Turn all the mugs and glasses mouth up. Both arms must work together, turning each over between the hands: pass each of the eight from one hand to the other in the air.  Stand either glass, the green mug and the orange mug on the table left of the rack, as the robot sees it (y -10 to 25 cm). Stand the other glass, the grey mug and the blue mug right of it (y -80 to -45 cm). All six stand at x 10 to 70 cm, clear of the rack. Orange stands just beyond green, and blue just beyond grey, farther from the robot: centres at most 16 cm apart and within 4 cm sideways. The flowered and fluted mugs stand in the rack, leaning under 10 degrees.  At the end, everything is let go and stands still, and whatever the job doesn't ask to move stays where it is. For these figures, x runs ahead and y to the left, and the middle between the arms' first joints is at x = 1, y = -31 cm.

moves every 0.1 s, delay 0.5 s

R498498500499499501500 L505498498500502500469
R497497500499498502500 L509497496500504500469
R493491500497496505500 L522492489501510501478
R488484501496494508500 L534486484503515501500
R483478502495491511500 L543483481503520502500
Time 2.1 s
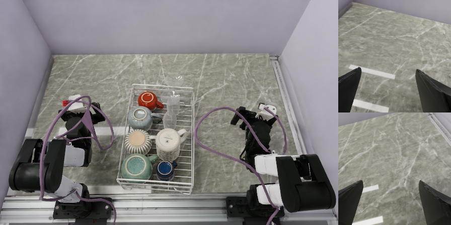C560 R580717377517513598598512482086 L418716379478508597597489523087

R481476503493490513500 L547483481503523502500
R482485501491490512500 L542489483501521503500
R481489499488490513500 L543493482500521503500
R479489498487489514500 L544495481499522504500
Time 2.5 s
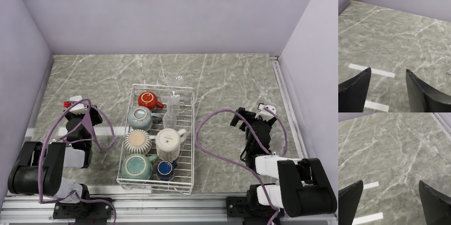C560 R578717376514517598598513484086 L421715376482508598598489518057

R480486498489489514500 L541496481499520504500
R479480498490489514500 L542494480499521504500
R478479497489488515500 L543495479499521504500
R479479497490489514500 L540497480499520504500
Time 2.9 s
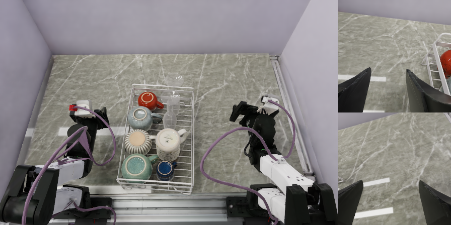C560 R573709376503522598597522492086 L434708371501503600599489499057

R479475497491488515500 L542495480499521504500
R477476496490488516500 L542493480500521504500
R478477496490488515500 L540491481500520503500
R477476497490488515500 L542485481502520503500
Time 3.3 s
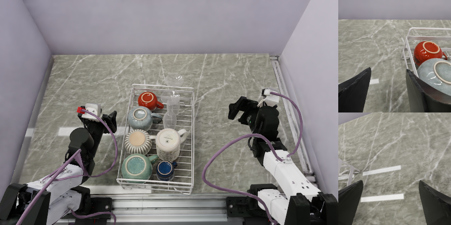C560 R568706376490533594595532499086 L446705366520501598598492480057

R477477496489488515500 L543480482503521502500
R479478495490488514500 L542476484504520501500
R478475495490488515500 L542473484505520501500
R477474495490487516500 L543472482506521501500
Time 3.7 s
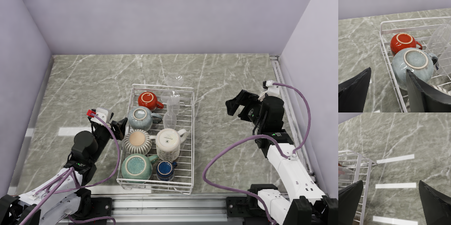C560 R562699376476538589590544505086 L458705360539504592592494462057

R478476496490488515500 L539473484506519501500
R476472495489487516500 L537474485505518500500
R474469494488486518500 L534475487505516500500
R471464493487484520500 L527479490504513500500
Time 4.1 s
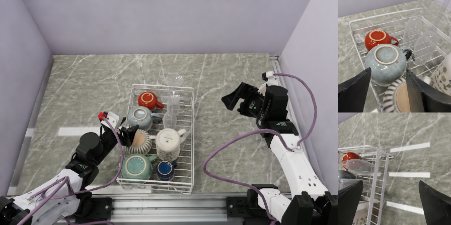C560 R557693375462543582583555510086 L469703354555505584584495446057

R470463492487483521500 L520482493504510500500
R469464491485482521500 L512484497504506499500
R469464489485482521500 L509484498504505499500
R468462489485482522500 L508483499504504498500
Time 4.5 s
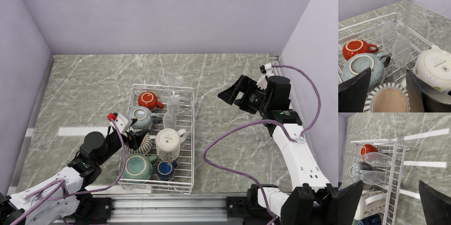C560 R550687374448545572574566512086 L479698349568503574574498432057

R468462487485481522500 L507483500504504498500
R466460487485480522500 L507482500504503498500
R466460487485480522500 L507482500504503498500
R475468488488485517500 L506484500503503498500
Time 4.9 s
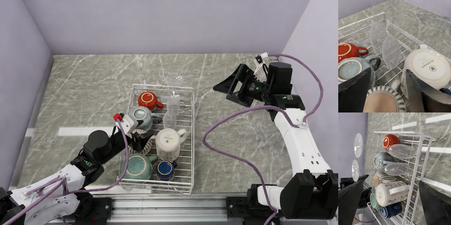C560 R543678375431543558559579512086 L482699348572505570570499428057

R478470487489486516500 L504490500502502499500
R481471488490487514500 L502497499
R480470490491487514500
R485475492493489511500
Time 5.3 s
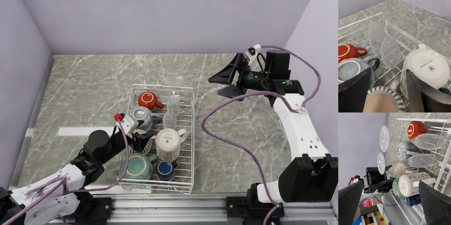C560 R535669374416535541542590509086 L483697348573504569569499427057

R487478492494491510500
R489478494496492509500
R489477495497492509500
R489478496498492508500
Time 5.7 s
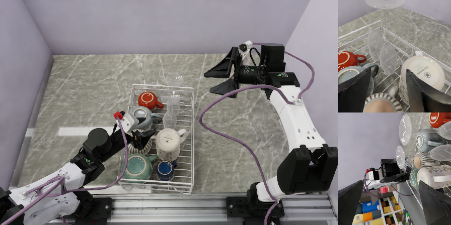C560 R529663372408528528530595503086 L484694348574502567567500426057

R490479497499492508500
R492481497500493506500
R493481496500494506500
R493481496500494506500
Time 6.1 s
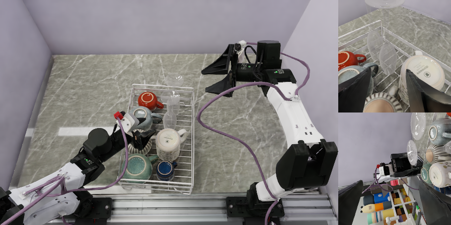C560 R526661371405524521524597497086 L484695348574502567567500426057

R494483496500494506500
R495486496501495505500
R496489497501496503500
R497490497502496503500
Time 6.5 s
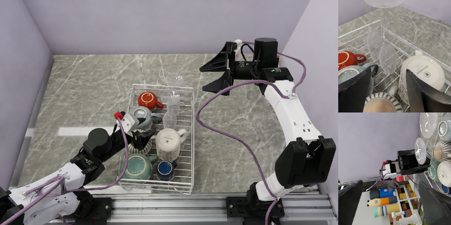C560 R524658371403520517519598494086 L484695348574502567567500426057

R497492497501496502500
R497492497501496502500
R498493498501497502500
R499494498
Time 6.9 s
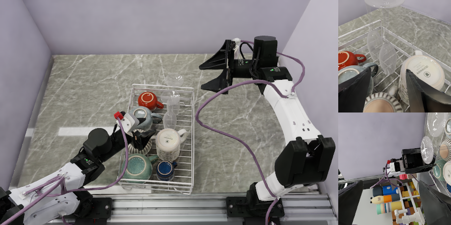C560 R524656370403517516517598494086 L484695348574502567567500426057

R500496499
R500497499
hold
hold
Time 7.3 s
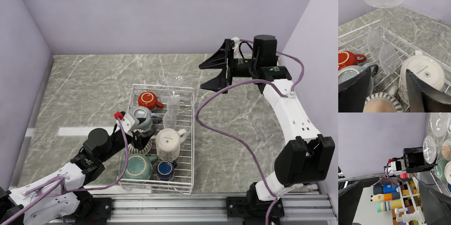C560 R523655370402516513515599495086 L484695348574502567567500426057

hold
hold
L505500506500500500484
L511500511500500500484
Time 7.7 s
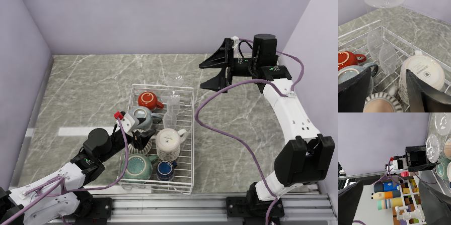C560 R523654370402515512514599495086 L484695348574502567567500426057

L521498521500500499488
L528494529
L523489525503499497500
L523484525505499496500
L521479523506499494500
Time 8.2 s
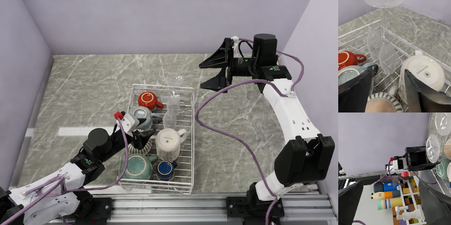C560 R523654370402515512514599495086 L486695349574504567567500426041

L522482524505499495500
L519487521504499496500
L515489516503499497500
L514489514503499496500
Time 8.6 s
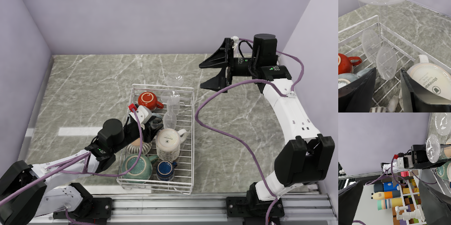C560 R523654370402515512514599495086 L493699356575508566566499425040

L512490512503499497500
L510492511503499497500
L507492508503500497500
L506491508503500497500
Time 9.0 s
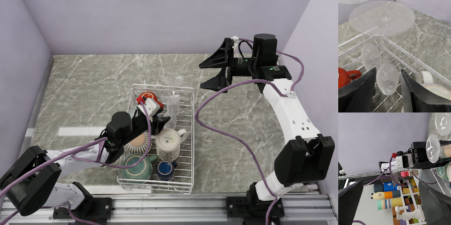C560 R523654370402515512514599495086 L500697363575506566567500425040

L506491507502500497500
L508492509502499497500
L507492508502499498500
L506494506
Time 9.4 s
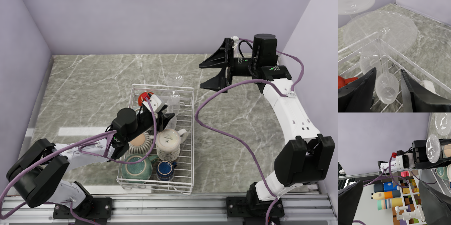C560 R523654370402515512514599495086 L502697365574505567567500425040

L503494504
L501495503
L501496503
L501496503
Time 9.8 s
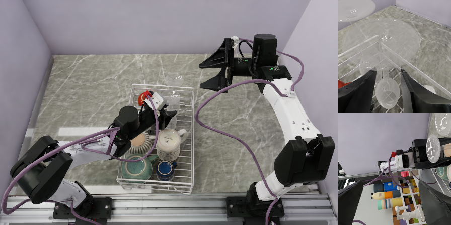C560 R523654370402515512514599495086 L504696367575505567567500425040

L501497503
L501496503
L501496502
L500496501
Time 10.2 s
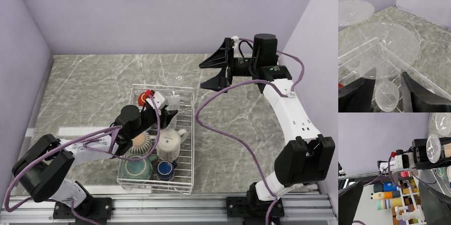C560 R523654370402515512515599495086 L504696367574504567567500425040

L500497501
hold
hold
hold
hold
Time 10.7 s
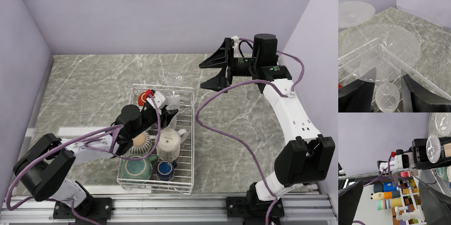C560 R523654370402515513515599495086 L505695368574503567567500426040

L500501500500500500460
L500501500500500500460
L500501500500500500475
L499501500500500500492
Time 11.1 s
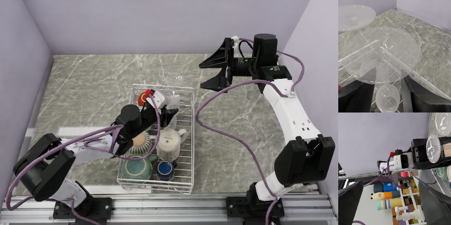C560 R523654370402515513515599495086 L505694368574502567567500426040

L499501499500500500492
L500501499500500500492
L499496500
R501501500 L499492499
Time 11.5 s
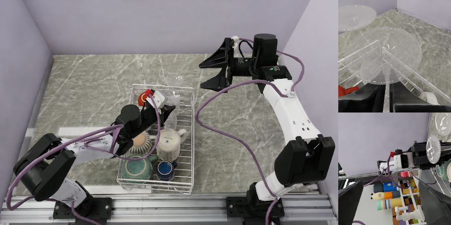C560 R523654370402515513515599495086 L505694368574502567567500426008

R503500500 L501478499
R504500500 L502463498501501501492
R505500500 L504449496502502501492
R506499499 L505439493505503500492
R506499498 L506440490506503501492
R507498498 L507447489506503504492
R509499498 L507452488505504506492
R510498498 L507451488505504506492
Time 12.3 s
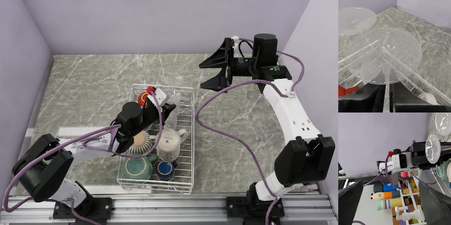C560 R523654370402515512515599495086 L506690369574505567567500426008

R509498497 L504461490505503504492
R508498497 L503459489505503504492
R508498496 L504457488506503504492
R509498496 L506449487506503505492
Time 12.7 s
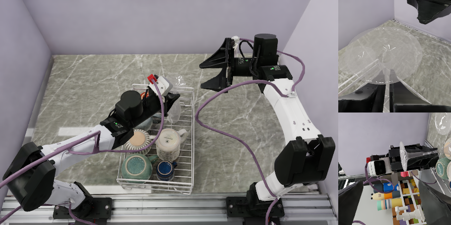C560 R524654370402516513515599495086 L509673367576502564564505424008

R509498497 L504454488507503503492
R510498496 L504458487507503504492
R511498496 L503464487507504506492
R511498496 L504466487507504507492
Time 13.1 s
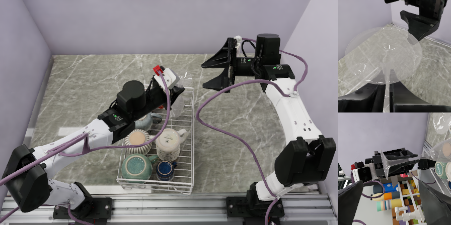C560 R525654370402516513515599495086 L512663366578504562562509422008

R512498496 L504465482512506507492
R512499496 L502473477515508508492
R512500497 L499486471519510510492
R512501498498498501500 L495489465523512510492
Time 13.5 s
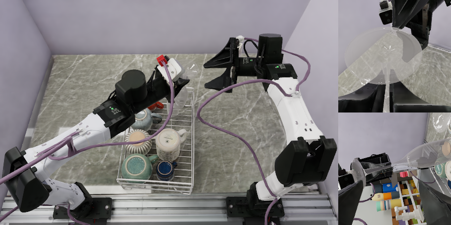C560 R527653369402516514516599496086 L515649363580501559559516421008

R510503498498498502500 L491486460527514508492
R508505500497498502500 L489487456528516507492
R506506500496498502500 L491488457529516507492
R505506500496498502500 L494489458530517506492
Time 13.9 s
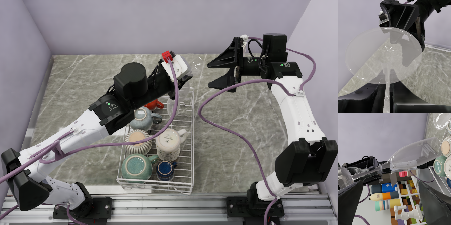C560 R530652368402516514516599497086 L517642359583501555553528420008

R503506501496498502500 L496491459530517506492
R502505502497498502500 L495492459530517506492
R499505503497498502500 L494491458530516506492
R497506504497498502500 L494492457530516506492
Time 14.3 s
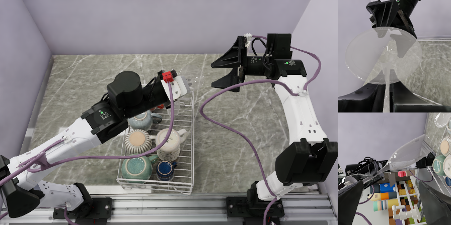C560 R531651368402516515516599499086 L515640349589499545540549423008

R494506504497498502500 L493494457529516507492
R492507505496499502500 L493499459529516508492
R489509504496499502500 L492507466528516509492
R489511504495499501500 L492514471527516509492
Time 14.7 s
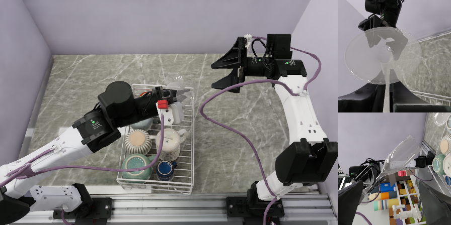C560 R531651367402517514517599498086 L514639339595497531524570433008

R490509504496500501500 L490525489527515508492
R491506504 L487534504526515506492
R492508504 L485538518524514504492
R494507503 L487534521522515501492
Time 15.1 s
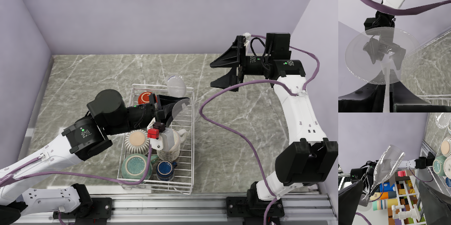C560 R529651368402515513515599499086 L513634329598495517512586451008

R495506503 L490525517522517498492
R497506502 L495516507518516496492
R497507501 L498515505517515496492
R497508501 L500513503516514496492
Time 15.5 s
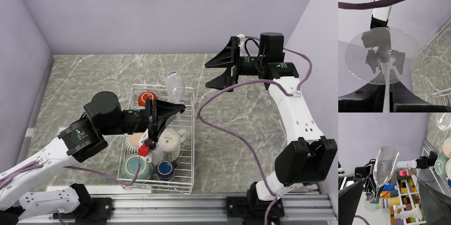C560 R526652369402515512515599498086 L509644332600503507500595469008

R496508501 L500513505515512497492
R497507500 L498515506512509498492
R497507500 L502512502510508499492
R498508501 L506508497508507499492
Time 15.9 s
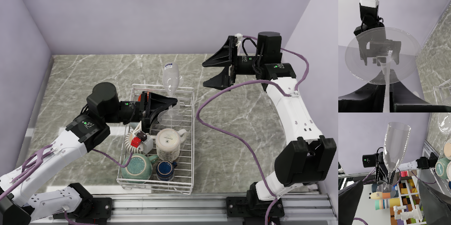C560 R525652370402515513515599498086 L506652341600502497498599483008

R498508500 L508506496507506499492
R498507500 L508505496506505499492
R499507500 L506502496505504499492
R499507500 L507500493504504499492
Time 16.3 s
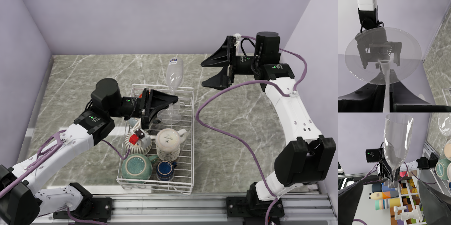C560 R524652370402515513514599498086 L506655344600501492498600492008

R499507500 L508497492503504499492
R499507500 L508496492503503499492
R499506500 L506495493503502499492
R500504500 L503493496504501498492
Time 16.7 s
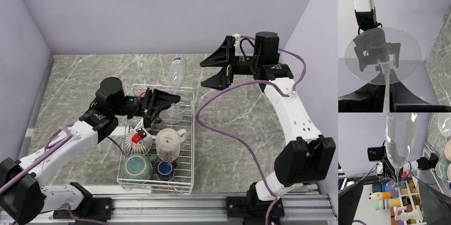C560 R523652370402515513514599498086 L508657346599501490498600495008

L501492497504501498492
L500492498504501498492
L500493498503501499492
L500493498503500499492
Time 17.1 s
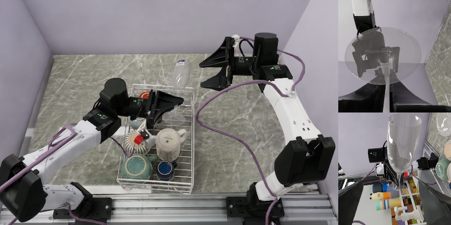C560 R523654370402515513515599496086 L511659344599502487497600495008

L500494498
L500496498
L500497498
L500497498
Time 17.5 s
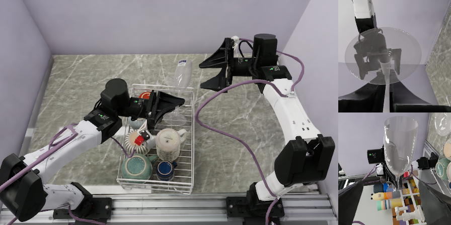C560 R523654370402515513515599495086 L511658344599501487498600496008

L500498499
hold
hold
hold
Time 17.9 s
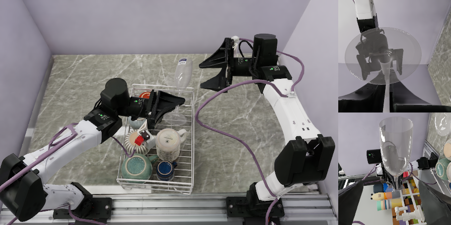C560 R523654370402515513515599495086 L511657344599501486499600498008

R495502502
R490504503501500499500
R481506505
R475507507501501498500
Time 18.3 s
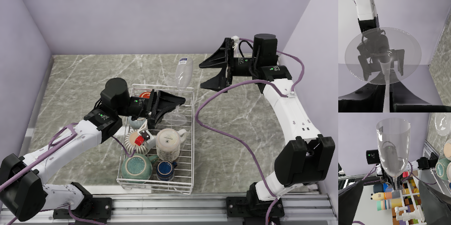C560 R523654370402515513515599495086 L511657344599501486499600499008

R474508510
R476509512499503498500
R483509514499503499500
R485511514498503498500
R487512514497503498500
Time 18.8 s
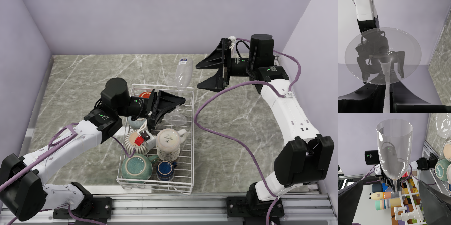C560 R519655369402516512516599497086 L511657344599501486499600498008

R487512513497503498500
R488510512498502499500
R490508512
R490508511
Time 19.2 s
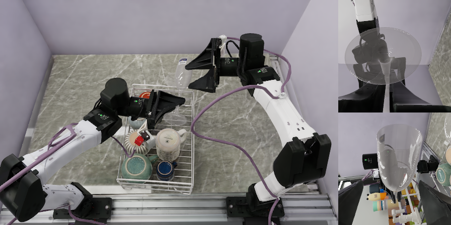C560 R512655369402516513516599499086 L511657344599501486499600499008

R489509511
R490508510
R492508510
R495508510
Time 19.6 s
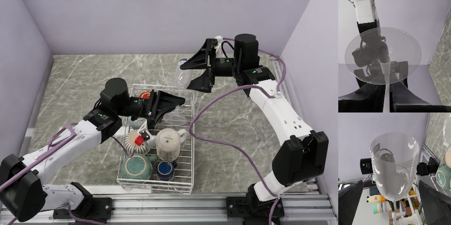C560 R509656370403518514518598498086 L511657344599501486499600499008

R497507509
R497507509
R497507508
R497506507
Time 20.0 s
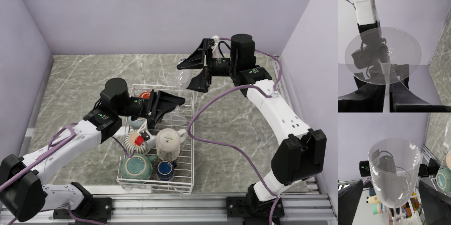C560 R507657371403518514518598498086 L511657344599501486499600499008

R498502504
R499498501
R500496500
R500496500
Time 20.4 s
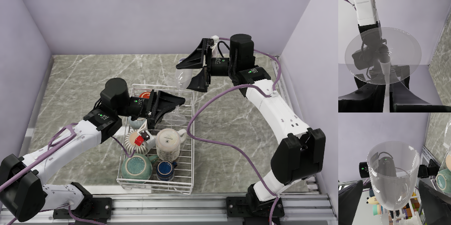C560 R507658372403518514518598496086 L511657344599501486499600499008

R500496500
R500496500
R500496500
R500497500
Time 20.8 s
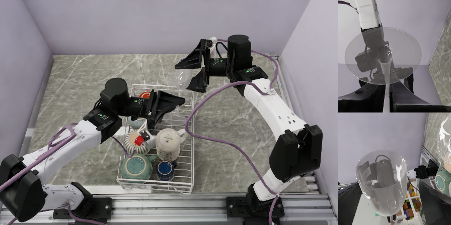C560 R506659373403519514518598495086 L511657344599501486499600499008

hold
hold
hold
R500500499500500499460
R500500499500500499460
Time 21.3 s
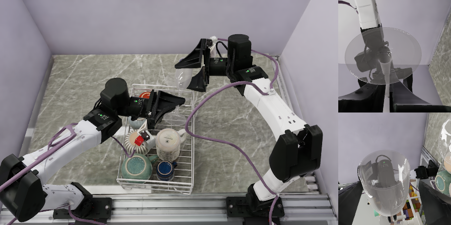C560 R506658373403518515518598496086 L511657344599501486499600499008

R500500499500500499460
R501502499499500499460
R501502499499500499460
R501502499499500499460
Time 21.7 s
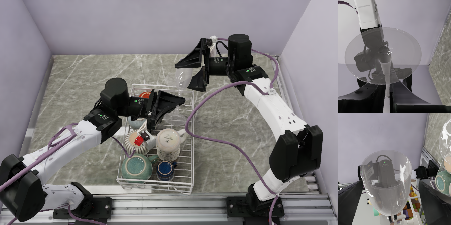C560 R506658373403518515518598496075 L511657344599501486499600499008

hold
hold
hold
hold
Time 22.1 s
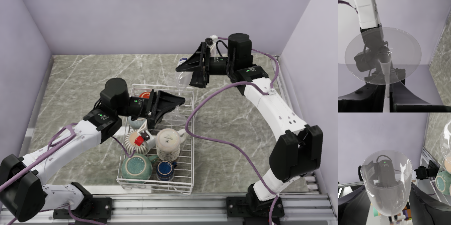C560 R506658373403518515518598497052 L511656344599501486499600499008

hold
hold
hold
L500501500500500500529
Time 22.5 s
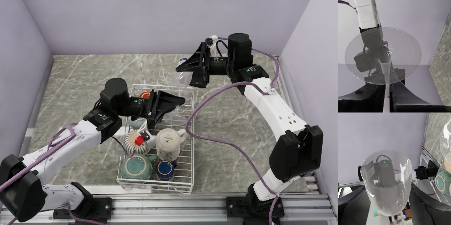C560 R506658373403519515519598496052 L511657344599501486499600499008

L500500500500500500529
L500500500500500500525
R500498501
R499498501
R499497501
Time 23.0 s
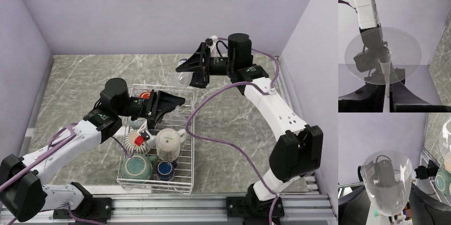C560 R506658373403519515519598496052 L511657344599501486499600498011

R500497501
R500497501 L494501501
R500498501 L488501502
R503499503503501501490 L474502505501499500500
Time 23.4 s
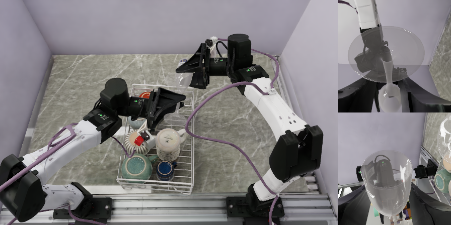C560 R506659373403520514520598496052 L511656344599501486499600499036

R506501505504501500490 L463505507502499500500
R514506510508502497490 L456513507505498499500
R521512514512503495490 L456521506506497499500
R521512514511503495490 L470523501505499499500
R526515518513504493490 L474522502508498498500
R529518519515504492490 L475520504511496497500
R526517517513503492490 L478520504510496497500
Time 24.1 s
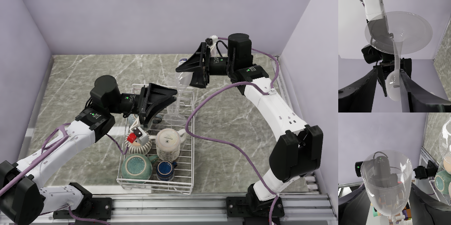C560 R506658373403519515519598499052 L501653347600499492502600504036

R530517520515504491490 L479517505510495497500
R531518521517504491490 L482515503510495497500
R527515518515504492490 L486515502507496498500
R530516520517504491490 L488514502504497499500
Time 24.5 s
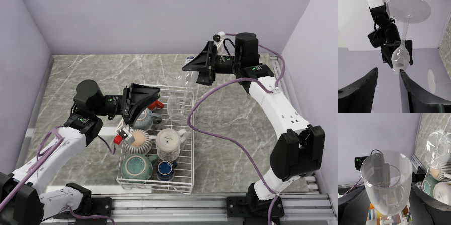C560 R513662378405521522524597511052 L491657349600496498504599513036

R531519522518504490490 L493512501503499499500
R527517518515503491490 L495513500
R530519521516505491490 L497516500
R532519522518505491490 L498519502495501501500
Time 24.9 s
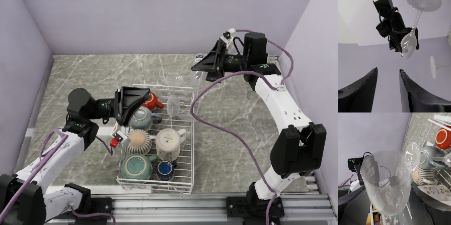C560 R523666386408523531532591525052 L485659352600492505506596526036

R527517519516504492490 L499520503493500502500
R531522521517504491490 L499521503492500502500
R532525523518504490490 L500519503492500502500
R528523519515504491490 L500514503494500502500
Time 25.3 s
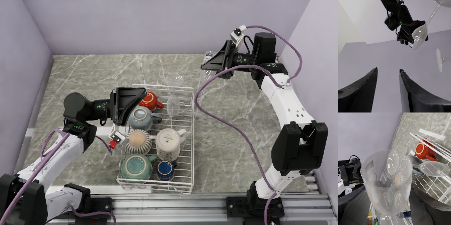C560 R530670391411525537538585536052 L483657351599490505508594534036

R531523521517505491490 L500509503495500501500
R532523522519505491490 L500504502497500501500
R528520519517504492490
R531521523518505491490
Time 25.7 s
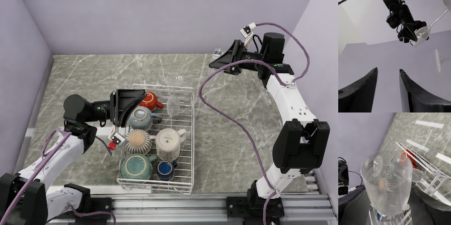C560 R539673397414523545545575548052 L483659351599491505507594532036

R533520524519505490490
R528517520517504491490 L500498499
R532519522518505490490 L500498499
R534520523520505490490 L500497499
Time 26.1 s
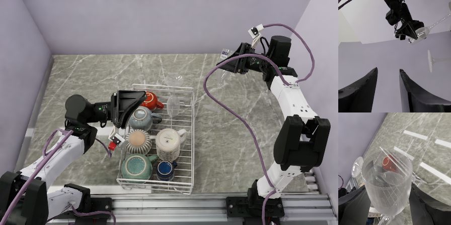C560 R547678403418521553553564556052 L483662351600492505506596528036

R529517519517504491490 L500497499
R532519521518505491490 L500497499
R533518522520505490490 L500497499
R528514519518504491490 L500497499
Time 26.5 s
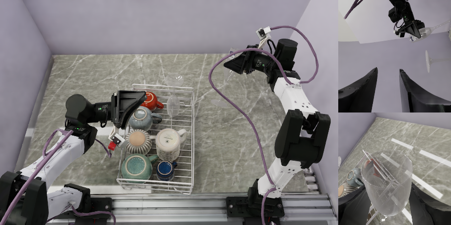C560 R556683410422518560560549563052 L483662352600492505506596526036

R531516520519505490490 L500497499
R533516521521505490490 L500497499
R528513517519505491490 L500498499
R527517516517505491490 L500498499
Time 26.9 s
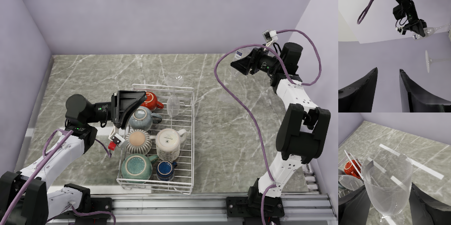C560 R564687416425513565565537567052 L483662352600492505506596526036

R523517512515504492490
R521515512515503492490
R516512508511503494490
R513513505509502495490
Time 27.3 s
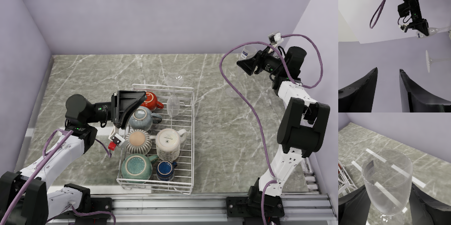C560 R573692423429507570570521568052 L483662351600492505506596527036

R509511502507502496490
R508512501506502496490
R508515501504502497490
R508516500503502497490
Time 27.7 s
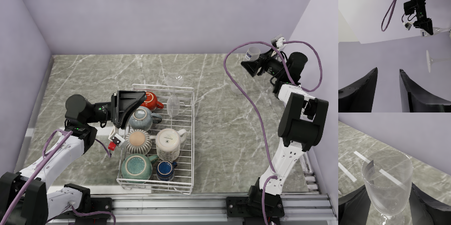C560 R578697427432503573573510568052 L483662351600492505506596527036

R508513500503502498490
R506513499502502498490
R506513499502502498490
R505513498
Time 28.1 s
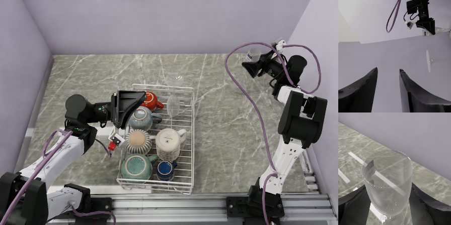C560 R579699428432501573573505568052 L483662351600492505506596527036

R505512498
R505510498
R505508498
R505507498
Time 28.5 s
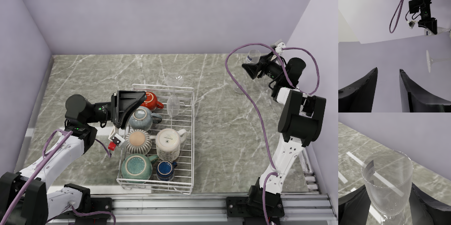C560 R580701429432500573573504568052 L483662351600492505506596527036

R505507499
R504504500
R502502500
hold
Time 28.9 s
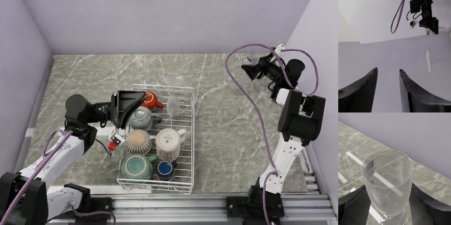C560 R580702429432500573573503568052 L483662351600492505506596527036

hold
hold
hold
R500500500499500501526
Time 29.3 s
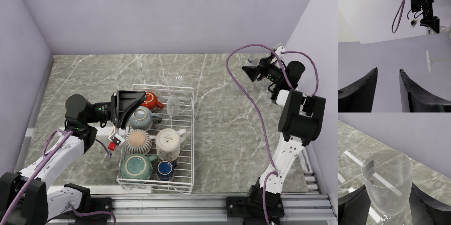C560 R581704428433500574574502567052 L483662351600492505506596527036

R500501500499500501526
R500501500499500501525
hold
hold
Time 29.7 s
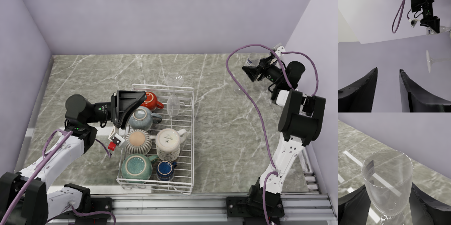C560 R581704428433500574574501567052 L483662351600492505506596527036

hold
hold
R503501497
R506501493
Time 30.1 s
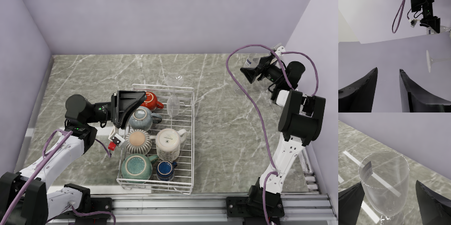C560 R581704428433499574574501567077 L483662351600492505506596527036

R514502483
R521501474
R524491467501496500500
R524478464503492499500
R514460465505485498500
R504452466506479498500
R483455467504475498500
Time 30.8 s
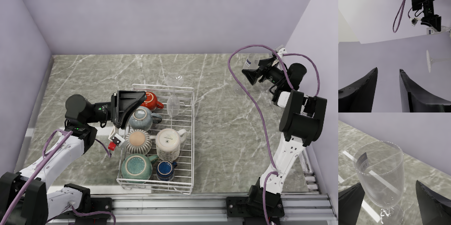C560 R585708425435501576576504565077 L483662351600492505506596527036

R468460469502474499500
R455469471501477499500
R450474473500481500500
R444482474499483500500
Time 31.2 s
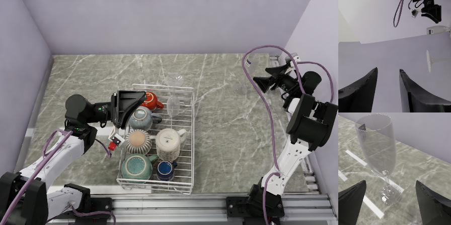C560 R595705416431500572572504569077 L483662351600492505506596527036

R456489479498488500500
R460491481499490500500
R461492481500491500500
R454494479500490500500
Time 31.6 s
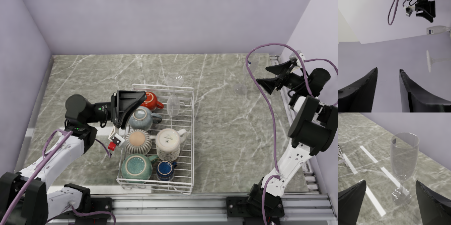C560 R588697409418499558558500582077 L483662351600492505506596527036

R460491483501491499500
R459488483502491499500
R460487482503492499500
R454491479501491500500
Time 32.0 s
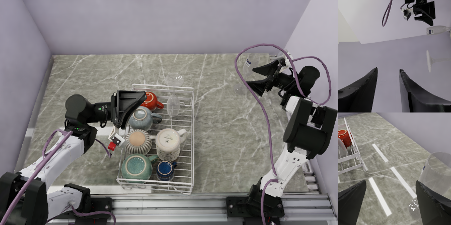C560 R576696404413500549549503587077 L483662351600492505506596527036

R462492484502493499500
R462491485502493499500
R463490485502494499500
R457492481501493500500
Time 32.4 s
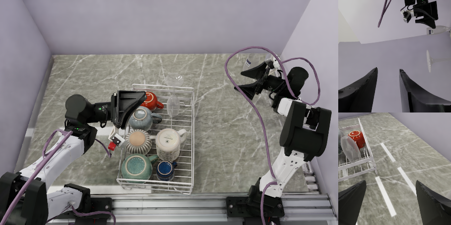C560 R564696399409500541541503591077 L483662351600492505506596527036

R463494484501494500500
R463495484501494500500
R464493485502494500500
R460491483502493499500
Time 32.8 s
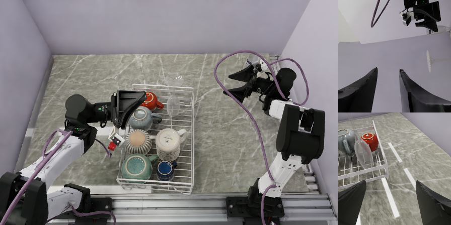C560 R552695394406500533533503594077 L483662351600492505506596527036

R464490485503494499500
R469490486502495500500
R475493489501497500500
R477496489500497500500
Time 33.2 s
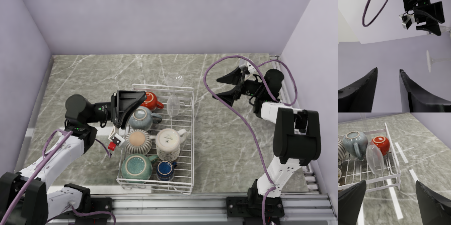C560 R541696389404500526526504596077 L483662351600492505506596527036

R478495490501497500500
R482494490501497500500
R485494492
R489493493
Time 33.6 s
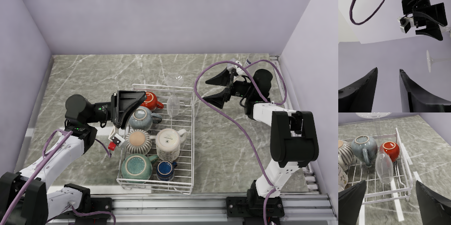C560 R531695385402500520520503598077 L483662351600492505506596527036

R489493493502498500500
R489493492
R488493492502498500500
R488493492502498500500
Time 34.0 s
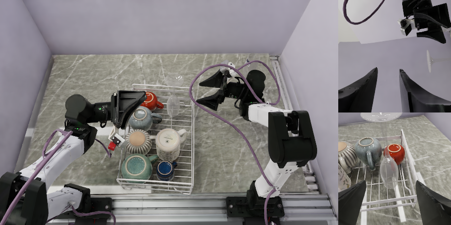C560 R526695383401500517517503599077 L483662351600492505506596528036

R491492493
R494492494
R496492495
R496492495
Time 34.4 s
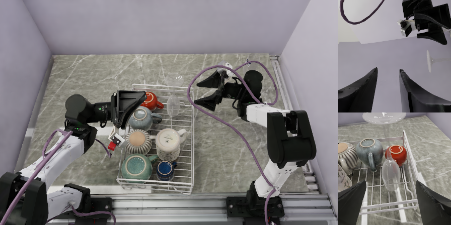C560 R523695382401500516516503599077 L483662351600492505506596528036

R496492495
R496493495
R497497497
R499501498
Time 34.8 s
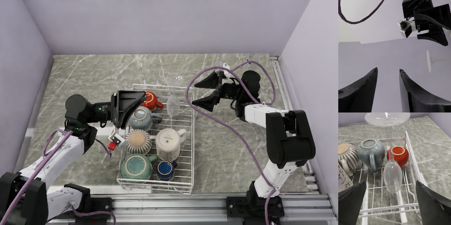C560 R522695382401500515515503599077 L483662351600492505506596528036

R500504500
R501504500
R500502501
hold
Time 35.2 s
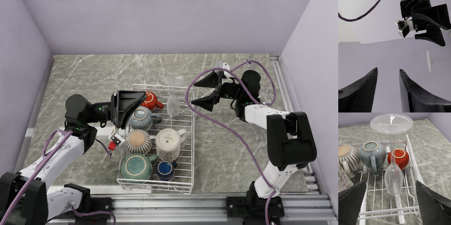C560 R521692381401499514514500599077 L483662351600492505506596528036

hold
hold
R493501503500500500462
R485501505500500500462
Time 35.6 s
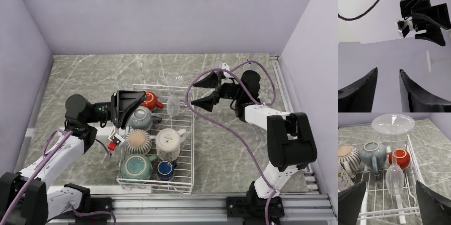C560 R521693380401500514514502599077 L483662351600492505506596528036

R474501507500500500473
R468502510
R471501514
R475499515
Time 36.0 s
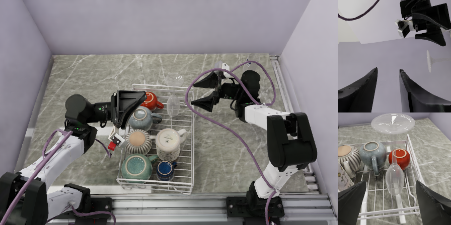C560 R520693380401500514514502599054 L483662351600492505506596528036

R480498515
R483497513
R485498512
R487498511
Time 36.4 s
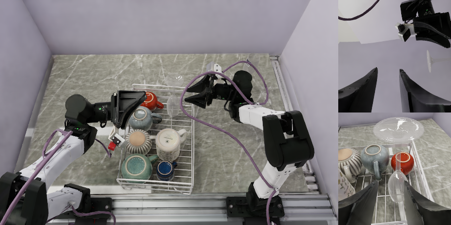C560 R512694380401501512512503599039 L483662351600492505506596528036

R490498510
R491497509
R490497509
R489497509
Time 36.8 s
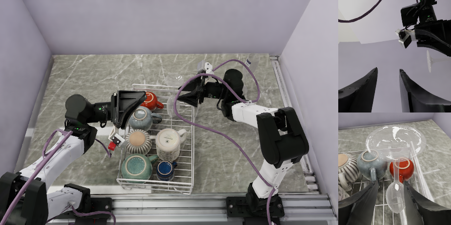C560 R506694381401501513513503599039 L483662351600492505506596528036

R490497508
R493498508
R496497507
R497497508
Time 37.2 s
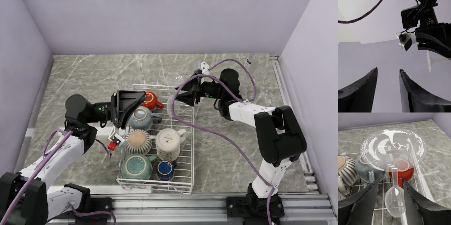C560 R504695382401501514514503599039 L483662351600492505506596528036

R497497507
R497496507
R498497505
R499498503
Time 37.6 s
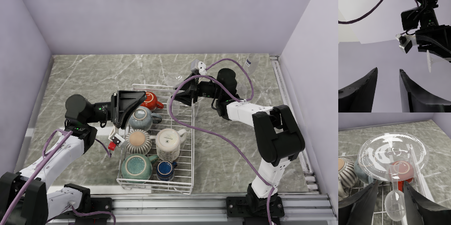C560 R502695382401501514514503599039 L483662351600492505506596528036

hold
hold
hold
hold
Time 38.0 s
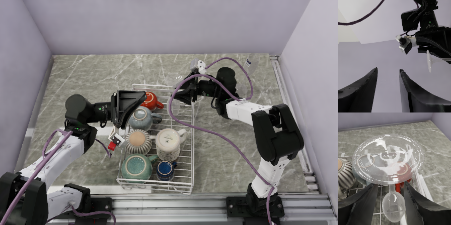C560 R502694384401501515515502599039 L483662351600492505506596528036

hold
R500499499500499500460 L500500500500500500540
R500499499500499500460 L500500500500500500540
R500499499500499500475 L500500500500500500538
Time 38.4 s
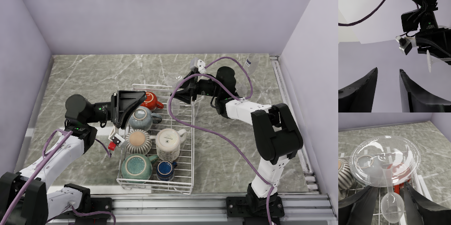C560 R501694384401501515515502599039 L483662351600492505506596528036

R500499500500500500492 L500500500500500500512
R500499500500500500492 L500500500500500500507
R500499500500500500492
hold
hold
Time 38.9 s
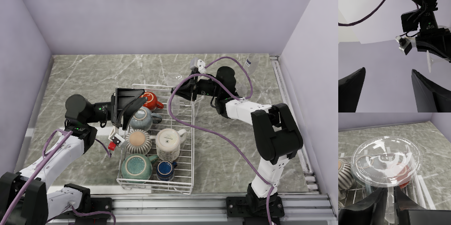C560 R501694384401501514514502599008 L483662351600492505506596528078

R500495500
R500491500
R500477500499500500492
R500464499498500500492
R499450496495499501492
R499439492493499502492
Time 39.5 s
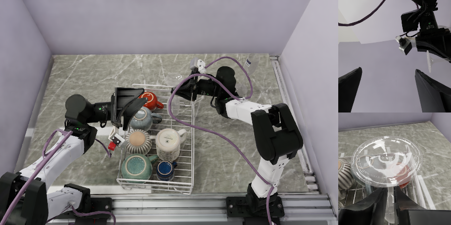C560 R501694384401501514514502599008 L483662351600492505506596528085

R500443489492498503492
R499448485485497503492
R498456482478496503492
R496464480472496503492
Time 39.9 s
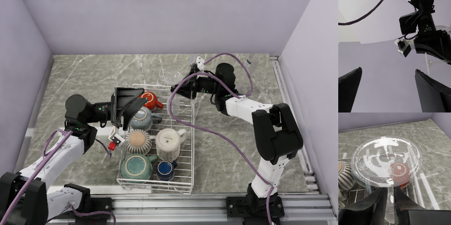C560 R501691386401503514515506599008 L483662351600492505506596528085

R496467477470496503492
R496469475469495503492 L500500499
R496469475470495503492 L501500498501501500500
R496468476470495503492 L502501496501502499500
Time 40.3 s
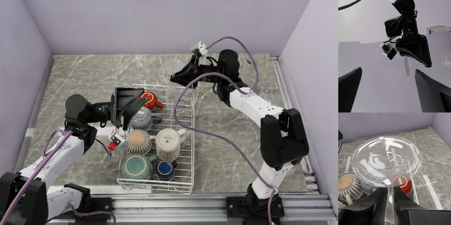C560 R500675385401502513513518597008 L483662351600492505506596528085

R496468476470495504492 L503501494502503499500
R497469475470495504492 L504503492502503499500
R497469475470495504492 L506507490501504500500
R497469476470495503492 L508510489500505500500
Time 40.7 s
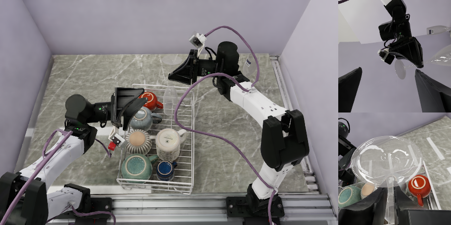C560 R498670382401504510511541590008 L483662351600492505506596528085

R496467476470495503492 L508513488499505500500
R498472480478495503492 L505514491498504501500
R499476481479496503492 L505517493497503501500
R500478482480496502492 L505517494497503501500
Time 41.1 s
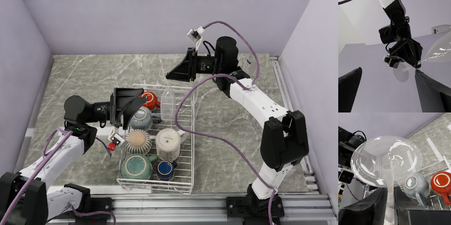C560 R497665378400504506507567574008 L484659349600490502508594534085

R500477483481496502492 L505517493497503501500
R500478484486497502492 L504517495497503501500
R500479485488497502492 L504517496496502501500
R500480485487497502492 L504517496496502501500
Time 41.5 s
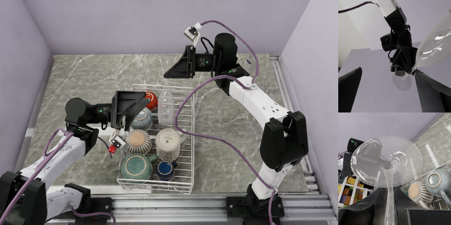C560 R495660375400504502505582557008 L485659347599490498510592537085

R500479485487497503492 L504517495496503501500
R500480486490497502492 L503517496495502501500
R501480487492497503492 L503517497495502502500
R501480487494497503492 L504517497494502502500
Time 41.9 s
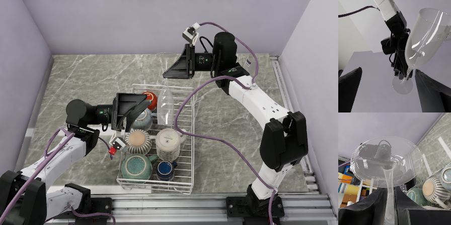C560 R495658374400504500504589546008 L486659345599489496511592539085

R502481488496498503492 L503516498494502502500
R502483489499498502492 L503516498494501502500
R502484490 L502516499494501502500
R502484490502498502492 L502516499494501502500
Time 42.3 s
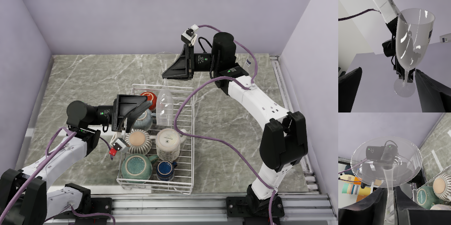C560 R494657372400504499503593535008 L486659344599489495512591540085

R502484490502498502492 L502514500495500502500
R502485490502498502492 L501510501496500501500
R502485491 L501506501
R502487492 L500503501
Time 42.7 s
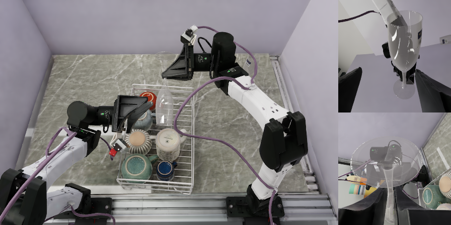C560 R494656372400503498503595531008 L487660343599489494512591539085

R502490495
R501495498
hold
R499503502
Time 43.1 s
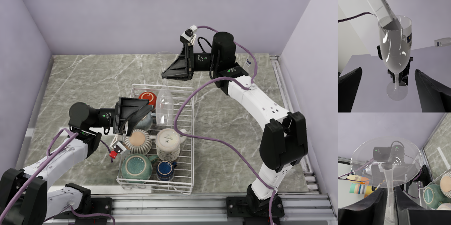C560 R494655371400503497502595531008 L487663343599490493511593536085

R499504503
R499504503
R499504502
R499504502
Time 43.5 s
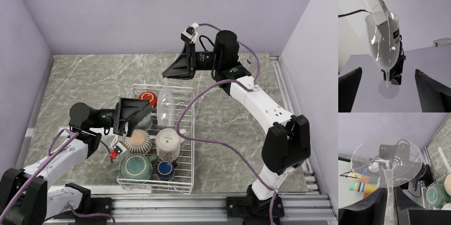C560 R494651369400501496500594533008 L487663343599491494511593535085

R499504502
R499504502
R499504502
R500504502
R500504501 L504499498
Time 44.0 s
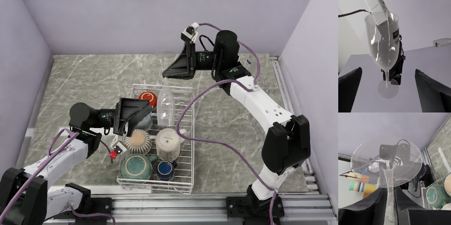C560 R494651369400501496500594533008 L487663343599490493511593535085

R500503501 L509498495499499499500
R500504502 L514497494
R500504501 L516496496500498498500
R500503501 L516495499500497498500
R500503501 L516494502501496498500
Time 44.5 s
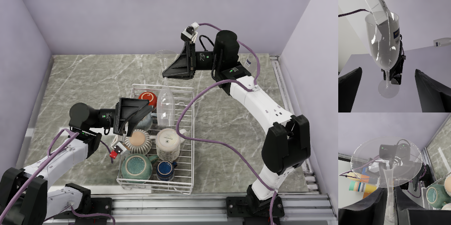C560 R494651369400501496500594533008 L487663343599490494511593535085

R500503501 L517494504501496498500
R500503501 L516493506501496498500
R500503501 L512492506502496498500
R500503501 L510488506503496498500
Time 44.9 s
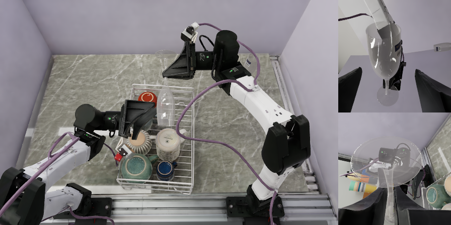C560 R494651369400501496500594533008 L493663340599488493514593533085

R500503501 L508485505504497498500
R500503501 L509484504504498498500
L509484504504498498500
L509484503504498498500
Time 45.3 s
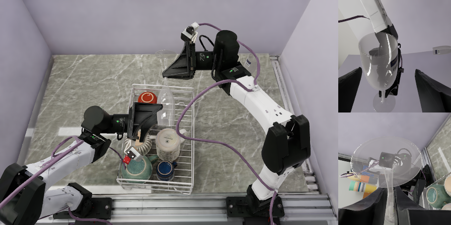C560 R494651369400501496500594533008 L498665340599488495513594530085

L509484502505498497500
L507484502505498497500
L504484503505499498500
L501482502506499497500
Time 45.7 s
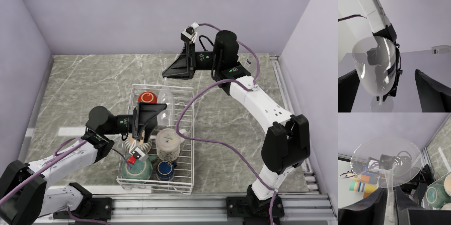C560 R494652369400501496500594533008 L501665341599487497513595530085

L500482502506500498500
L500483502506500498500
L500483501506500498500
L500486501505500498500
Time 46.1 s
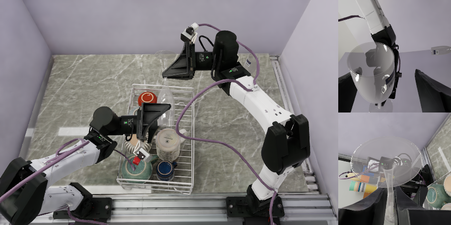C560 R494652369400501496500594533008 L503665341599487498513595529085

L500493500
hold
hold
hold
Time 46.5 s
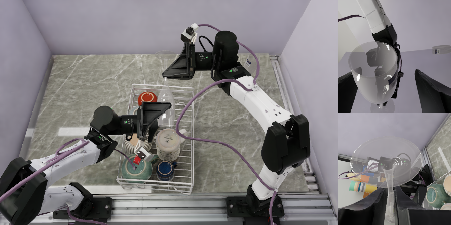C560 R494652369400501496500594533008 L503662341599486498514594532085

L500500499500501500460
L500500499500501500460
L500500499500501500460
L500500499500500500460
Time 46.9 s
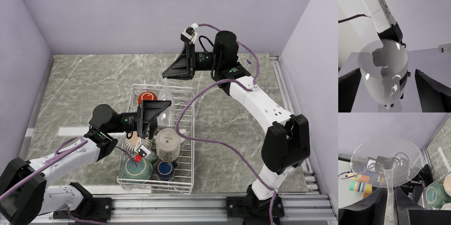C560 R494652369400501496500594533008 L503661342599485498515593534085

L500500499500500500460
L500500500500500500460
hold
hold
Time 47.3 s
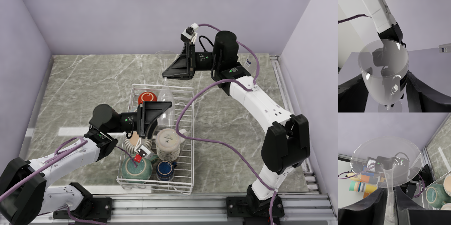C560 R494652369400501496500594533008 L503661342599485498515593534053

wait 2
R500499500500500500540
R500499500500500500540
R500499500500500500540
R500499500500500500511 L499497499
R500500500500500500507 L499496499
L499496499
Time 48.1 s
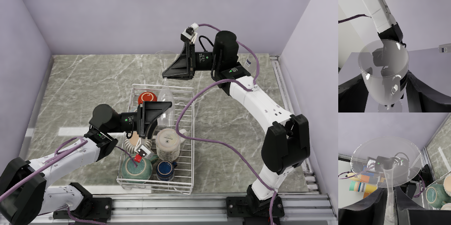C560 R494652369400501496500594533013 L503661342599485498514593534053

L499496499
L499496499
L499496498
R506499500 L500496498
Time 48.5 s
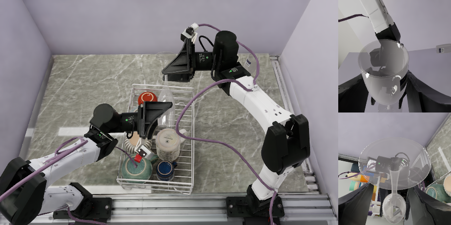C560 R494652369400501496500594533055 L503662342599486498513594533053

R513499500 L500497499
R524502500501500499500 L496499502499499499490
R534505501503500499500 L492501505496498500490
R534512500507500497500 L482505511491495500490
R529517498513500495500 L473509518486492501490
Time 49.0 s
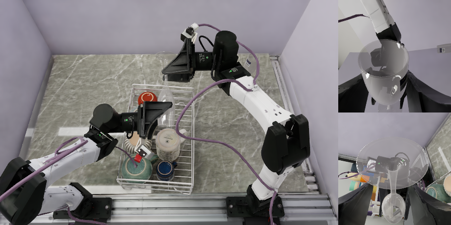C560 R494652369400501496500594533055 L503661342599486498514593533053

R515523496518499493500 L465513521481490500490
R506530496520498491500 L462518521477489500490
R503527497517499492500 L471521516479492501490
R500530500519500491500 L471523517478492500490
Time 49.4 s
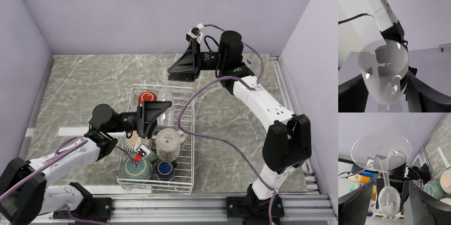C560 R502655372400503499502595532055 L502661343599485499514594532053

R499532504521501490500 L470525519476492499490
R499529505519501491500 L473526517478493500490
R497533506520501490500 L471525518477492498490
R496538507521500490500 L470524517477492497490
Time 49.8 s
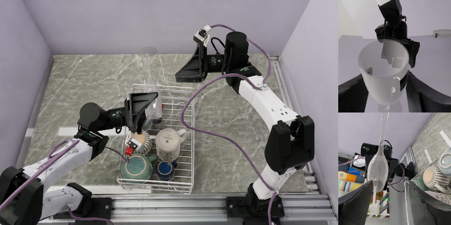C560 R505662373400509499507588546055 L490661350598484514513597521053

R496535506517500491500 L474523514479493497490
R496542507517500490500 L470523517478492496490
R496546508518501489500 L470523517477492495490
R497540506516501490500 L473522515479493496490
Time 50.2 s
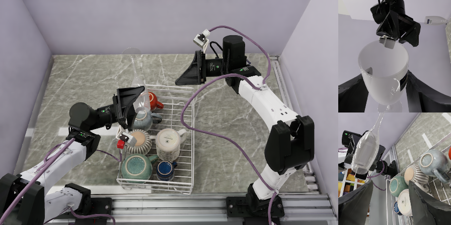C560 R505669375401516503514578561055 L481663357595484526514599507053

R496541507518501489500 L470524518478492494490
R496541510521501489500 L470526519477492493490
R497535509519501491500 L475525517479493494490
R496537511520501491500 L471525519479491493490
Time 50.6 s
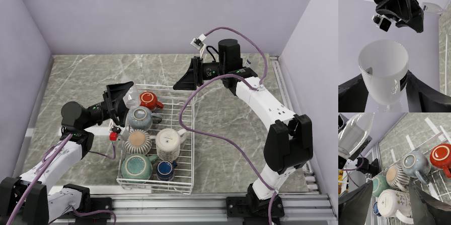C560 R504678377403522508520564574055 L472666362592485537519598493053

R496537513522501490500 L471522519479491491490
R496531512520500492500 L474520517481492492490
R496534512521500491500 L469520521481490491490
R496536513523500490500 L468516522482490489490
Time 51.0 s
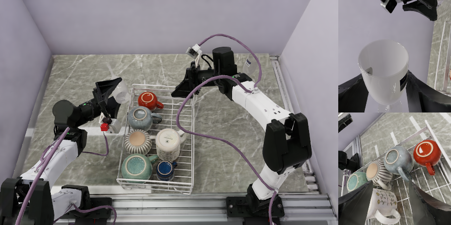C560 R503689378405530513527550583055 L461670369587487548526594479053

R497531511521500492500 L472513520484491491490
R496531511521500491500 L469510522485489489490
R496529513522501492500 L468506523485488488490
R496523512520501493500 L471506521487489490490
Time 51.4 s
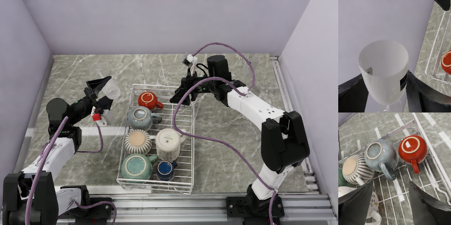C560 R502699380408535519531534589055 L453674373581489557535588467053

R496520510517500494500 L466508524486487488490
R497515510515500495500 L465509524485487487490
R498510508512500496500 L470509521487489488490
R499508505509500497500 L466509523487488487490
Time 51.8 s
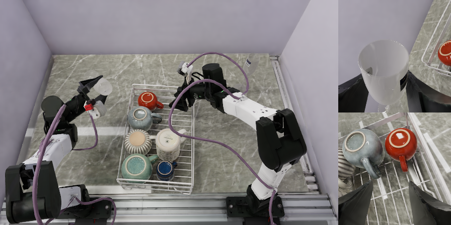C560 R501708382411538525533516593055 L445679379575491566546579458053

R498506503506499498500 L465510524486487486490
R498504501504499499500 L469508521489488488490
R498504500503499499500 L466508522488487486490
R498504499 L465510523487486485490
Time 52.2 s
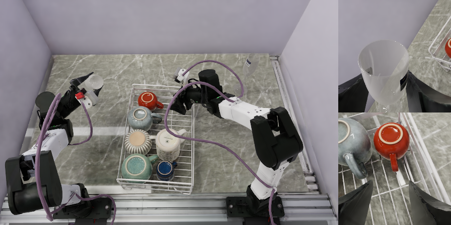C560 R501714385414539531535501594055 L433682386565493575560567455053

R498504499 L469508520489488487490
R499504499 L465510522489487485490
R500503499 L464513522488486483490
R500502499 L469512520489488485490
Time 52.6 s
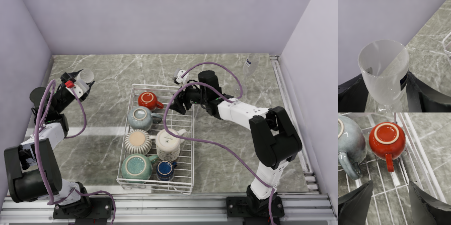C560 R501714385414539533535499594055 L426684391557494582570556455053

L466511521489487484490
L464510522490486483490
L469509519491488485490
L465512521490486483490
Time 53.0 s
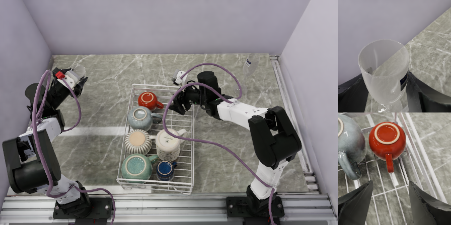C560 R500715385414539533534497594055 L416686397548495588580543459053

L464514521490486482490
L469510519492488484490
L469515517492487484490
L473517514493489485490
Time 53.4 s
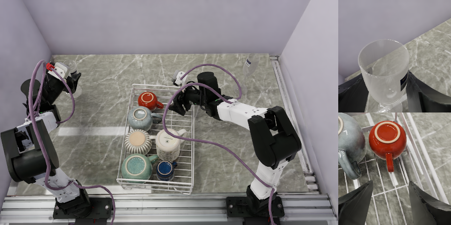C560 R500715385414539533534496594055 L406689404536496593590529466053

L475517513493490487490
L479517511495491489490
L484515507496493492490
L489513505498495494490
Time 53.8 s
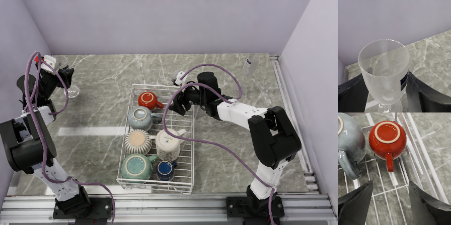C560 R500715385414539533534496594055 L398692409526498597596514475053

L491509504499496496490
L491506504500496497490
L492501503501497498490
L493501502502497499490
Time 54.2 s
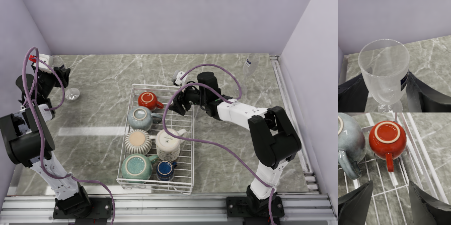C560 R500715385414539533534496594055 L392698412518502598598503482053

L494502502502498499490
L495504502
L495504501
L496502500
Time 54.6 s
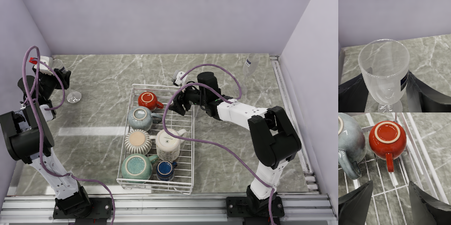C560 R500715385414539533534496594055 L391703413517504599599499483053

L496502500
L496502500
L496502499
L496502499
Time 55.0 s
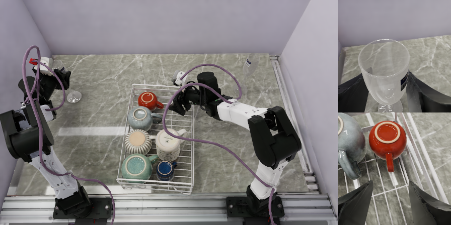C560 R500715385414539533534496594055 L391703413516502599599500484053

L497502499
L498502500
L500502500
hold
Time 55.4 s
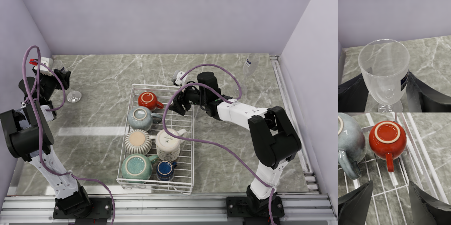C560 R500715385414539533534496594055 L390703413516502599599500484053

L501502499
L501502499
L501502499
L501502499
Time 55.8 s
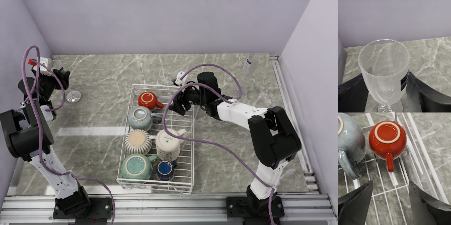C560 R500715385414539533534496594055 L390703413515501599599499485053

L501502499
L501502499
hold
R500500500500500500477 L501502499499500500526
R500500500500500500477 L501502499499500500526
R500500500500500500484 L501502499499500500525
L501503499
L501503499
L501503499
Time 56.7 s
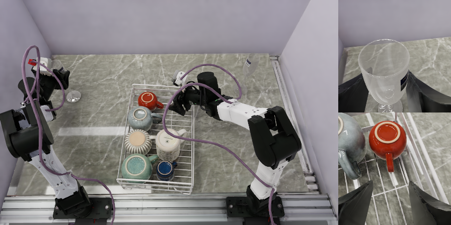C560 R500715385414539533534496594049 L390703413515501599599499485053

L501503499
R495505502499497501500 L499504492
R490510505498494501500 L498503485
R480519508497491501500 L496502474
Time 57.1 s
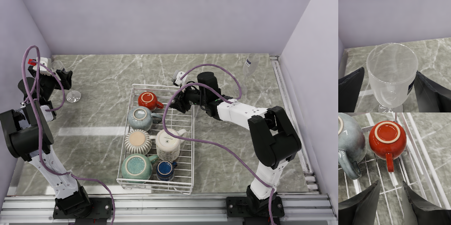C560 R500715385414539533534496594033 L390703413515500599599499485078

R473519511497489502500 L493493468
R474510510499490503500 L495486471503501502500
R476504507501492503500 L499479476505503503500
R480501506502494503500 L502478482505504503500
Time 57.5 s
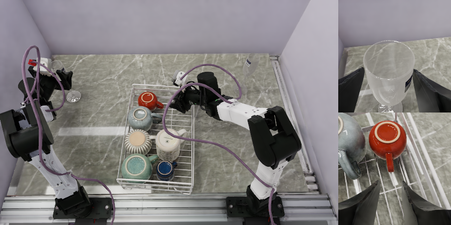C560 R500717385414540532533498594033 L390706412514503599599498486078

R481499507503496503500 L503480484504504503500
R482499508503496503500 L502481486504504502500
R486496508503497503500 L503484489503504502500
R488493509504498504500 L504486492502503501500
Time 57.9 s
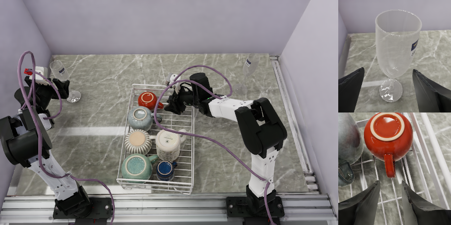C560 R494726387412542523527503596033 L387707403510505599599496490078

R489492508504498504500 L504487495501503501500
R489492508504498504500 L504486496501503501500
R489494507503499503500 L504486496500503500500
R489494508503499503500 L503486497500503500500
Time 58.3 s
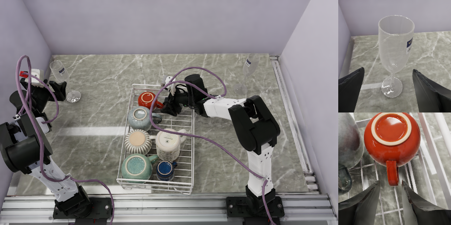C560 R490730387412543521525504597033 L386703399511503599599498489078

R491492508503499503500 L502488498
R492490509503500503500 L502490499501503501500
R494490509502500503500 L501491500501503501500
R494489509502500503500 L501490500502503501500
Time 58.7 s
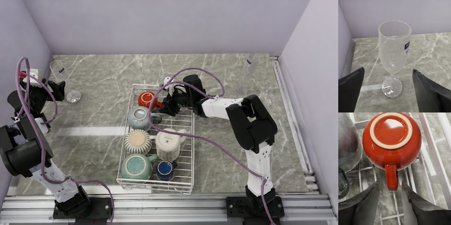C560 R489731387411542521524503597033 L387700398511502599599498489078

R494490508502500503500 L501490500502503501500
R495490508502500503500 L501490500502502501500
R496492506 L501490501502502501500
R497495503 L501490501
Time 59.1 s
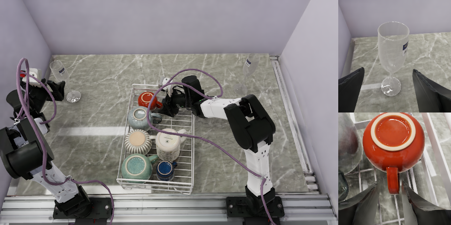C560 R488731387411541520523502597033 L387700397512503599599497488078

R499498501 L500491502
L499493502
L499496501
hold
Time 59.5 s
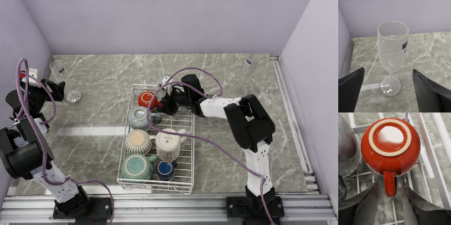C560 R487729389411539521523501597033 L387700397513503599599497487078

hold
hold
R500499500500500500467 L500501500500500500476
R500500500500500499467 L500501500500500500476
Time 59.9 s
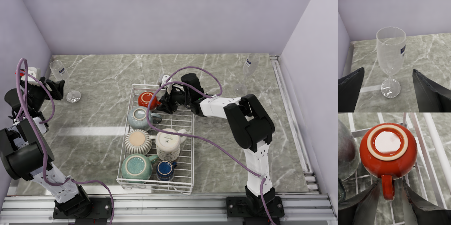C560 R486729389410539521524501597033 L387697397514501599599499486078

R500500500500500499479 L500501500500500500483
R501501500499500499488
R501501500500500499488
R501501500500500499488
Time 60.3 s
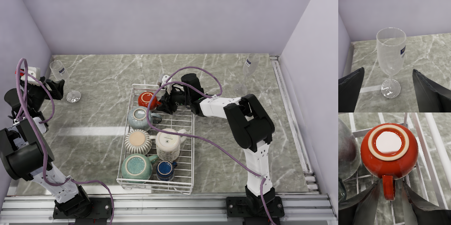C560 R486729389410539521523501597020 L387697397514501599599499486071

hold
R501496500 L501500499
R501492500 L502500497500501499500
R501480499499501500490 L506499494499502496500
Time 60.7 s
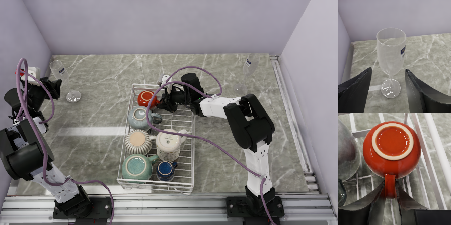C560 R486728389410538521523501597012 L387697397514501599599499486054

R501469498498502501490 L510498490499503494500
R501456494495505503490 L516497485499505491500
R500444490492507506490 L521500480498507489500
R498435488489511509490 L526505475497509486500
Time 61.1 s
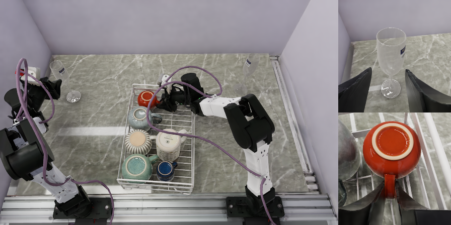C560 R486728389410539520523502597012 L387697397514501599599499486054

R495431485487513512490 L529506473497510484500
R494432484485515514490 L530503473497510483500
R495437481482516514490 L531500472498511483500
R497445479479516514490 L532499473498511483500
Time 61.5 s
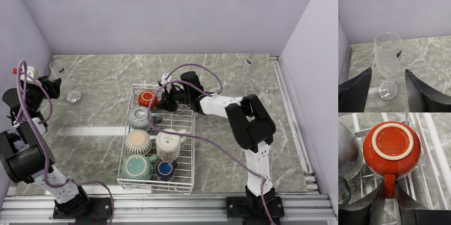C560 R487726387411542520526509596012 L390693395517499599598495483054

R499449479478517513490 L532500473498511483500
R500452477477517513490 L535501475497511483500
R500453476477517512490 L537500476497510484500
R500453476478517513490 L541500479497510484500
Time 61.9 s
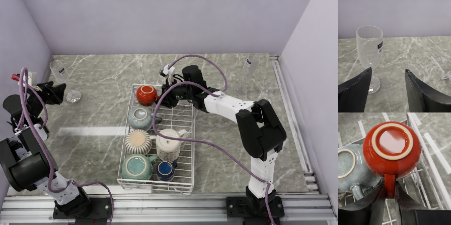C560 R485710384411537524535526590012 L397693388525497597595481475054

R500453477478518513490 L544500481496510485500
R501453478478518513490 L549502485495510485500
R502454478478518513490 L550504487495509486500
R502454479478518513490 L550504489494508486500
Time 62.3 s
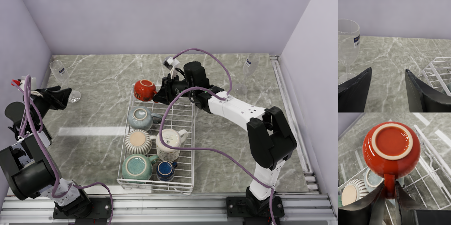C560 R485697378411535530544548576012 L405690381533493594588467467054

R502453480478518513490 L547505490494506486500
R503458485479518515490 L544505492493505486500
R504461489481518516490 L543507493493504486500
R506470496482518518490 L542507494492503486500
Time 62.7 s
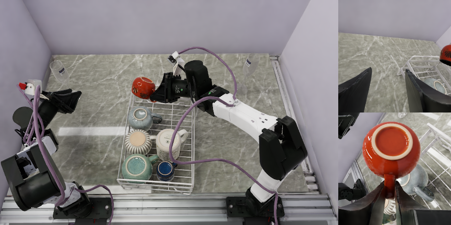C560 R484687372413535536549567556012 L419688376543490590579457457054

R508481498483517519490 L542508494492502486500
R509493500483517520490 L540506494493502487500
R508497502485516520490 L536507495493501487500
R506490505491513518490 L525508497493499490500
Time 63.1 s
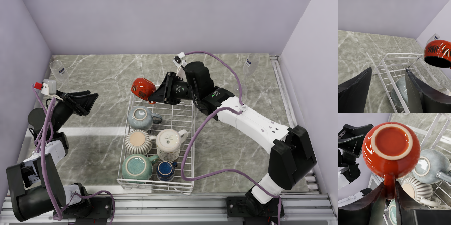C560 R484680367416537540550581530012 L435686373552487585569448450054

R505482506494512519490 L520508498494498491500
R505476506497511519490 L516508499495498493500
R506478505498511518490 L516508498495499493500
R507479504499509515490 L512509498496499495500
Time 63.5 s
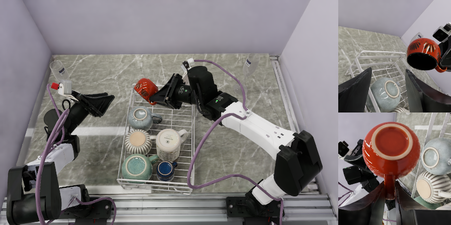C560 R486683365419539544545590503012 L450685371557484580559439447054

R507478505500509514490 L510510499496498495500
R507478505501508514490 L509511499496498496500
R507479505502508513490 L509512499496499496500
R507480504502508513490 L508513500495499497500
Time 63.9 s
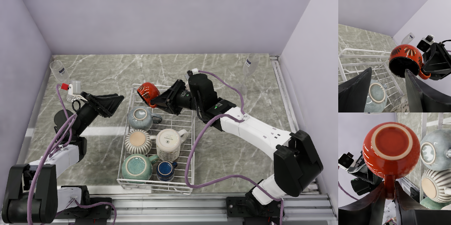C560 R486686365420537547536593487012 L458684370558483579553434447054

R507479505503508511490 L506514500495498497500
R507478504503507511490 L506514500495499497500
R507478504503507511490 L507514500496499498500
R506478503505506510490 L505514500496499498500
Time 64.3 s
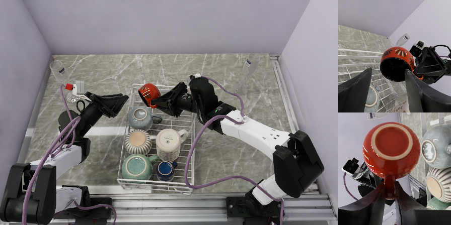C560 R487687365420536548529593478012 L461682369559481579550432446054

R506478503506505509490 L503514500496498499500
R505477503507504508490 L501513500496498499500
R505476502507503507490 L500513500496498499500
R505477502507503507490 L500514500497498499500
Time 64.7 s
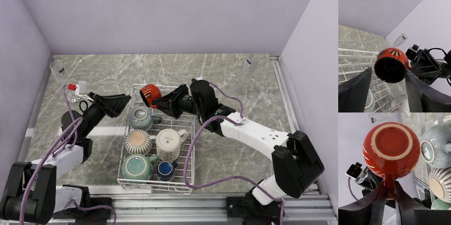C560 R487688366421535550524593472012 L463682369559480578548431446054

R505478502508503506490 L501514500497498499500
R505479502507502506490 L501512500497499500500
R503483503506502505490 L500507500
R501490503504501503490
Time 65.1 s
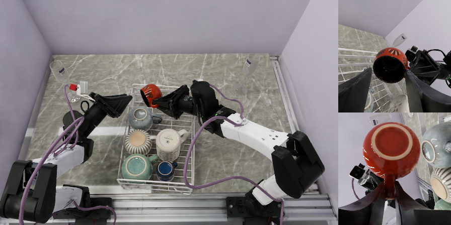C560 R488688366421535551522593470012 L464683369559480579548430447054

R500497502
hold
R500503500
R500504500
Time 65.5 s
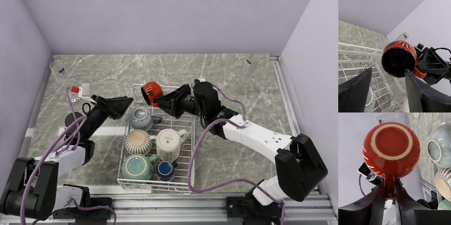C560 R489683366421528554517595475012 L464686369558482580548428449054

R500504500
R500503500
R500503500
R500503500
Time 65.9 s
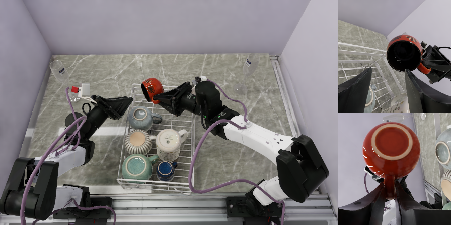C560 R489682367421526555515596477012 L464686369558482580548428449054

R500503500
R500503500
R500503500 L504501503
R499502500 L507503507499501501500
R499502500 L513505512
R499502500 L518504517498502502500
R499502500 L518497518
R499502500 L516490519503500502500
R499502500 L514490518503500503500
R499502500 L514493517502500503500
R499502500 L513495517501500503500
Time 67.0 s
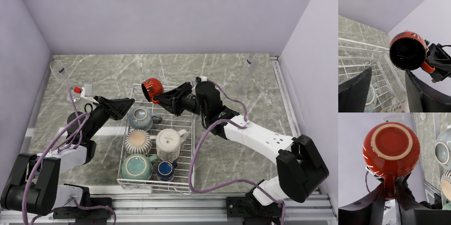C560 R489682367421526555515596477012 L468691371560487579547426452054

L514497516501500503500
L514498516500500503500
L514497515500500503500
L511496514
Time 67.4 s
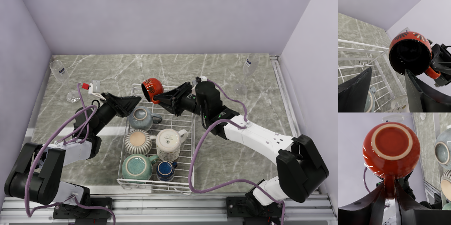C560 R489682367421526555515596477012 L471690374561487578547427451054

L509495513
L509496512501500503500
L510496512
L509495511
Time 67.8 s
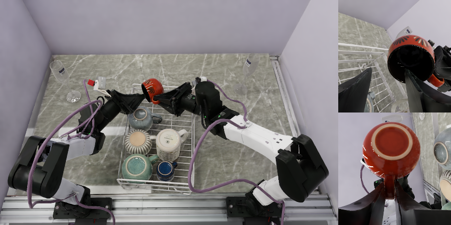C560 R489683367421527555516596476012 L475691377562489577547427451054

L508496511
L508496511
L507495510
L506494509
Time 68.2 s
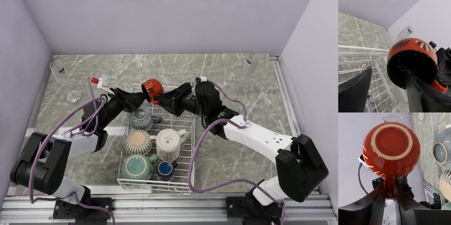C560 R489683367421527555516596476012 L477691379563490577548427451054

L504493507
L503493507
L503493507
L504493507
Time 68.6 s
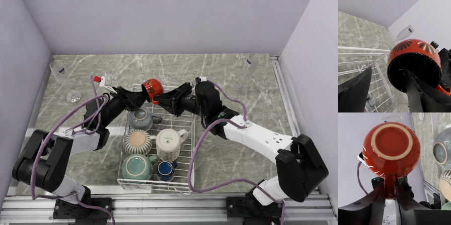C560 R489683367421527555516596476012 L478692380563491577548427452054

L503494506
L502498503
L501502501
L500502501
hold
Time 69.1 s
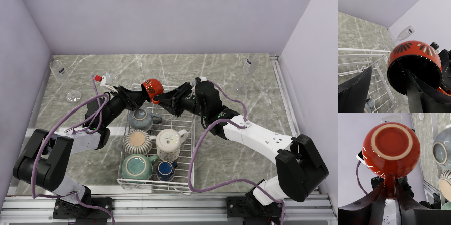C560 R489683367421527555516596476012 L479690381563490577549428451054

hold
hold
hold
hold
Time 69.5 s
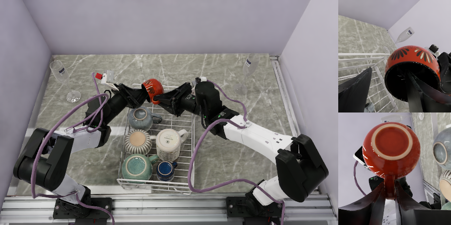C560 R489683367421527555516596476012 L479690382563490577550429451054

L500499500500501500460
L500499500500501500460
L500499500500501500460
L499500500499500500484
L499501499499500500490
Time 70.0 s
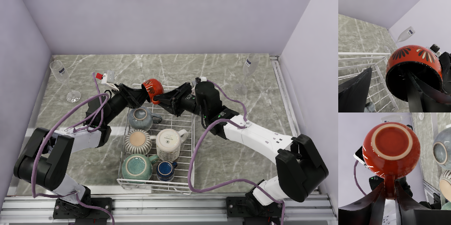C560 R489683367421527555516596476012 L479690382563490577550429451054

L500500499498500499491
L500500499498500498492
hold
hold
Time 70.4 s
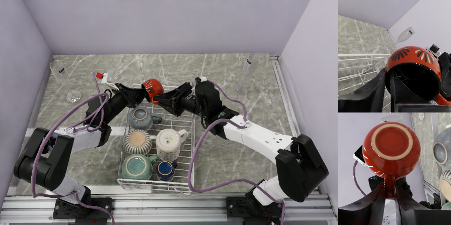C560 R489683367421527555516596476012 L480690382563490577551430450009

hold
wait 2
R501499500500500500540
R501499500500500500540
R501501500500500500538 L499498499501500500494
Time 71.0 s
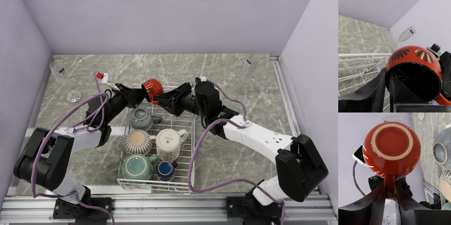C560 R489683367421527555516596476012 L480690382563491577551430450009

R502508498498500498506 L499495499504500501495
R502509498 L499495499505500502495
R502509498 L499495499505500502495
R502509498 L499495499505500502495
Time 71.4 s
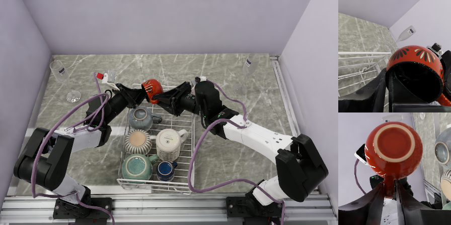C560 R488680367420524555514596478049 L480691382563493577549427453006

R502509498 L499495500504500501495
R508507497 L500495500504500501495
R514506495 L500495499503500500495
R525504492497501497500 L498497500501499501495
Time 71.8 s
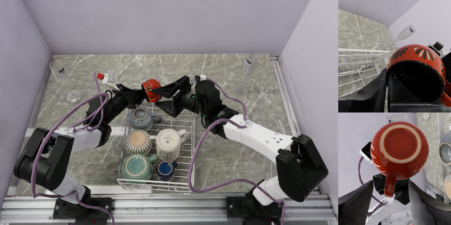C560 R488680367420524555514596478054 L480692382563493577549426454006

R532500489496500497500 L496499500498499502495
R533502486492499494500 L489502501494496505495
R531507484489499491500 L483506502489494507495
R522517483483498486500 L476512504484492511495
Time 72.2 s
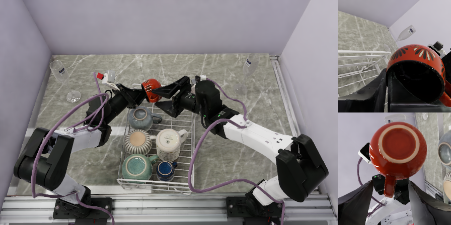C560 R490681367421526556515596477054 L480691382563492577550428452006

R514523482479498483500 L473517506480490514495
R510521484477499481500 L470520508477489516495
R510520484477500481500 L469521507475488517495
R511524484476501479500 L468523505473488517495
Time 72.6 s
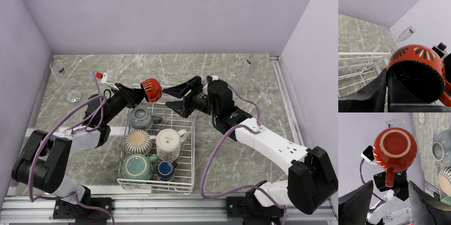C560 R500678365423529557517595475054 L478689381562493578552429452006

R512530485474501478500 L467526503472488517495
R513532485473501477500 L466527501472488517495
R513531482473501477500 L465526499473488517495
R514529480474501477500 L465525497473489518495
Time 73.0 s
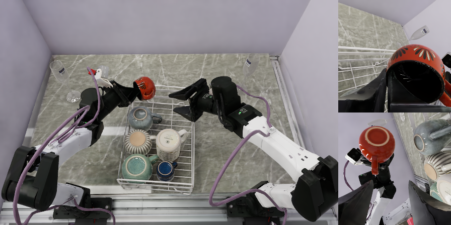C560 R504680361428548551530587460054 L470690382554511583565431467006

R515527479475501477500 L465524497473489518495
R515526478475501477500 L465525497472488518495
R516525478475502477500 L464529496471488517495
R516524478475502478500 L463530493471488517495
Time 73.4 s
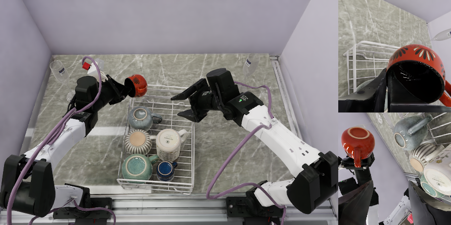C560 R507685360440569540544570443054 L460693385540536584577437490006

R517523477475502478500 L462528492471488517495
R515520479478502481500 L463525491472488517495
R514517480481502483500 L463523491472488517495
R511513483485501487500 L463523489472488518495
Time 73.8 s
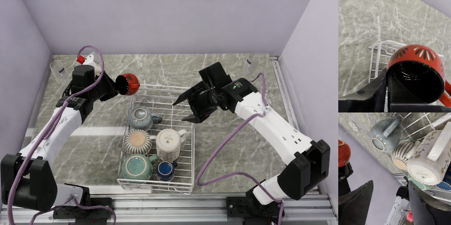C560 R510690356457587523555546430054 L450695386522558578587451512006

R508508486489501490500 L462522488472487518495
R505506489492501493500 L461522486472487518495
R504505491494501495500 L461522485472487518495
R503505493495501495500 L460527484471488518495
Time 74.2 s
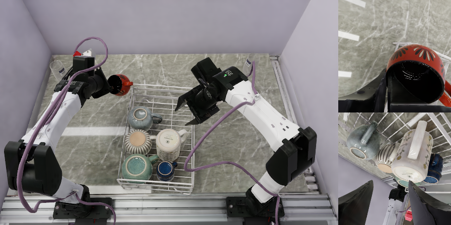C560 R513694353469595510560527425054 L441699388507573568590466528006

R502505494495501496500 L460533483471489517495
R501504495496501496500 L464542481472491515495
R501504497497502498500 L468548480474493514495
R501502498 L475541481479496511495
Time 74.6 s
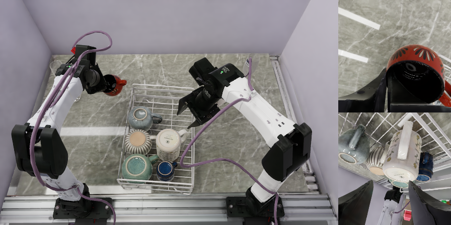C560 R515695351474596505561520423054 L432702389489584553590486542006

L481539483483497509495
L485537484486498507495
L487539484488498506495
L489537483488498505495
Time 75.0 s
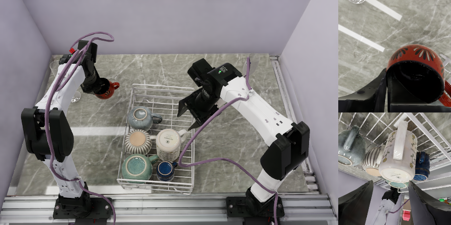C560 R515696350477597502562516423054 L423712389474590534586506551006

L491534483489499504495
L492529485490499503495
L493528485491499503495
L493527484490498503495
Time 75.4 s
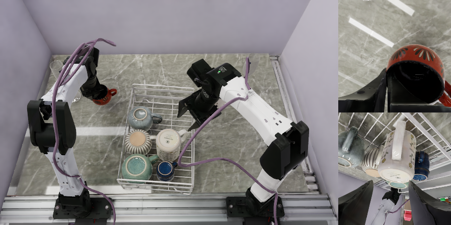C560 R515696350478597501561515422054 L420720389469591528585513551006

L494527482490498503495
L494525482489498503495
L494524481490498503495
L494523482490498503495
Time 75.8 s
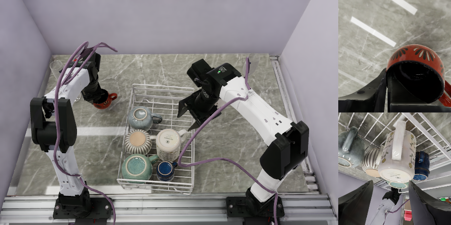C560 R515696350478597501561515422054 L419726389468591527585514551006

L494523481489498503495
R499498501 L494520481489498503495
R499498501 L494519481489498503495
R499498501 L494516480490498503495
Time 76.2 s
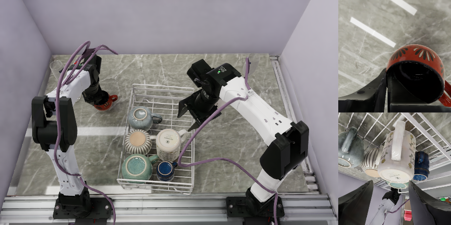C560 R515696350478598501561514422054 L419729389468591527585514551006

R500498501 L494516480489498503495
R500498500 L494516479489498503495
L494515480489498503495
L494514480490499503495
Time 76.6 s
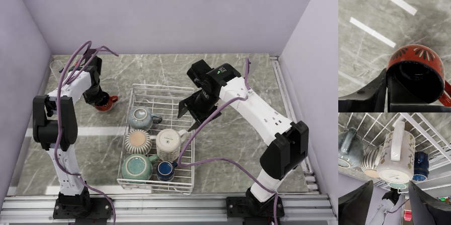C560 R515697350478598501561514422054 L419731390468591527585514551006

L495510482491499502495
L497505486493499501495
L498500493496499500495
L500499497
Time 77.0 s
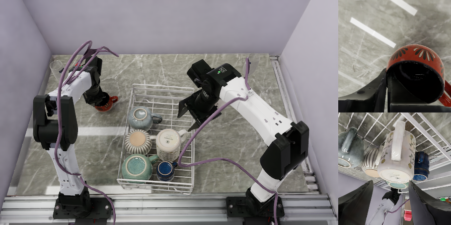C560 R515696350478597501560515422054 L419732389467591526584516551006

L501498501
L501497503
L501497504
L501497504
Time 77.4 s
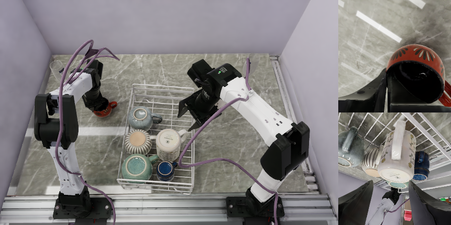C560 R515696350478597502560515422054 L418735384465592518584522550006

L501497504
L501497504
L501497504
L501497504
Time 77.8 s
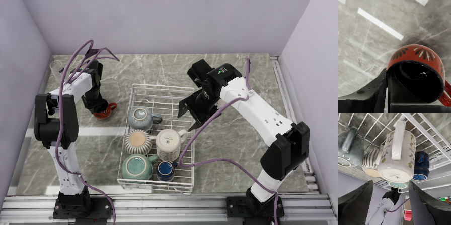C560 R515696350478597502560515422054 L417736384465592517583522550006

L501497504
L501498503
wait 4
R500500501500500499484 L501500500500501500537
R500500501500500499484 L501500500500501500537
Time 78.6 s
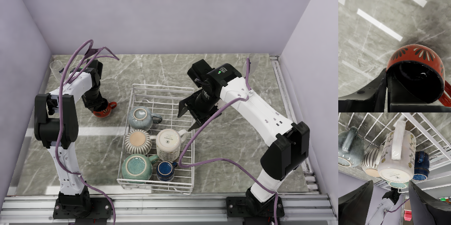C560 R515696350478597502560515422054 L417735384465592518583522551006

R500500500500500500488 L501501500500501500531
R500500501
hold
hold
hold
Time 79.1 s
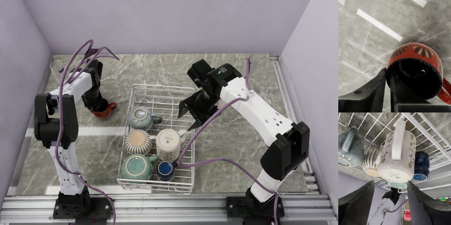C560 R515696350478597502560515422039 L417735385465592518583521551039

R499509499497500497500 L501496499
R498518498494501494500 L502491500
R496532497491502491500 L503481501
R495540495489502489500 L504473501
R496538493489502490500 L504472500
R498535493492503492500 L505473496
R500531494494503494500 L505474493
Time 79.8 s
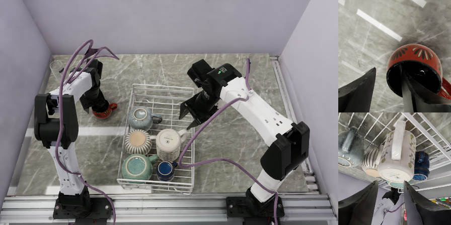C560 R515697350478598501561514422039 L417735385465592518583521551041

R500528495497502496500 L505475493
R498525496498502497500 L505477493
R498523497498502498500 L504480493
R498520497498502498500 L504482493
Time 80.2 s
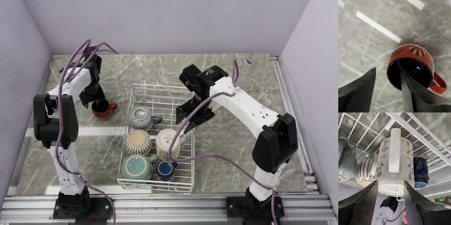C560 R513706349487599493561502421039 L418728387465592519584521551041

R499518498498502498500 L503482494
R499517497498501498500 L503482495
R499518496498501498500 L503483495
R500517495497501498500 L503484494
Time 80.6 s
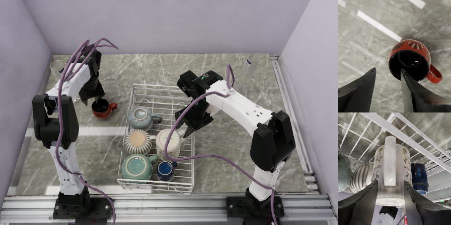C560 R513712348488599491561500420039 L418723387466592519584521550041

R500515495497501497500 L503488494
R500511496497501497500 L503490495
R501510496497501497500 L503491495
R501509496498501498500 L503491496
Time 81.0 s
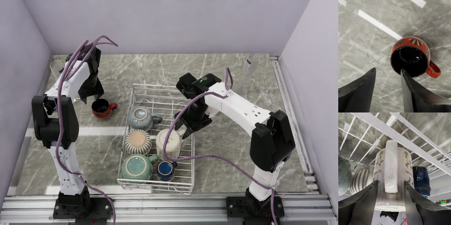C560 R513714348488599492560501420039 L418720387465592518584522550041

R502508496498501498500 L503491497
R502508496498501498500 L503491497
R501506497 L503491497
R501504499 L502493498
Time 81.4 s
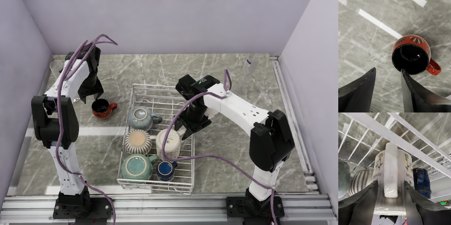C560 R512716348488599491561500420039 L418719387465592517584522550041

R501502499 L501494499
L500496500
hold
hold
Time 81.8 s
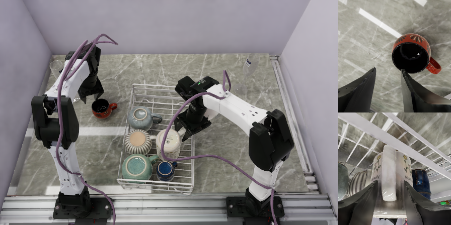C560 R513718347490599490560498420039 L419718386465592517584522550041

hold
hold
hold
hold
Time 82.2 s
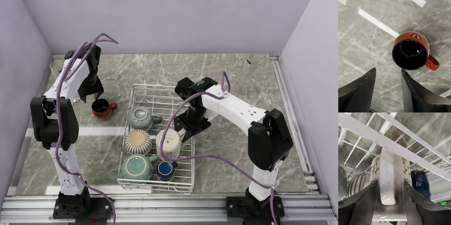C560 R513718347490599490560497420039 L419716386466592518584521551041

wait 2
R500499500500500500460 L499501500500500500529
R500499501500500500460 L499501500500500500529
R500499501500500500475 L500501500500500500520
R500499500500500500483
R500499500500500500482
R500499500500500500482
hold
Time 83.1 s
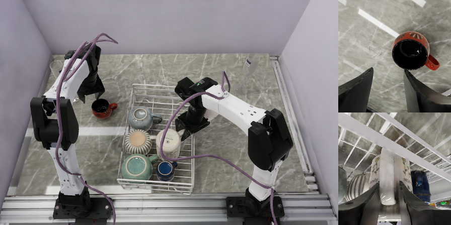C560 R513718347490599490560498420018 L419716386466592518584521551069

R500494500 L501501500500499499500
R499490501 L503500499500499498500
R499480502501499501490 L508498498499498494500
R499470502502498501490 L513496497498497491500
R498462504505495503490 L520493495496496486500
R497457504507492506490 L525492494495495482500
R497459505511487507490 L529494491493495479500
R498459506514483509490 L531498488491495478500
R498458508518480511490 L532500487489495477500
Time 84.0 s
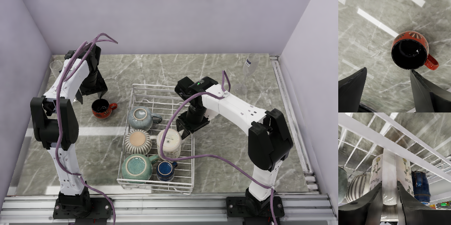C560 R514717348493599491560497420018 L420716386468593517583519552070

R497456510520478512490 L533501487489494477500
R495455512522477513490 L533502488488494476500
R493456515523477514490 L533502488488494476500
R492457518524477514490 L533501489488494475500
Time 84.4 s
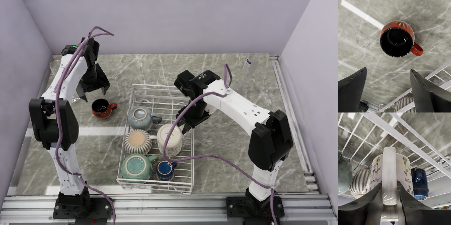C560 R514710350492600498567504426018 L428710385484597517583504555070

R493457519525477515490 L532499489489494475500
R493457520525477515490 L532498490489493475500
R493458519525477515490 L533497491489493475500
R492459518525477515490 L533496491489494475500
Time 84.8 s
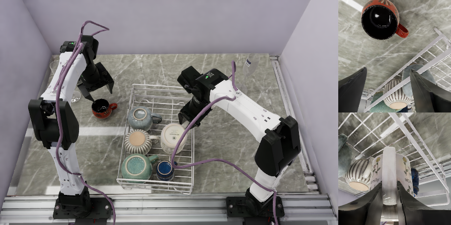C560 R515703351487599508578515440018 L436708383501599513581492558070

R490460516524476515490 L534496491489494474500
R490460516524476515490 L534495490488494474500
R489458516525476515490 L534496489488494474500
R489457517525476516490 L534496488488494474500
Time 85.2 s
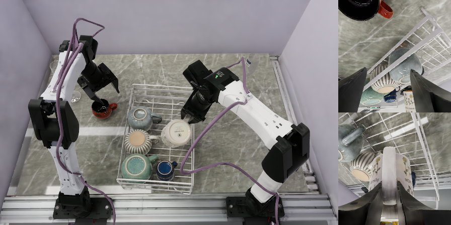C560 R515696355476595522586531460018 L444705382520598509575479563070

R488456516526475516490 L534495488488494474500
R488454516526475517490 L534490490491494473500
R488454516527475517490 L534485492493493473500
R488452516528474517490 L535482492494494472500
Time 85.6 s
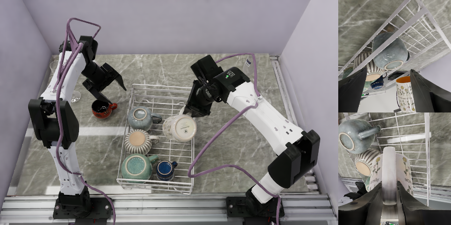C560 R516690358466589530589541482018 L453702380539592506566468568070

R488451516528474517490 L537479492494494472500
R487449515529474517490 L537480493494495472500
R487448514529474517490 L536481493494495473500
R487452510525479516490 L527484495495496478500
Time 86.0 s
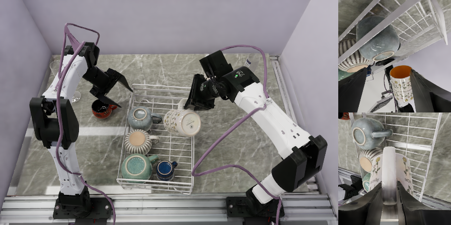C560 R516685362453581535587548506018 L460703378556583500554463575070

R488451509525480515490 L524484496496497479500
R488450508524481515490 L521484497496497481500
R489450508524482515490 L520486496496497481500
R489451508522485514490 L517488495496499484500
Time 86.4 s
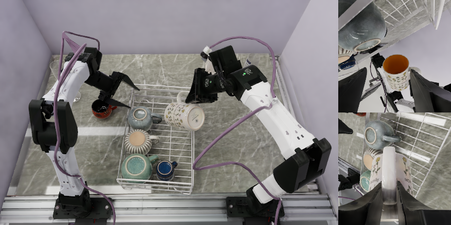C560 R516680366440572536580552529018 L469699376571570501541456580070

R489451508522486514490 L515488496497499485500
R489450508521486514490 L513488497497500486500
R490449509522486514490 L513490495497500487500
R490449509521487514490 L512490494497500488500
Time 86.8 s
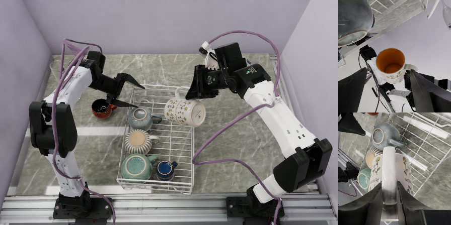C560 R516677368431564534572553545018 L475697375580559504531453583070

R490452509520487513490 L511491494497500488500
R489454508519488513490 L509491494498501489500
R490457507517489512490 L507491495498501490500
R490462507516491511490 L505493495498502492500
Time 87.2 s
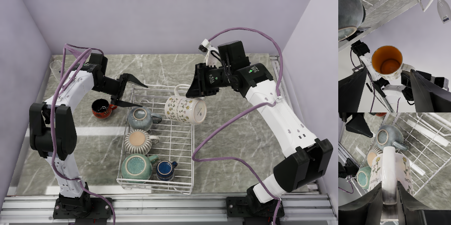C560 R516675368427560533567552552018 L477696375584554505526452584070

R490464507514492510490 L504494494498502493500
R490465507514493510490 L504495493498503493500
R491465507513494510490 L504495493498503494500
R491468507512495509490 L504496493498503494500
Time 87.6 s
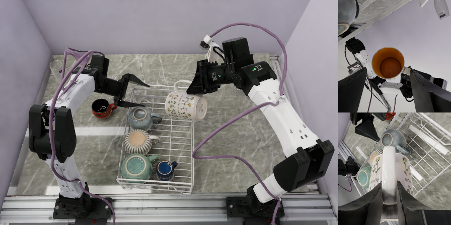C560 R515671369423556532562551560018 L479695375586550507522451585070

R493475505510496507490 L502497495499502496500
R495484503507497505490 L501498497499501497500
R497492502504498503490
R499496501
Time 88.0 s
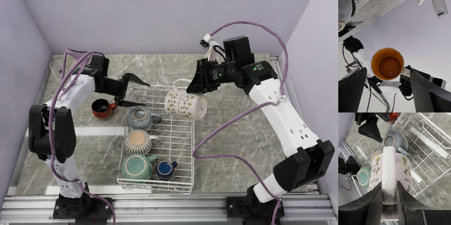C560 R515669369421552532558551563018 L480694375588548506521451585070

hold
hold
hold
hold
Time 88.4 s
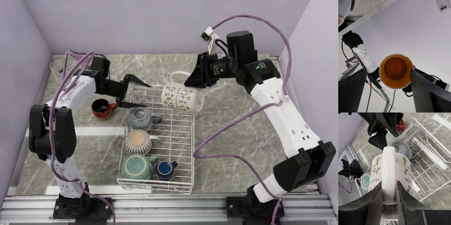C560 R513663371416544532552549569018 L481693374590544504520452585070

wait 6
L504500495
L509499490499501501500
L519497480
L527495473499502502500
L531495473498502502500
L530494481499501503500
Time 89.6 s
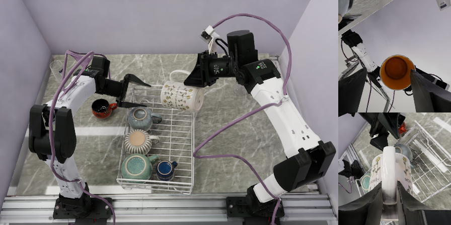C560 R512662371416543532552549570018 L481693374590544504520452585070

L522497493
L518501497498498503500
L515503499498497503500
L515503499499498503500
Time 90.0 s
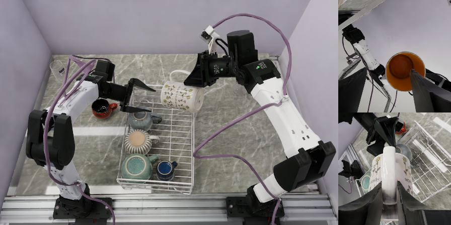C560 R513662371416543532552549570018 L488690364590543499523453585070

L514502499500498503500
L512501500500498503500
L510502501500498503500
L509502501500498503500
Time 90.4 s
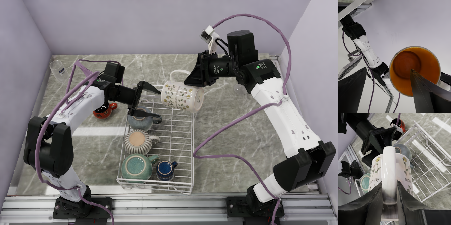C560 R513662371416544532552549570018 L495688361590543497525454585070

L509502501501498502500
L509501501
L507502502502499502500
L504503503501499502500
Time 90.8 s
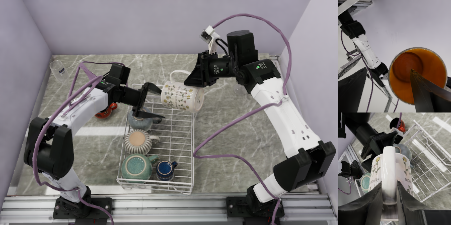C560 R513662371416544532552549570018 L499687359590544496525456586070

L502505505501498503500
L502505505501498503500
L502505505501498503500
L502504505501498502500
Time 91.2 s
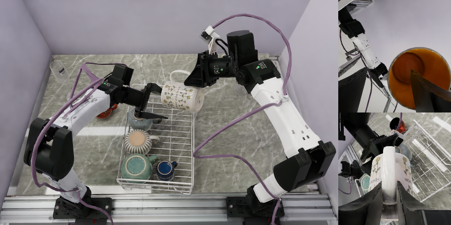C560 R513662371416544532552549570018 L501686358590543495526456586070

L502504504
L501503504
L501502503
L501502502
L501501501
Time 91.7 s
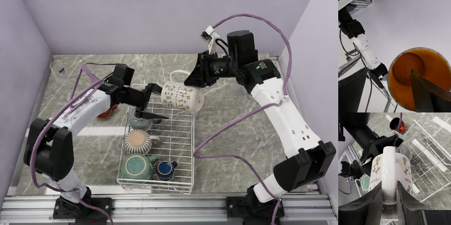C560 R513662371416544532552549570018 L501687358589545496525456586070

hold
hold
L500501501500501500460
L500501501500501500460
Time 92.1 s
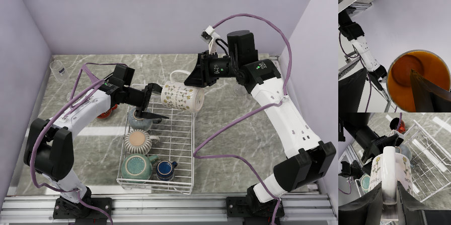C560 R513662371416544532552549570018 L501687359589545498525456586070

L500501500500501500460
L500501500500501500468
L500500500500501500473
L500499500500500500490
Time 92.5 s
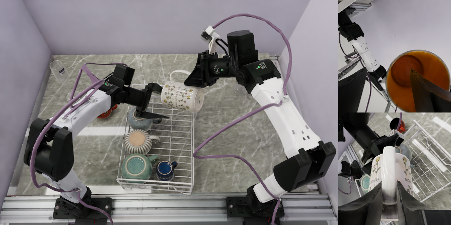C560 R513662371416544532552549570018 L502687359589545498525455586058

L500500500499500501493
L500500500498500501493
L500500500498500501493
hold
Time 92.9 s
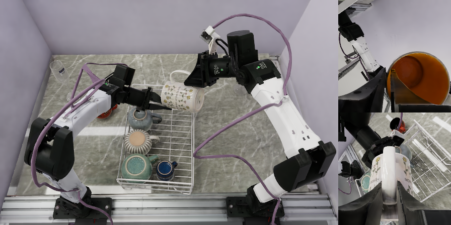C560 R513662371416544532553549569018 L502687359589545498525455585008

hold
hold
hold
R499500500501500500528
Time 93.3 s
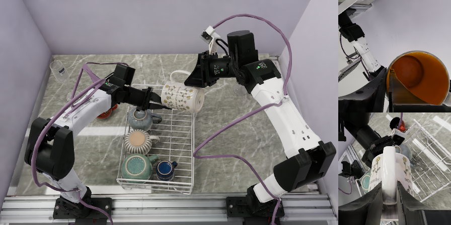C560 R513662371416544532553550569018 L502687359589545498526454585007

R499500500501500500528
R500500500501500500526
R500504500 L501494500503500497494
R500505500 L501492500503500497494
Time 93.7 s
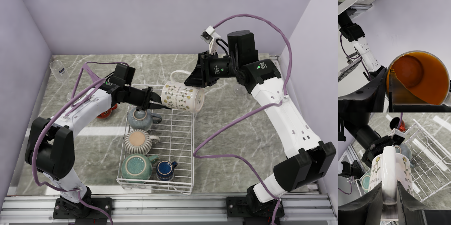C560 R513662371416544532553550569018 L502687359589546497526454585007

R499505499 L501493500503500497494
R500505499 L501493500503501497494
R505503497 L501493500503501497494
R511500495 L500494499503501497494
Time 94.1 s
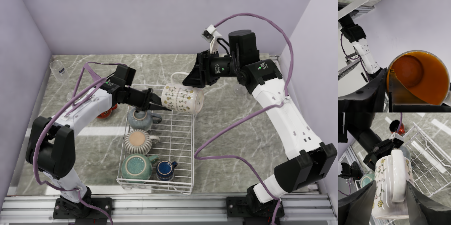C560 R513661371416543534553548570045 L501689359588548496526459587007

R520496491496500500500 L500494500504502498494
R529493486494501500500 L500495501506502499494
R533496486489503502500 L499497503510505503494
R531501486485504503500 L499497506514507505494
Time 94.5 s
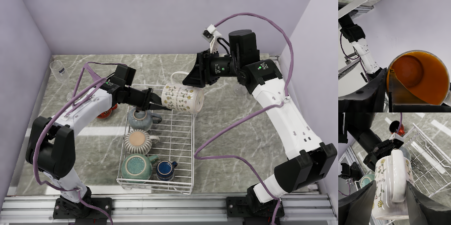C560 R513661371416542534553548570045 L501689359588548497526459587007

R523511489479506506500 L500498511519509509494
R516520492474507508500 L500500515522511511494
R512526494470509510500 L499505514523512514494
R511530496468510510500 L498509512523512516494
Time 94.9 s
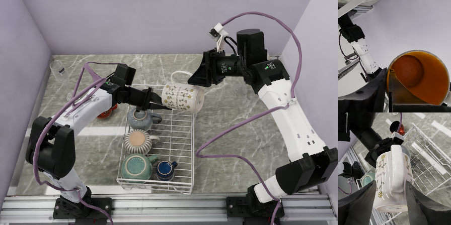C560 R520657370416541536553550569045 L502689359588548497526457587007

R511529499468511511500 L498510510522513517494
R511525500469512511500 L497510510522513517494
R511525500470512512500 L497510511522513517494
R511523500470512512500 L496510511522513517494
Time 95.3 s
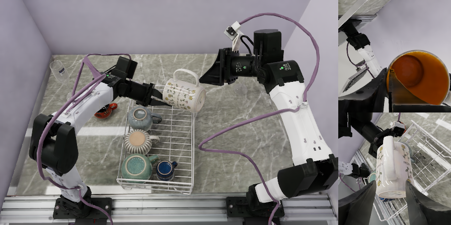C560 R526657369415539535553562558045 L502687364584554501536444575007

R510523500471512512500 L496510512522512517494
R510522501471512512500 L496509513522512517494
R510522501471512513500 L496509513522512517494
R511522501470512513500 L495508514522512517494
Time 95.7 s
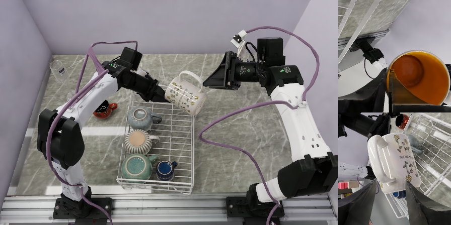C560 R530664369415540534551578535045 L502688368576565506551436557007

R511522501470512513500 L495508515522512517494
R511522500471512513500 L495508516523512518494
R511523500470512513500 L495507517523512518494
R511523500470512513500 L495507517523511518494
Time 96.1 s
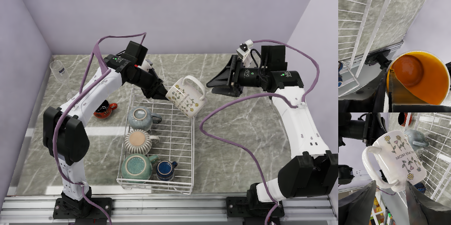C560 R534669370415539535544590507045 L502689372566574514567434534007

R511521500470512513500 L495506518523511518494
R511522500470511513500 L495505519524510518494
R511522500471511513500 L496504522525510517494
R511523500471511513500 L496502524526510517494
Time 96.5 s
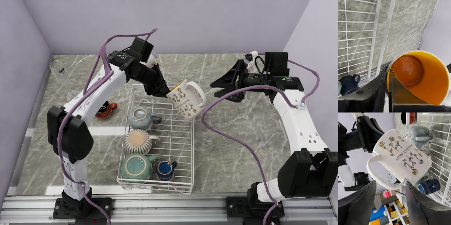C560 R537673370415538535535592484045 L502690375558578522577438515007

R509522500474509511500 L497501527527510516494
R507519500477508509500 L497500528527510516494
R504515500482505507500 L497500528528510516494
R502515499485503505500 L496501527528510517494
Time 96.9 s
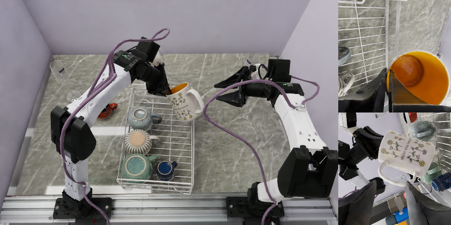C560 R540677371415537536523589461045 L501692377549581531586449496007

R502515498488502504500 L495503526528509517494
R502516498489502503500 L494500526528509517494
R502516498490502503500 L494498526528508516494
R502515498490502502500 L494494526528507514494
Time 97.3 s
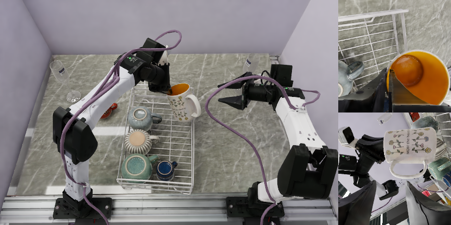C560 R542679372415537537513584447045 L501693382544579542590463476007

R501513499491501502500 L494501523524505510494
R501509500494500501500 L494503519521503507494
R500508499495500501500 L494498516518501504494
R500505498496500501500 L496494515516499502494
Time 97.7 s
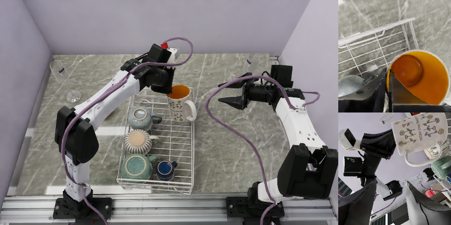C560 R543680371415536537510582444045 L501699387537577552590484459007

R500502498 L498489515514499501494
L498487514513498500494
L497490512511498501494
L496493512510497501494
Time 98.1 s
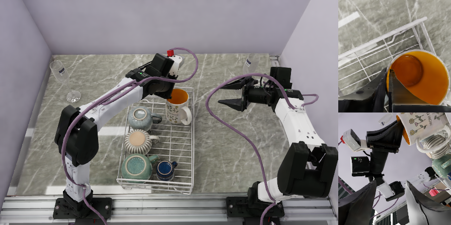C560 R543683372414537536509579439045 L500709388535575556588495452007

L496495513510497501494
L495497513509497501494
L495500514509497502494
L495503514508497502494
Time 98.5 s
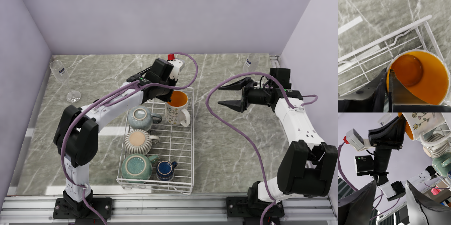C560 R543683371414538535509578438045 L501709389536572559587496451007

L495503514508496503494
L495503514508496503494
L495503514507496503494
L495503514507496503494
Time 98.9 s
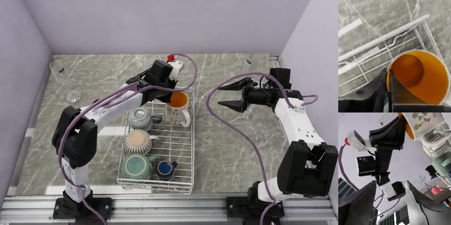C560 R543683371414538535509578438045 L501709388537571560587496451007

L494503514507496504494
L494503514507496504494
L494503514506496503494
L494503513506496503494
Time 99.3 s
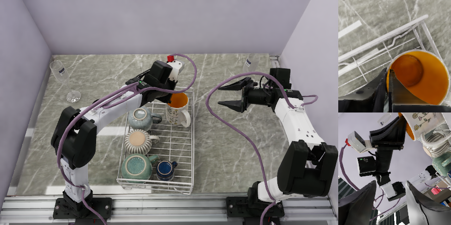C560 R543683371414538535509578438045 L501709388539570560586495450007

L493503513505496503494
L494503512505496503494
L494503512505496503494
L494503512505496503494
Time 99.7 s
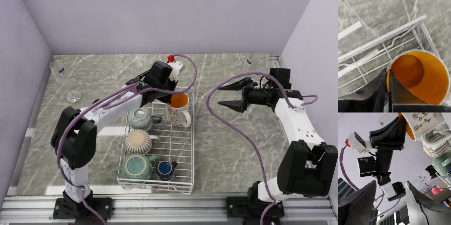C560 R543683371414538535509578438045 L502709388539569561586496449007

L494503511504496503494
L493503511504496504494
L493503510503496504494
L493503510503496504494
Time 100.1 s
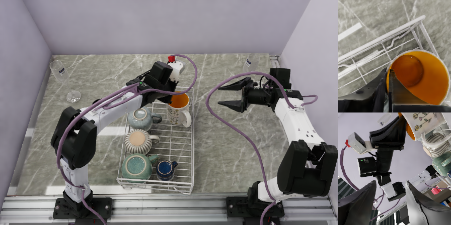C560 R543683371414538535509578438045 L502709388539569561586496449007

L493503510503496503494
L493503510503496503494
L493503510503496503494
L494503510503496503494
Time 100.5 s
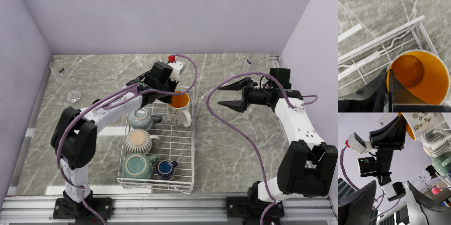C560 R543683371414538535509578438045 L502709389539568562586496449007

L493503510503496503494
L493503510503496503494
L493503510503496503540
L493503510503496503540
L493504507501497503540
L495506495496500503512
L497506491494502502508
L498506490494502502500
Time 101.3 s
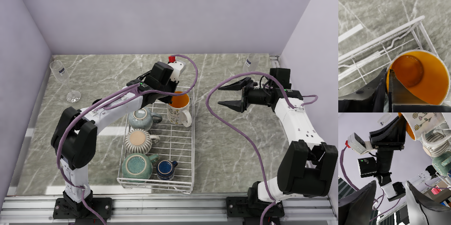C560 R543683371414538535509578438045 L502709390538567563587498450012

L499506489494503501500
L499506489494503501500
L500505491495502501500
L500499493496502501500
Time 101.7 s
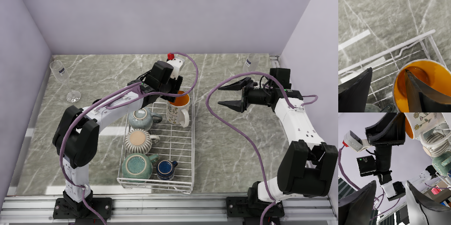C560 R543683371414538535509578438045 L501708394534563569589502454055

L501492496
L502480497
L503468499
L505463491500502499500
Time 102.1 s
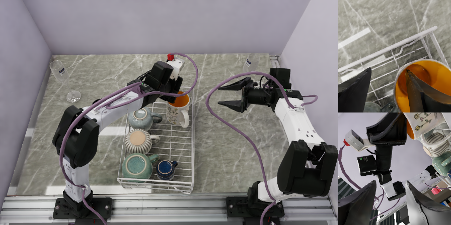C560 R543683371414538535509578438045 L500710393534566567589502454056

L505463481499503501500
L506472466496505503500
L505479454494507504500
L507482453495507504500
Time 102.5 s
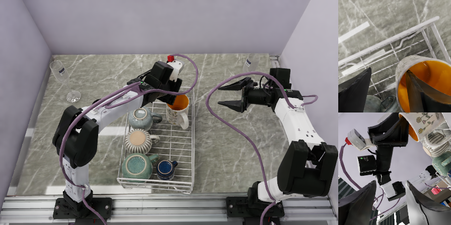C560 R543683371414538535509578438045 L500708391533570564588502453056

L506484451495507504500
L504489451494507504500
L503494449493507505500
L503498446491507506500
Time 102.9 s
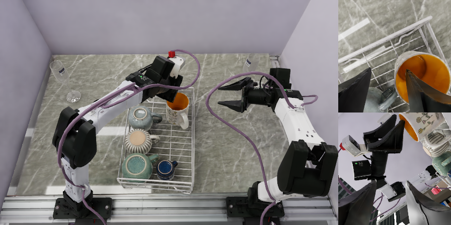C560 R543683371414538535509578438045 L500704386531574559587503450056

L502501444491507506500
L500504444490506507500
L499505443490506507500
L498505443490506507500
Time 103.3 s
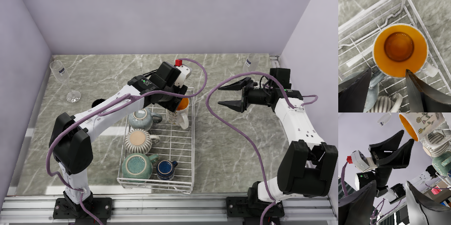C560 R543683371414538535509578438045 L502702373532579552582504443056

L498505443490505507500
L497505443490505508500
L497505444490505508500
L496504448490505507500
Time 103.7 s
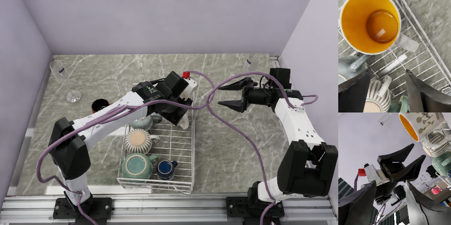C560 R543683371414538535509578438045 L505703359530586542577504436056

L495502459492503505500
L495501465493502504500
L496501469494502503500
L497500470494502503500
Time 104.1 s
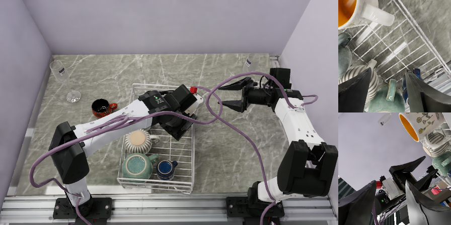C560 R543683371414538535509578438045 L506705342525592531571504429056

L498500472495502502500
L498500475495502502500
L498500478496501502500
L498500479496501502500
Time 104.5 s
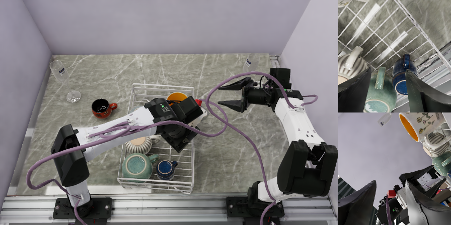C560 R543683371414538535509578438045 L506706335522594526568504427056

L498500480496501502500
L498500481496501501500
L499500483496501501500
L499499485497501501500
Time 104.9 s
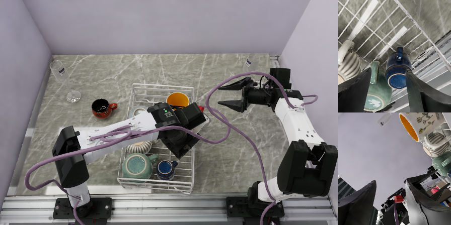C560 R543683371414538535509578438045 L507707330520595522567503425056

L499499487
L499499489
L499499491
L500499491
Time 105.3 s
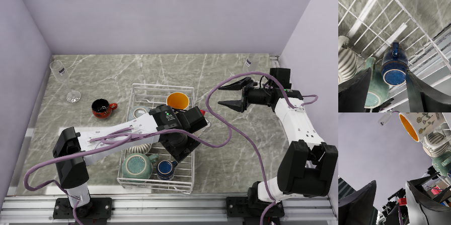C560 R543683371414538535509578438045 L507707327519596520566503425056

L500499491
L500499492
L499499495
L499499498
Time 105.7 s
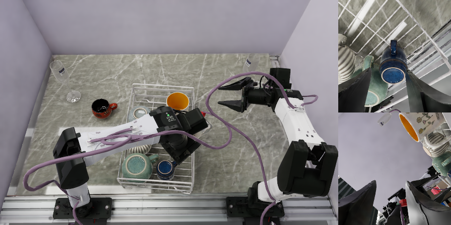C560 R543683371414538535509578438045 L506707326518596519565503424056

hold
hold
hold
hold
hold
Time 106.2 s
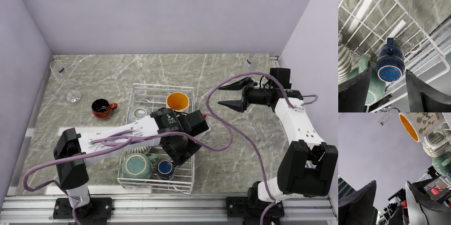C560 R543683371414538535509578438045 L507707324518597518565502424056

hold
L500508501500499499479
L502518502500499500479
L505533504500498500485
L509539507
L512539509501498498500
L513537510501498498500
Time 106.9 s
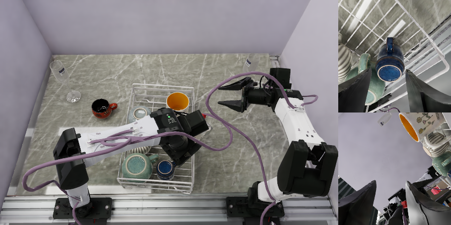C560 R543683371414538535509578438045 L507707324518597518565502424050

L514534510
L512532510
L510529509
L508526508
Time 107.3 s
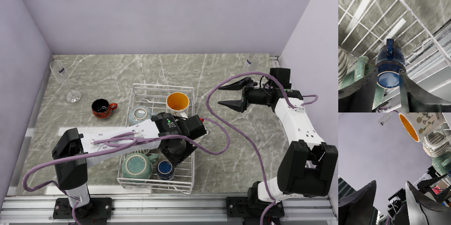C560 R543683371414538535509578438045 L506715323517597517566502425035

L507522507
L506521507
L505521507
L503523507
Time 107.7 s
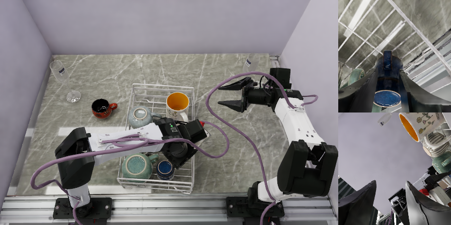C560 R543683371414538535509578438045 L508721324519597518566501425035

L502524507
L502521506
L502517506
L502515505
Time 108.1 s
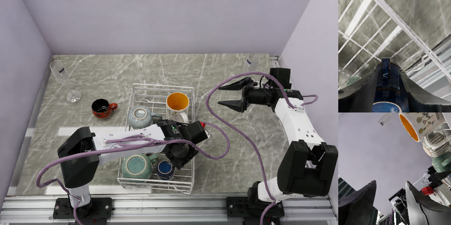C560 R543683371414538535509578438045 L510724325520596518566501425035

L501514505
L500514505
L500514504
L500513504
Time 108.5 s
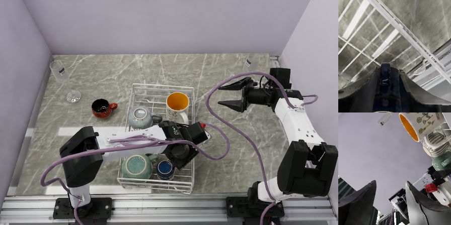C560 R543683371414538535509578438045 L510726325520596518566501425035

L500508502
L500503502
hold
hold
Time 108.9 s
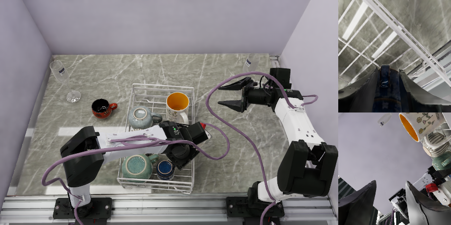C560 R543683371414538535509578438045 L510728326520596518567501425035

hold
hold
hold
hold
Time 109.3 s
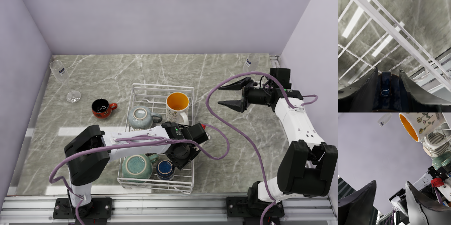C560 R543683371414538535509578438045 L510730326518597518567501426035

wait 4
L500498500500500500465
L499499500500500500465
L500498500500500500478
L500499500500500500486
L500499500500500500486
L500499500500500500486
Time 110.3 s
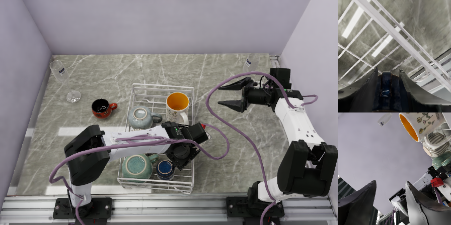C560 R543683371414538535509578438045 L510730326518597518567501426018

L500494500
R499500500 L500490500
R499501500 L500476500500500499490
R498501499 L501462502501499497490
R498502499 L505448505501499493490
R497503499499499500500 L507437508502498489490
R497504498 L506436507502498488490
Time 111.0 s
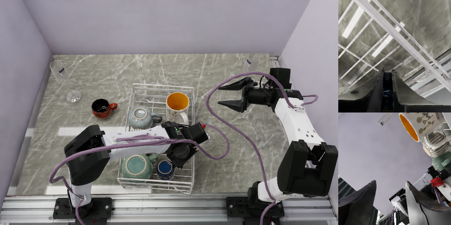C560 R543683371414538535509578438045 L510730326518597518567501426015

R497505498 L505438507502498486490
R497505498497499500500 L504441506501498484490
R496506498497499500500 L505446506501498484490
R496507498497498500500 L507447511503499480490
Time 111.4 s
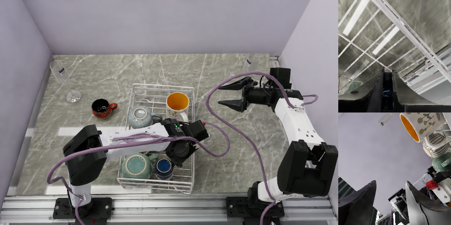C560 R543683372414537535509579439045 L509723327519597518568501427015

R495508497496498501500 L510447515505501476490
R493509497496497501500 L512452520508503473490
R492509496496497501500 L515457524511504470490
R491509495496497501500 L516466524513505469490
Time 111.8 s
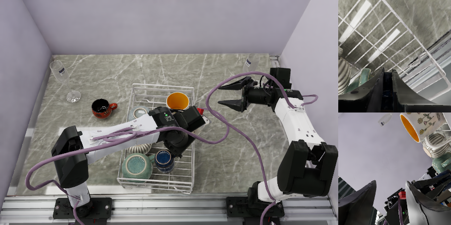C560 R543683372414537535509578438045 L509707331529593521570494429015

R492508495496497501500 L519470525513506469490
R492509495496497501500 L522467527515507468490
R492510495496497501500 L524461529516507466490
R491511495496497501500 L525457529518507465490
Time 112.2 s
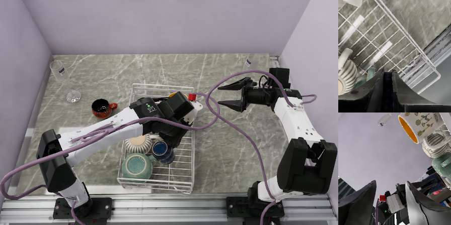C560 R542685372414538534509577437045 L508697336545585527570486430015

R491510495496496501500 L524454528518507464490
R492511494495496501500 L524451528519508463490
R492512494495497502500 L523448528520508463490
R492510494495497502500 L522446528520508463490
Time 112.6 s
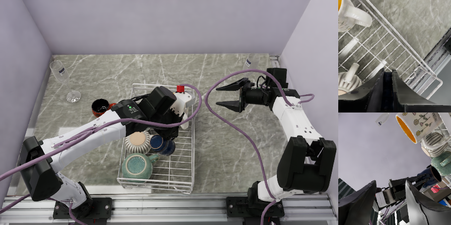C560 R541686372413538532510576436045 L508696343561572533565478427015

R491509493496496502500 L522443526521508463490
R492511492495496502500 L520441525521508462490
R492511493495497502500 L519442524521508463490
R493509493496497501500 L517451516517507471490
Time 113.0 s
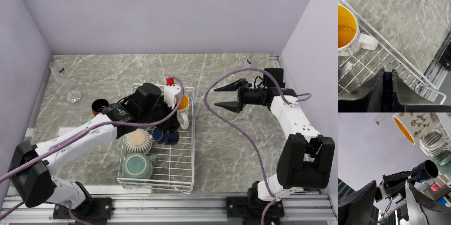C560 R540688372413539530511575435045 L509693351576552539558471424015

R493508492496497501500 L515455514516507473490
R494509492496497501500 L513457510515507475490
R494509493496498501500 L510459511515506475490
R495508493496498501500 L507466508512505480490
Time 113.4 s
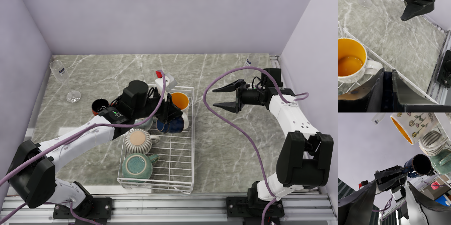C560 R539689372412538528511574434045 L512685361588521543547468418015

R495508492496498501500 L506467505511505482490
R495508492496498501500 L506467502511505483490
R495509493496498501500 L505469503511504484490
R495508493496498501500 L504472504510504485490
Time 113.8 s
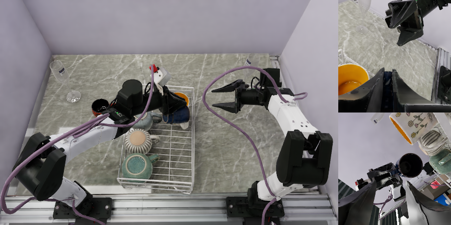C560 R538689372412539527512574434045 L514680366591504541541468414015

R497506495497498501500 L503475503509503487490
R498504497 L502475502509503487490
R498504497 L502474502509503487490
R499503497 L502476500509503488490
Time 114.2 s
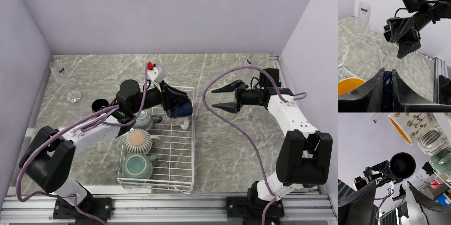C560 R537690371412539526512573433045 L515677369591491540535469412015

R499502497 L501478499508503490490
R500501498 L501479497507503492490
R500501498 L501480496506502493490
R500501498 L501482497505502494490
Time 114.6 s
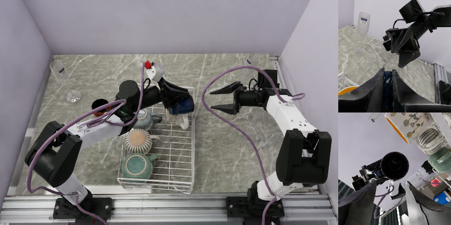C560 R537691371411539525513572432045 L516675370591485539533470411015

L501482497505502494490
L501483497505502495490
L501486499505501496490
L501489500504501497490
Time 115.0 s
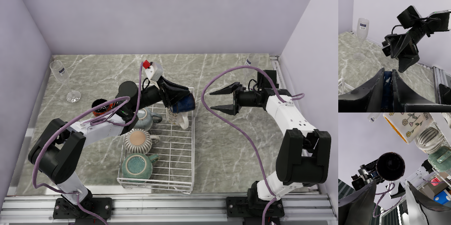C560 R537691370411538524513572432045 L516674371591481538531470410015

L501492501503500498490
L501494501
L500494501
L500494501
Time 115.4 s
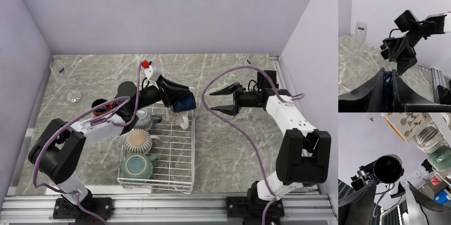C560 R537691370411539524513571431045 L516672370591478536529471409015

L500496501
L500497501
hold
hold
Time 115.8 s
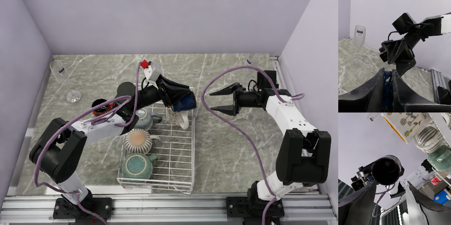C560 R537691370411539523513571431045 L516671370590476535528472408015

hold
hold
R495503499
R490505497500499501500
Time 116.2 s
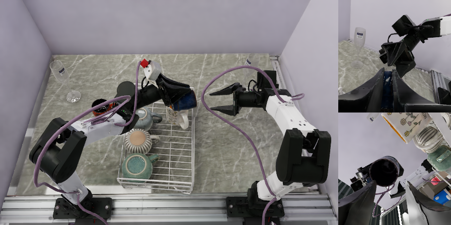C560 R537691370411539523513571431045 L516670370590475535528473408015

R482508496500498502500
R477506497501498503500
R477500499502499503500
R479495501503500503500
R482490504503501503500
R484488504504501503500
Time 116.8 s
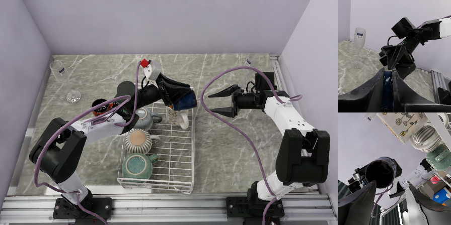C560 R534694368410539520514570430045 L516670370590475535528473408015

R484487503504501503500
R485488503504501502500
R489488503504502502500
R491488504504502501500
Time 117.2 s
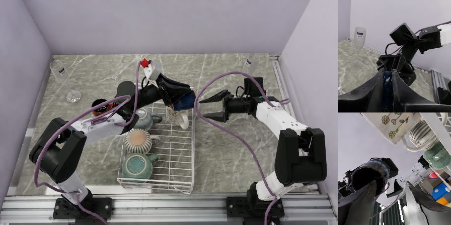C560 R527697365408536516515569429045 L516670370590476535528473408015

R493490505504503501500
R492490504504503501500
R492491504504503500500
R492490504504503500500
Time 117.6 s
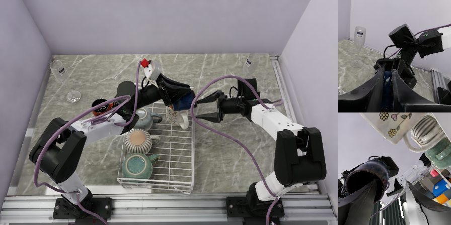C560 R522696364407534513515569429045 L516670370590476535528473408015

R492490505504503500500
R495490506504503500500
R498491507504504500500
R500492507504504500500
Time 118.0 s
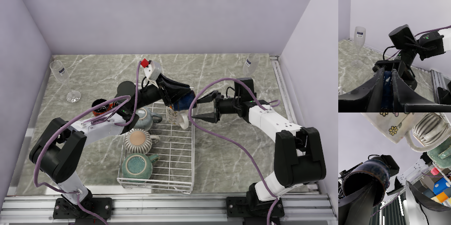C560 R519696363406533512515569429045 L516670370590476535528473408015

R501492507504504499500
R501493507504504499500
R501493507504504499500
R501493506504503499500
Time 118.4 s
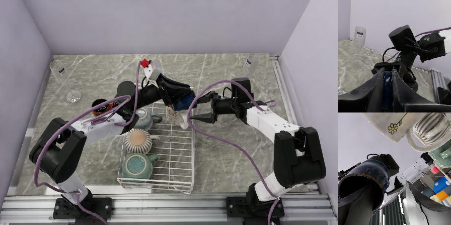C560 R517695362406532511515569429045 L516670370590476535528473408015

R500494504503502500500
R500496503
R500498503
hold
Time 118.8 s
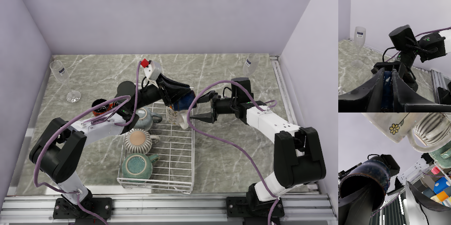C560 R517695363406532512515569429045 L516670370590476535528473408015

hold
R500499501500500500460
R500499500500500500460
R500500501500500500467
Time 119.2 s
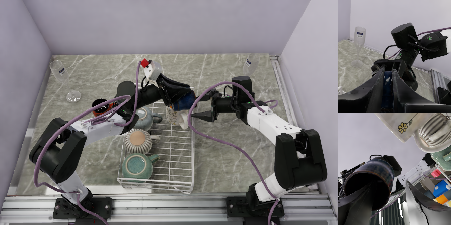C560 R517693364406532515513571431045 L516670370590476535528473408015

R501500501499501500492
R500500501499501500492
R500500501499501500492
hold
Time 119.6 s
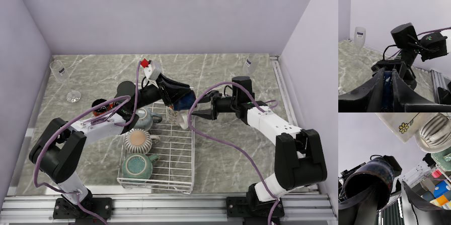C560 R517693364406532515514572432008 L516670370591476535528473408015

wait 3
L500500500500500499540
L500500500500500499540
L500500500500500500537
R501499497 L501506501497500501505
R500498496502497501494 L501511502496500502500
R500498496502497501494 L501512502496500503500
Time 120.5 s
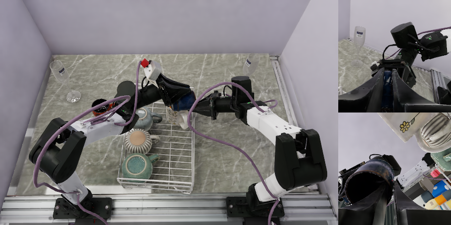C560 R517693364406532514514572431007 L516670370591476535528473408018

R500498496502497501494 L501512502496500503500
R500498496502497501494 L501512502496500503500
R500499496501497501494 L496512499496500502500
R500498497 L489512497497500502500
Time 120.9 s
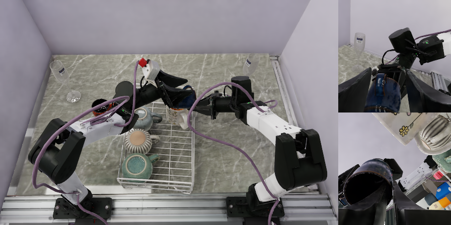C560 R517694365407533516513570429006 L516667370590472534528476407055

R503500496501499499494 L477514493497499503500
R505501496501500497494 L466518489497498505500
R512502494503503491494 L464519487497497509500
R518502491505504486494 L468520487497496513500
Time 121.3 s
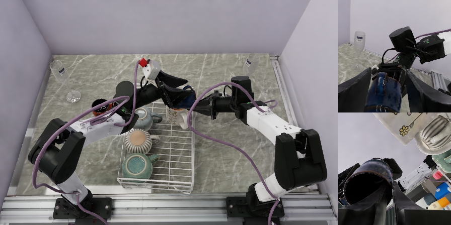C560 R517694364407533516513571431006 L516668370590473534528475407055

R525504489508506480494 L477525491496495519500
R529507489510508476494 L483533495494494525500
R532510489510509473494 L486540499493494529500
R533512489510509471494 L486542503492494531500
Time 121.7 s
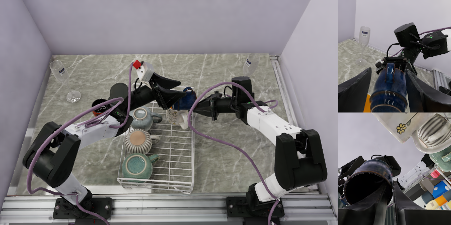C560 R518694363407534515515571431006 L507670369589476539533473410055

R534514489509509470494 L486536505494494532500
R536514489509509469494 L485532504495495532500
R537514490509510469494 L484530502495497533500
R538513491509510469494 L483530501495499533500
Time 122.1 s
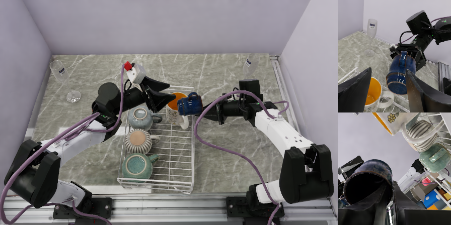C560 R526694358415547523524574437006 L501672366589492544541477412055

R539515496508509469494 L484531498495502533500
R540519502506508468494 L485534497494504533500
R540523512503506468494 L486539497492506534500
R540524520502504467494 L486539496492508534500
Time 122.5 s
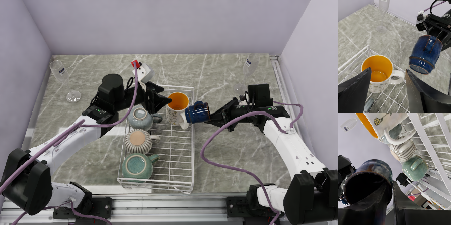C560 R534696353430563534538573444006 L497678368585518550552486416055

R540522528502502466494 L485536495492510533500
R540523533501502466494 L485533494492511532500
R540524534501501465494 L485531493492512531500
R540523533501500465494 L485530493491514530500
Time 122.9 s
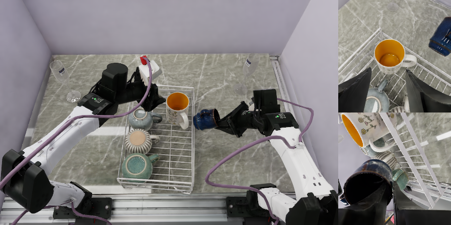C560 R543700351449575543553566448006 L493681369577542549554498416055

R541522533501500465494 L484530492491515529500
R540519534502500465494 L484528491490516529500
R539518536502499465494 L484527490489517528500
R539516538503499465494 L485526490489518527500
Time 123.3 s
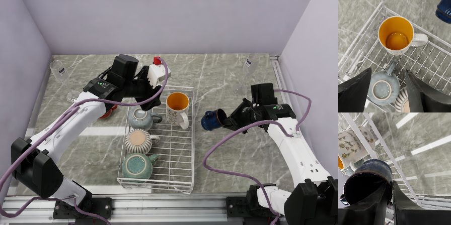C560 R552707358471586543570550448006 L490686370565564541547508412055

R536517536504499467494 L485524489489518524500
R533516533505500471494 L486522488489516521500
R528512527505501476494 L489518488490513516500
R522511523506502481494 L492514489492510512500
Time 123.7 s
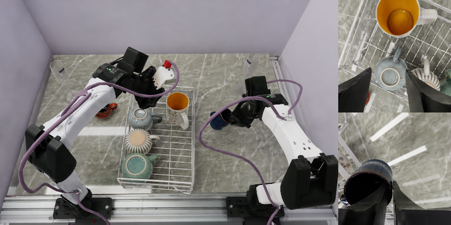C560 R561715365493592539582527450006 L486691371550581529534512407055

R518511518505502484494 L494512490493507508500
R514512514504502487494 L497511491494506506500
R513514509502502488494 L499510493495505505500
R513515506501503489494 L500510494495505504500
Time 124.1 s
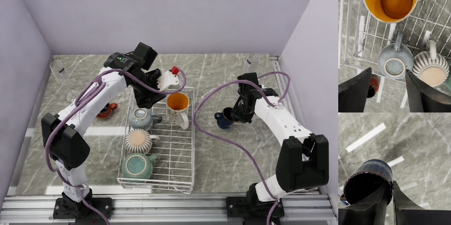C560 R568722371512591539588508454006 L483694371537591517519511403055

R512512505501503490494 L501510495496504504500
R511512505502503491494 L501509495496503503500
R510512504501503491494 L501506496497502501500
R510513503501503491494 L500502498
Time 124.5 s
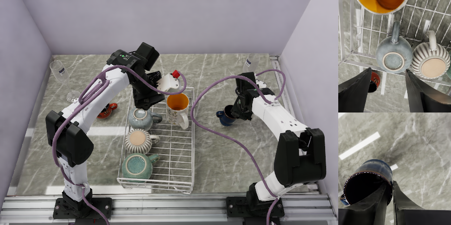C560 R570724375517589543589504455006 L481695370533593514515509402055

R510511503501504491494
R510509503501503491494
R510506503501503492494
R509505503501503492494
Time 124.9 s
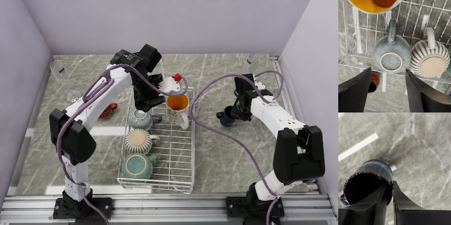C560 R570727376518588543589504455006 L482698368530595509511506401055

R510506502501504492494
R510506502501504492494
R509505502500504492494
R508503501500503494494
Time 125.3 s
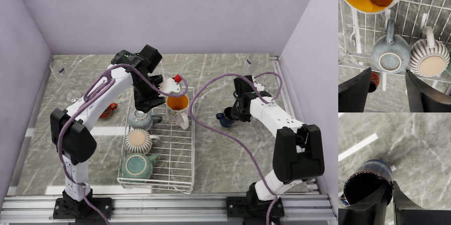C560 R570728376518588543589503455006 L482698368530595509511506401055

R507499502501503495494
R505497502502502497494
R503497501
R500498501
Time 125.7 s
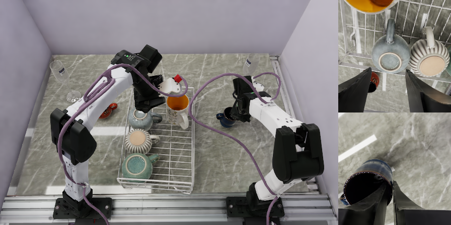C560 R571729376521588543589500455006 L482698368530595509511506401055

hold
hold
hold
hold
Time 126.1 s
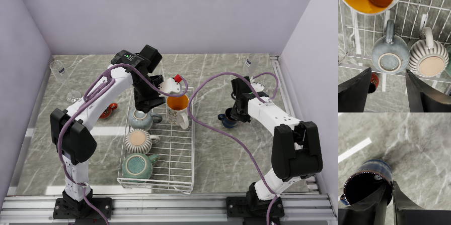C560 R573730377527586543588496453006 L482698368531595508511505401055

hold
R500499499500500501536 L500499500501500500481
R500499499500500501536 L500499500501500500481
R499499499500500501530 L500499501501500500486
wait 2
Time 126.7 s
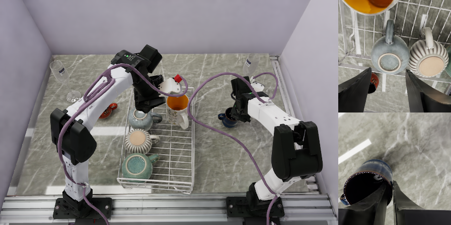C560 R573730377527586543588496453006 L482698368531595508511505401055

hold
R500501498
R500496498 L503509501499499502500
R500491499 L505518502497499503500
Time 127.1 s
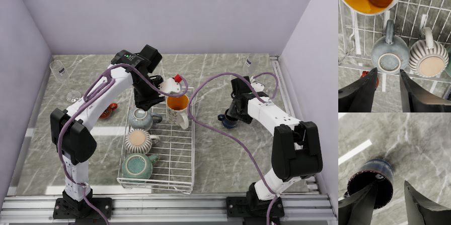C560 R573729377527586544588497453041 L482698368531595508511505401037

R501481499 L510531503495499504500
R501474501 L512543504493500506500
R500471503 L513547503493500506500
R500470502 L510546501494500506500
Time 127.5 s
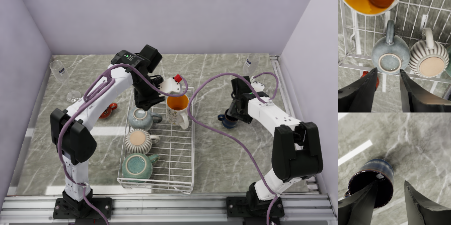C560 R573729377526586544588497453041 L482698368531595509511506401037

R501474499 L507538500496499504500
R501477498 L506531500498499503500
R501480498 L505528500498499503500
R501483498 L504526500498499503500
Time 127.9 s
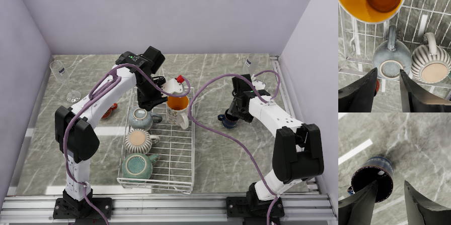C560 R572724377526586545588498453041 L485705370529595506510503401037

R501488497 L503522499498499504500
R501488498 L501522498498499504500
R501488499 L501521497498499504500
R501485500 L500523497497499504500
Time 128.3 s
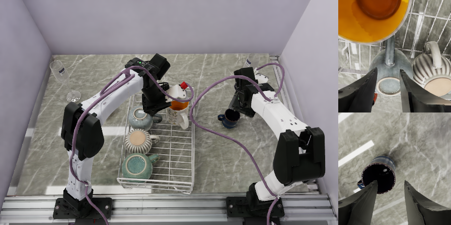C560 R572717378526586545588498453041 L487712370529596504510501401037

R500484501 L500523497497499504500
R500485500 L500522498497500504500
R500488500 L499521497497500504500
R501492500 L499518496497500504500
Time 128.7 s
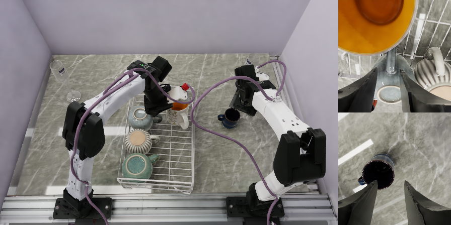C560 R572715377526586543588497453041 L489715371529596504511501401037

R501494500 L498516495497500504500
R501494501 L498515495497500504500
R500494501 L498514495497500504500
R500495501 L498514495497500505500
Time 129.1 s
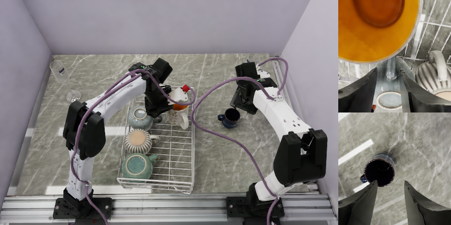C560 R572712377526586544588497453041 L489717371529596504511501401037

R500497501 L498513496497500504500
L497509497498499503500
L497504498
L498499500
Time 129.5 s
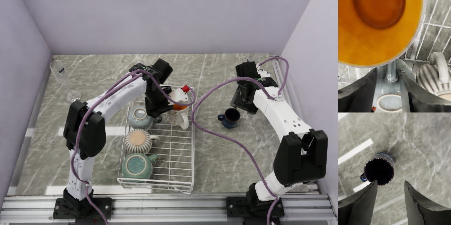C560 R572711377526586544588497453041 L489718371529596504511501401037

L499497501
L500497501
L500497501
L500497500
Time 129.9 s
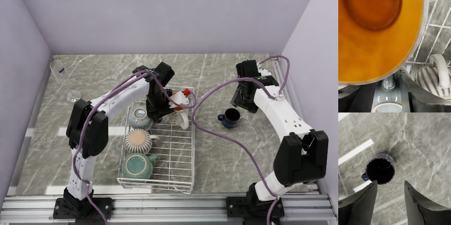C560 R572710377526586544588497453041 L489721370526597501511498401037

L500498501
L500497501
L500498500
L500498501
L500498501
R500501500500500500518 L500498500501500500463
R500501500500500500518 L500498500501500500463
R500501500500500500513 L500498500501500500477
L500498500501500500483
L500498500501500500482
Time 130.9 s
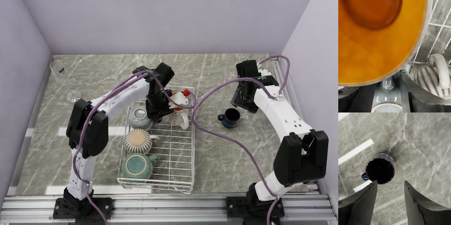C560 R572710377526586544588497453041 L489721370526597502511499401037

L500498500501500500482
R499499500500499502500 L500493500
R497497499501499504500 L500489500
R492491497502497510500 L501475500500500499490
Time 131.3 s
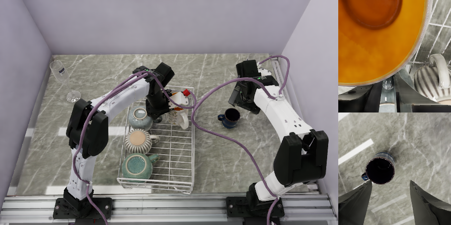C560 R572710377525586544588497453058 L489721370525597502511499401018

R489485495504496515500 L501460500501499497490
R486480493506495518500 L503447502501496494490
R483476491507495520500 L504443501501494491490
R482479491506494519500 L503444497499493489490
R481483490505494520500 L504443494498492486490
R481486489504494520500 L504440494498490483490
R482487489504494519500 L505440495499490481490
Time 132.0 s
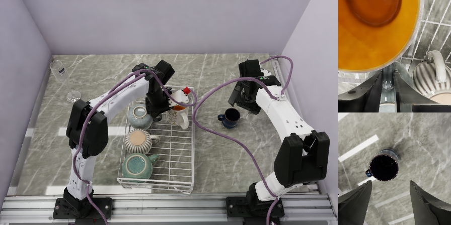C560 R570708377515588545589508455058 L489715371527596503512500401018

R479484488505493522500 L509438496499489477490
R476481488505492525500 L512438495499489474490
R474478488506492528500 L516441496499489471490
R472476488507491529500 L519444497499489468490
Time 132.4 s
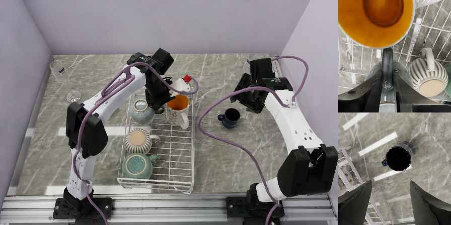C560 R566701376497586551588526460058 L491703372534594505519499402018

R471475488508491530500 L523444500500491466490
R470473488508491531500 L525448500499492464490
R470471489508491532500 L526449502498495464490
R469470489508491532500 L528449503497497463490
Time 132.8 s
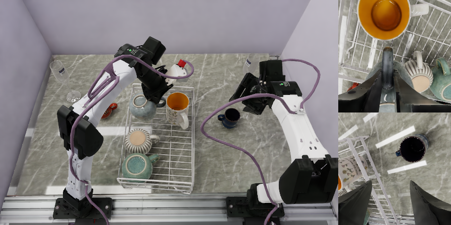C560 R562696373478582554583545466058 L492691371548588509531493405018

R470469489508491533500 L529443504498499462490
R470468488508491533500 L529439503498501462490
R471466488509491533500 L529434501498505461490
R472465488509490532500 L528429500499508461490
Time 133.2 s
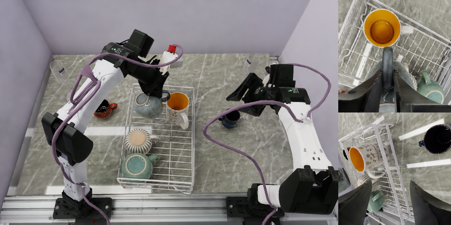C560 R556690369455569556571566475058 L495681371566573515540483410018

R474464488509490531500 L527427498499511462490
R477464489509490530500 L525427496499514464490
R483471491507492523500 L519437493501514471490
R485474491507493519500 L516443492502515475490
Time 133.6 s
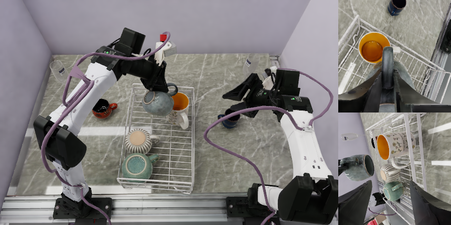C560 R549683367435551556551584483058 L501672373582554516539467414018

R487476492506493516500 L513451494502515480490
R488480491505494515500 L512456496502514482490
R489483491504494513500 L510460498502513484490
R490487491503495510500 L507466499504511487490
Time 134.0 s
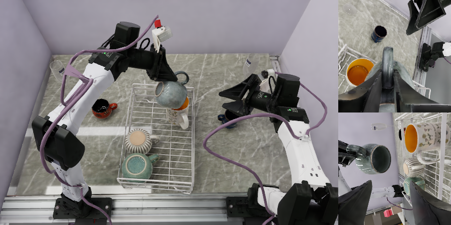C560 R543676364421529555528595490058 L508659374595529512525453415018

R489486489504494511500 L507463498505511487490
R488485488504494512500 L507459498506512487490
R488487488504494511500 L506463498506511489490
R490487489504495510500 L503469497506510491490
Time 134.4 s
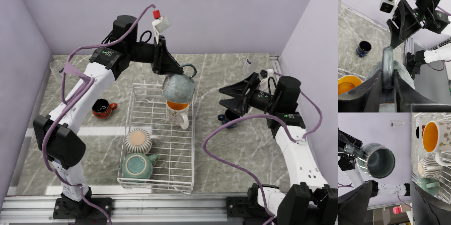C560 R541671364418516554516599494058 L512651373599516503512448416018

R493490491504496507500 L501477496506508493490
R495494493502497504500 L500481496506506494490
R496498493501497503500 L500483498506505495490
R496500494500497502500 L500485499506504496490
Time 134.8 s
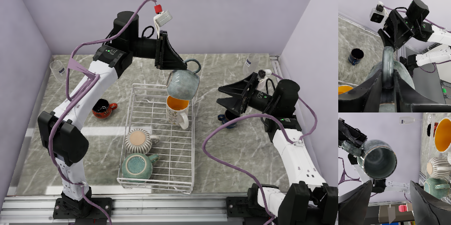C560 R539669363415507552506600496058 L514646374600508498503446416018

R496501494500497502500 L499487499506504496490
R496503494499497501500 L499488499506503496490
R497504495 L499491499504502497490
R498503497 L499494501
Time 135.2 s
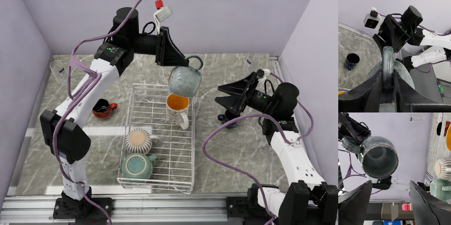C560 R538666363414502551502600500058 L514643374600506495499446416018

R500501498 L499497502
L499500502
L500503502
L500504502
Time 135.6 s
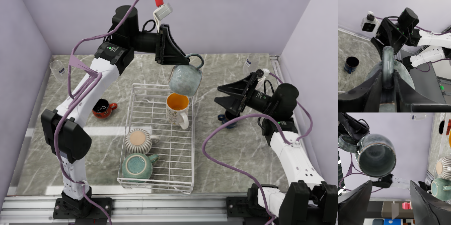C560 R537666362413501549501600500058 L515640373600503491493450414018

L501504501
L501504501
L501503502
L501503501
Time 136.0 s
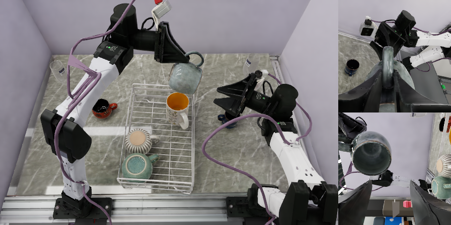C560 R537666361413501549501600499058 L514639373600502491493451413018

L501503501
L501503501
L501503501
R494501503 L500503501
R487500506 L500503501
R476500511 L500503500
R467500518500502500500 L500503500
R465498522501504500500 L500503500
R469493522503506500500 L500502500
R479487520506507501500
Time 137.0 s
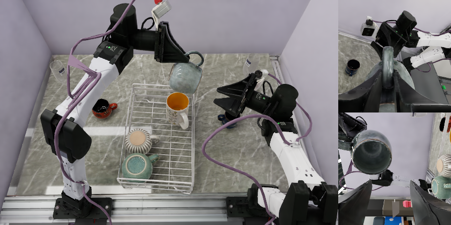C560 R536666360412501548501600500058 L514639373600502491493451413018

R483485518507507501500
R485486517507506501500
R485486515506505501500
R487486513506504501500
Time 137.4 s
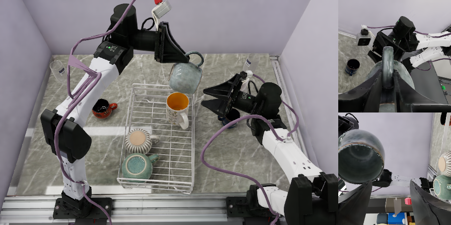C560 R524670362411504544501600494058 L514640373600502491494450413018

R489486512506504501500
R493486511506503501500
R493486510506503501500
R492486510506503501500
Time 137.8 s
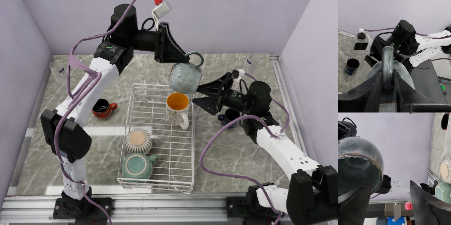C560 R519670364412504547501600495058 L514640373600502491494450414018

R490485510506502501500
R490485509506502501500
R494486510506502501500
R496486508506502501500
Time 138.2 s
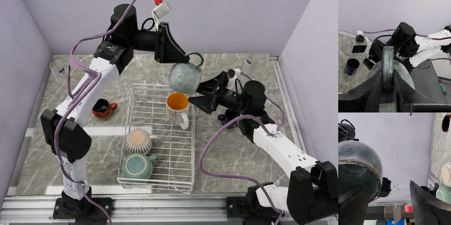C560 R517670365413504549501600495058 L514640373600502491494450414018

R498486508506502501500
R498486507506502501500
R497486507506501501500
R497486507506501501500
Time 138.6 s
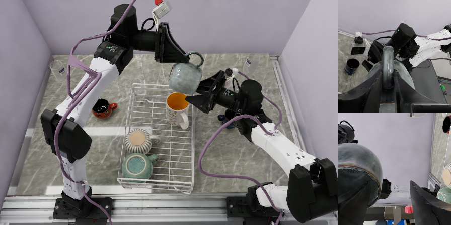C560 R514670366413504549502600495058 L514640373600502491494450414018

R498488506506501501500
R499493503504501500500
R500497501
hold
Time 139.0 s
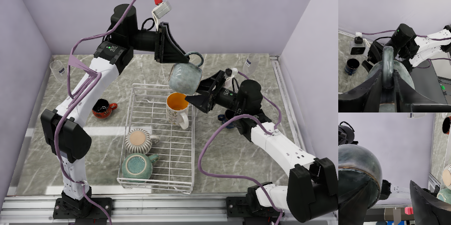C560 R514669366413503549501600496058 L514640373600502491494450414018

hold
hold
hold
hold
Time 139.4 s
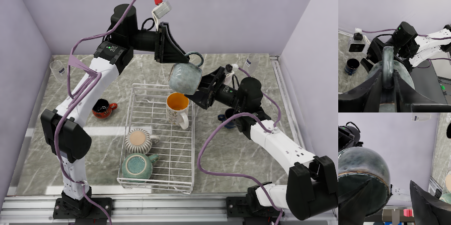C560 R514666368414500550500600500058 L514640373600502491494450414018

R500501500499500500460
R500501499499500500460
R500501500499500500460
R500501500499500500479
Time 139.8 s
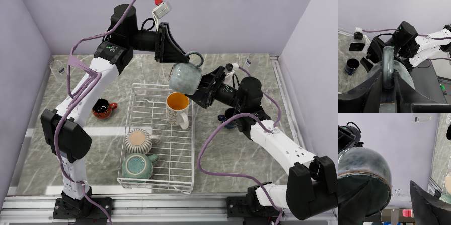C560 R514666368414500550501600501058 L514640373600502491494450414018

R500501500499500500484
R500502500498500500493
R500502500497500501493
R500502500497500501493
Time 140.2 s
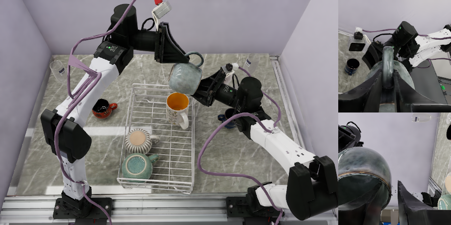C560 R514666368414500550501600501015 L514640373600502491494450414018

hold
hold
hold
hold
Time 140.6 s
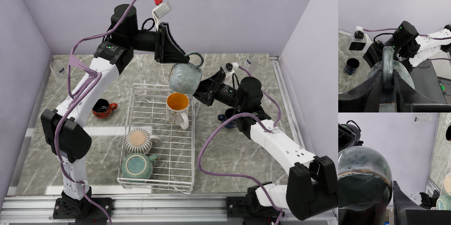C560 R513666368414500550501600503007 L514640373600503492494449414018

hold
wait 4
R501502500
R501502500
hold
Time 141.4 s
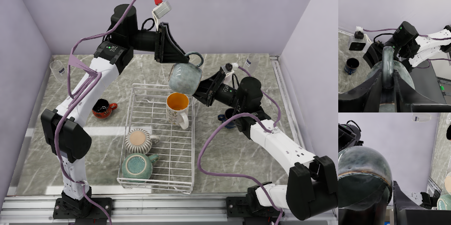C560 R513666367413500550501600502007 L514640373600503492494449414018

hold
L500500499501501500538
L500499499501501500538
L500500499501501500535
R500495500506500499494
R500490500509500500494
R500490500508500500494
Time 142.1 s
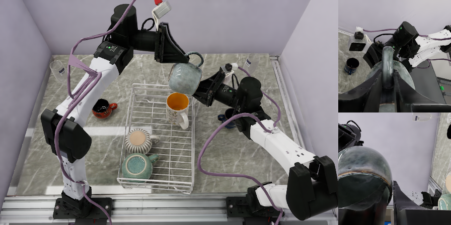C560 R513666367413500550500600500007 L514640374600503492494449414021

R500491499508500500494
R500491499508500500494 L494501501
R500491499507499500494 L487501502
R502494499505499498494 L476502503498499502500
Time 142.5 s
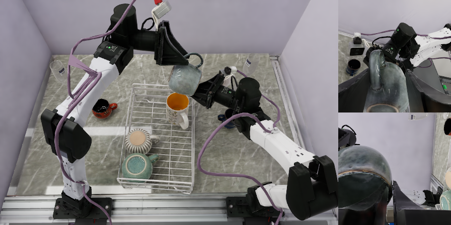C560 R513669367414504550501600493006 L514640373600502491493452413056

R504497498503499496494 L466503504498499502500
R510504496500499491494 L465506500499499504500
R516508494497500487494 L468507493500500506500
R523511490495500482494 L479512486500501508500
R526510486495499479494 L486515484500502510500
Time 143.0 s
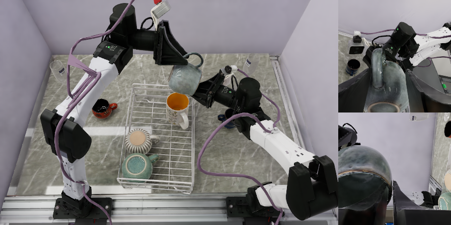C560 R513668368414502550501600498006 L512639374600502490493452413056

R527513482494497476494 L490520483501502512500
R528519480492497474494 L491527484500501515500
R529526477489496473494 L491543487499500519500
R530530475487497473494 L491557488497499523500
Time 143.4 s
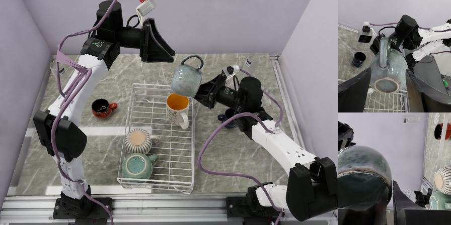C560 R518672368416514553514599497006 L502641376599507493497453412056

R532530475487497472494 L490565485497499527500
R532529474487498472494 L489565481499499530500
R533529474487498472494 L487563479501499532500
R533531475486498472494 L485561478503499532500
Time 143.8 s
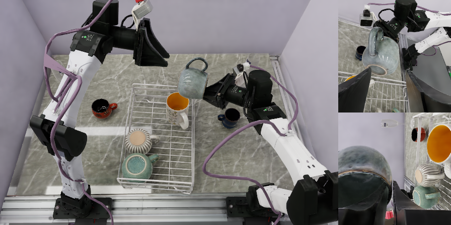C560 R526675367422532553535594496006 L499640371599515492499460408056

R534533475485498473494 L482560477504499533500
R534531475485499473494 L479559476504499533500
R534529474486499473494 L478552476507500532500
R534526474487499473494 L477550477508500531500
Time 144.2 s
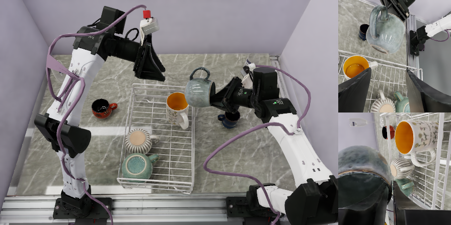C560 R535682364434554552559580491006 L497655367593537493508462408056

R534525475487500473494 L477550477508499532500
R534524475486500473494 L477550479508499532500
R534524475486501473494 L478550483509499531500
R533523474486500473494 L477549485510498531500
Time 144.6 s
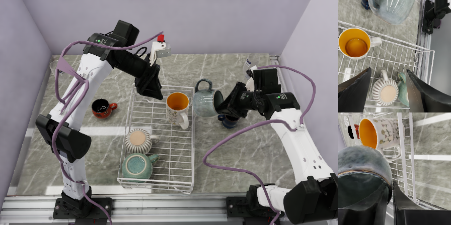C560 R545692361453574547579560485006 L494671361578562494517469406056

R533523474486500473494 L477547488510498529500
R535524473486501473494 L478542489510497528500
R536527472485501472494 L481533492509496522500
R537530469484502471494 L483526494507496518500
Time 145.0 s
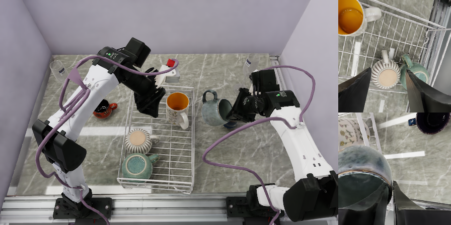C560 R556699358476587543591535480006 L490684352558582496522480405056

R536534467483501473494 L485516498505496512500
R535536468483502474494 L488509499504496508500
R529538472485502479494 L490506498502496506500
R522537477488501483494 L491506496501497505500
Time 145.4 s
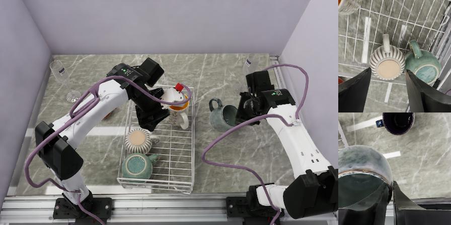C560 R565705357501592540597508478006 L486697347534594502523494403056

R516532482491501488494 L492506495500497504500
R511527485493500492494 L492506494500498504500
R508522487494500494494 L493504495500498503500
R507520487494500495494 L496502497
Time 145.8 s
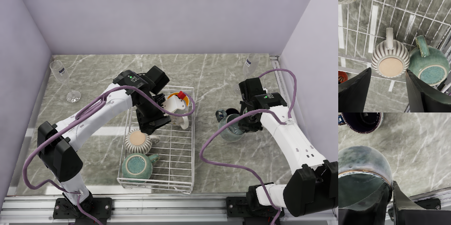C560 R573714352520593532596487477006 L485699348529596506524499403056

R506518485493500496494 L498501499
R506516484493500496494
R506514483492500496494
R506514483492501496494
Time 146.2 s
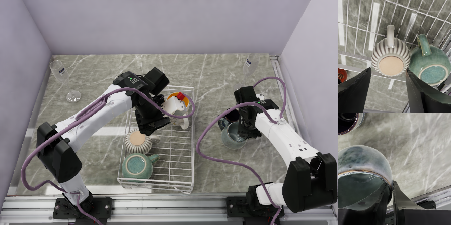C560 R575722352526592531595480477006 L484700347526596506526499403056

R506514482492501496494
R506515481491501496494
R506512480491500496494
R506509481491500496494
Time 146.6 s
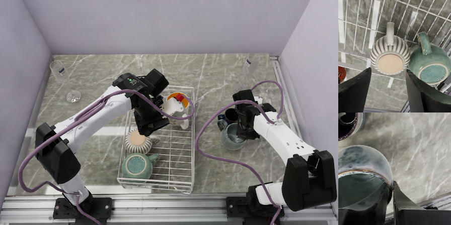C560 R575726352526591532595480477006 L483700346525597507527500404056

R506506481492500496494
R506505481491501496494
R506506480491501496494
R506506479491501496494
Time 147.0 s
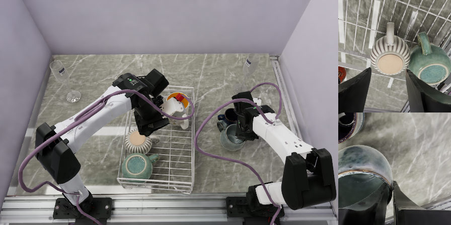C560 R575728353526591532595480477006 L483700347525597507527500404056

R506505479491500496494
R506504481491500497494
R505503484493501498494
R503501489495501498494
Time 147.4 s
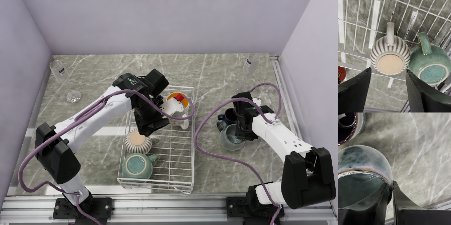C560 R575729353527591532595480477006 L483700347525597507527500404056

R502501493497501499494
R501500496
hold
hold
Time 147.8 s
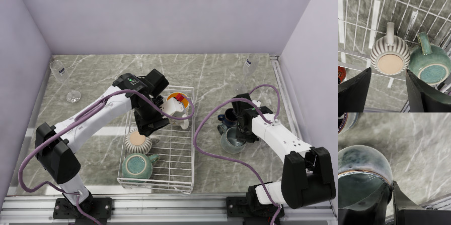C560 R576730350529592528595477478006 L483700347525597507527500404056

hold
hold
hold
R499500501500500500540 L500500500499500500480
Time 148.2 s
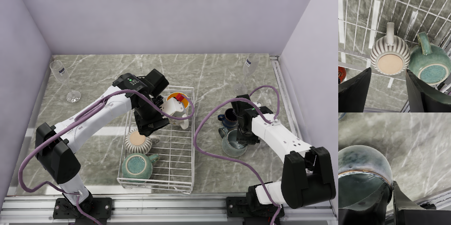C560 R577730348530592525594475479006 L483700347525597507527500404056

R499500501500500500540 L500500500499500500480
R500500501500499500534 L500500500499500500485
hold
hold
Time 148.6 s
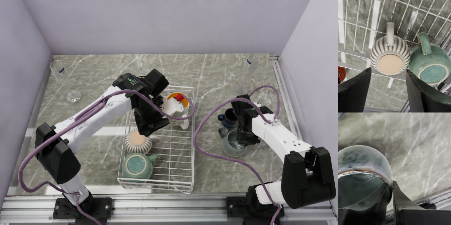C560 R577730348530592525594475478009 L483700347525597507527500404053

hold
hold
R499495502 L502508500
R498490502 L505517501
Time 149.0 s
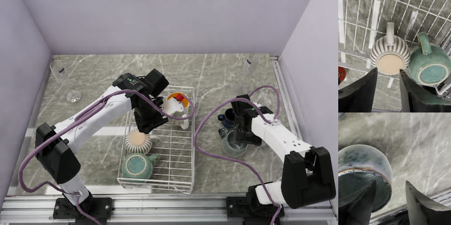C560 R577730348530592525594475478045 L483700346525597507527500404036

R495480503 L508531502
R493473503 L511540502
R494473502 L513538503
R496474498 L515534505
R498476495 L514528507
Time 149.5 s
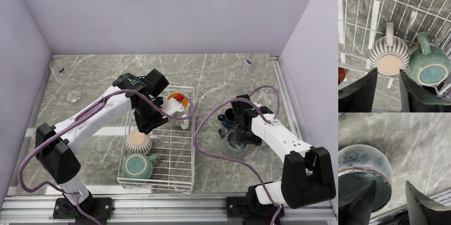C560 R577730348530592525594475478045 L483701346525597507527500404036

R498476495 L512525506
R499478496 L509522505
R499481495 L508520504
R500484495 L506517503
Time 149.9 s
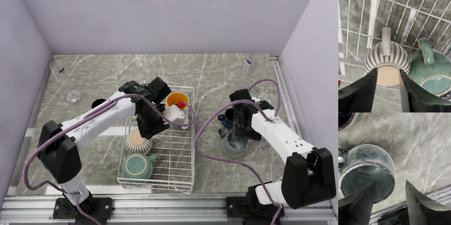C560 R574723350529592527595476480045 L485711346524597504526498403036

R500485496 L506516503
R500484497 L505516501
R500484497 L504516501
R500485498 L503515500
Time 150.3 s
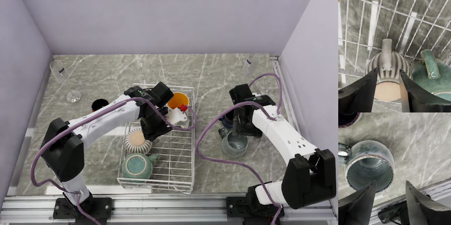C560 R574717350530592526595475480045 L487717347525597506526499403036

R500489497 L502512501
R501491497 L502510501
R500493498 L501508500
R500493498 L501509500
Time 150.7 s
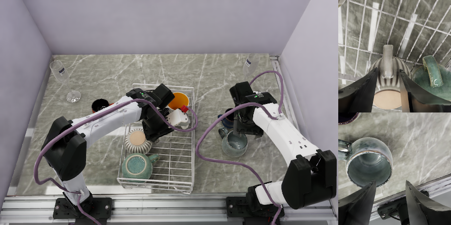C560 R574714350530592525595475480045 L488719347526596506526499403036

R500493499 L500508499
R500493499 L500508499
R500494500 L500507499
R500495500 L500505500
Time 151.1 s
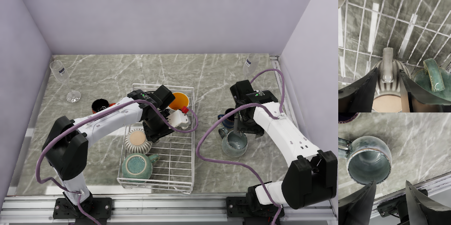C560 R574713349530592524595474480045 L489720348526596506526499403036

R500498499 L500502501
hold
L499499502
hold
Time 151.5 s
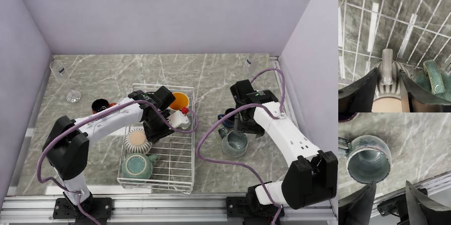C560 R574712349530592525595475479045 L489722347526596506526499403036

hold
hold
R500501500500500500522 L499499500501500501464
R500501500500500500522 L500499500500500500464
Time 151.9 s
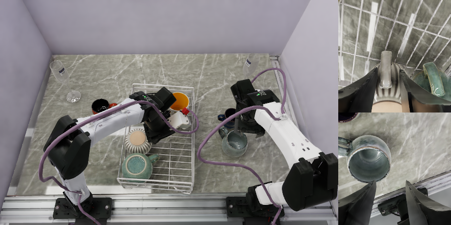C560 R574711349530592525594475479045 L489723347525597506527499404036

R500501500500500500515 L500499500500500500478
L500499499500500500484
L500499499500500500484
L500499499500500500484
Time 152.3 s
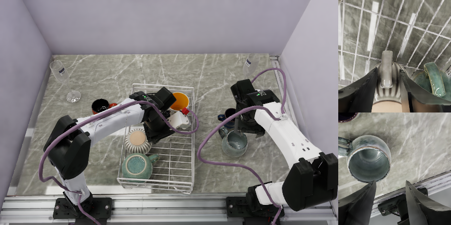C560 R574711349530592525594475479052 L489723347525597506527499404022

R498500501500500502500 L500495499
R495499502500500503500 L500491499
R489496506499500507500 L500481500500501499490
R483493509498500512500 L500470500501501498490
R474489513497500518500 L501459502505501494490
R468489514495500521500 L501452503508502490490
R465490513493500524500 L500449503512503484490
R463489512493500525500 L501446505515503480490
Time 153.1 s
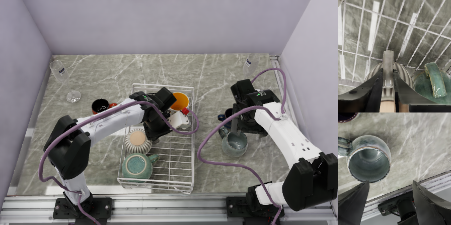C560 R573711349530592525595475479066 L489723348525597507527500404017

R462489512492500527500 L502448505517504477490
R461487512493500527500 L502456507518505476490
R461487513492500528500 L504460510519505475490
R460487512492500528500 L507459512520506474490
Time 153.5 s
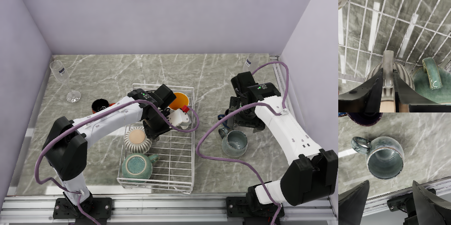C560 R566707354515595526597490480066 L489716348528596509526502404017

R460486513492499528500 L510455514522506473490
R459485513493499528500 L512451515523506472490
R459483513493499529500 L513448515524507471490
R460482514493500529500 L513447516524507471490
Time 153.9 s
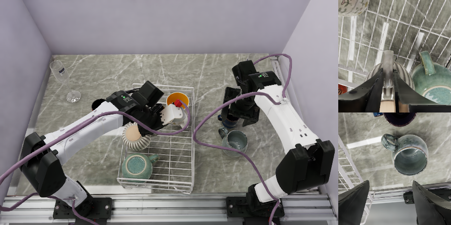C560 R556703359495597522597510480066 L487705347544587521526510404017

R460481515493500529500 L513444516525507470490
R460481515493500529500 L513442515526507470490
R459480516494499530500 L512440514528507470490
R459479517495499531500 L512437513529507469490
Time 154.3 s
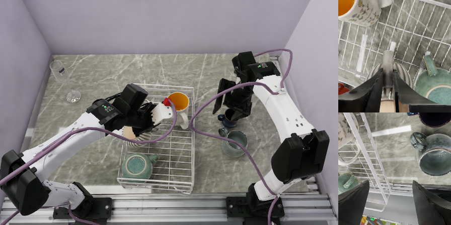C560 R546699363473595517593530479066 L486698348560574531527518405017

R459477520496499531500 L512434513529507469490
R458475522497499531500 L511430513530507469490
R458473523497499531500 L510427512530507469490
R458473522497499531500 L509426509531507469490
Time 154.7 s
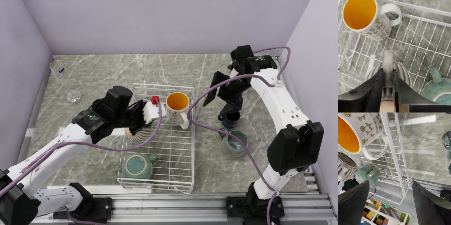C560 R536695366454588511584548476066 L486692350574555539529526408017

R468477517498498525500 L507433506527506474490
R469478514499497524500 L506434504526506476490
R472478513499497522500 L504435502526505477490
R473479513500497522500 L502437501525504478490
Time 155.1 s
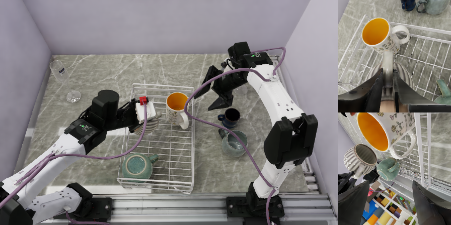C560 R527691371435576508571564471066 L487685353583533544533533412017

R478483511500497519500 L500443500523503481490
R481485509500497517500 L499445499522503483490
R483488507499496515500 L498447499522503484490
R484491506498496514500 L498451499521502485490
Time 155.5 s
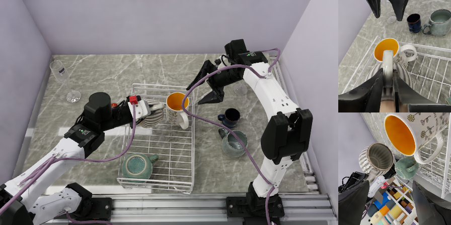C560 R519687375424564507559574468066 L489678355589513545537537415017

R485494505498496513500 L498454499520502486490
R487495504498496512500 L498458499518502488490
R488494503498496512500 L497459499518501488490
R488496502498495512500 L496460499517501489490
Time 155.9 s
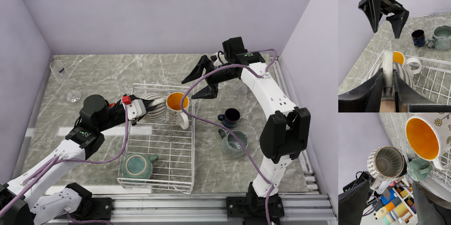C560 R515683378417555509550580468066 L490672355590500544540540418017

R490499501498495511500 L495463498516501490490
R492501500498495509500 L495465498515500491490
R494502499498495507500 L495467497514500492490
R495501499498495507500 L496469497514500493490
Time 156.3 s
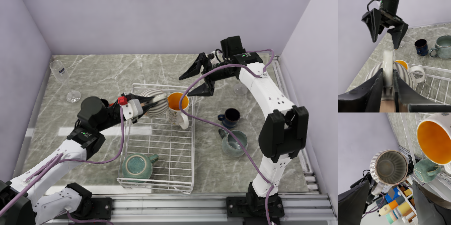C560 R512681379414550509545583468066 L490669356590491542542542419017

R495502498498495506500 L496470497513500494490
R495501498499495506500 L496471497513500494490
R496501498499496505500 L496473498512500495490
R498500497499497504500 L496475498511499495490
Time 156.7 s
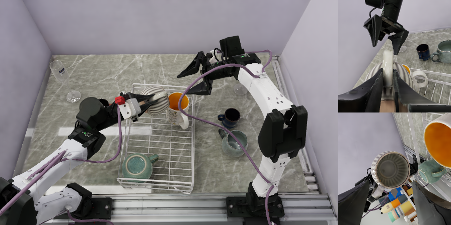C560 R511680380412547508542584467066 L490667356590487542543542420017

R499499497500498503500 L497479498509499496490
R500499498 L498483498508500497490
L498487498506500498490
L498491498504500499490
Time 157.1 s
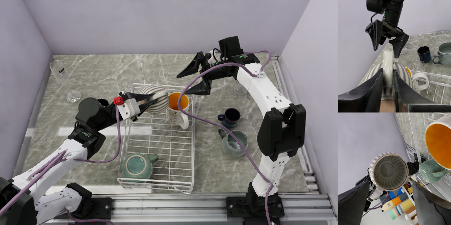C560 R510681380411545506540585467066 L490665356590484541543544422017

L499494499
L499497500
hold
hold
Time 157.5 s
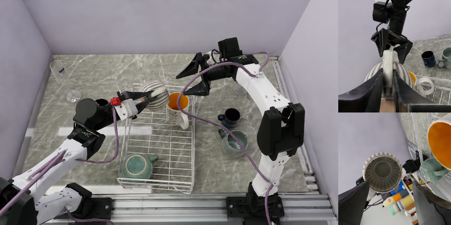C560 R509681380409542504539586467066 L489661356589479540545548424017

hold
hold
hold
R494501496500499500500
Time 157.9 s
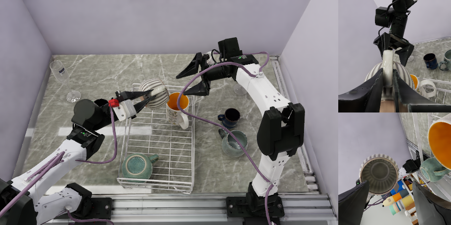C560 R509681380409542504539586467066 L489660355589478539545549426017

R487503491500497500500
R475507483500493501500
R466508477500491502500
R472505482501493502500
R473503482501493503500
R476500485501494504500
R480499487501494503500
R481498485501494503500
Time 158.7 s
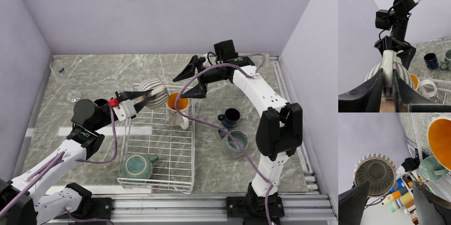C560 R504684375409542498540586469066 L489660355589478539545549426017

R482497486501494503500
R484498487500495503500
R486499488500496503500
R489499490500496503500
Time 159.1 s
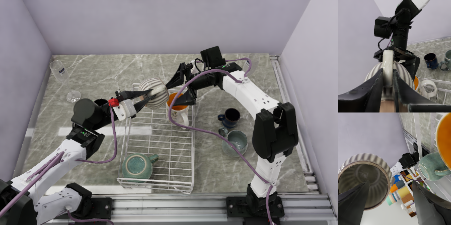C560 R496686369409541491542586471066 L489659355589478539545549426017

R491498492500497503500
R491496493500497503500
R491496493500497502500
R491497492500497502500
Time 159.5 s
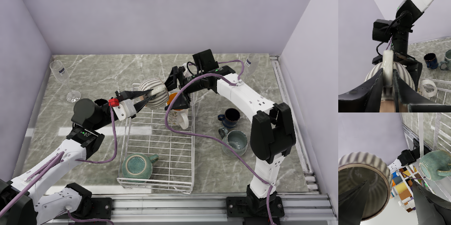C560 R491687365409540487542587474066 L489659355589478539545549426017

R493497493500497502500
R495497495
R497497497
R498497498
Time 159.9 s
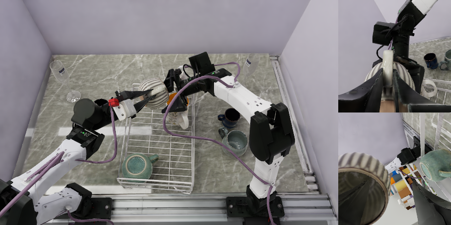C560 R489687363409539485541587474066 L489659355589478539545549426017

R498497498
R498497498
R498498498
R498498498
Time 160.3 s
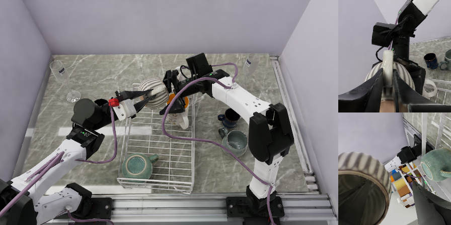C560 R488687362409538484541588475066 L489659355589478539545549426017

R498498498
R499499498
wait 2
R499499499500499500460
R499499499500499500460
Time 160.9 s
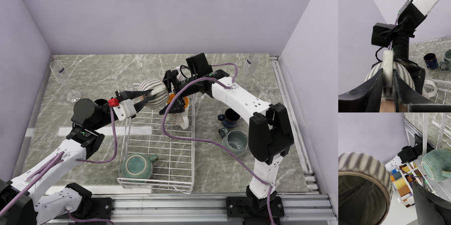C560 R488687362409537483541588475066 L489659355590478539544550425017

R500500500500500500460
R502501503500501499471
R502501503500501499476
R502500504502501500486 L498500502499497499490
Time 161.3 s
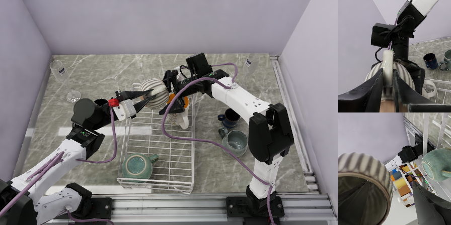C560 R487686361409537482540588475055 L489659355590478538544550425017

R501499504504500501488 L498501504497497499490
R501499504504500501488 L498501504497497499490
R501499504503500501488 L498501504497497499490
R501499504503500501490 L498501504498497499490
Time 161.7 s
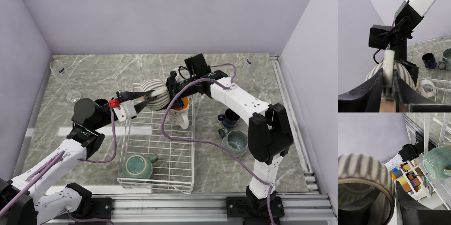C560 R487687360409537480541587472012 L490659354591478536542552425017

R501499504503500501490 L498501504498497499490
R501499504503500501490 L498501503498497499490
R501499504503500501490 L498501503498497499490
R501499504503500501490 L498501503498497499490
R501498504504501501490 L497500503498498499490
R500498504504501501490 L497500503
R500498504504501500490 L497500502
R500498504504501500490 L497500502
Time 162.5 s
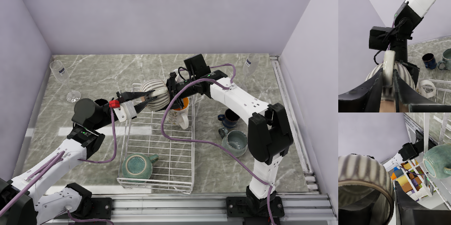C560 R487687360409537480541587472012 L490659354591478536542551425017

R500498503504501500490 L497500502
R500498503504501500490 L498500502
R500498503504501501490 L498500502
R500498503503500501490 L498500502
R500498502503500501490 L498500501
R500498501
R500498500
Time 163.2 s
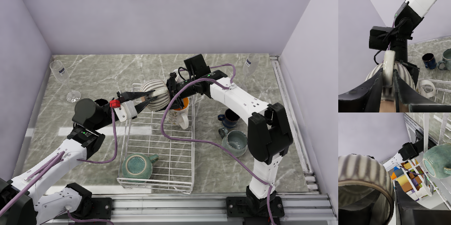C560 R487687360409537480542587472012 L490660355590478537543550425017

hold
hold
hold
R501498499
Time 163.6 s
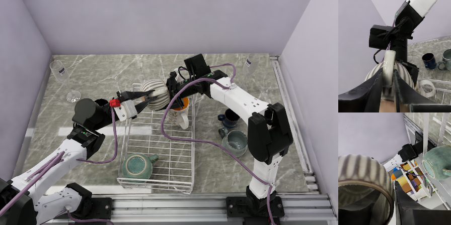C560 R487687360409537481541587473012 L490660355590478538543550425018

R501498499
hold
R501498499
R501498499
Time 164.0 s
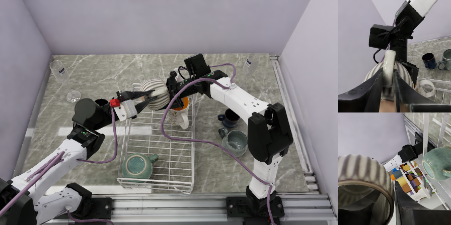C560 R487687361409537482541588475012 L490660355590479538543549425018

L499499500501499500526
L499499500501499500525
R501498499 L499499500502499500523
R499499492493500498490 L506504494503504503500
R496501487490499497490 L509507494503506504500
R497501487490499497490 L509507494503506504500
R498501489490499497490 L509507494503506504500
R497500490491499498490 L503508492502506504500
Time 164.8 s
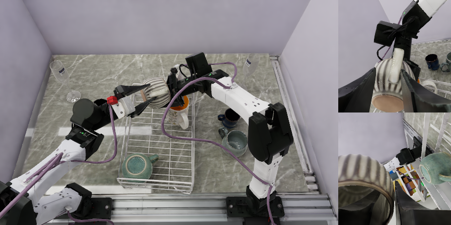C560 R488687364408536486538591482012 L487658357587476544550545426043

R497499492494499499490 L497510489501506503500
R496499494498498499490 L484512487498504501500
R497499498501498499490 L474515485495503500500
R498501503507496498490 L468516490489502497500
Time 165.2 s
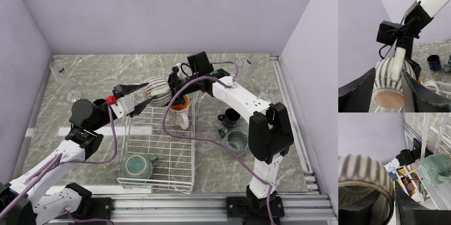C560 R488687363409537485540589478012 L487658357587476543549548428043

R498503508512494496490 L472516492483503494500
R497510510517491493490 L481518499477505490500
R496521511519489489490 L487519504472506487500
R498531510519488486490 L490518508470505485500
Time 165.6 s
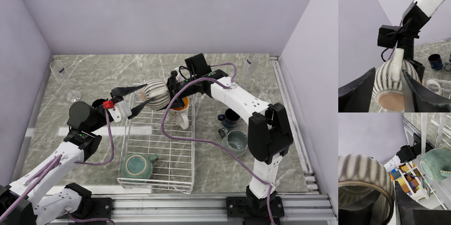C560 R487687360410539481543587475012 L482658355586473543551551431043

R500536509519488484490 L491517511469505484500
R501535509520488484490 L490519514468504483500
R502533509520488484490 L488520516467502483500
R502531510521488484490 L487518517467501482500
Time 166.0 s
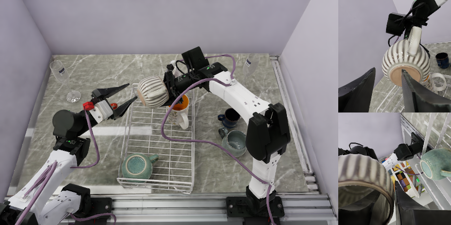C560 R484683361412543479545589496012 L470657356580468551560539430043

R503531510520488484490 L487517518467500481500
R503532511520488484490 L486514518468500481500
R503533511520488483490 L486513519468500481500
R503533512520489483490 L485511520468499480500
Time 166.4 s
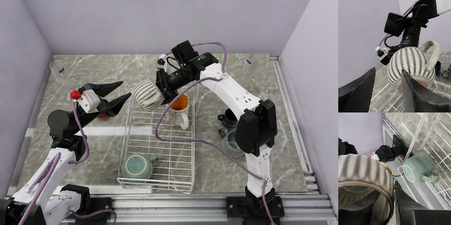C560 R483686362419555479552583518012 L466659360575467557564517425043

R504533512521489483490 L486508520468499480500
R504532513521489483490 L486507521469499480500
R504531515521489483490 L486508521469499480500
R503530517522489484490 L486510521468499480500
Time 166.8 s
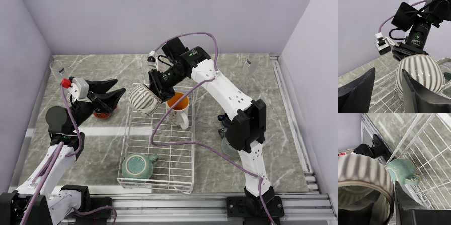C560 R481689363427567482555572543012 L460662366567469567568489427043

R504530517522489483490 L486510521468499479500
R504530517522489483490 L487509519470499480500
R503528519523489483490 L489510517472500482500
R503528520523489483490 L493511512476501485500
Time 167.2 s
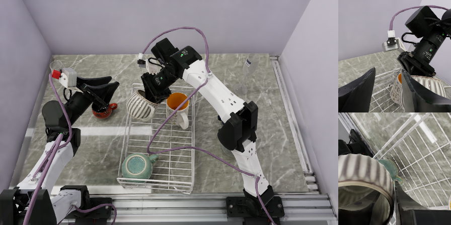C560 R479692363437577489554554564012 L454662371558473577567463436043

R503528521523489483490 L497509509480502488500
R503528522524489484490 L501508505485503491500
R502527524524490484490 L503506503488503494500
R501526525525490485490 L504505501491503495500
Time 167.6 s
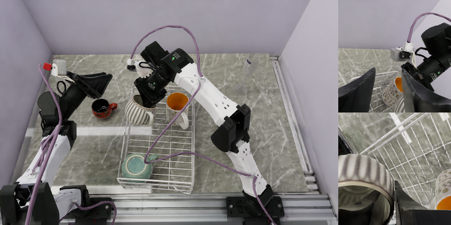C560 R478696363446584498549534581012 L448663377550480584562441449043

R501522525527490486490 L504504501492503496500
R501523526526491487490 L504502500493503497500
R502519526526491489490 L505503500493504497500
R502515526523494494490 L505503500493504498500
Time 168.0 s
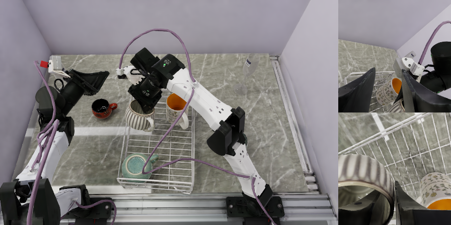C560 R476700364455589507539512591012 L446664379548485587558431456043

R502514526520497497490 L504504500494503498500
R502510525517500499490 L503505499496502499500
R501510524514501501490 L503504498498502500500
R501509521512502501490 L503502498
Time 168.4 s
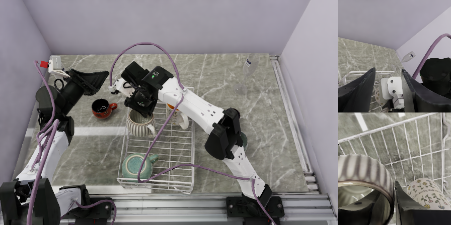C560 R475711364466593516525492596012 L446664379547486587557429458043

R502507518510503501490 L502501498
R503504518510503501490
R503502517509503501490
R504501516509503501490
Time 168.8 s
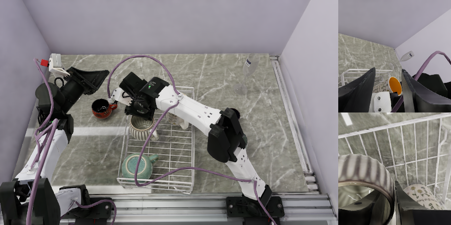C560 R475718366467592523519483597012 L446665380548490587555426461043

R504501515508504500490
R505501515508504500490
R505501515508504500490
R506501514507504500490
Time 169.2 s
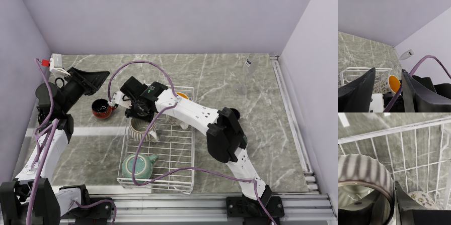C560 R475722367466591524519482597012 L446665380549490587555426461043

R506499513507504499490
R506496514507504500490
R506495514508504500490
R506495514507504500490
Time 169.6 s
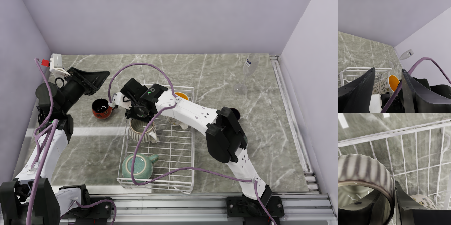C560 R474724367465591525519481596012 L447665380549490587555426461043

R507495514507504499490
R506494513506503499490
R505495510505503500490
R503497506503502500490
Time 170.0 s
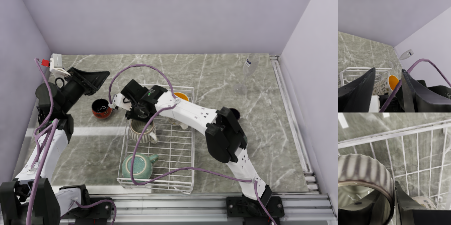C560 R474725367465590525519481596012 L447665380549490587555426461043

R502499503
R501501502
hold
hold
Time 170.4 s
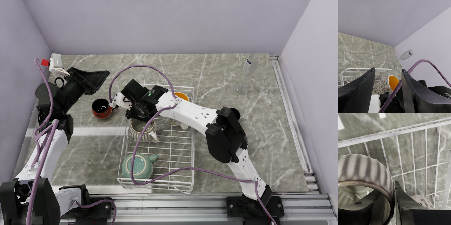C560 R475724369466589530521476595012 L447665380549489587555426460043

hold
hold
hold
hold
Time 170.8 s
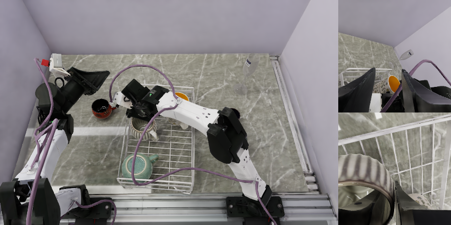C560 R475723370466589532521474594012 L447665380549490587555427460043

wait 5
R500502500500500499535
R500501500500500499535
R500501500500500499531
hold
hold
hold
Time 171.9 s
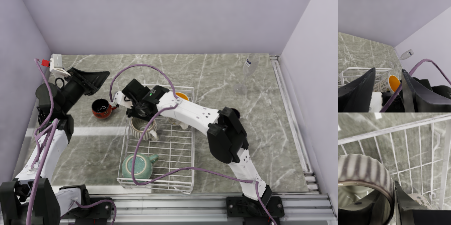C560 R475723370466589532522474594014 L447665380549490587555426460043

hold
R499498498
R498494497
R497485494
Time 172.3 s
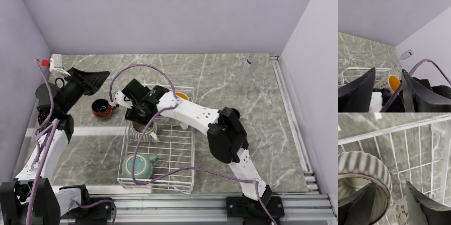C560 R475723370466588532522474594045 L447665379549490587555426460043

R496479491498499498500
R499474485497496498500
R501474477495493498500
R508481466491487497500
R512479460489482498500
R514471456489478501500
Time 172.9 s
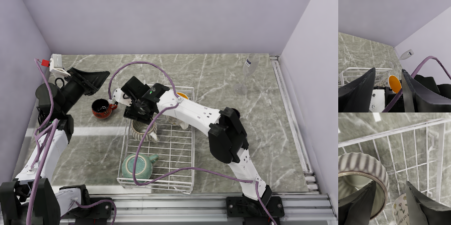C560 R474717371464587533522473594045 L447665379549490587555426460043

R516468455488475503500
R518472453488474503500
R519482451486473502500
R520497450485473502500
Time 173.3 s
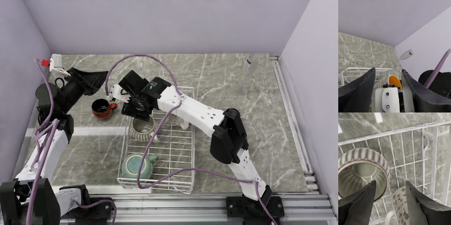C560 R474710367462589527516477596045 L447665379549490587555426460043

R521507450485473502500
R522516451485474504500
R520518453486474507500
R512514465489480507500
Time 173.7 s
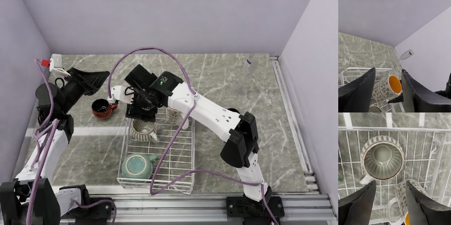C560 R477696356452587513496483599045 L447665379549490587555426460043

R507512470491482510500
R503511474493484511500
R505515472492484509500
R503510478493487508500
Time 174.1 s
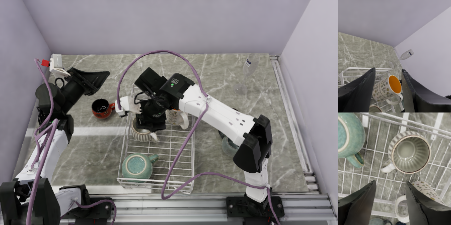C560 R485698344450586490473495596045 L447665379549490587555426460043

R501508481494489508500
R502509483494490507500
R504510482494491505500
R504508483494492505500
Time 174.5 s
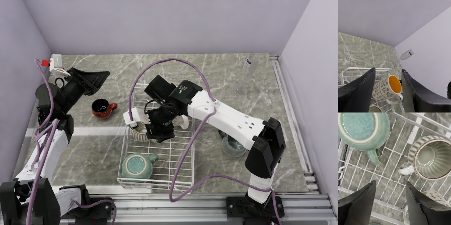C560 R488701336447582478460499592045 L447665379549490587555426460043

R504508483494492504500
R504508485494494503500
R504508486494494503500
R505509485493494503500
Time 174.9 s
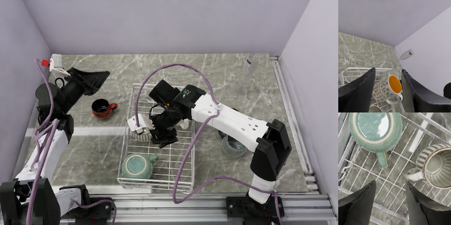C560 R489703333444578471452498588045 L447665379549490587555426460043

R505508487494495503500
R503507488494496502500
R502505490495497502500
R502505491495497501500
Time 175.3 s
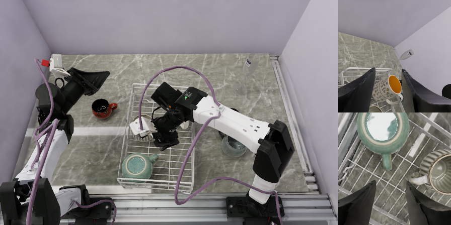C560 R489703331443576468449498586045 L447665379549490587555426460043

R503506491495498501500
R503506491495498500500
R503505492495498500500
R501502495497499500500
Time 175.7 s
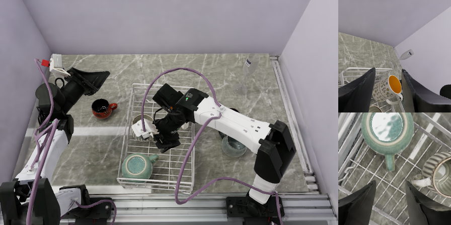C560 R490704330443574465447498585045 L447665379549490587555426460043

R501502496
R502503497
R502502498
R501501499
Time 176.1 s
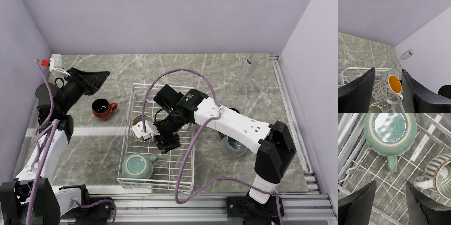C560 R490705328443573463446500584045 L447665379549490587555426460043

hold
hold
R497508499500499499493
R493515498500499499493
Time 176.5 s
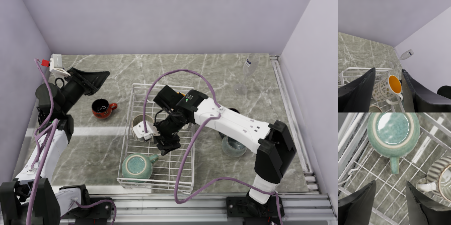C560 R490705328443572461445501583045 L447665379549490587555426460043

R487527497500498500495
R483534498
R480534498
R480532498500499500500
R482527499
R485524500
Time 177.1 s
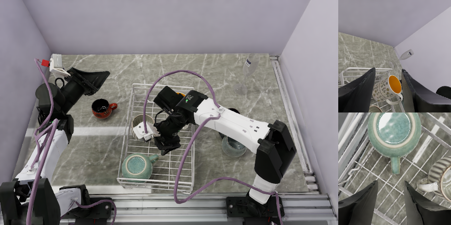C560 R490708327443572461445502583039 L447665379549490587555426460043

R487523499
R489521500
R491518500
R492516500
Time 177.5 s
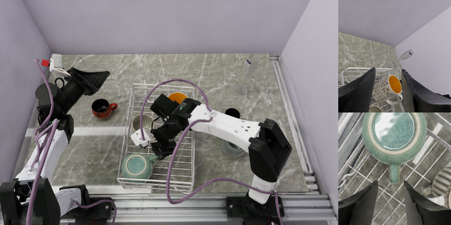C560 R487715326444572460443501582039 L447665379549490587555426460043

R492517500
R492518499
R492519499
R494517499
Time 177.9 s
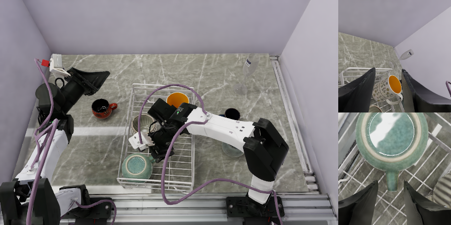C560 R485719325443572460443501582039 L447665379549490587555426460043

R494514500
R495512500
R496511501
R496511500
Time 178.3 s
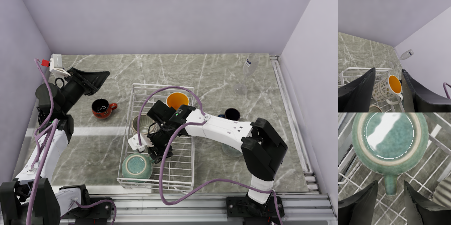C560 R484721325443571460443500582039 L447665379549490587555426460043

R497511500
R497510501
R499507502
R500503502
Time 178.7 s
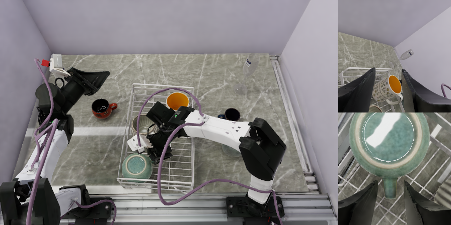C560 R484721324442571460443500582039 L447665379549490587555426460043

hold
hold
hold
hold
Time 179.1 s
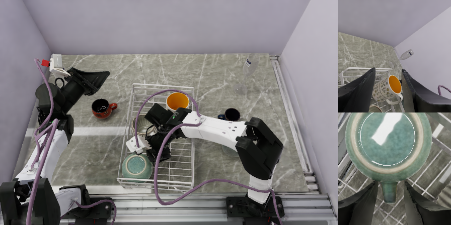C560 R483724324444572459443502582039 L447665379549490587555426460043

hold
R500499500500499500460 L500500500500500500525
R500499500500499500460 L500500500500500500525
R500499500500499500475 L500500500500500500518
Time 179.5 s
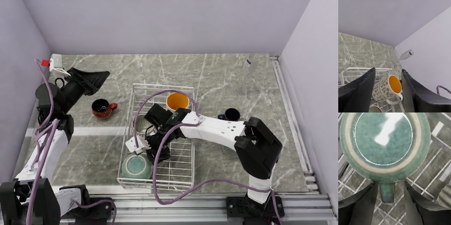C560 R483724325444573460444502583039 L447665379549490587555426460043

R500499500500499500481
R500499500500499500481
R500499500500499500481
hold
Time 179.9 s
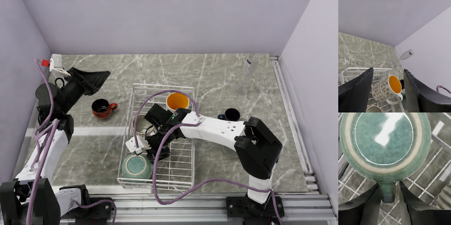C560 R483724325444573460444502583019 L447665379549490587555426460066

R500494500
R500490500
R500478501499501501490
R499468503498502502490
R498458508495505506490
R496448512492507510490
R496445517487511515490
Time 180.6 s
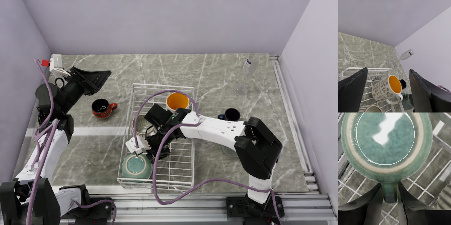C560 R483724324445573460443502582020 L447665379549490587555426460067

R496442519483514519490
R496439518480515522490
R494435516479515525490
R491431515480514527490
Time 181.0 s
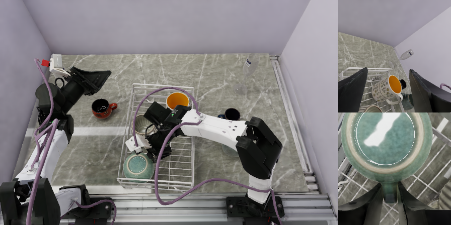C560 R485721325447575460445506583020 L447665379549490587555426460067

R490430515480514528490
R492432514480514528490
R494435514480513528490
R496436514481512527490
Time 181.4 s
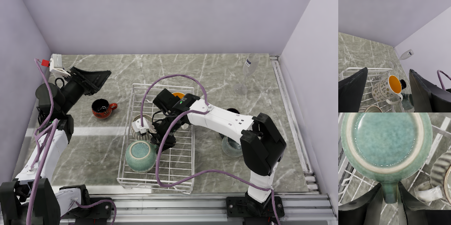C560 R488714334434564460463519591020 L447665379549490587555426460067

R496434516483511527490
R497432516485510527490
R498431515486510527490
R500430515488509527490
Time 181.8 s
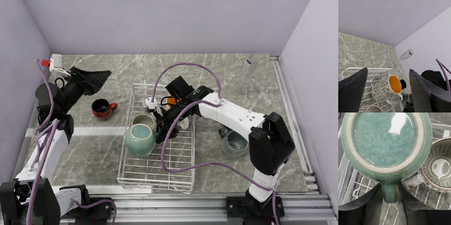C560 R488705341419547465479533592020 L447665379549490587555426460067

R501429515490509526490
R502428516492509526490
R504427517493509525490
R507426517494510524490 L503500497499502498500
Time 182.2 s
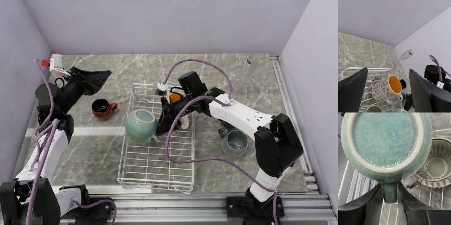C560 R488699347409532473491548587020 L447665379549490587555426460067

R509426518494512524490 L506500495499503496500
R510430519494514523490 L513500489498507492500
R510433521493516522490 L518500483497510488500
R510436521494517521490 L524496477498513485500
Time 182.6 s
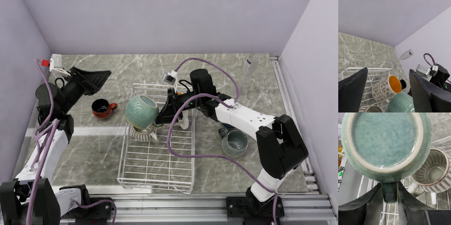C560 R488691353403515484497564576020 L447665379549490587555426460067

R510440521495517519490 L526493475499514485500
R510446519497516517490 L524491477500513485500
R510453514501513515490 L518489483501510489500
R510454512504512514490 L515490485501509491500
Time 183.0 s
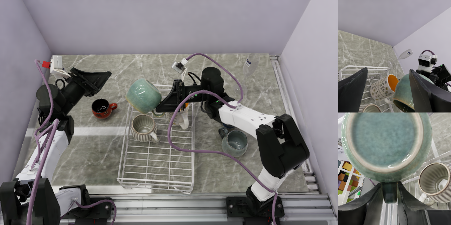C560 R489679359400500496497577563020 L449667378551490586549421462067

R510455510506511514490 L513491487501508492500
R510455509507511513490 L513493486501508493500
R511455509507511513490 L513495487500507493500
R511455508508511513490 L512494488500507493500
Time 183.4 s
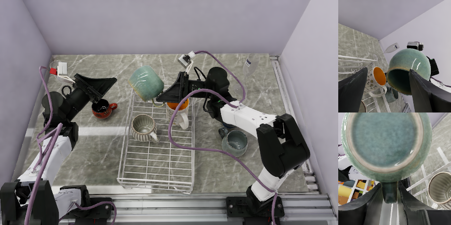C560 R490674364400494506498585553020 L454668373557486581535415460067

R512454508509511513490 L511494488501507494500
R512452507510510513490 L510494488501506494500
R512453504511509512490 L508495490501505495500
R512454502513508512490 L507496493501504497500
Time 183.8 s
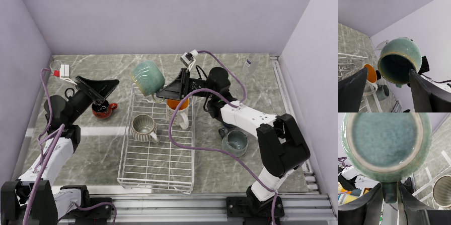C560 R490672366401492513499589546020 L457667370560482578527413459067

R511455500514507511490 L505495495501503498500
R511455499515506511490 L504496496502503499500
R511455498515506511490 L504496496501503499500
R511455498515505511490 L503496496501503499500
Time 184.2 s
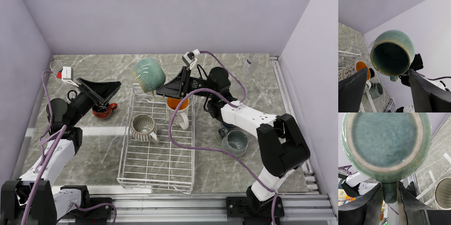C560 R490672368402492517500591541020 L459666368561480576522411459067

R510457497515505510490 L503498497
R508464497515503509490 L502498498
R504475497512502506490 L502499499
R501487498508501504490
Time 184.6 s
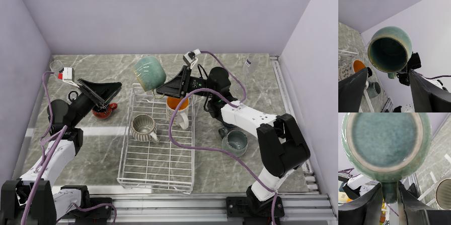C560 R490670369402491520500591541020 L460666368562479575520411458067

R500495501504500502490
R499498501
hold
R499502502
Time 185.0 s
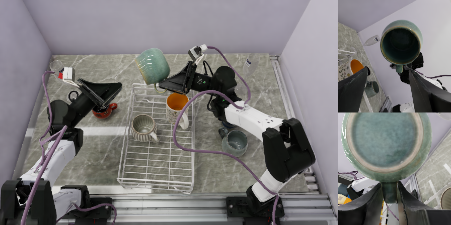C560 R493661368404483522495587549020 L460665367563478574519412457067

R499503502
R499504502
R499504502
R499504502
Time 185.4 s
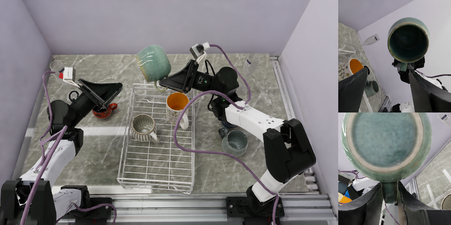C560 R493659368405479521493585553020 L460665367564478574519412457067

R499504502
R499504502
R499503502
hold
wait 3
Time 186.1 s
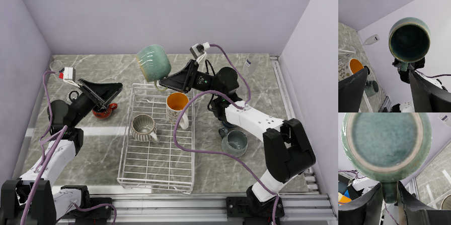C560 R493660368404479521493585553020 L460665367564478574519411458067

hold
hold
hold
hold
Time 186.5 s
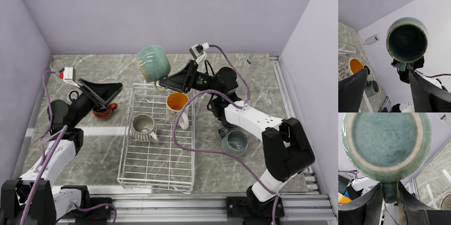C560 R493660369404480521494585552020 L460665367564478574519411458067

hold
hold
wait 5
L504498504
L508497509501500501500
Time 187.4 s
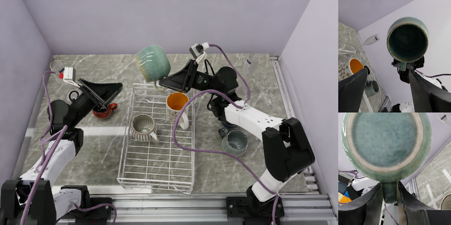C560 R493660369404480521494585552020 L460665367564478574519411458067

L515494517501500503500
L519489524502499504500
L520488527503498504500
L519489527503497504500
L517495523502497504500
L515497518501497504500
L514497514501497503500
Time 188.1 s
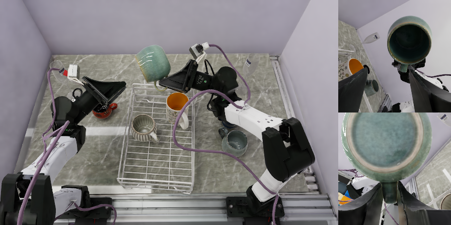C560 R493660369404480521494585552020 L465665370566480572519412457067

L513498512501497503500
L514498513502497503500
L513498512502497503500
L509497510502497502500
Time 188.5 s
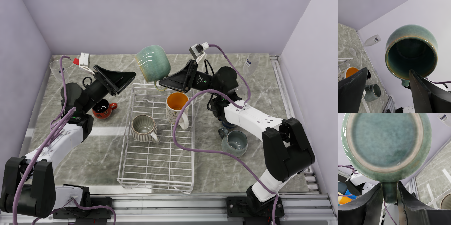C560 R493660369404480521494585552020 L472663377568481571522413456067

L507496508502497502500
L505496507502498501500
L507496508
L507497507501498501500
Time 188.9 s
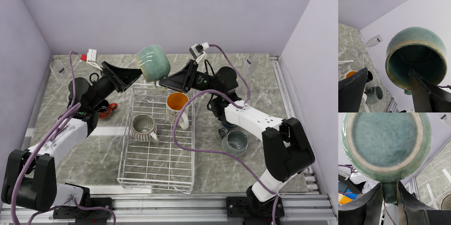C560 R493660369404480521494585552020 L477663380568483571525414456067

L507496507
L507494506502498501500
L504494505
L502496504
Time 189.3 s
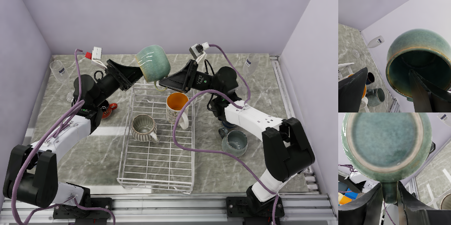C560 R493660369404480521494585552020 L479664382568484571527414455067

L500496503
L500496502
L500496502
L500496502
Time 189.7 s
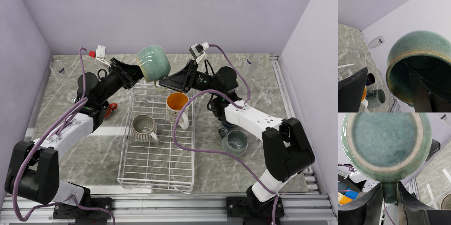C560 R493660369404480521494585552020 L481663383568485572528415455067

L500496502
L500497501
hold
hold
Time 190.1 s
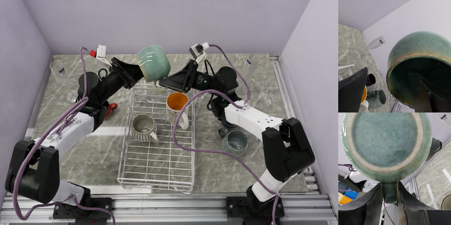C560 R493660369404480521494585552020 L481664384568485572528415456067

hold
L500500500500500500460
L500500500500500500460
L500500499500501500460
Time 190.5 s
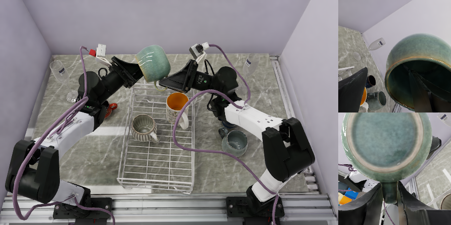C560 R493660369404480521494585552020 L481663384567484572528415455067

L500500499500501500471
L500500500500501500476
L500500500500500500491
L499498499499500499494
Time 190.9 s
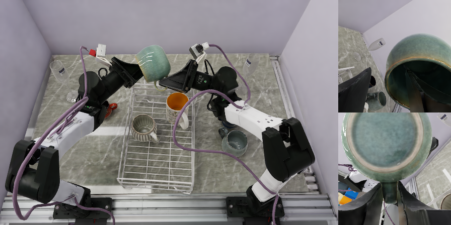C560 R493660369404480521494585552020 L481663384567484573529415455027

L499498499499500499494
L499498499499501499494
L499498499
L499498500
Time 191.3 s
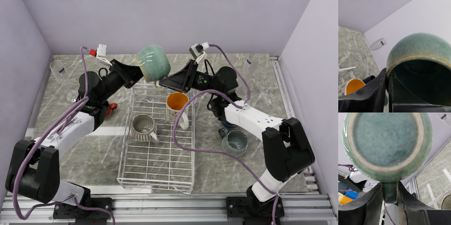C560 R493660369404480521494585552020 L482663384567484572530416454007

L500498499
L500497499
L500497499
L500497499
L501497499
L501497499
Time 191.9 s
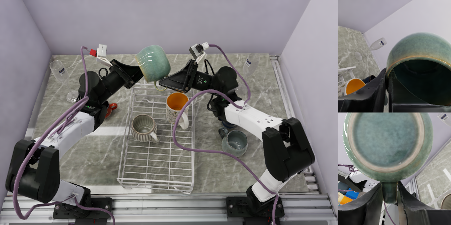C560 R493660369404480521494586551020 L482663384567485572530416455007

L500497499
L500497499
L500497499
L500497499
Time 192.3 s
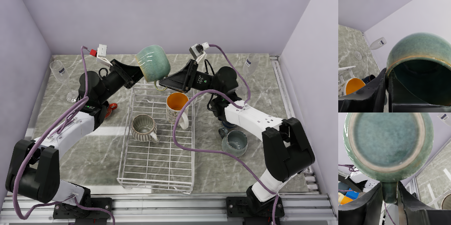C560 R493660369404480521494586551020 L482664384567485573529415456007

L500497499
R500500499501500500527 L500497499
R500500499501501500527 L500497499
R500500499500500500525 L500497499
R499505501497501499500 L501495499503500500494
R499507502495500499500 L500495499504499500494
R499507502495500499500 L500495499504499500494
R499507502496500499500 L500495499504499500494
R505507502496500499500 L500495499504499500494
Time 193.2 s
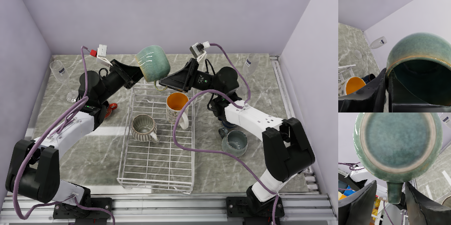C560 R493658368405478520492583555045 L481664385567487573529414458007

R512507503496500499500 L500495499504499500494
R526506506494502498500 L497497498502499501494
R539506507493502498500 L495499497500498502494
R535507502493500498500 L495501497498498502494
R533510502490500497500 L488506494494496506494
R530513503487499496500 L480511491489494510494
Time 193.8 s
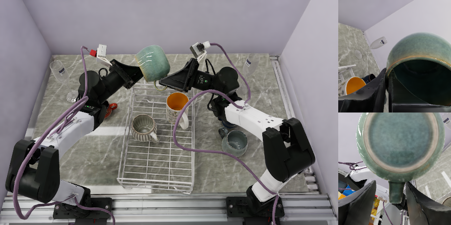C560 R493658369405478521493583555045 L481664385567486573529415457007

R524515503487499496500 L472518488485492515494
R519516503486499496500 L466524488481490518494
R507518499487497496500 L464529489478489520494
R501519497488496497500 L464533489476488521494
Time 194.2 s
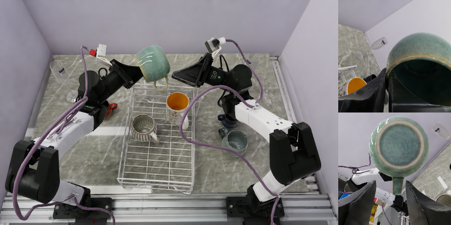C560 R505655373407477528496583556045 L481664384567487573531416456007

R500518497490496497500 L463536487476488521494
R500517497492497498500 L462538485475488522494
R500516497492497498500 L461537483475488522494
R500516497492497498500 L462534481476489522494
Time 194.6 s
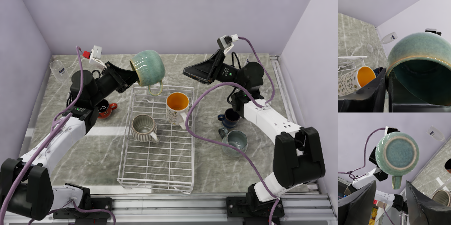C560 R511654375407479531499585553045 L474666379563504577545417468007

R500515497493497498500 L461533479476489521494
R501512498494498498500 L460532477477489521494
R501507499497499499500 L460531477477489521494
R501503500 L460531476476489522494
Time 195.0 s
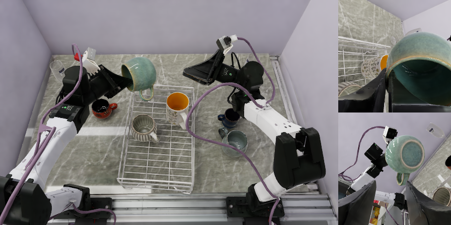C560 R511655375407481531499586551045 L464674377551531580563423490007

L461531477476489522494
L460534477475489522494
L459537476474488522494
L458537474473488522494
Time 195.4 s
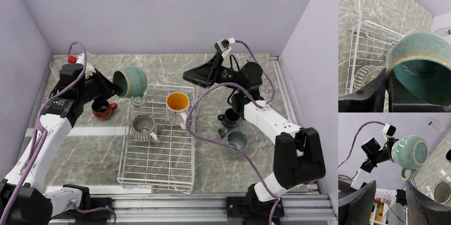C560 R512658374406485530500589545045 L453681372533556576578439512007

L458534473474488522494
L458531473474488521494
L458530472474488522494
L457530470474488522494
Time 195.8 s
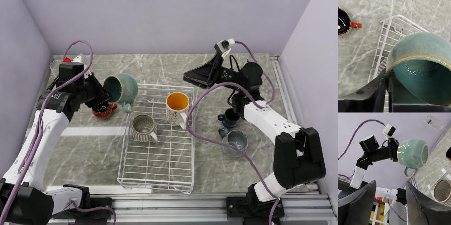C560 R512659374406485530500589545045 L445686368516571568585456527007

L457534469473490522494
L456538466472491522494
L465530470477493517494
L468535470478495515494
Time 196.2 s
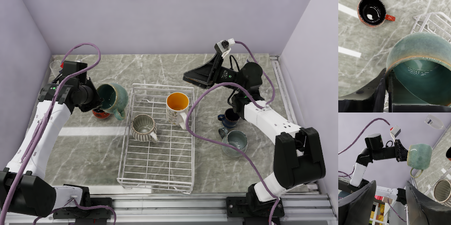C560 R512659374406485530500589545045 L434694364492585552588481544007

L471541468478497514494
L472547467477498513494
L475554468478498511494
L479552472481499509494
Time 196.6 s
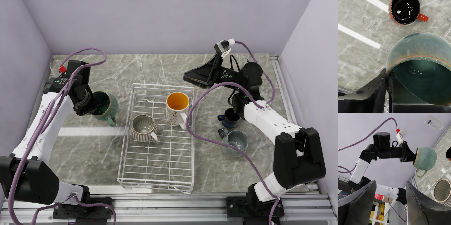C560 R512659374406485530500589545045 L426701362476589538586501552007

L482546475484499508494
L484536477486500507494
L487532478487500506494
L488529477488499506494
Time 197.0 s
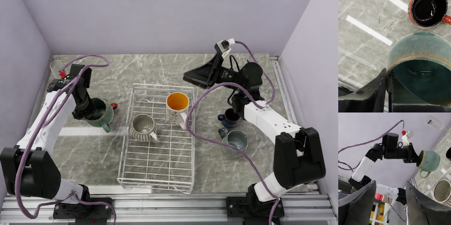C560 R512658374406484530499589545045 L421711359469591528584512552007

L489529475488499505494
L489528473487499505494
L489526472486499505494
L489524473486499505494
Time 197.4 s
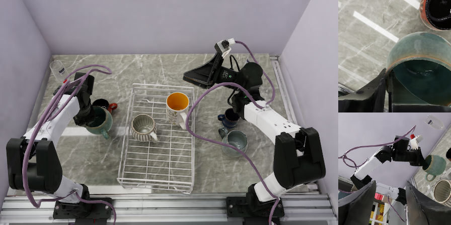C560 R512658374406484530499589545045 L419719359467591526584515552007

L489524473486499505494
L489525471486499505494
L489524470486499505494
L489520471486499505494
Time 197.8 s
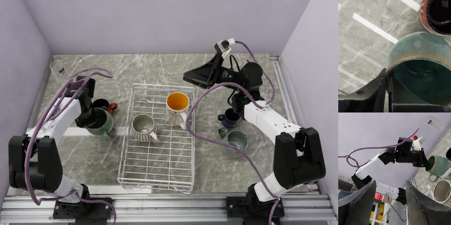C560 R512658374406484530499589545045 L419723359467590528584515552007

L489517471486499505494
L489515471486499505494
L489515471486499505494
L489515471486498505494
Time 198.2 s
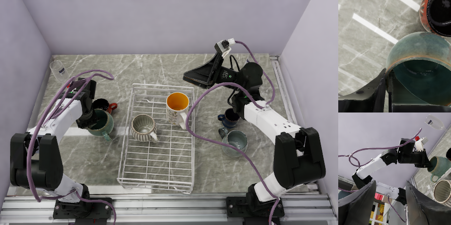C560 R512658374406484530499589545045 L419726359467590528584515552007

L490514472487499504494
L493509476489499503494
L496504482492500502494
L499500488494500501494
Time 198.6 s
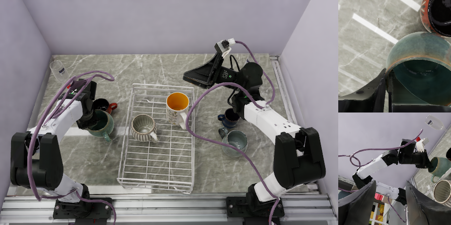C560 R512658374406484530499589545045 L419727359467590527584515552007

L500500492496500501494
L500500495
L501499498
hold
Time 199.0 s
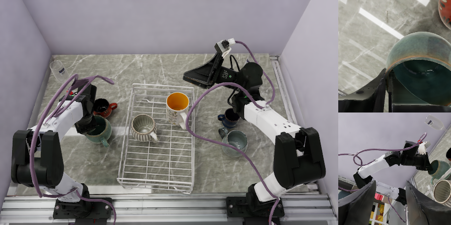C560 R512658374406484530499589545045 L417730354463591519583523551007

L501499502
L501499502
L500499502
L500499502
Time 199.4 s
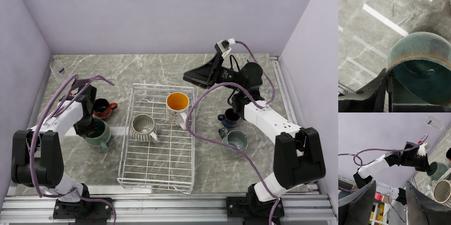C560 R512658374406484530499589545045 L416730352463591516583525550007

L500499502
L500499502
L501499502
L500499502
L500499502501500499540
L500499502501500499540
L501499502501500500533
L501500502
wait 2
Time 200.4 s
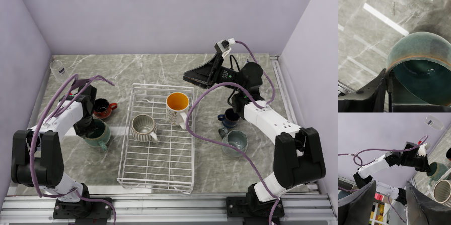C560 R512658374406484530499589545045 L416730352463592515583525550012

hold
L502494502
L503488502
L505474503
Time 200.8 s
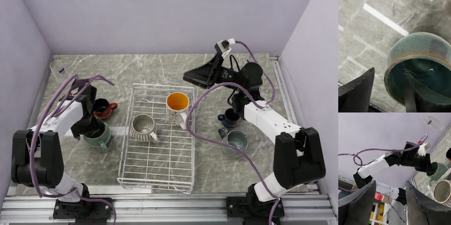C560 R512658374406484530499589545045 L416730353463591516583525551046

L508465501
L508455497
L506450493497500500500
L503458487495499500500
L501466484495499500500
L501482482494500500500
L501491483495500500500
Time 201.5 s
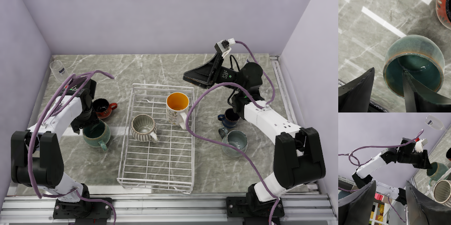C560 R512658374406484530499589545045 L418721357463591520583522551046

L501496486496500500500
L501496490
L502496492
L502496493
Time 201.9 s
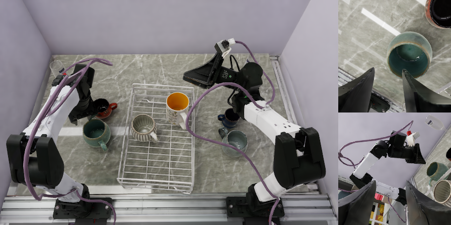C560 R512658374406484530499589545045 L418709357463591519583523552046

L502496495
L501497497
L501499498
hold
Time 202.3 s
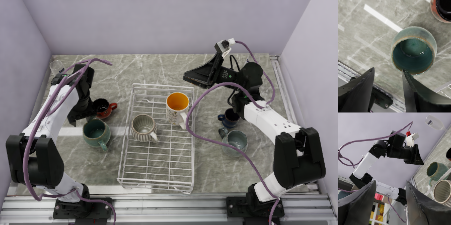C560 R512658374406484530499589545045 L418709355463591516583525551046

hold
hold
hold
hold
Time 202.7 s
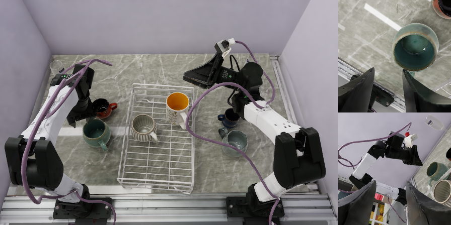C560 R512658374406484530499589545045 L419708354463592516583525551046

hold
hold
hold
hold
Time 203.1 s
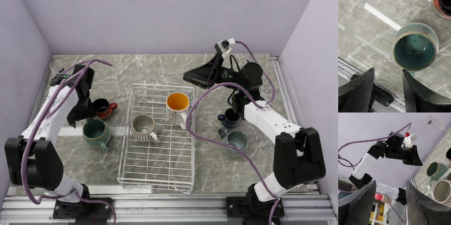C560 R512658374406484530499589545045 L419708354463592516583525551046

hold
hold
hold
hold
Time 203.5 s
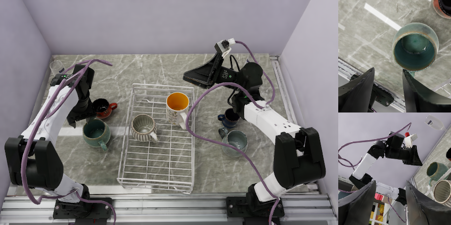C560 R512658374406484530499589545045 L419708354463592516583525551046

done
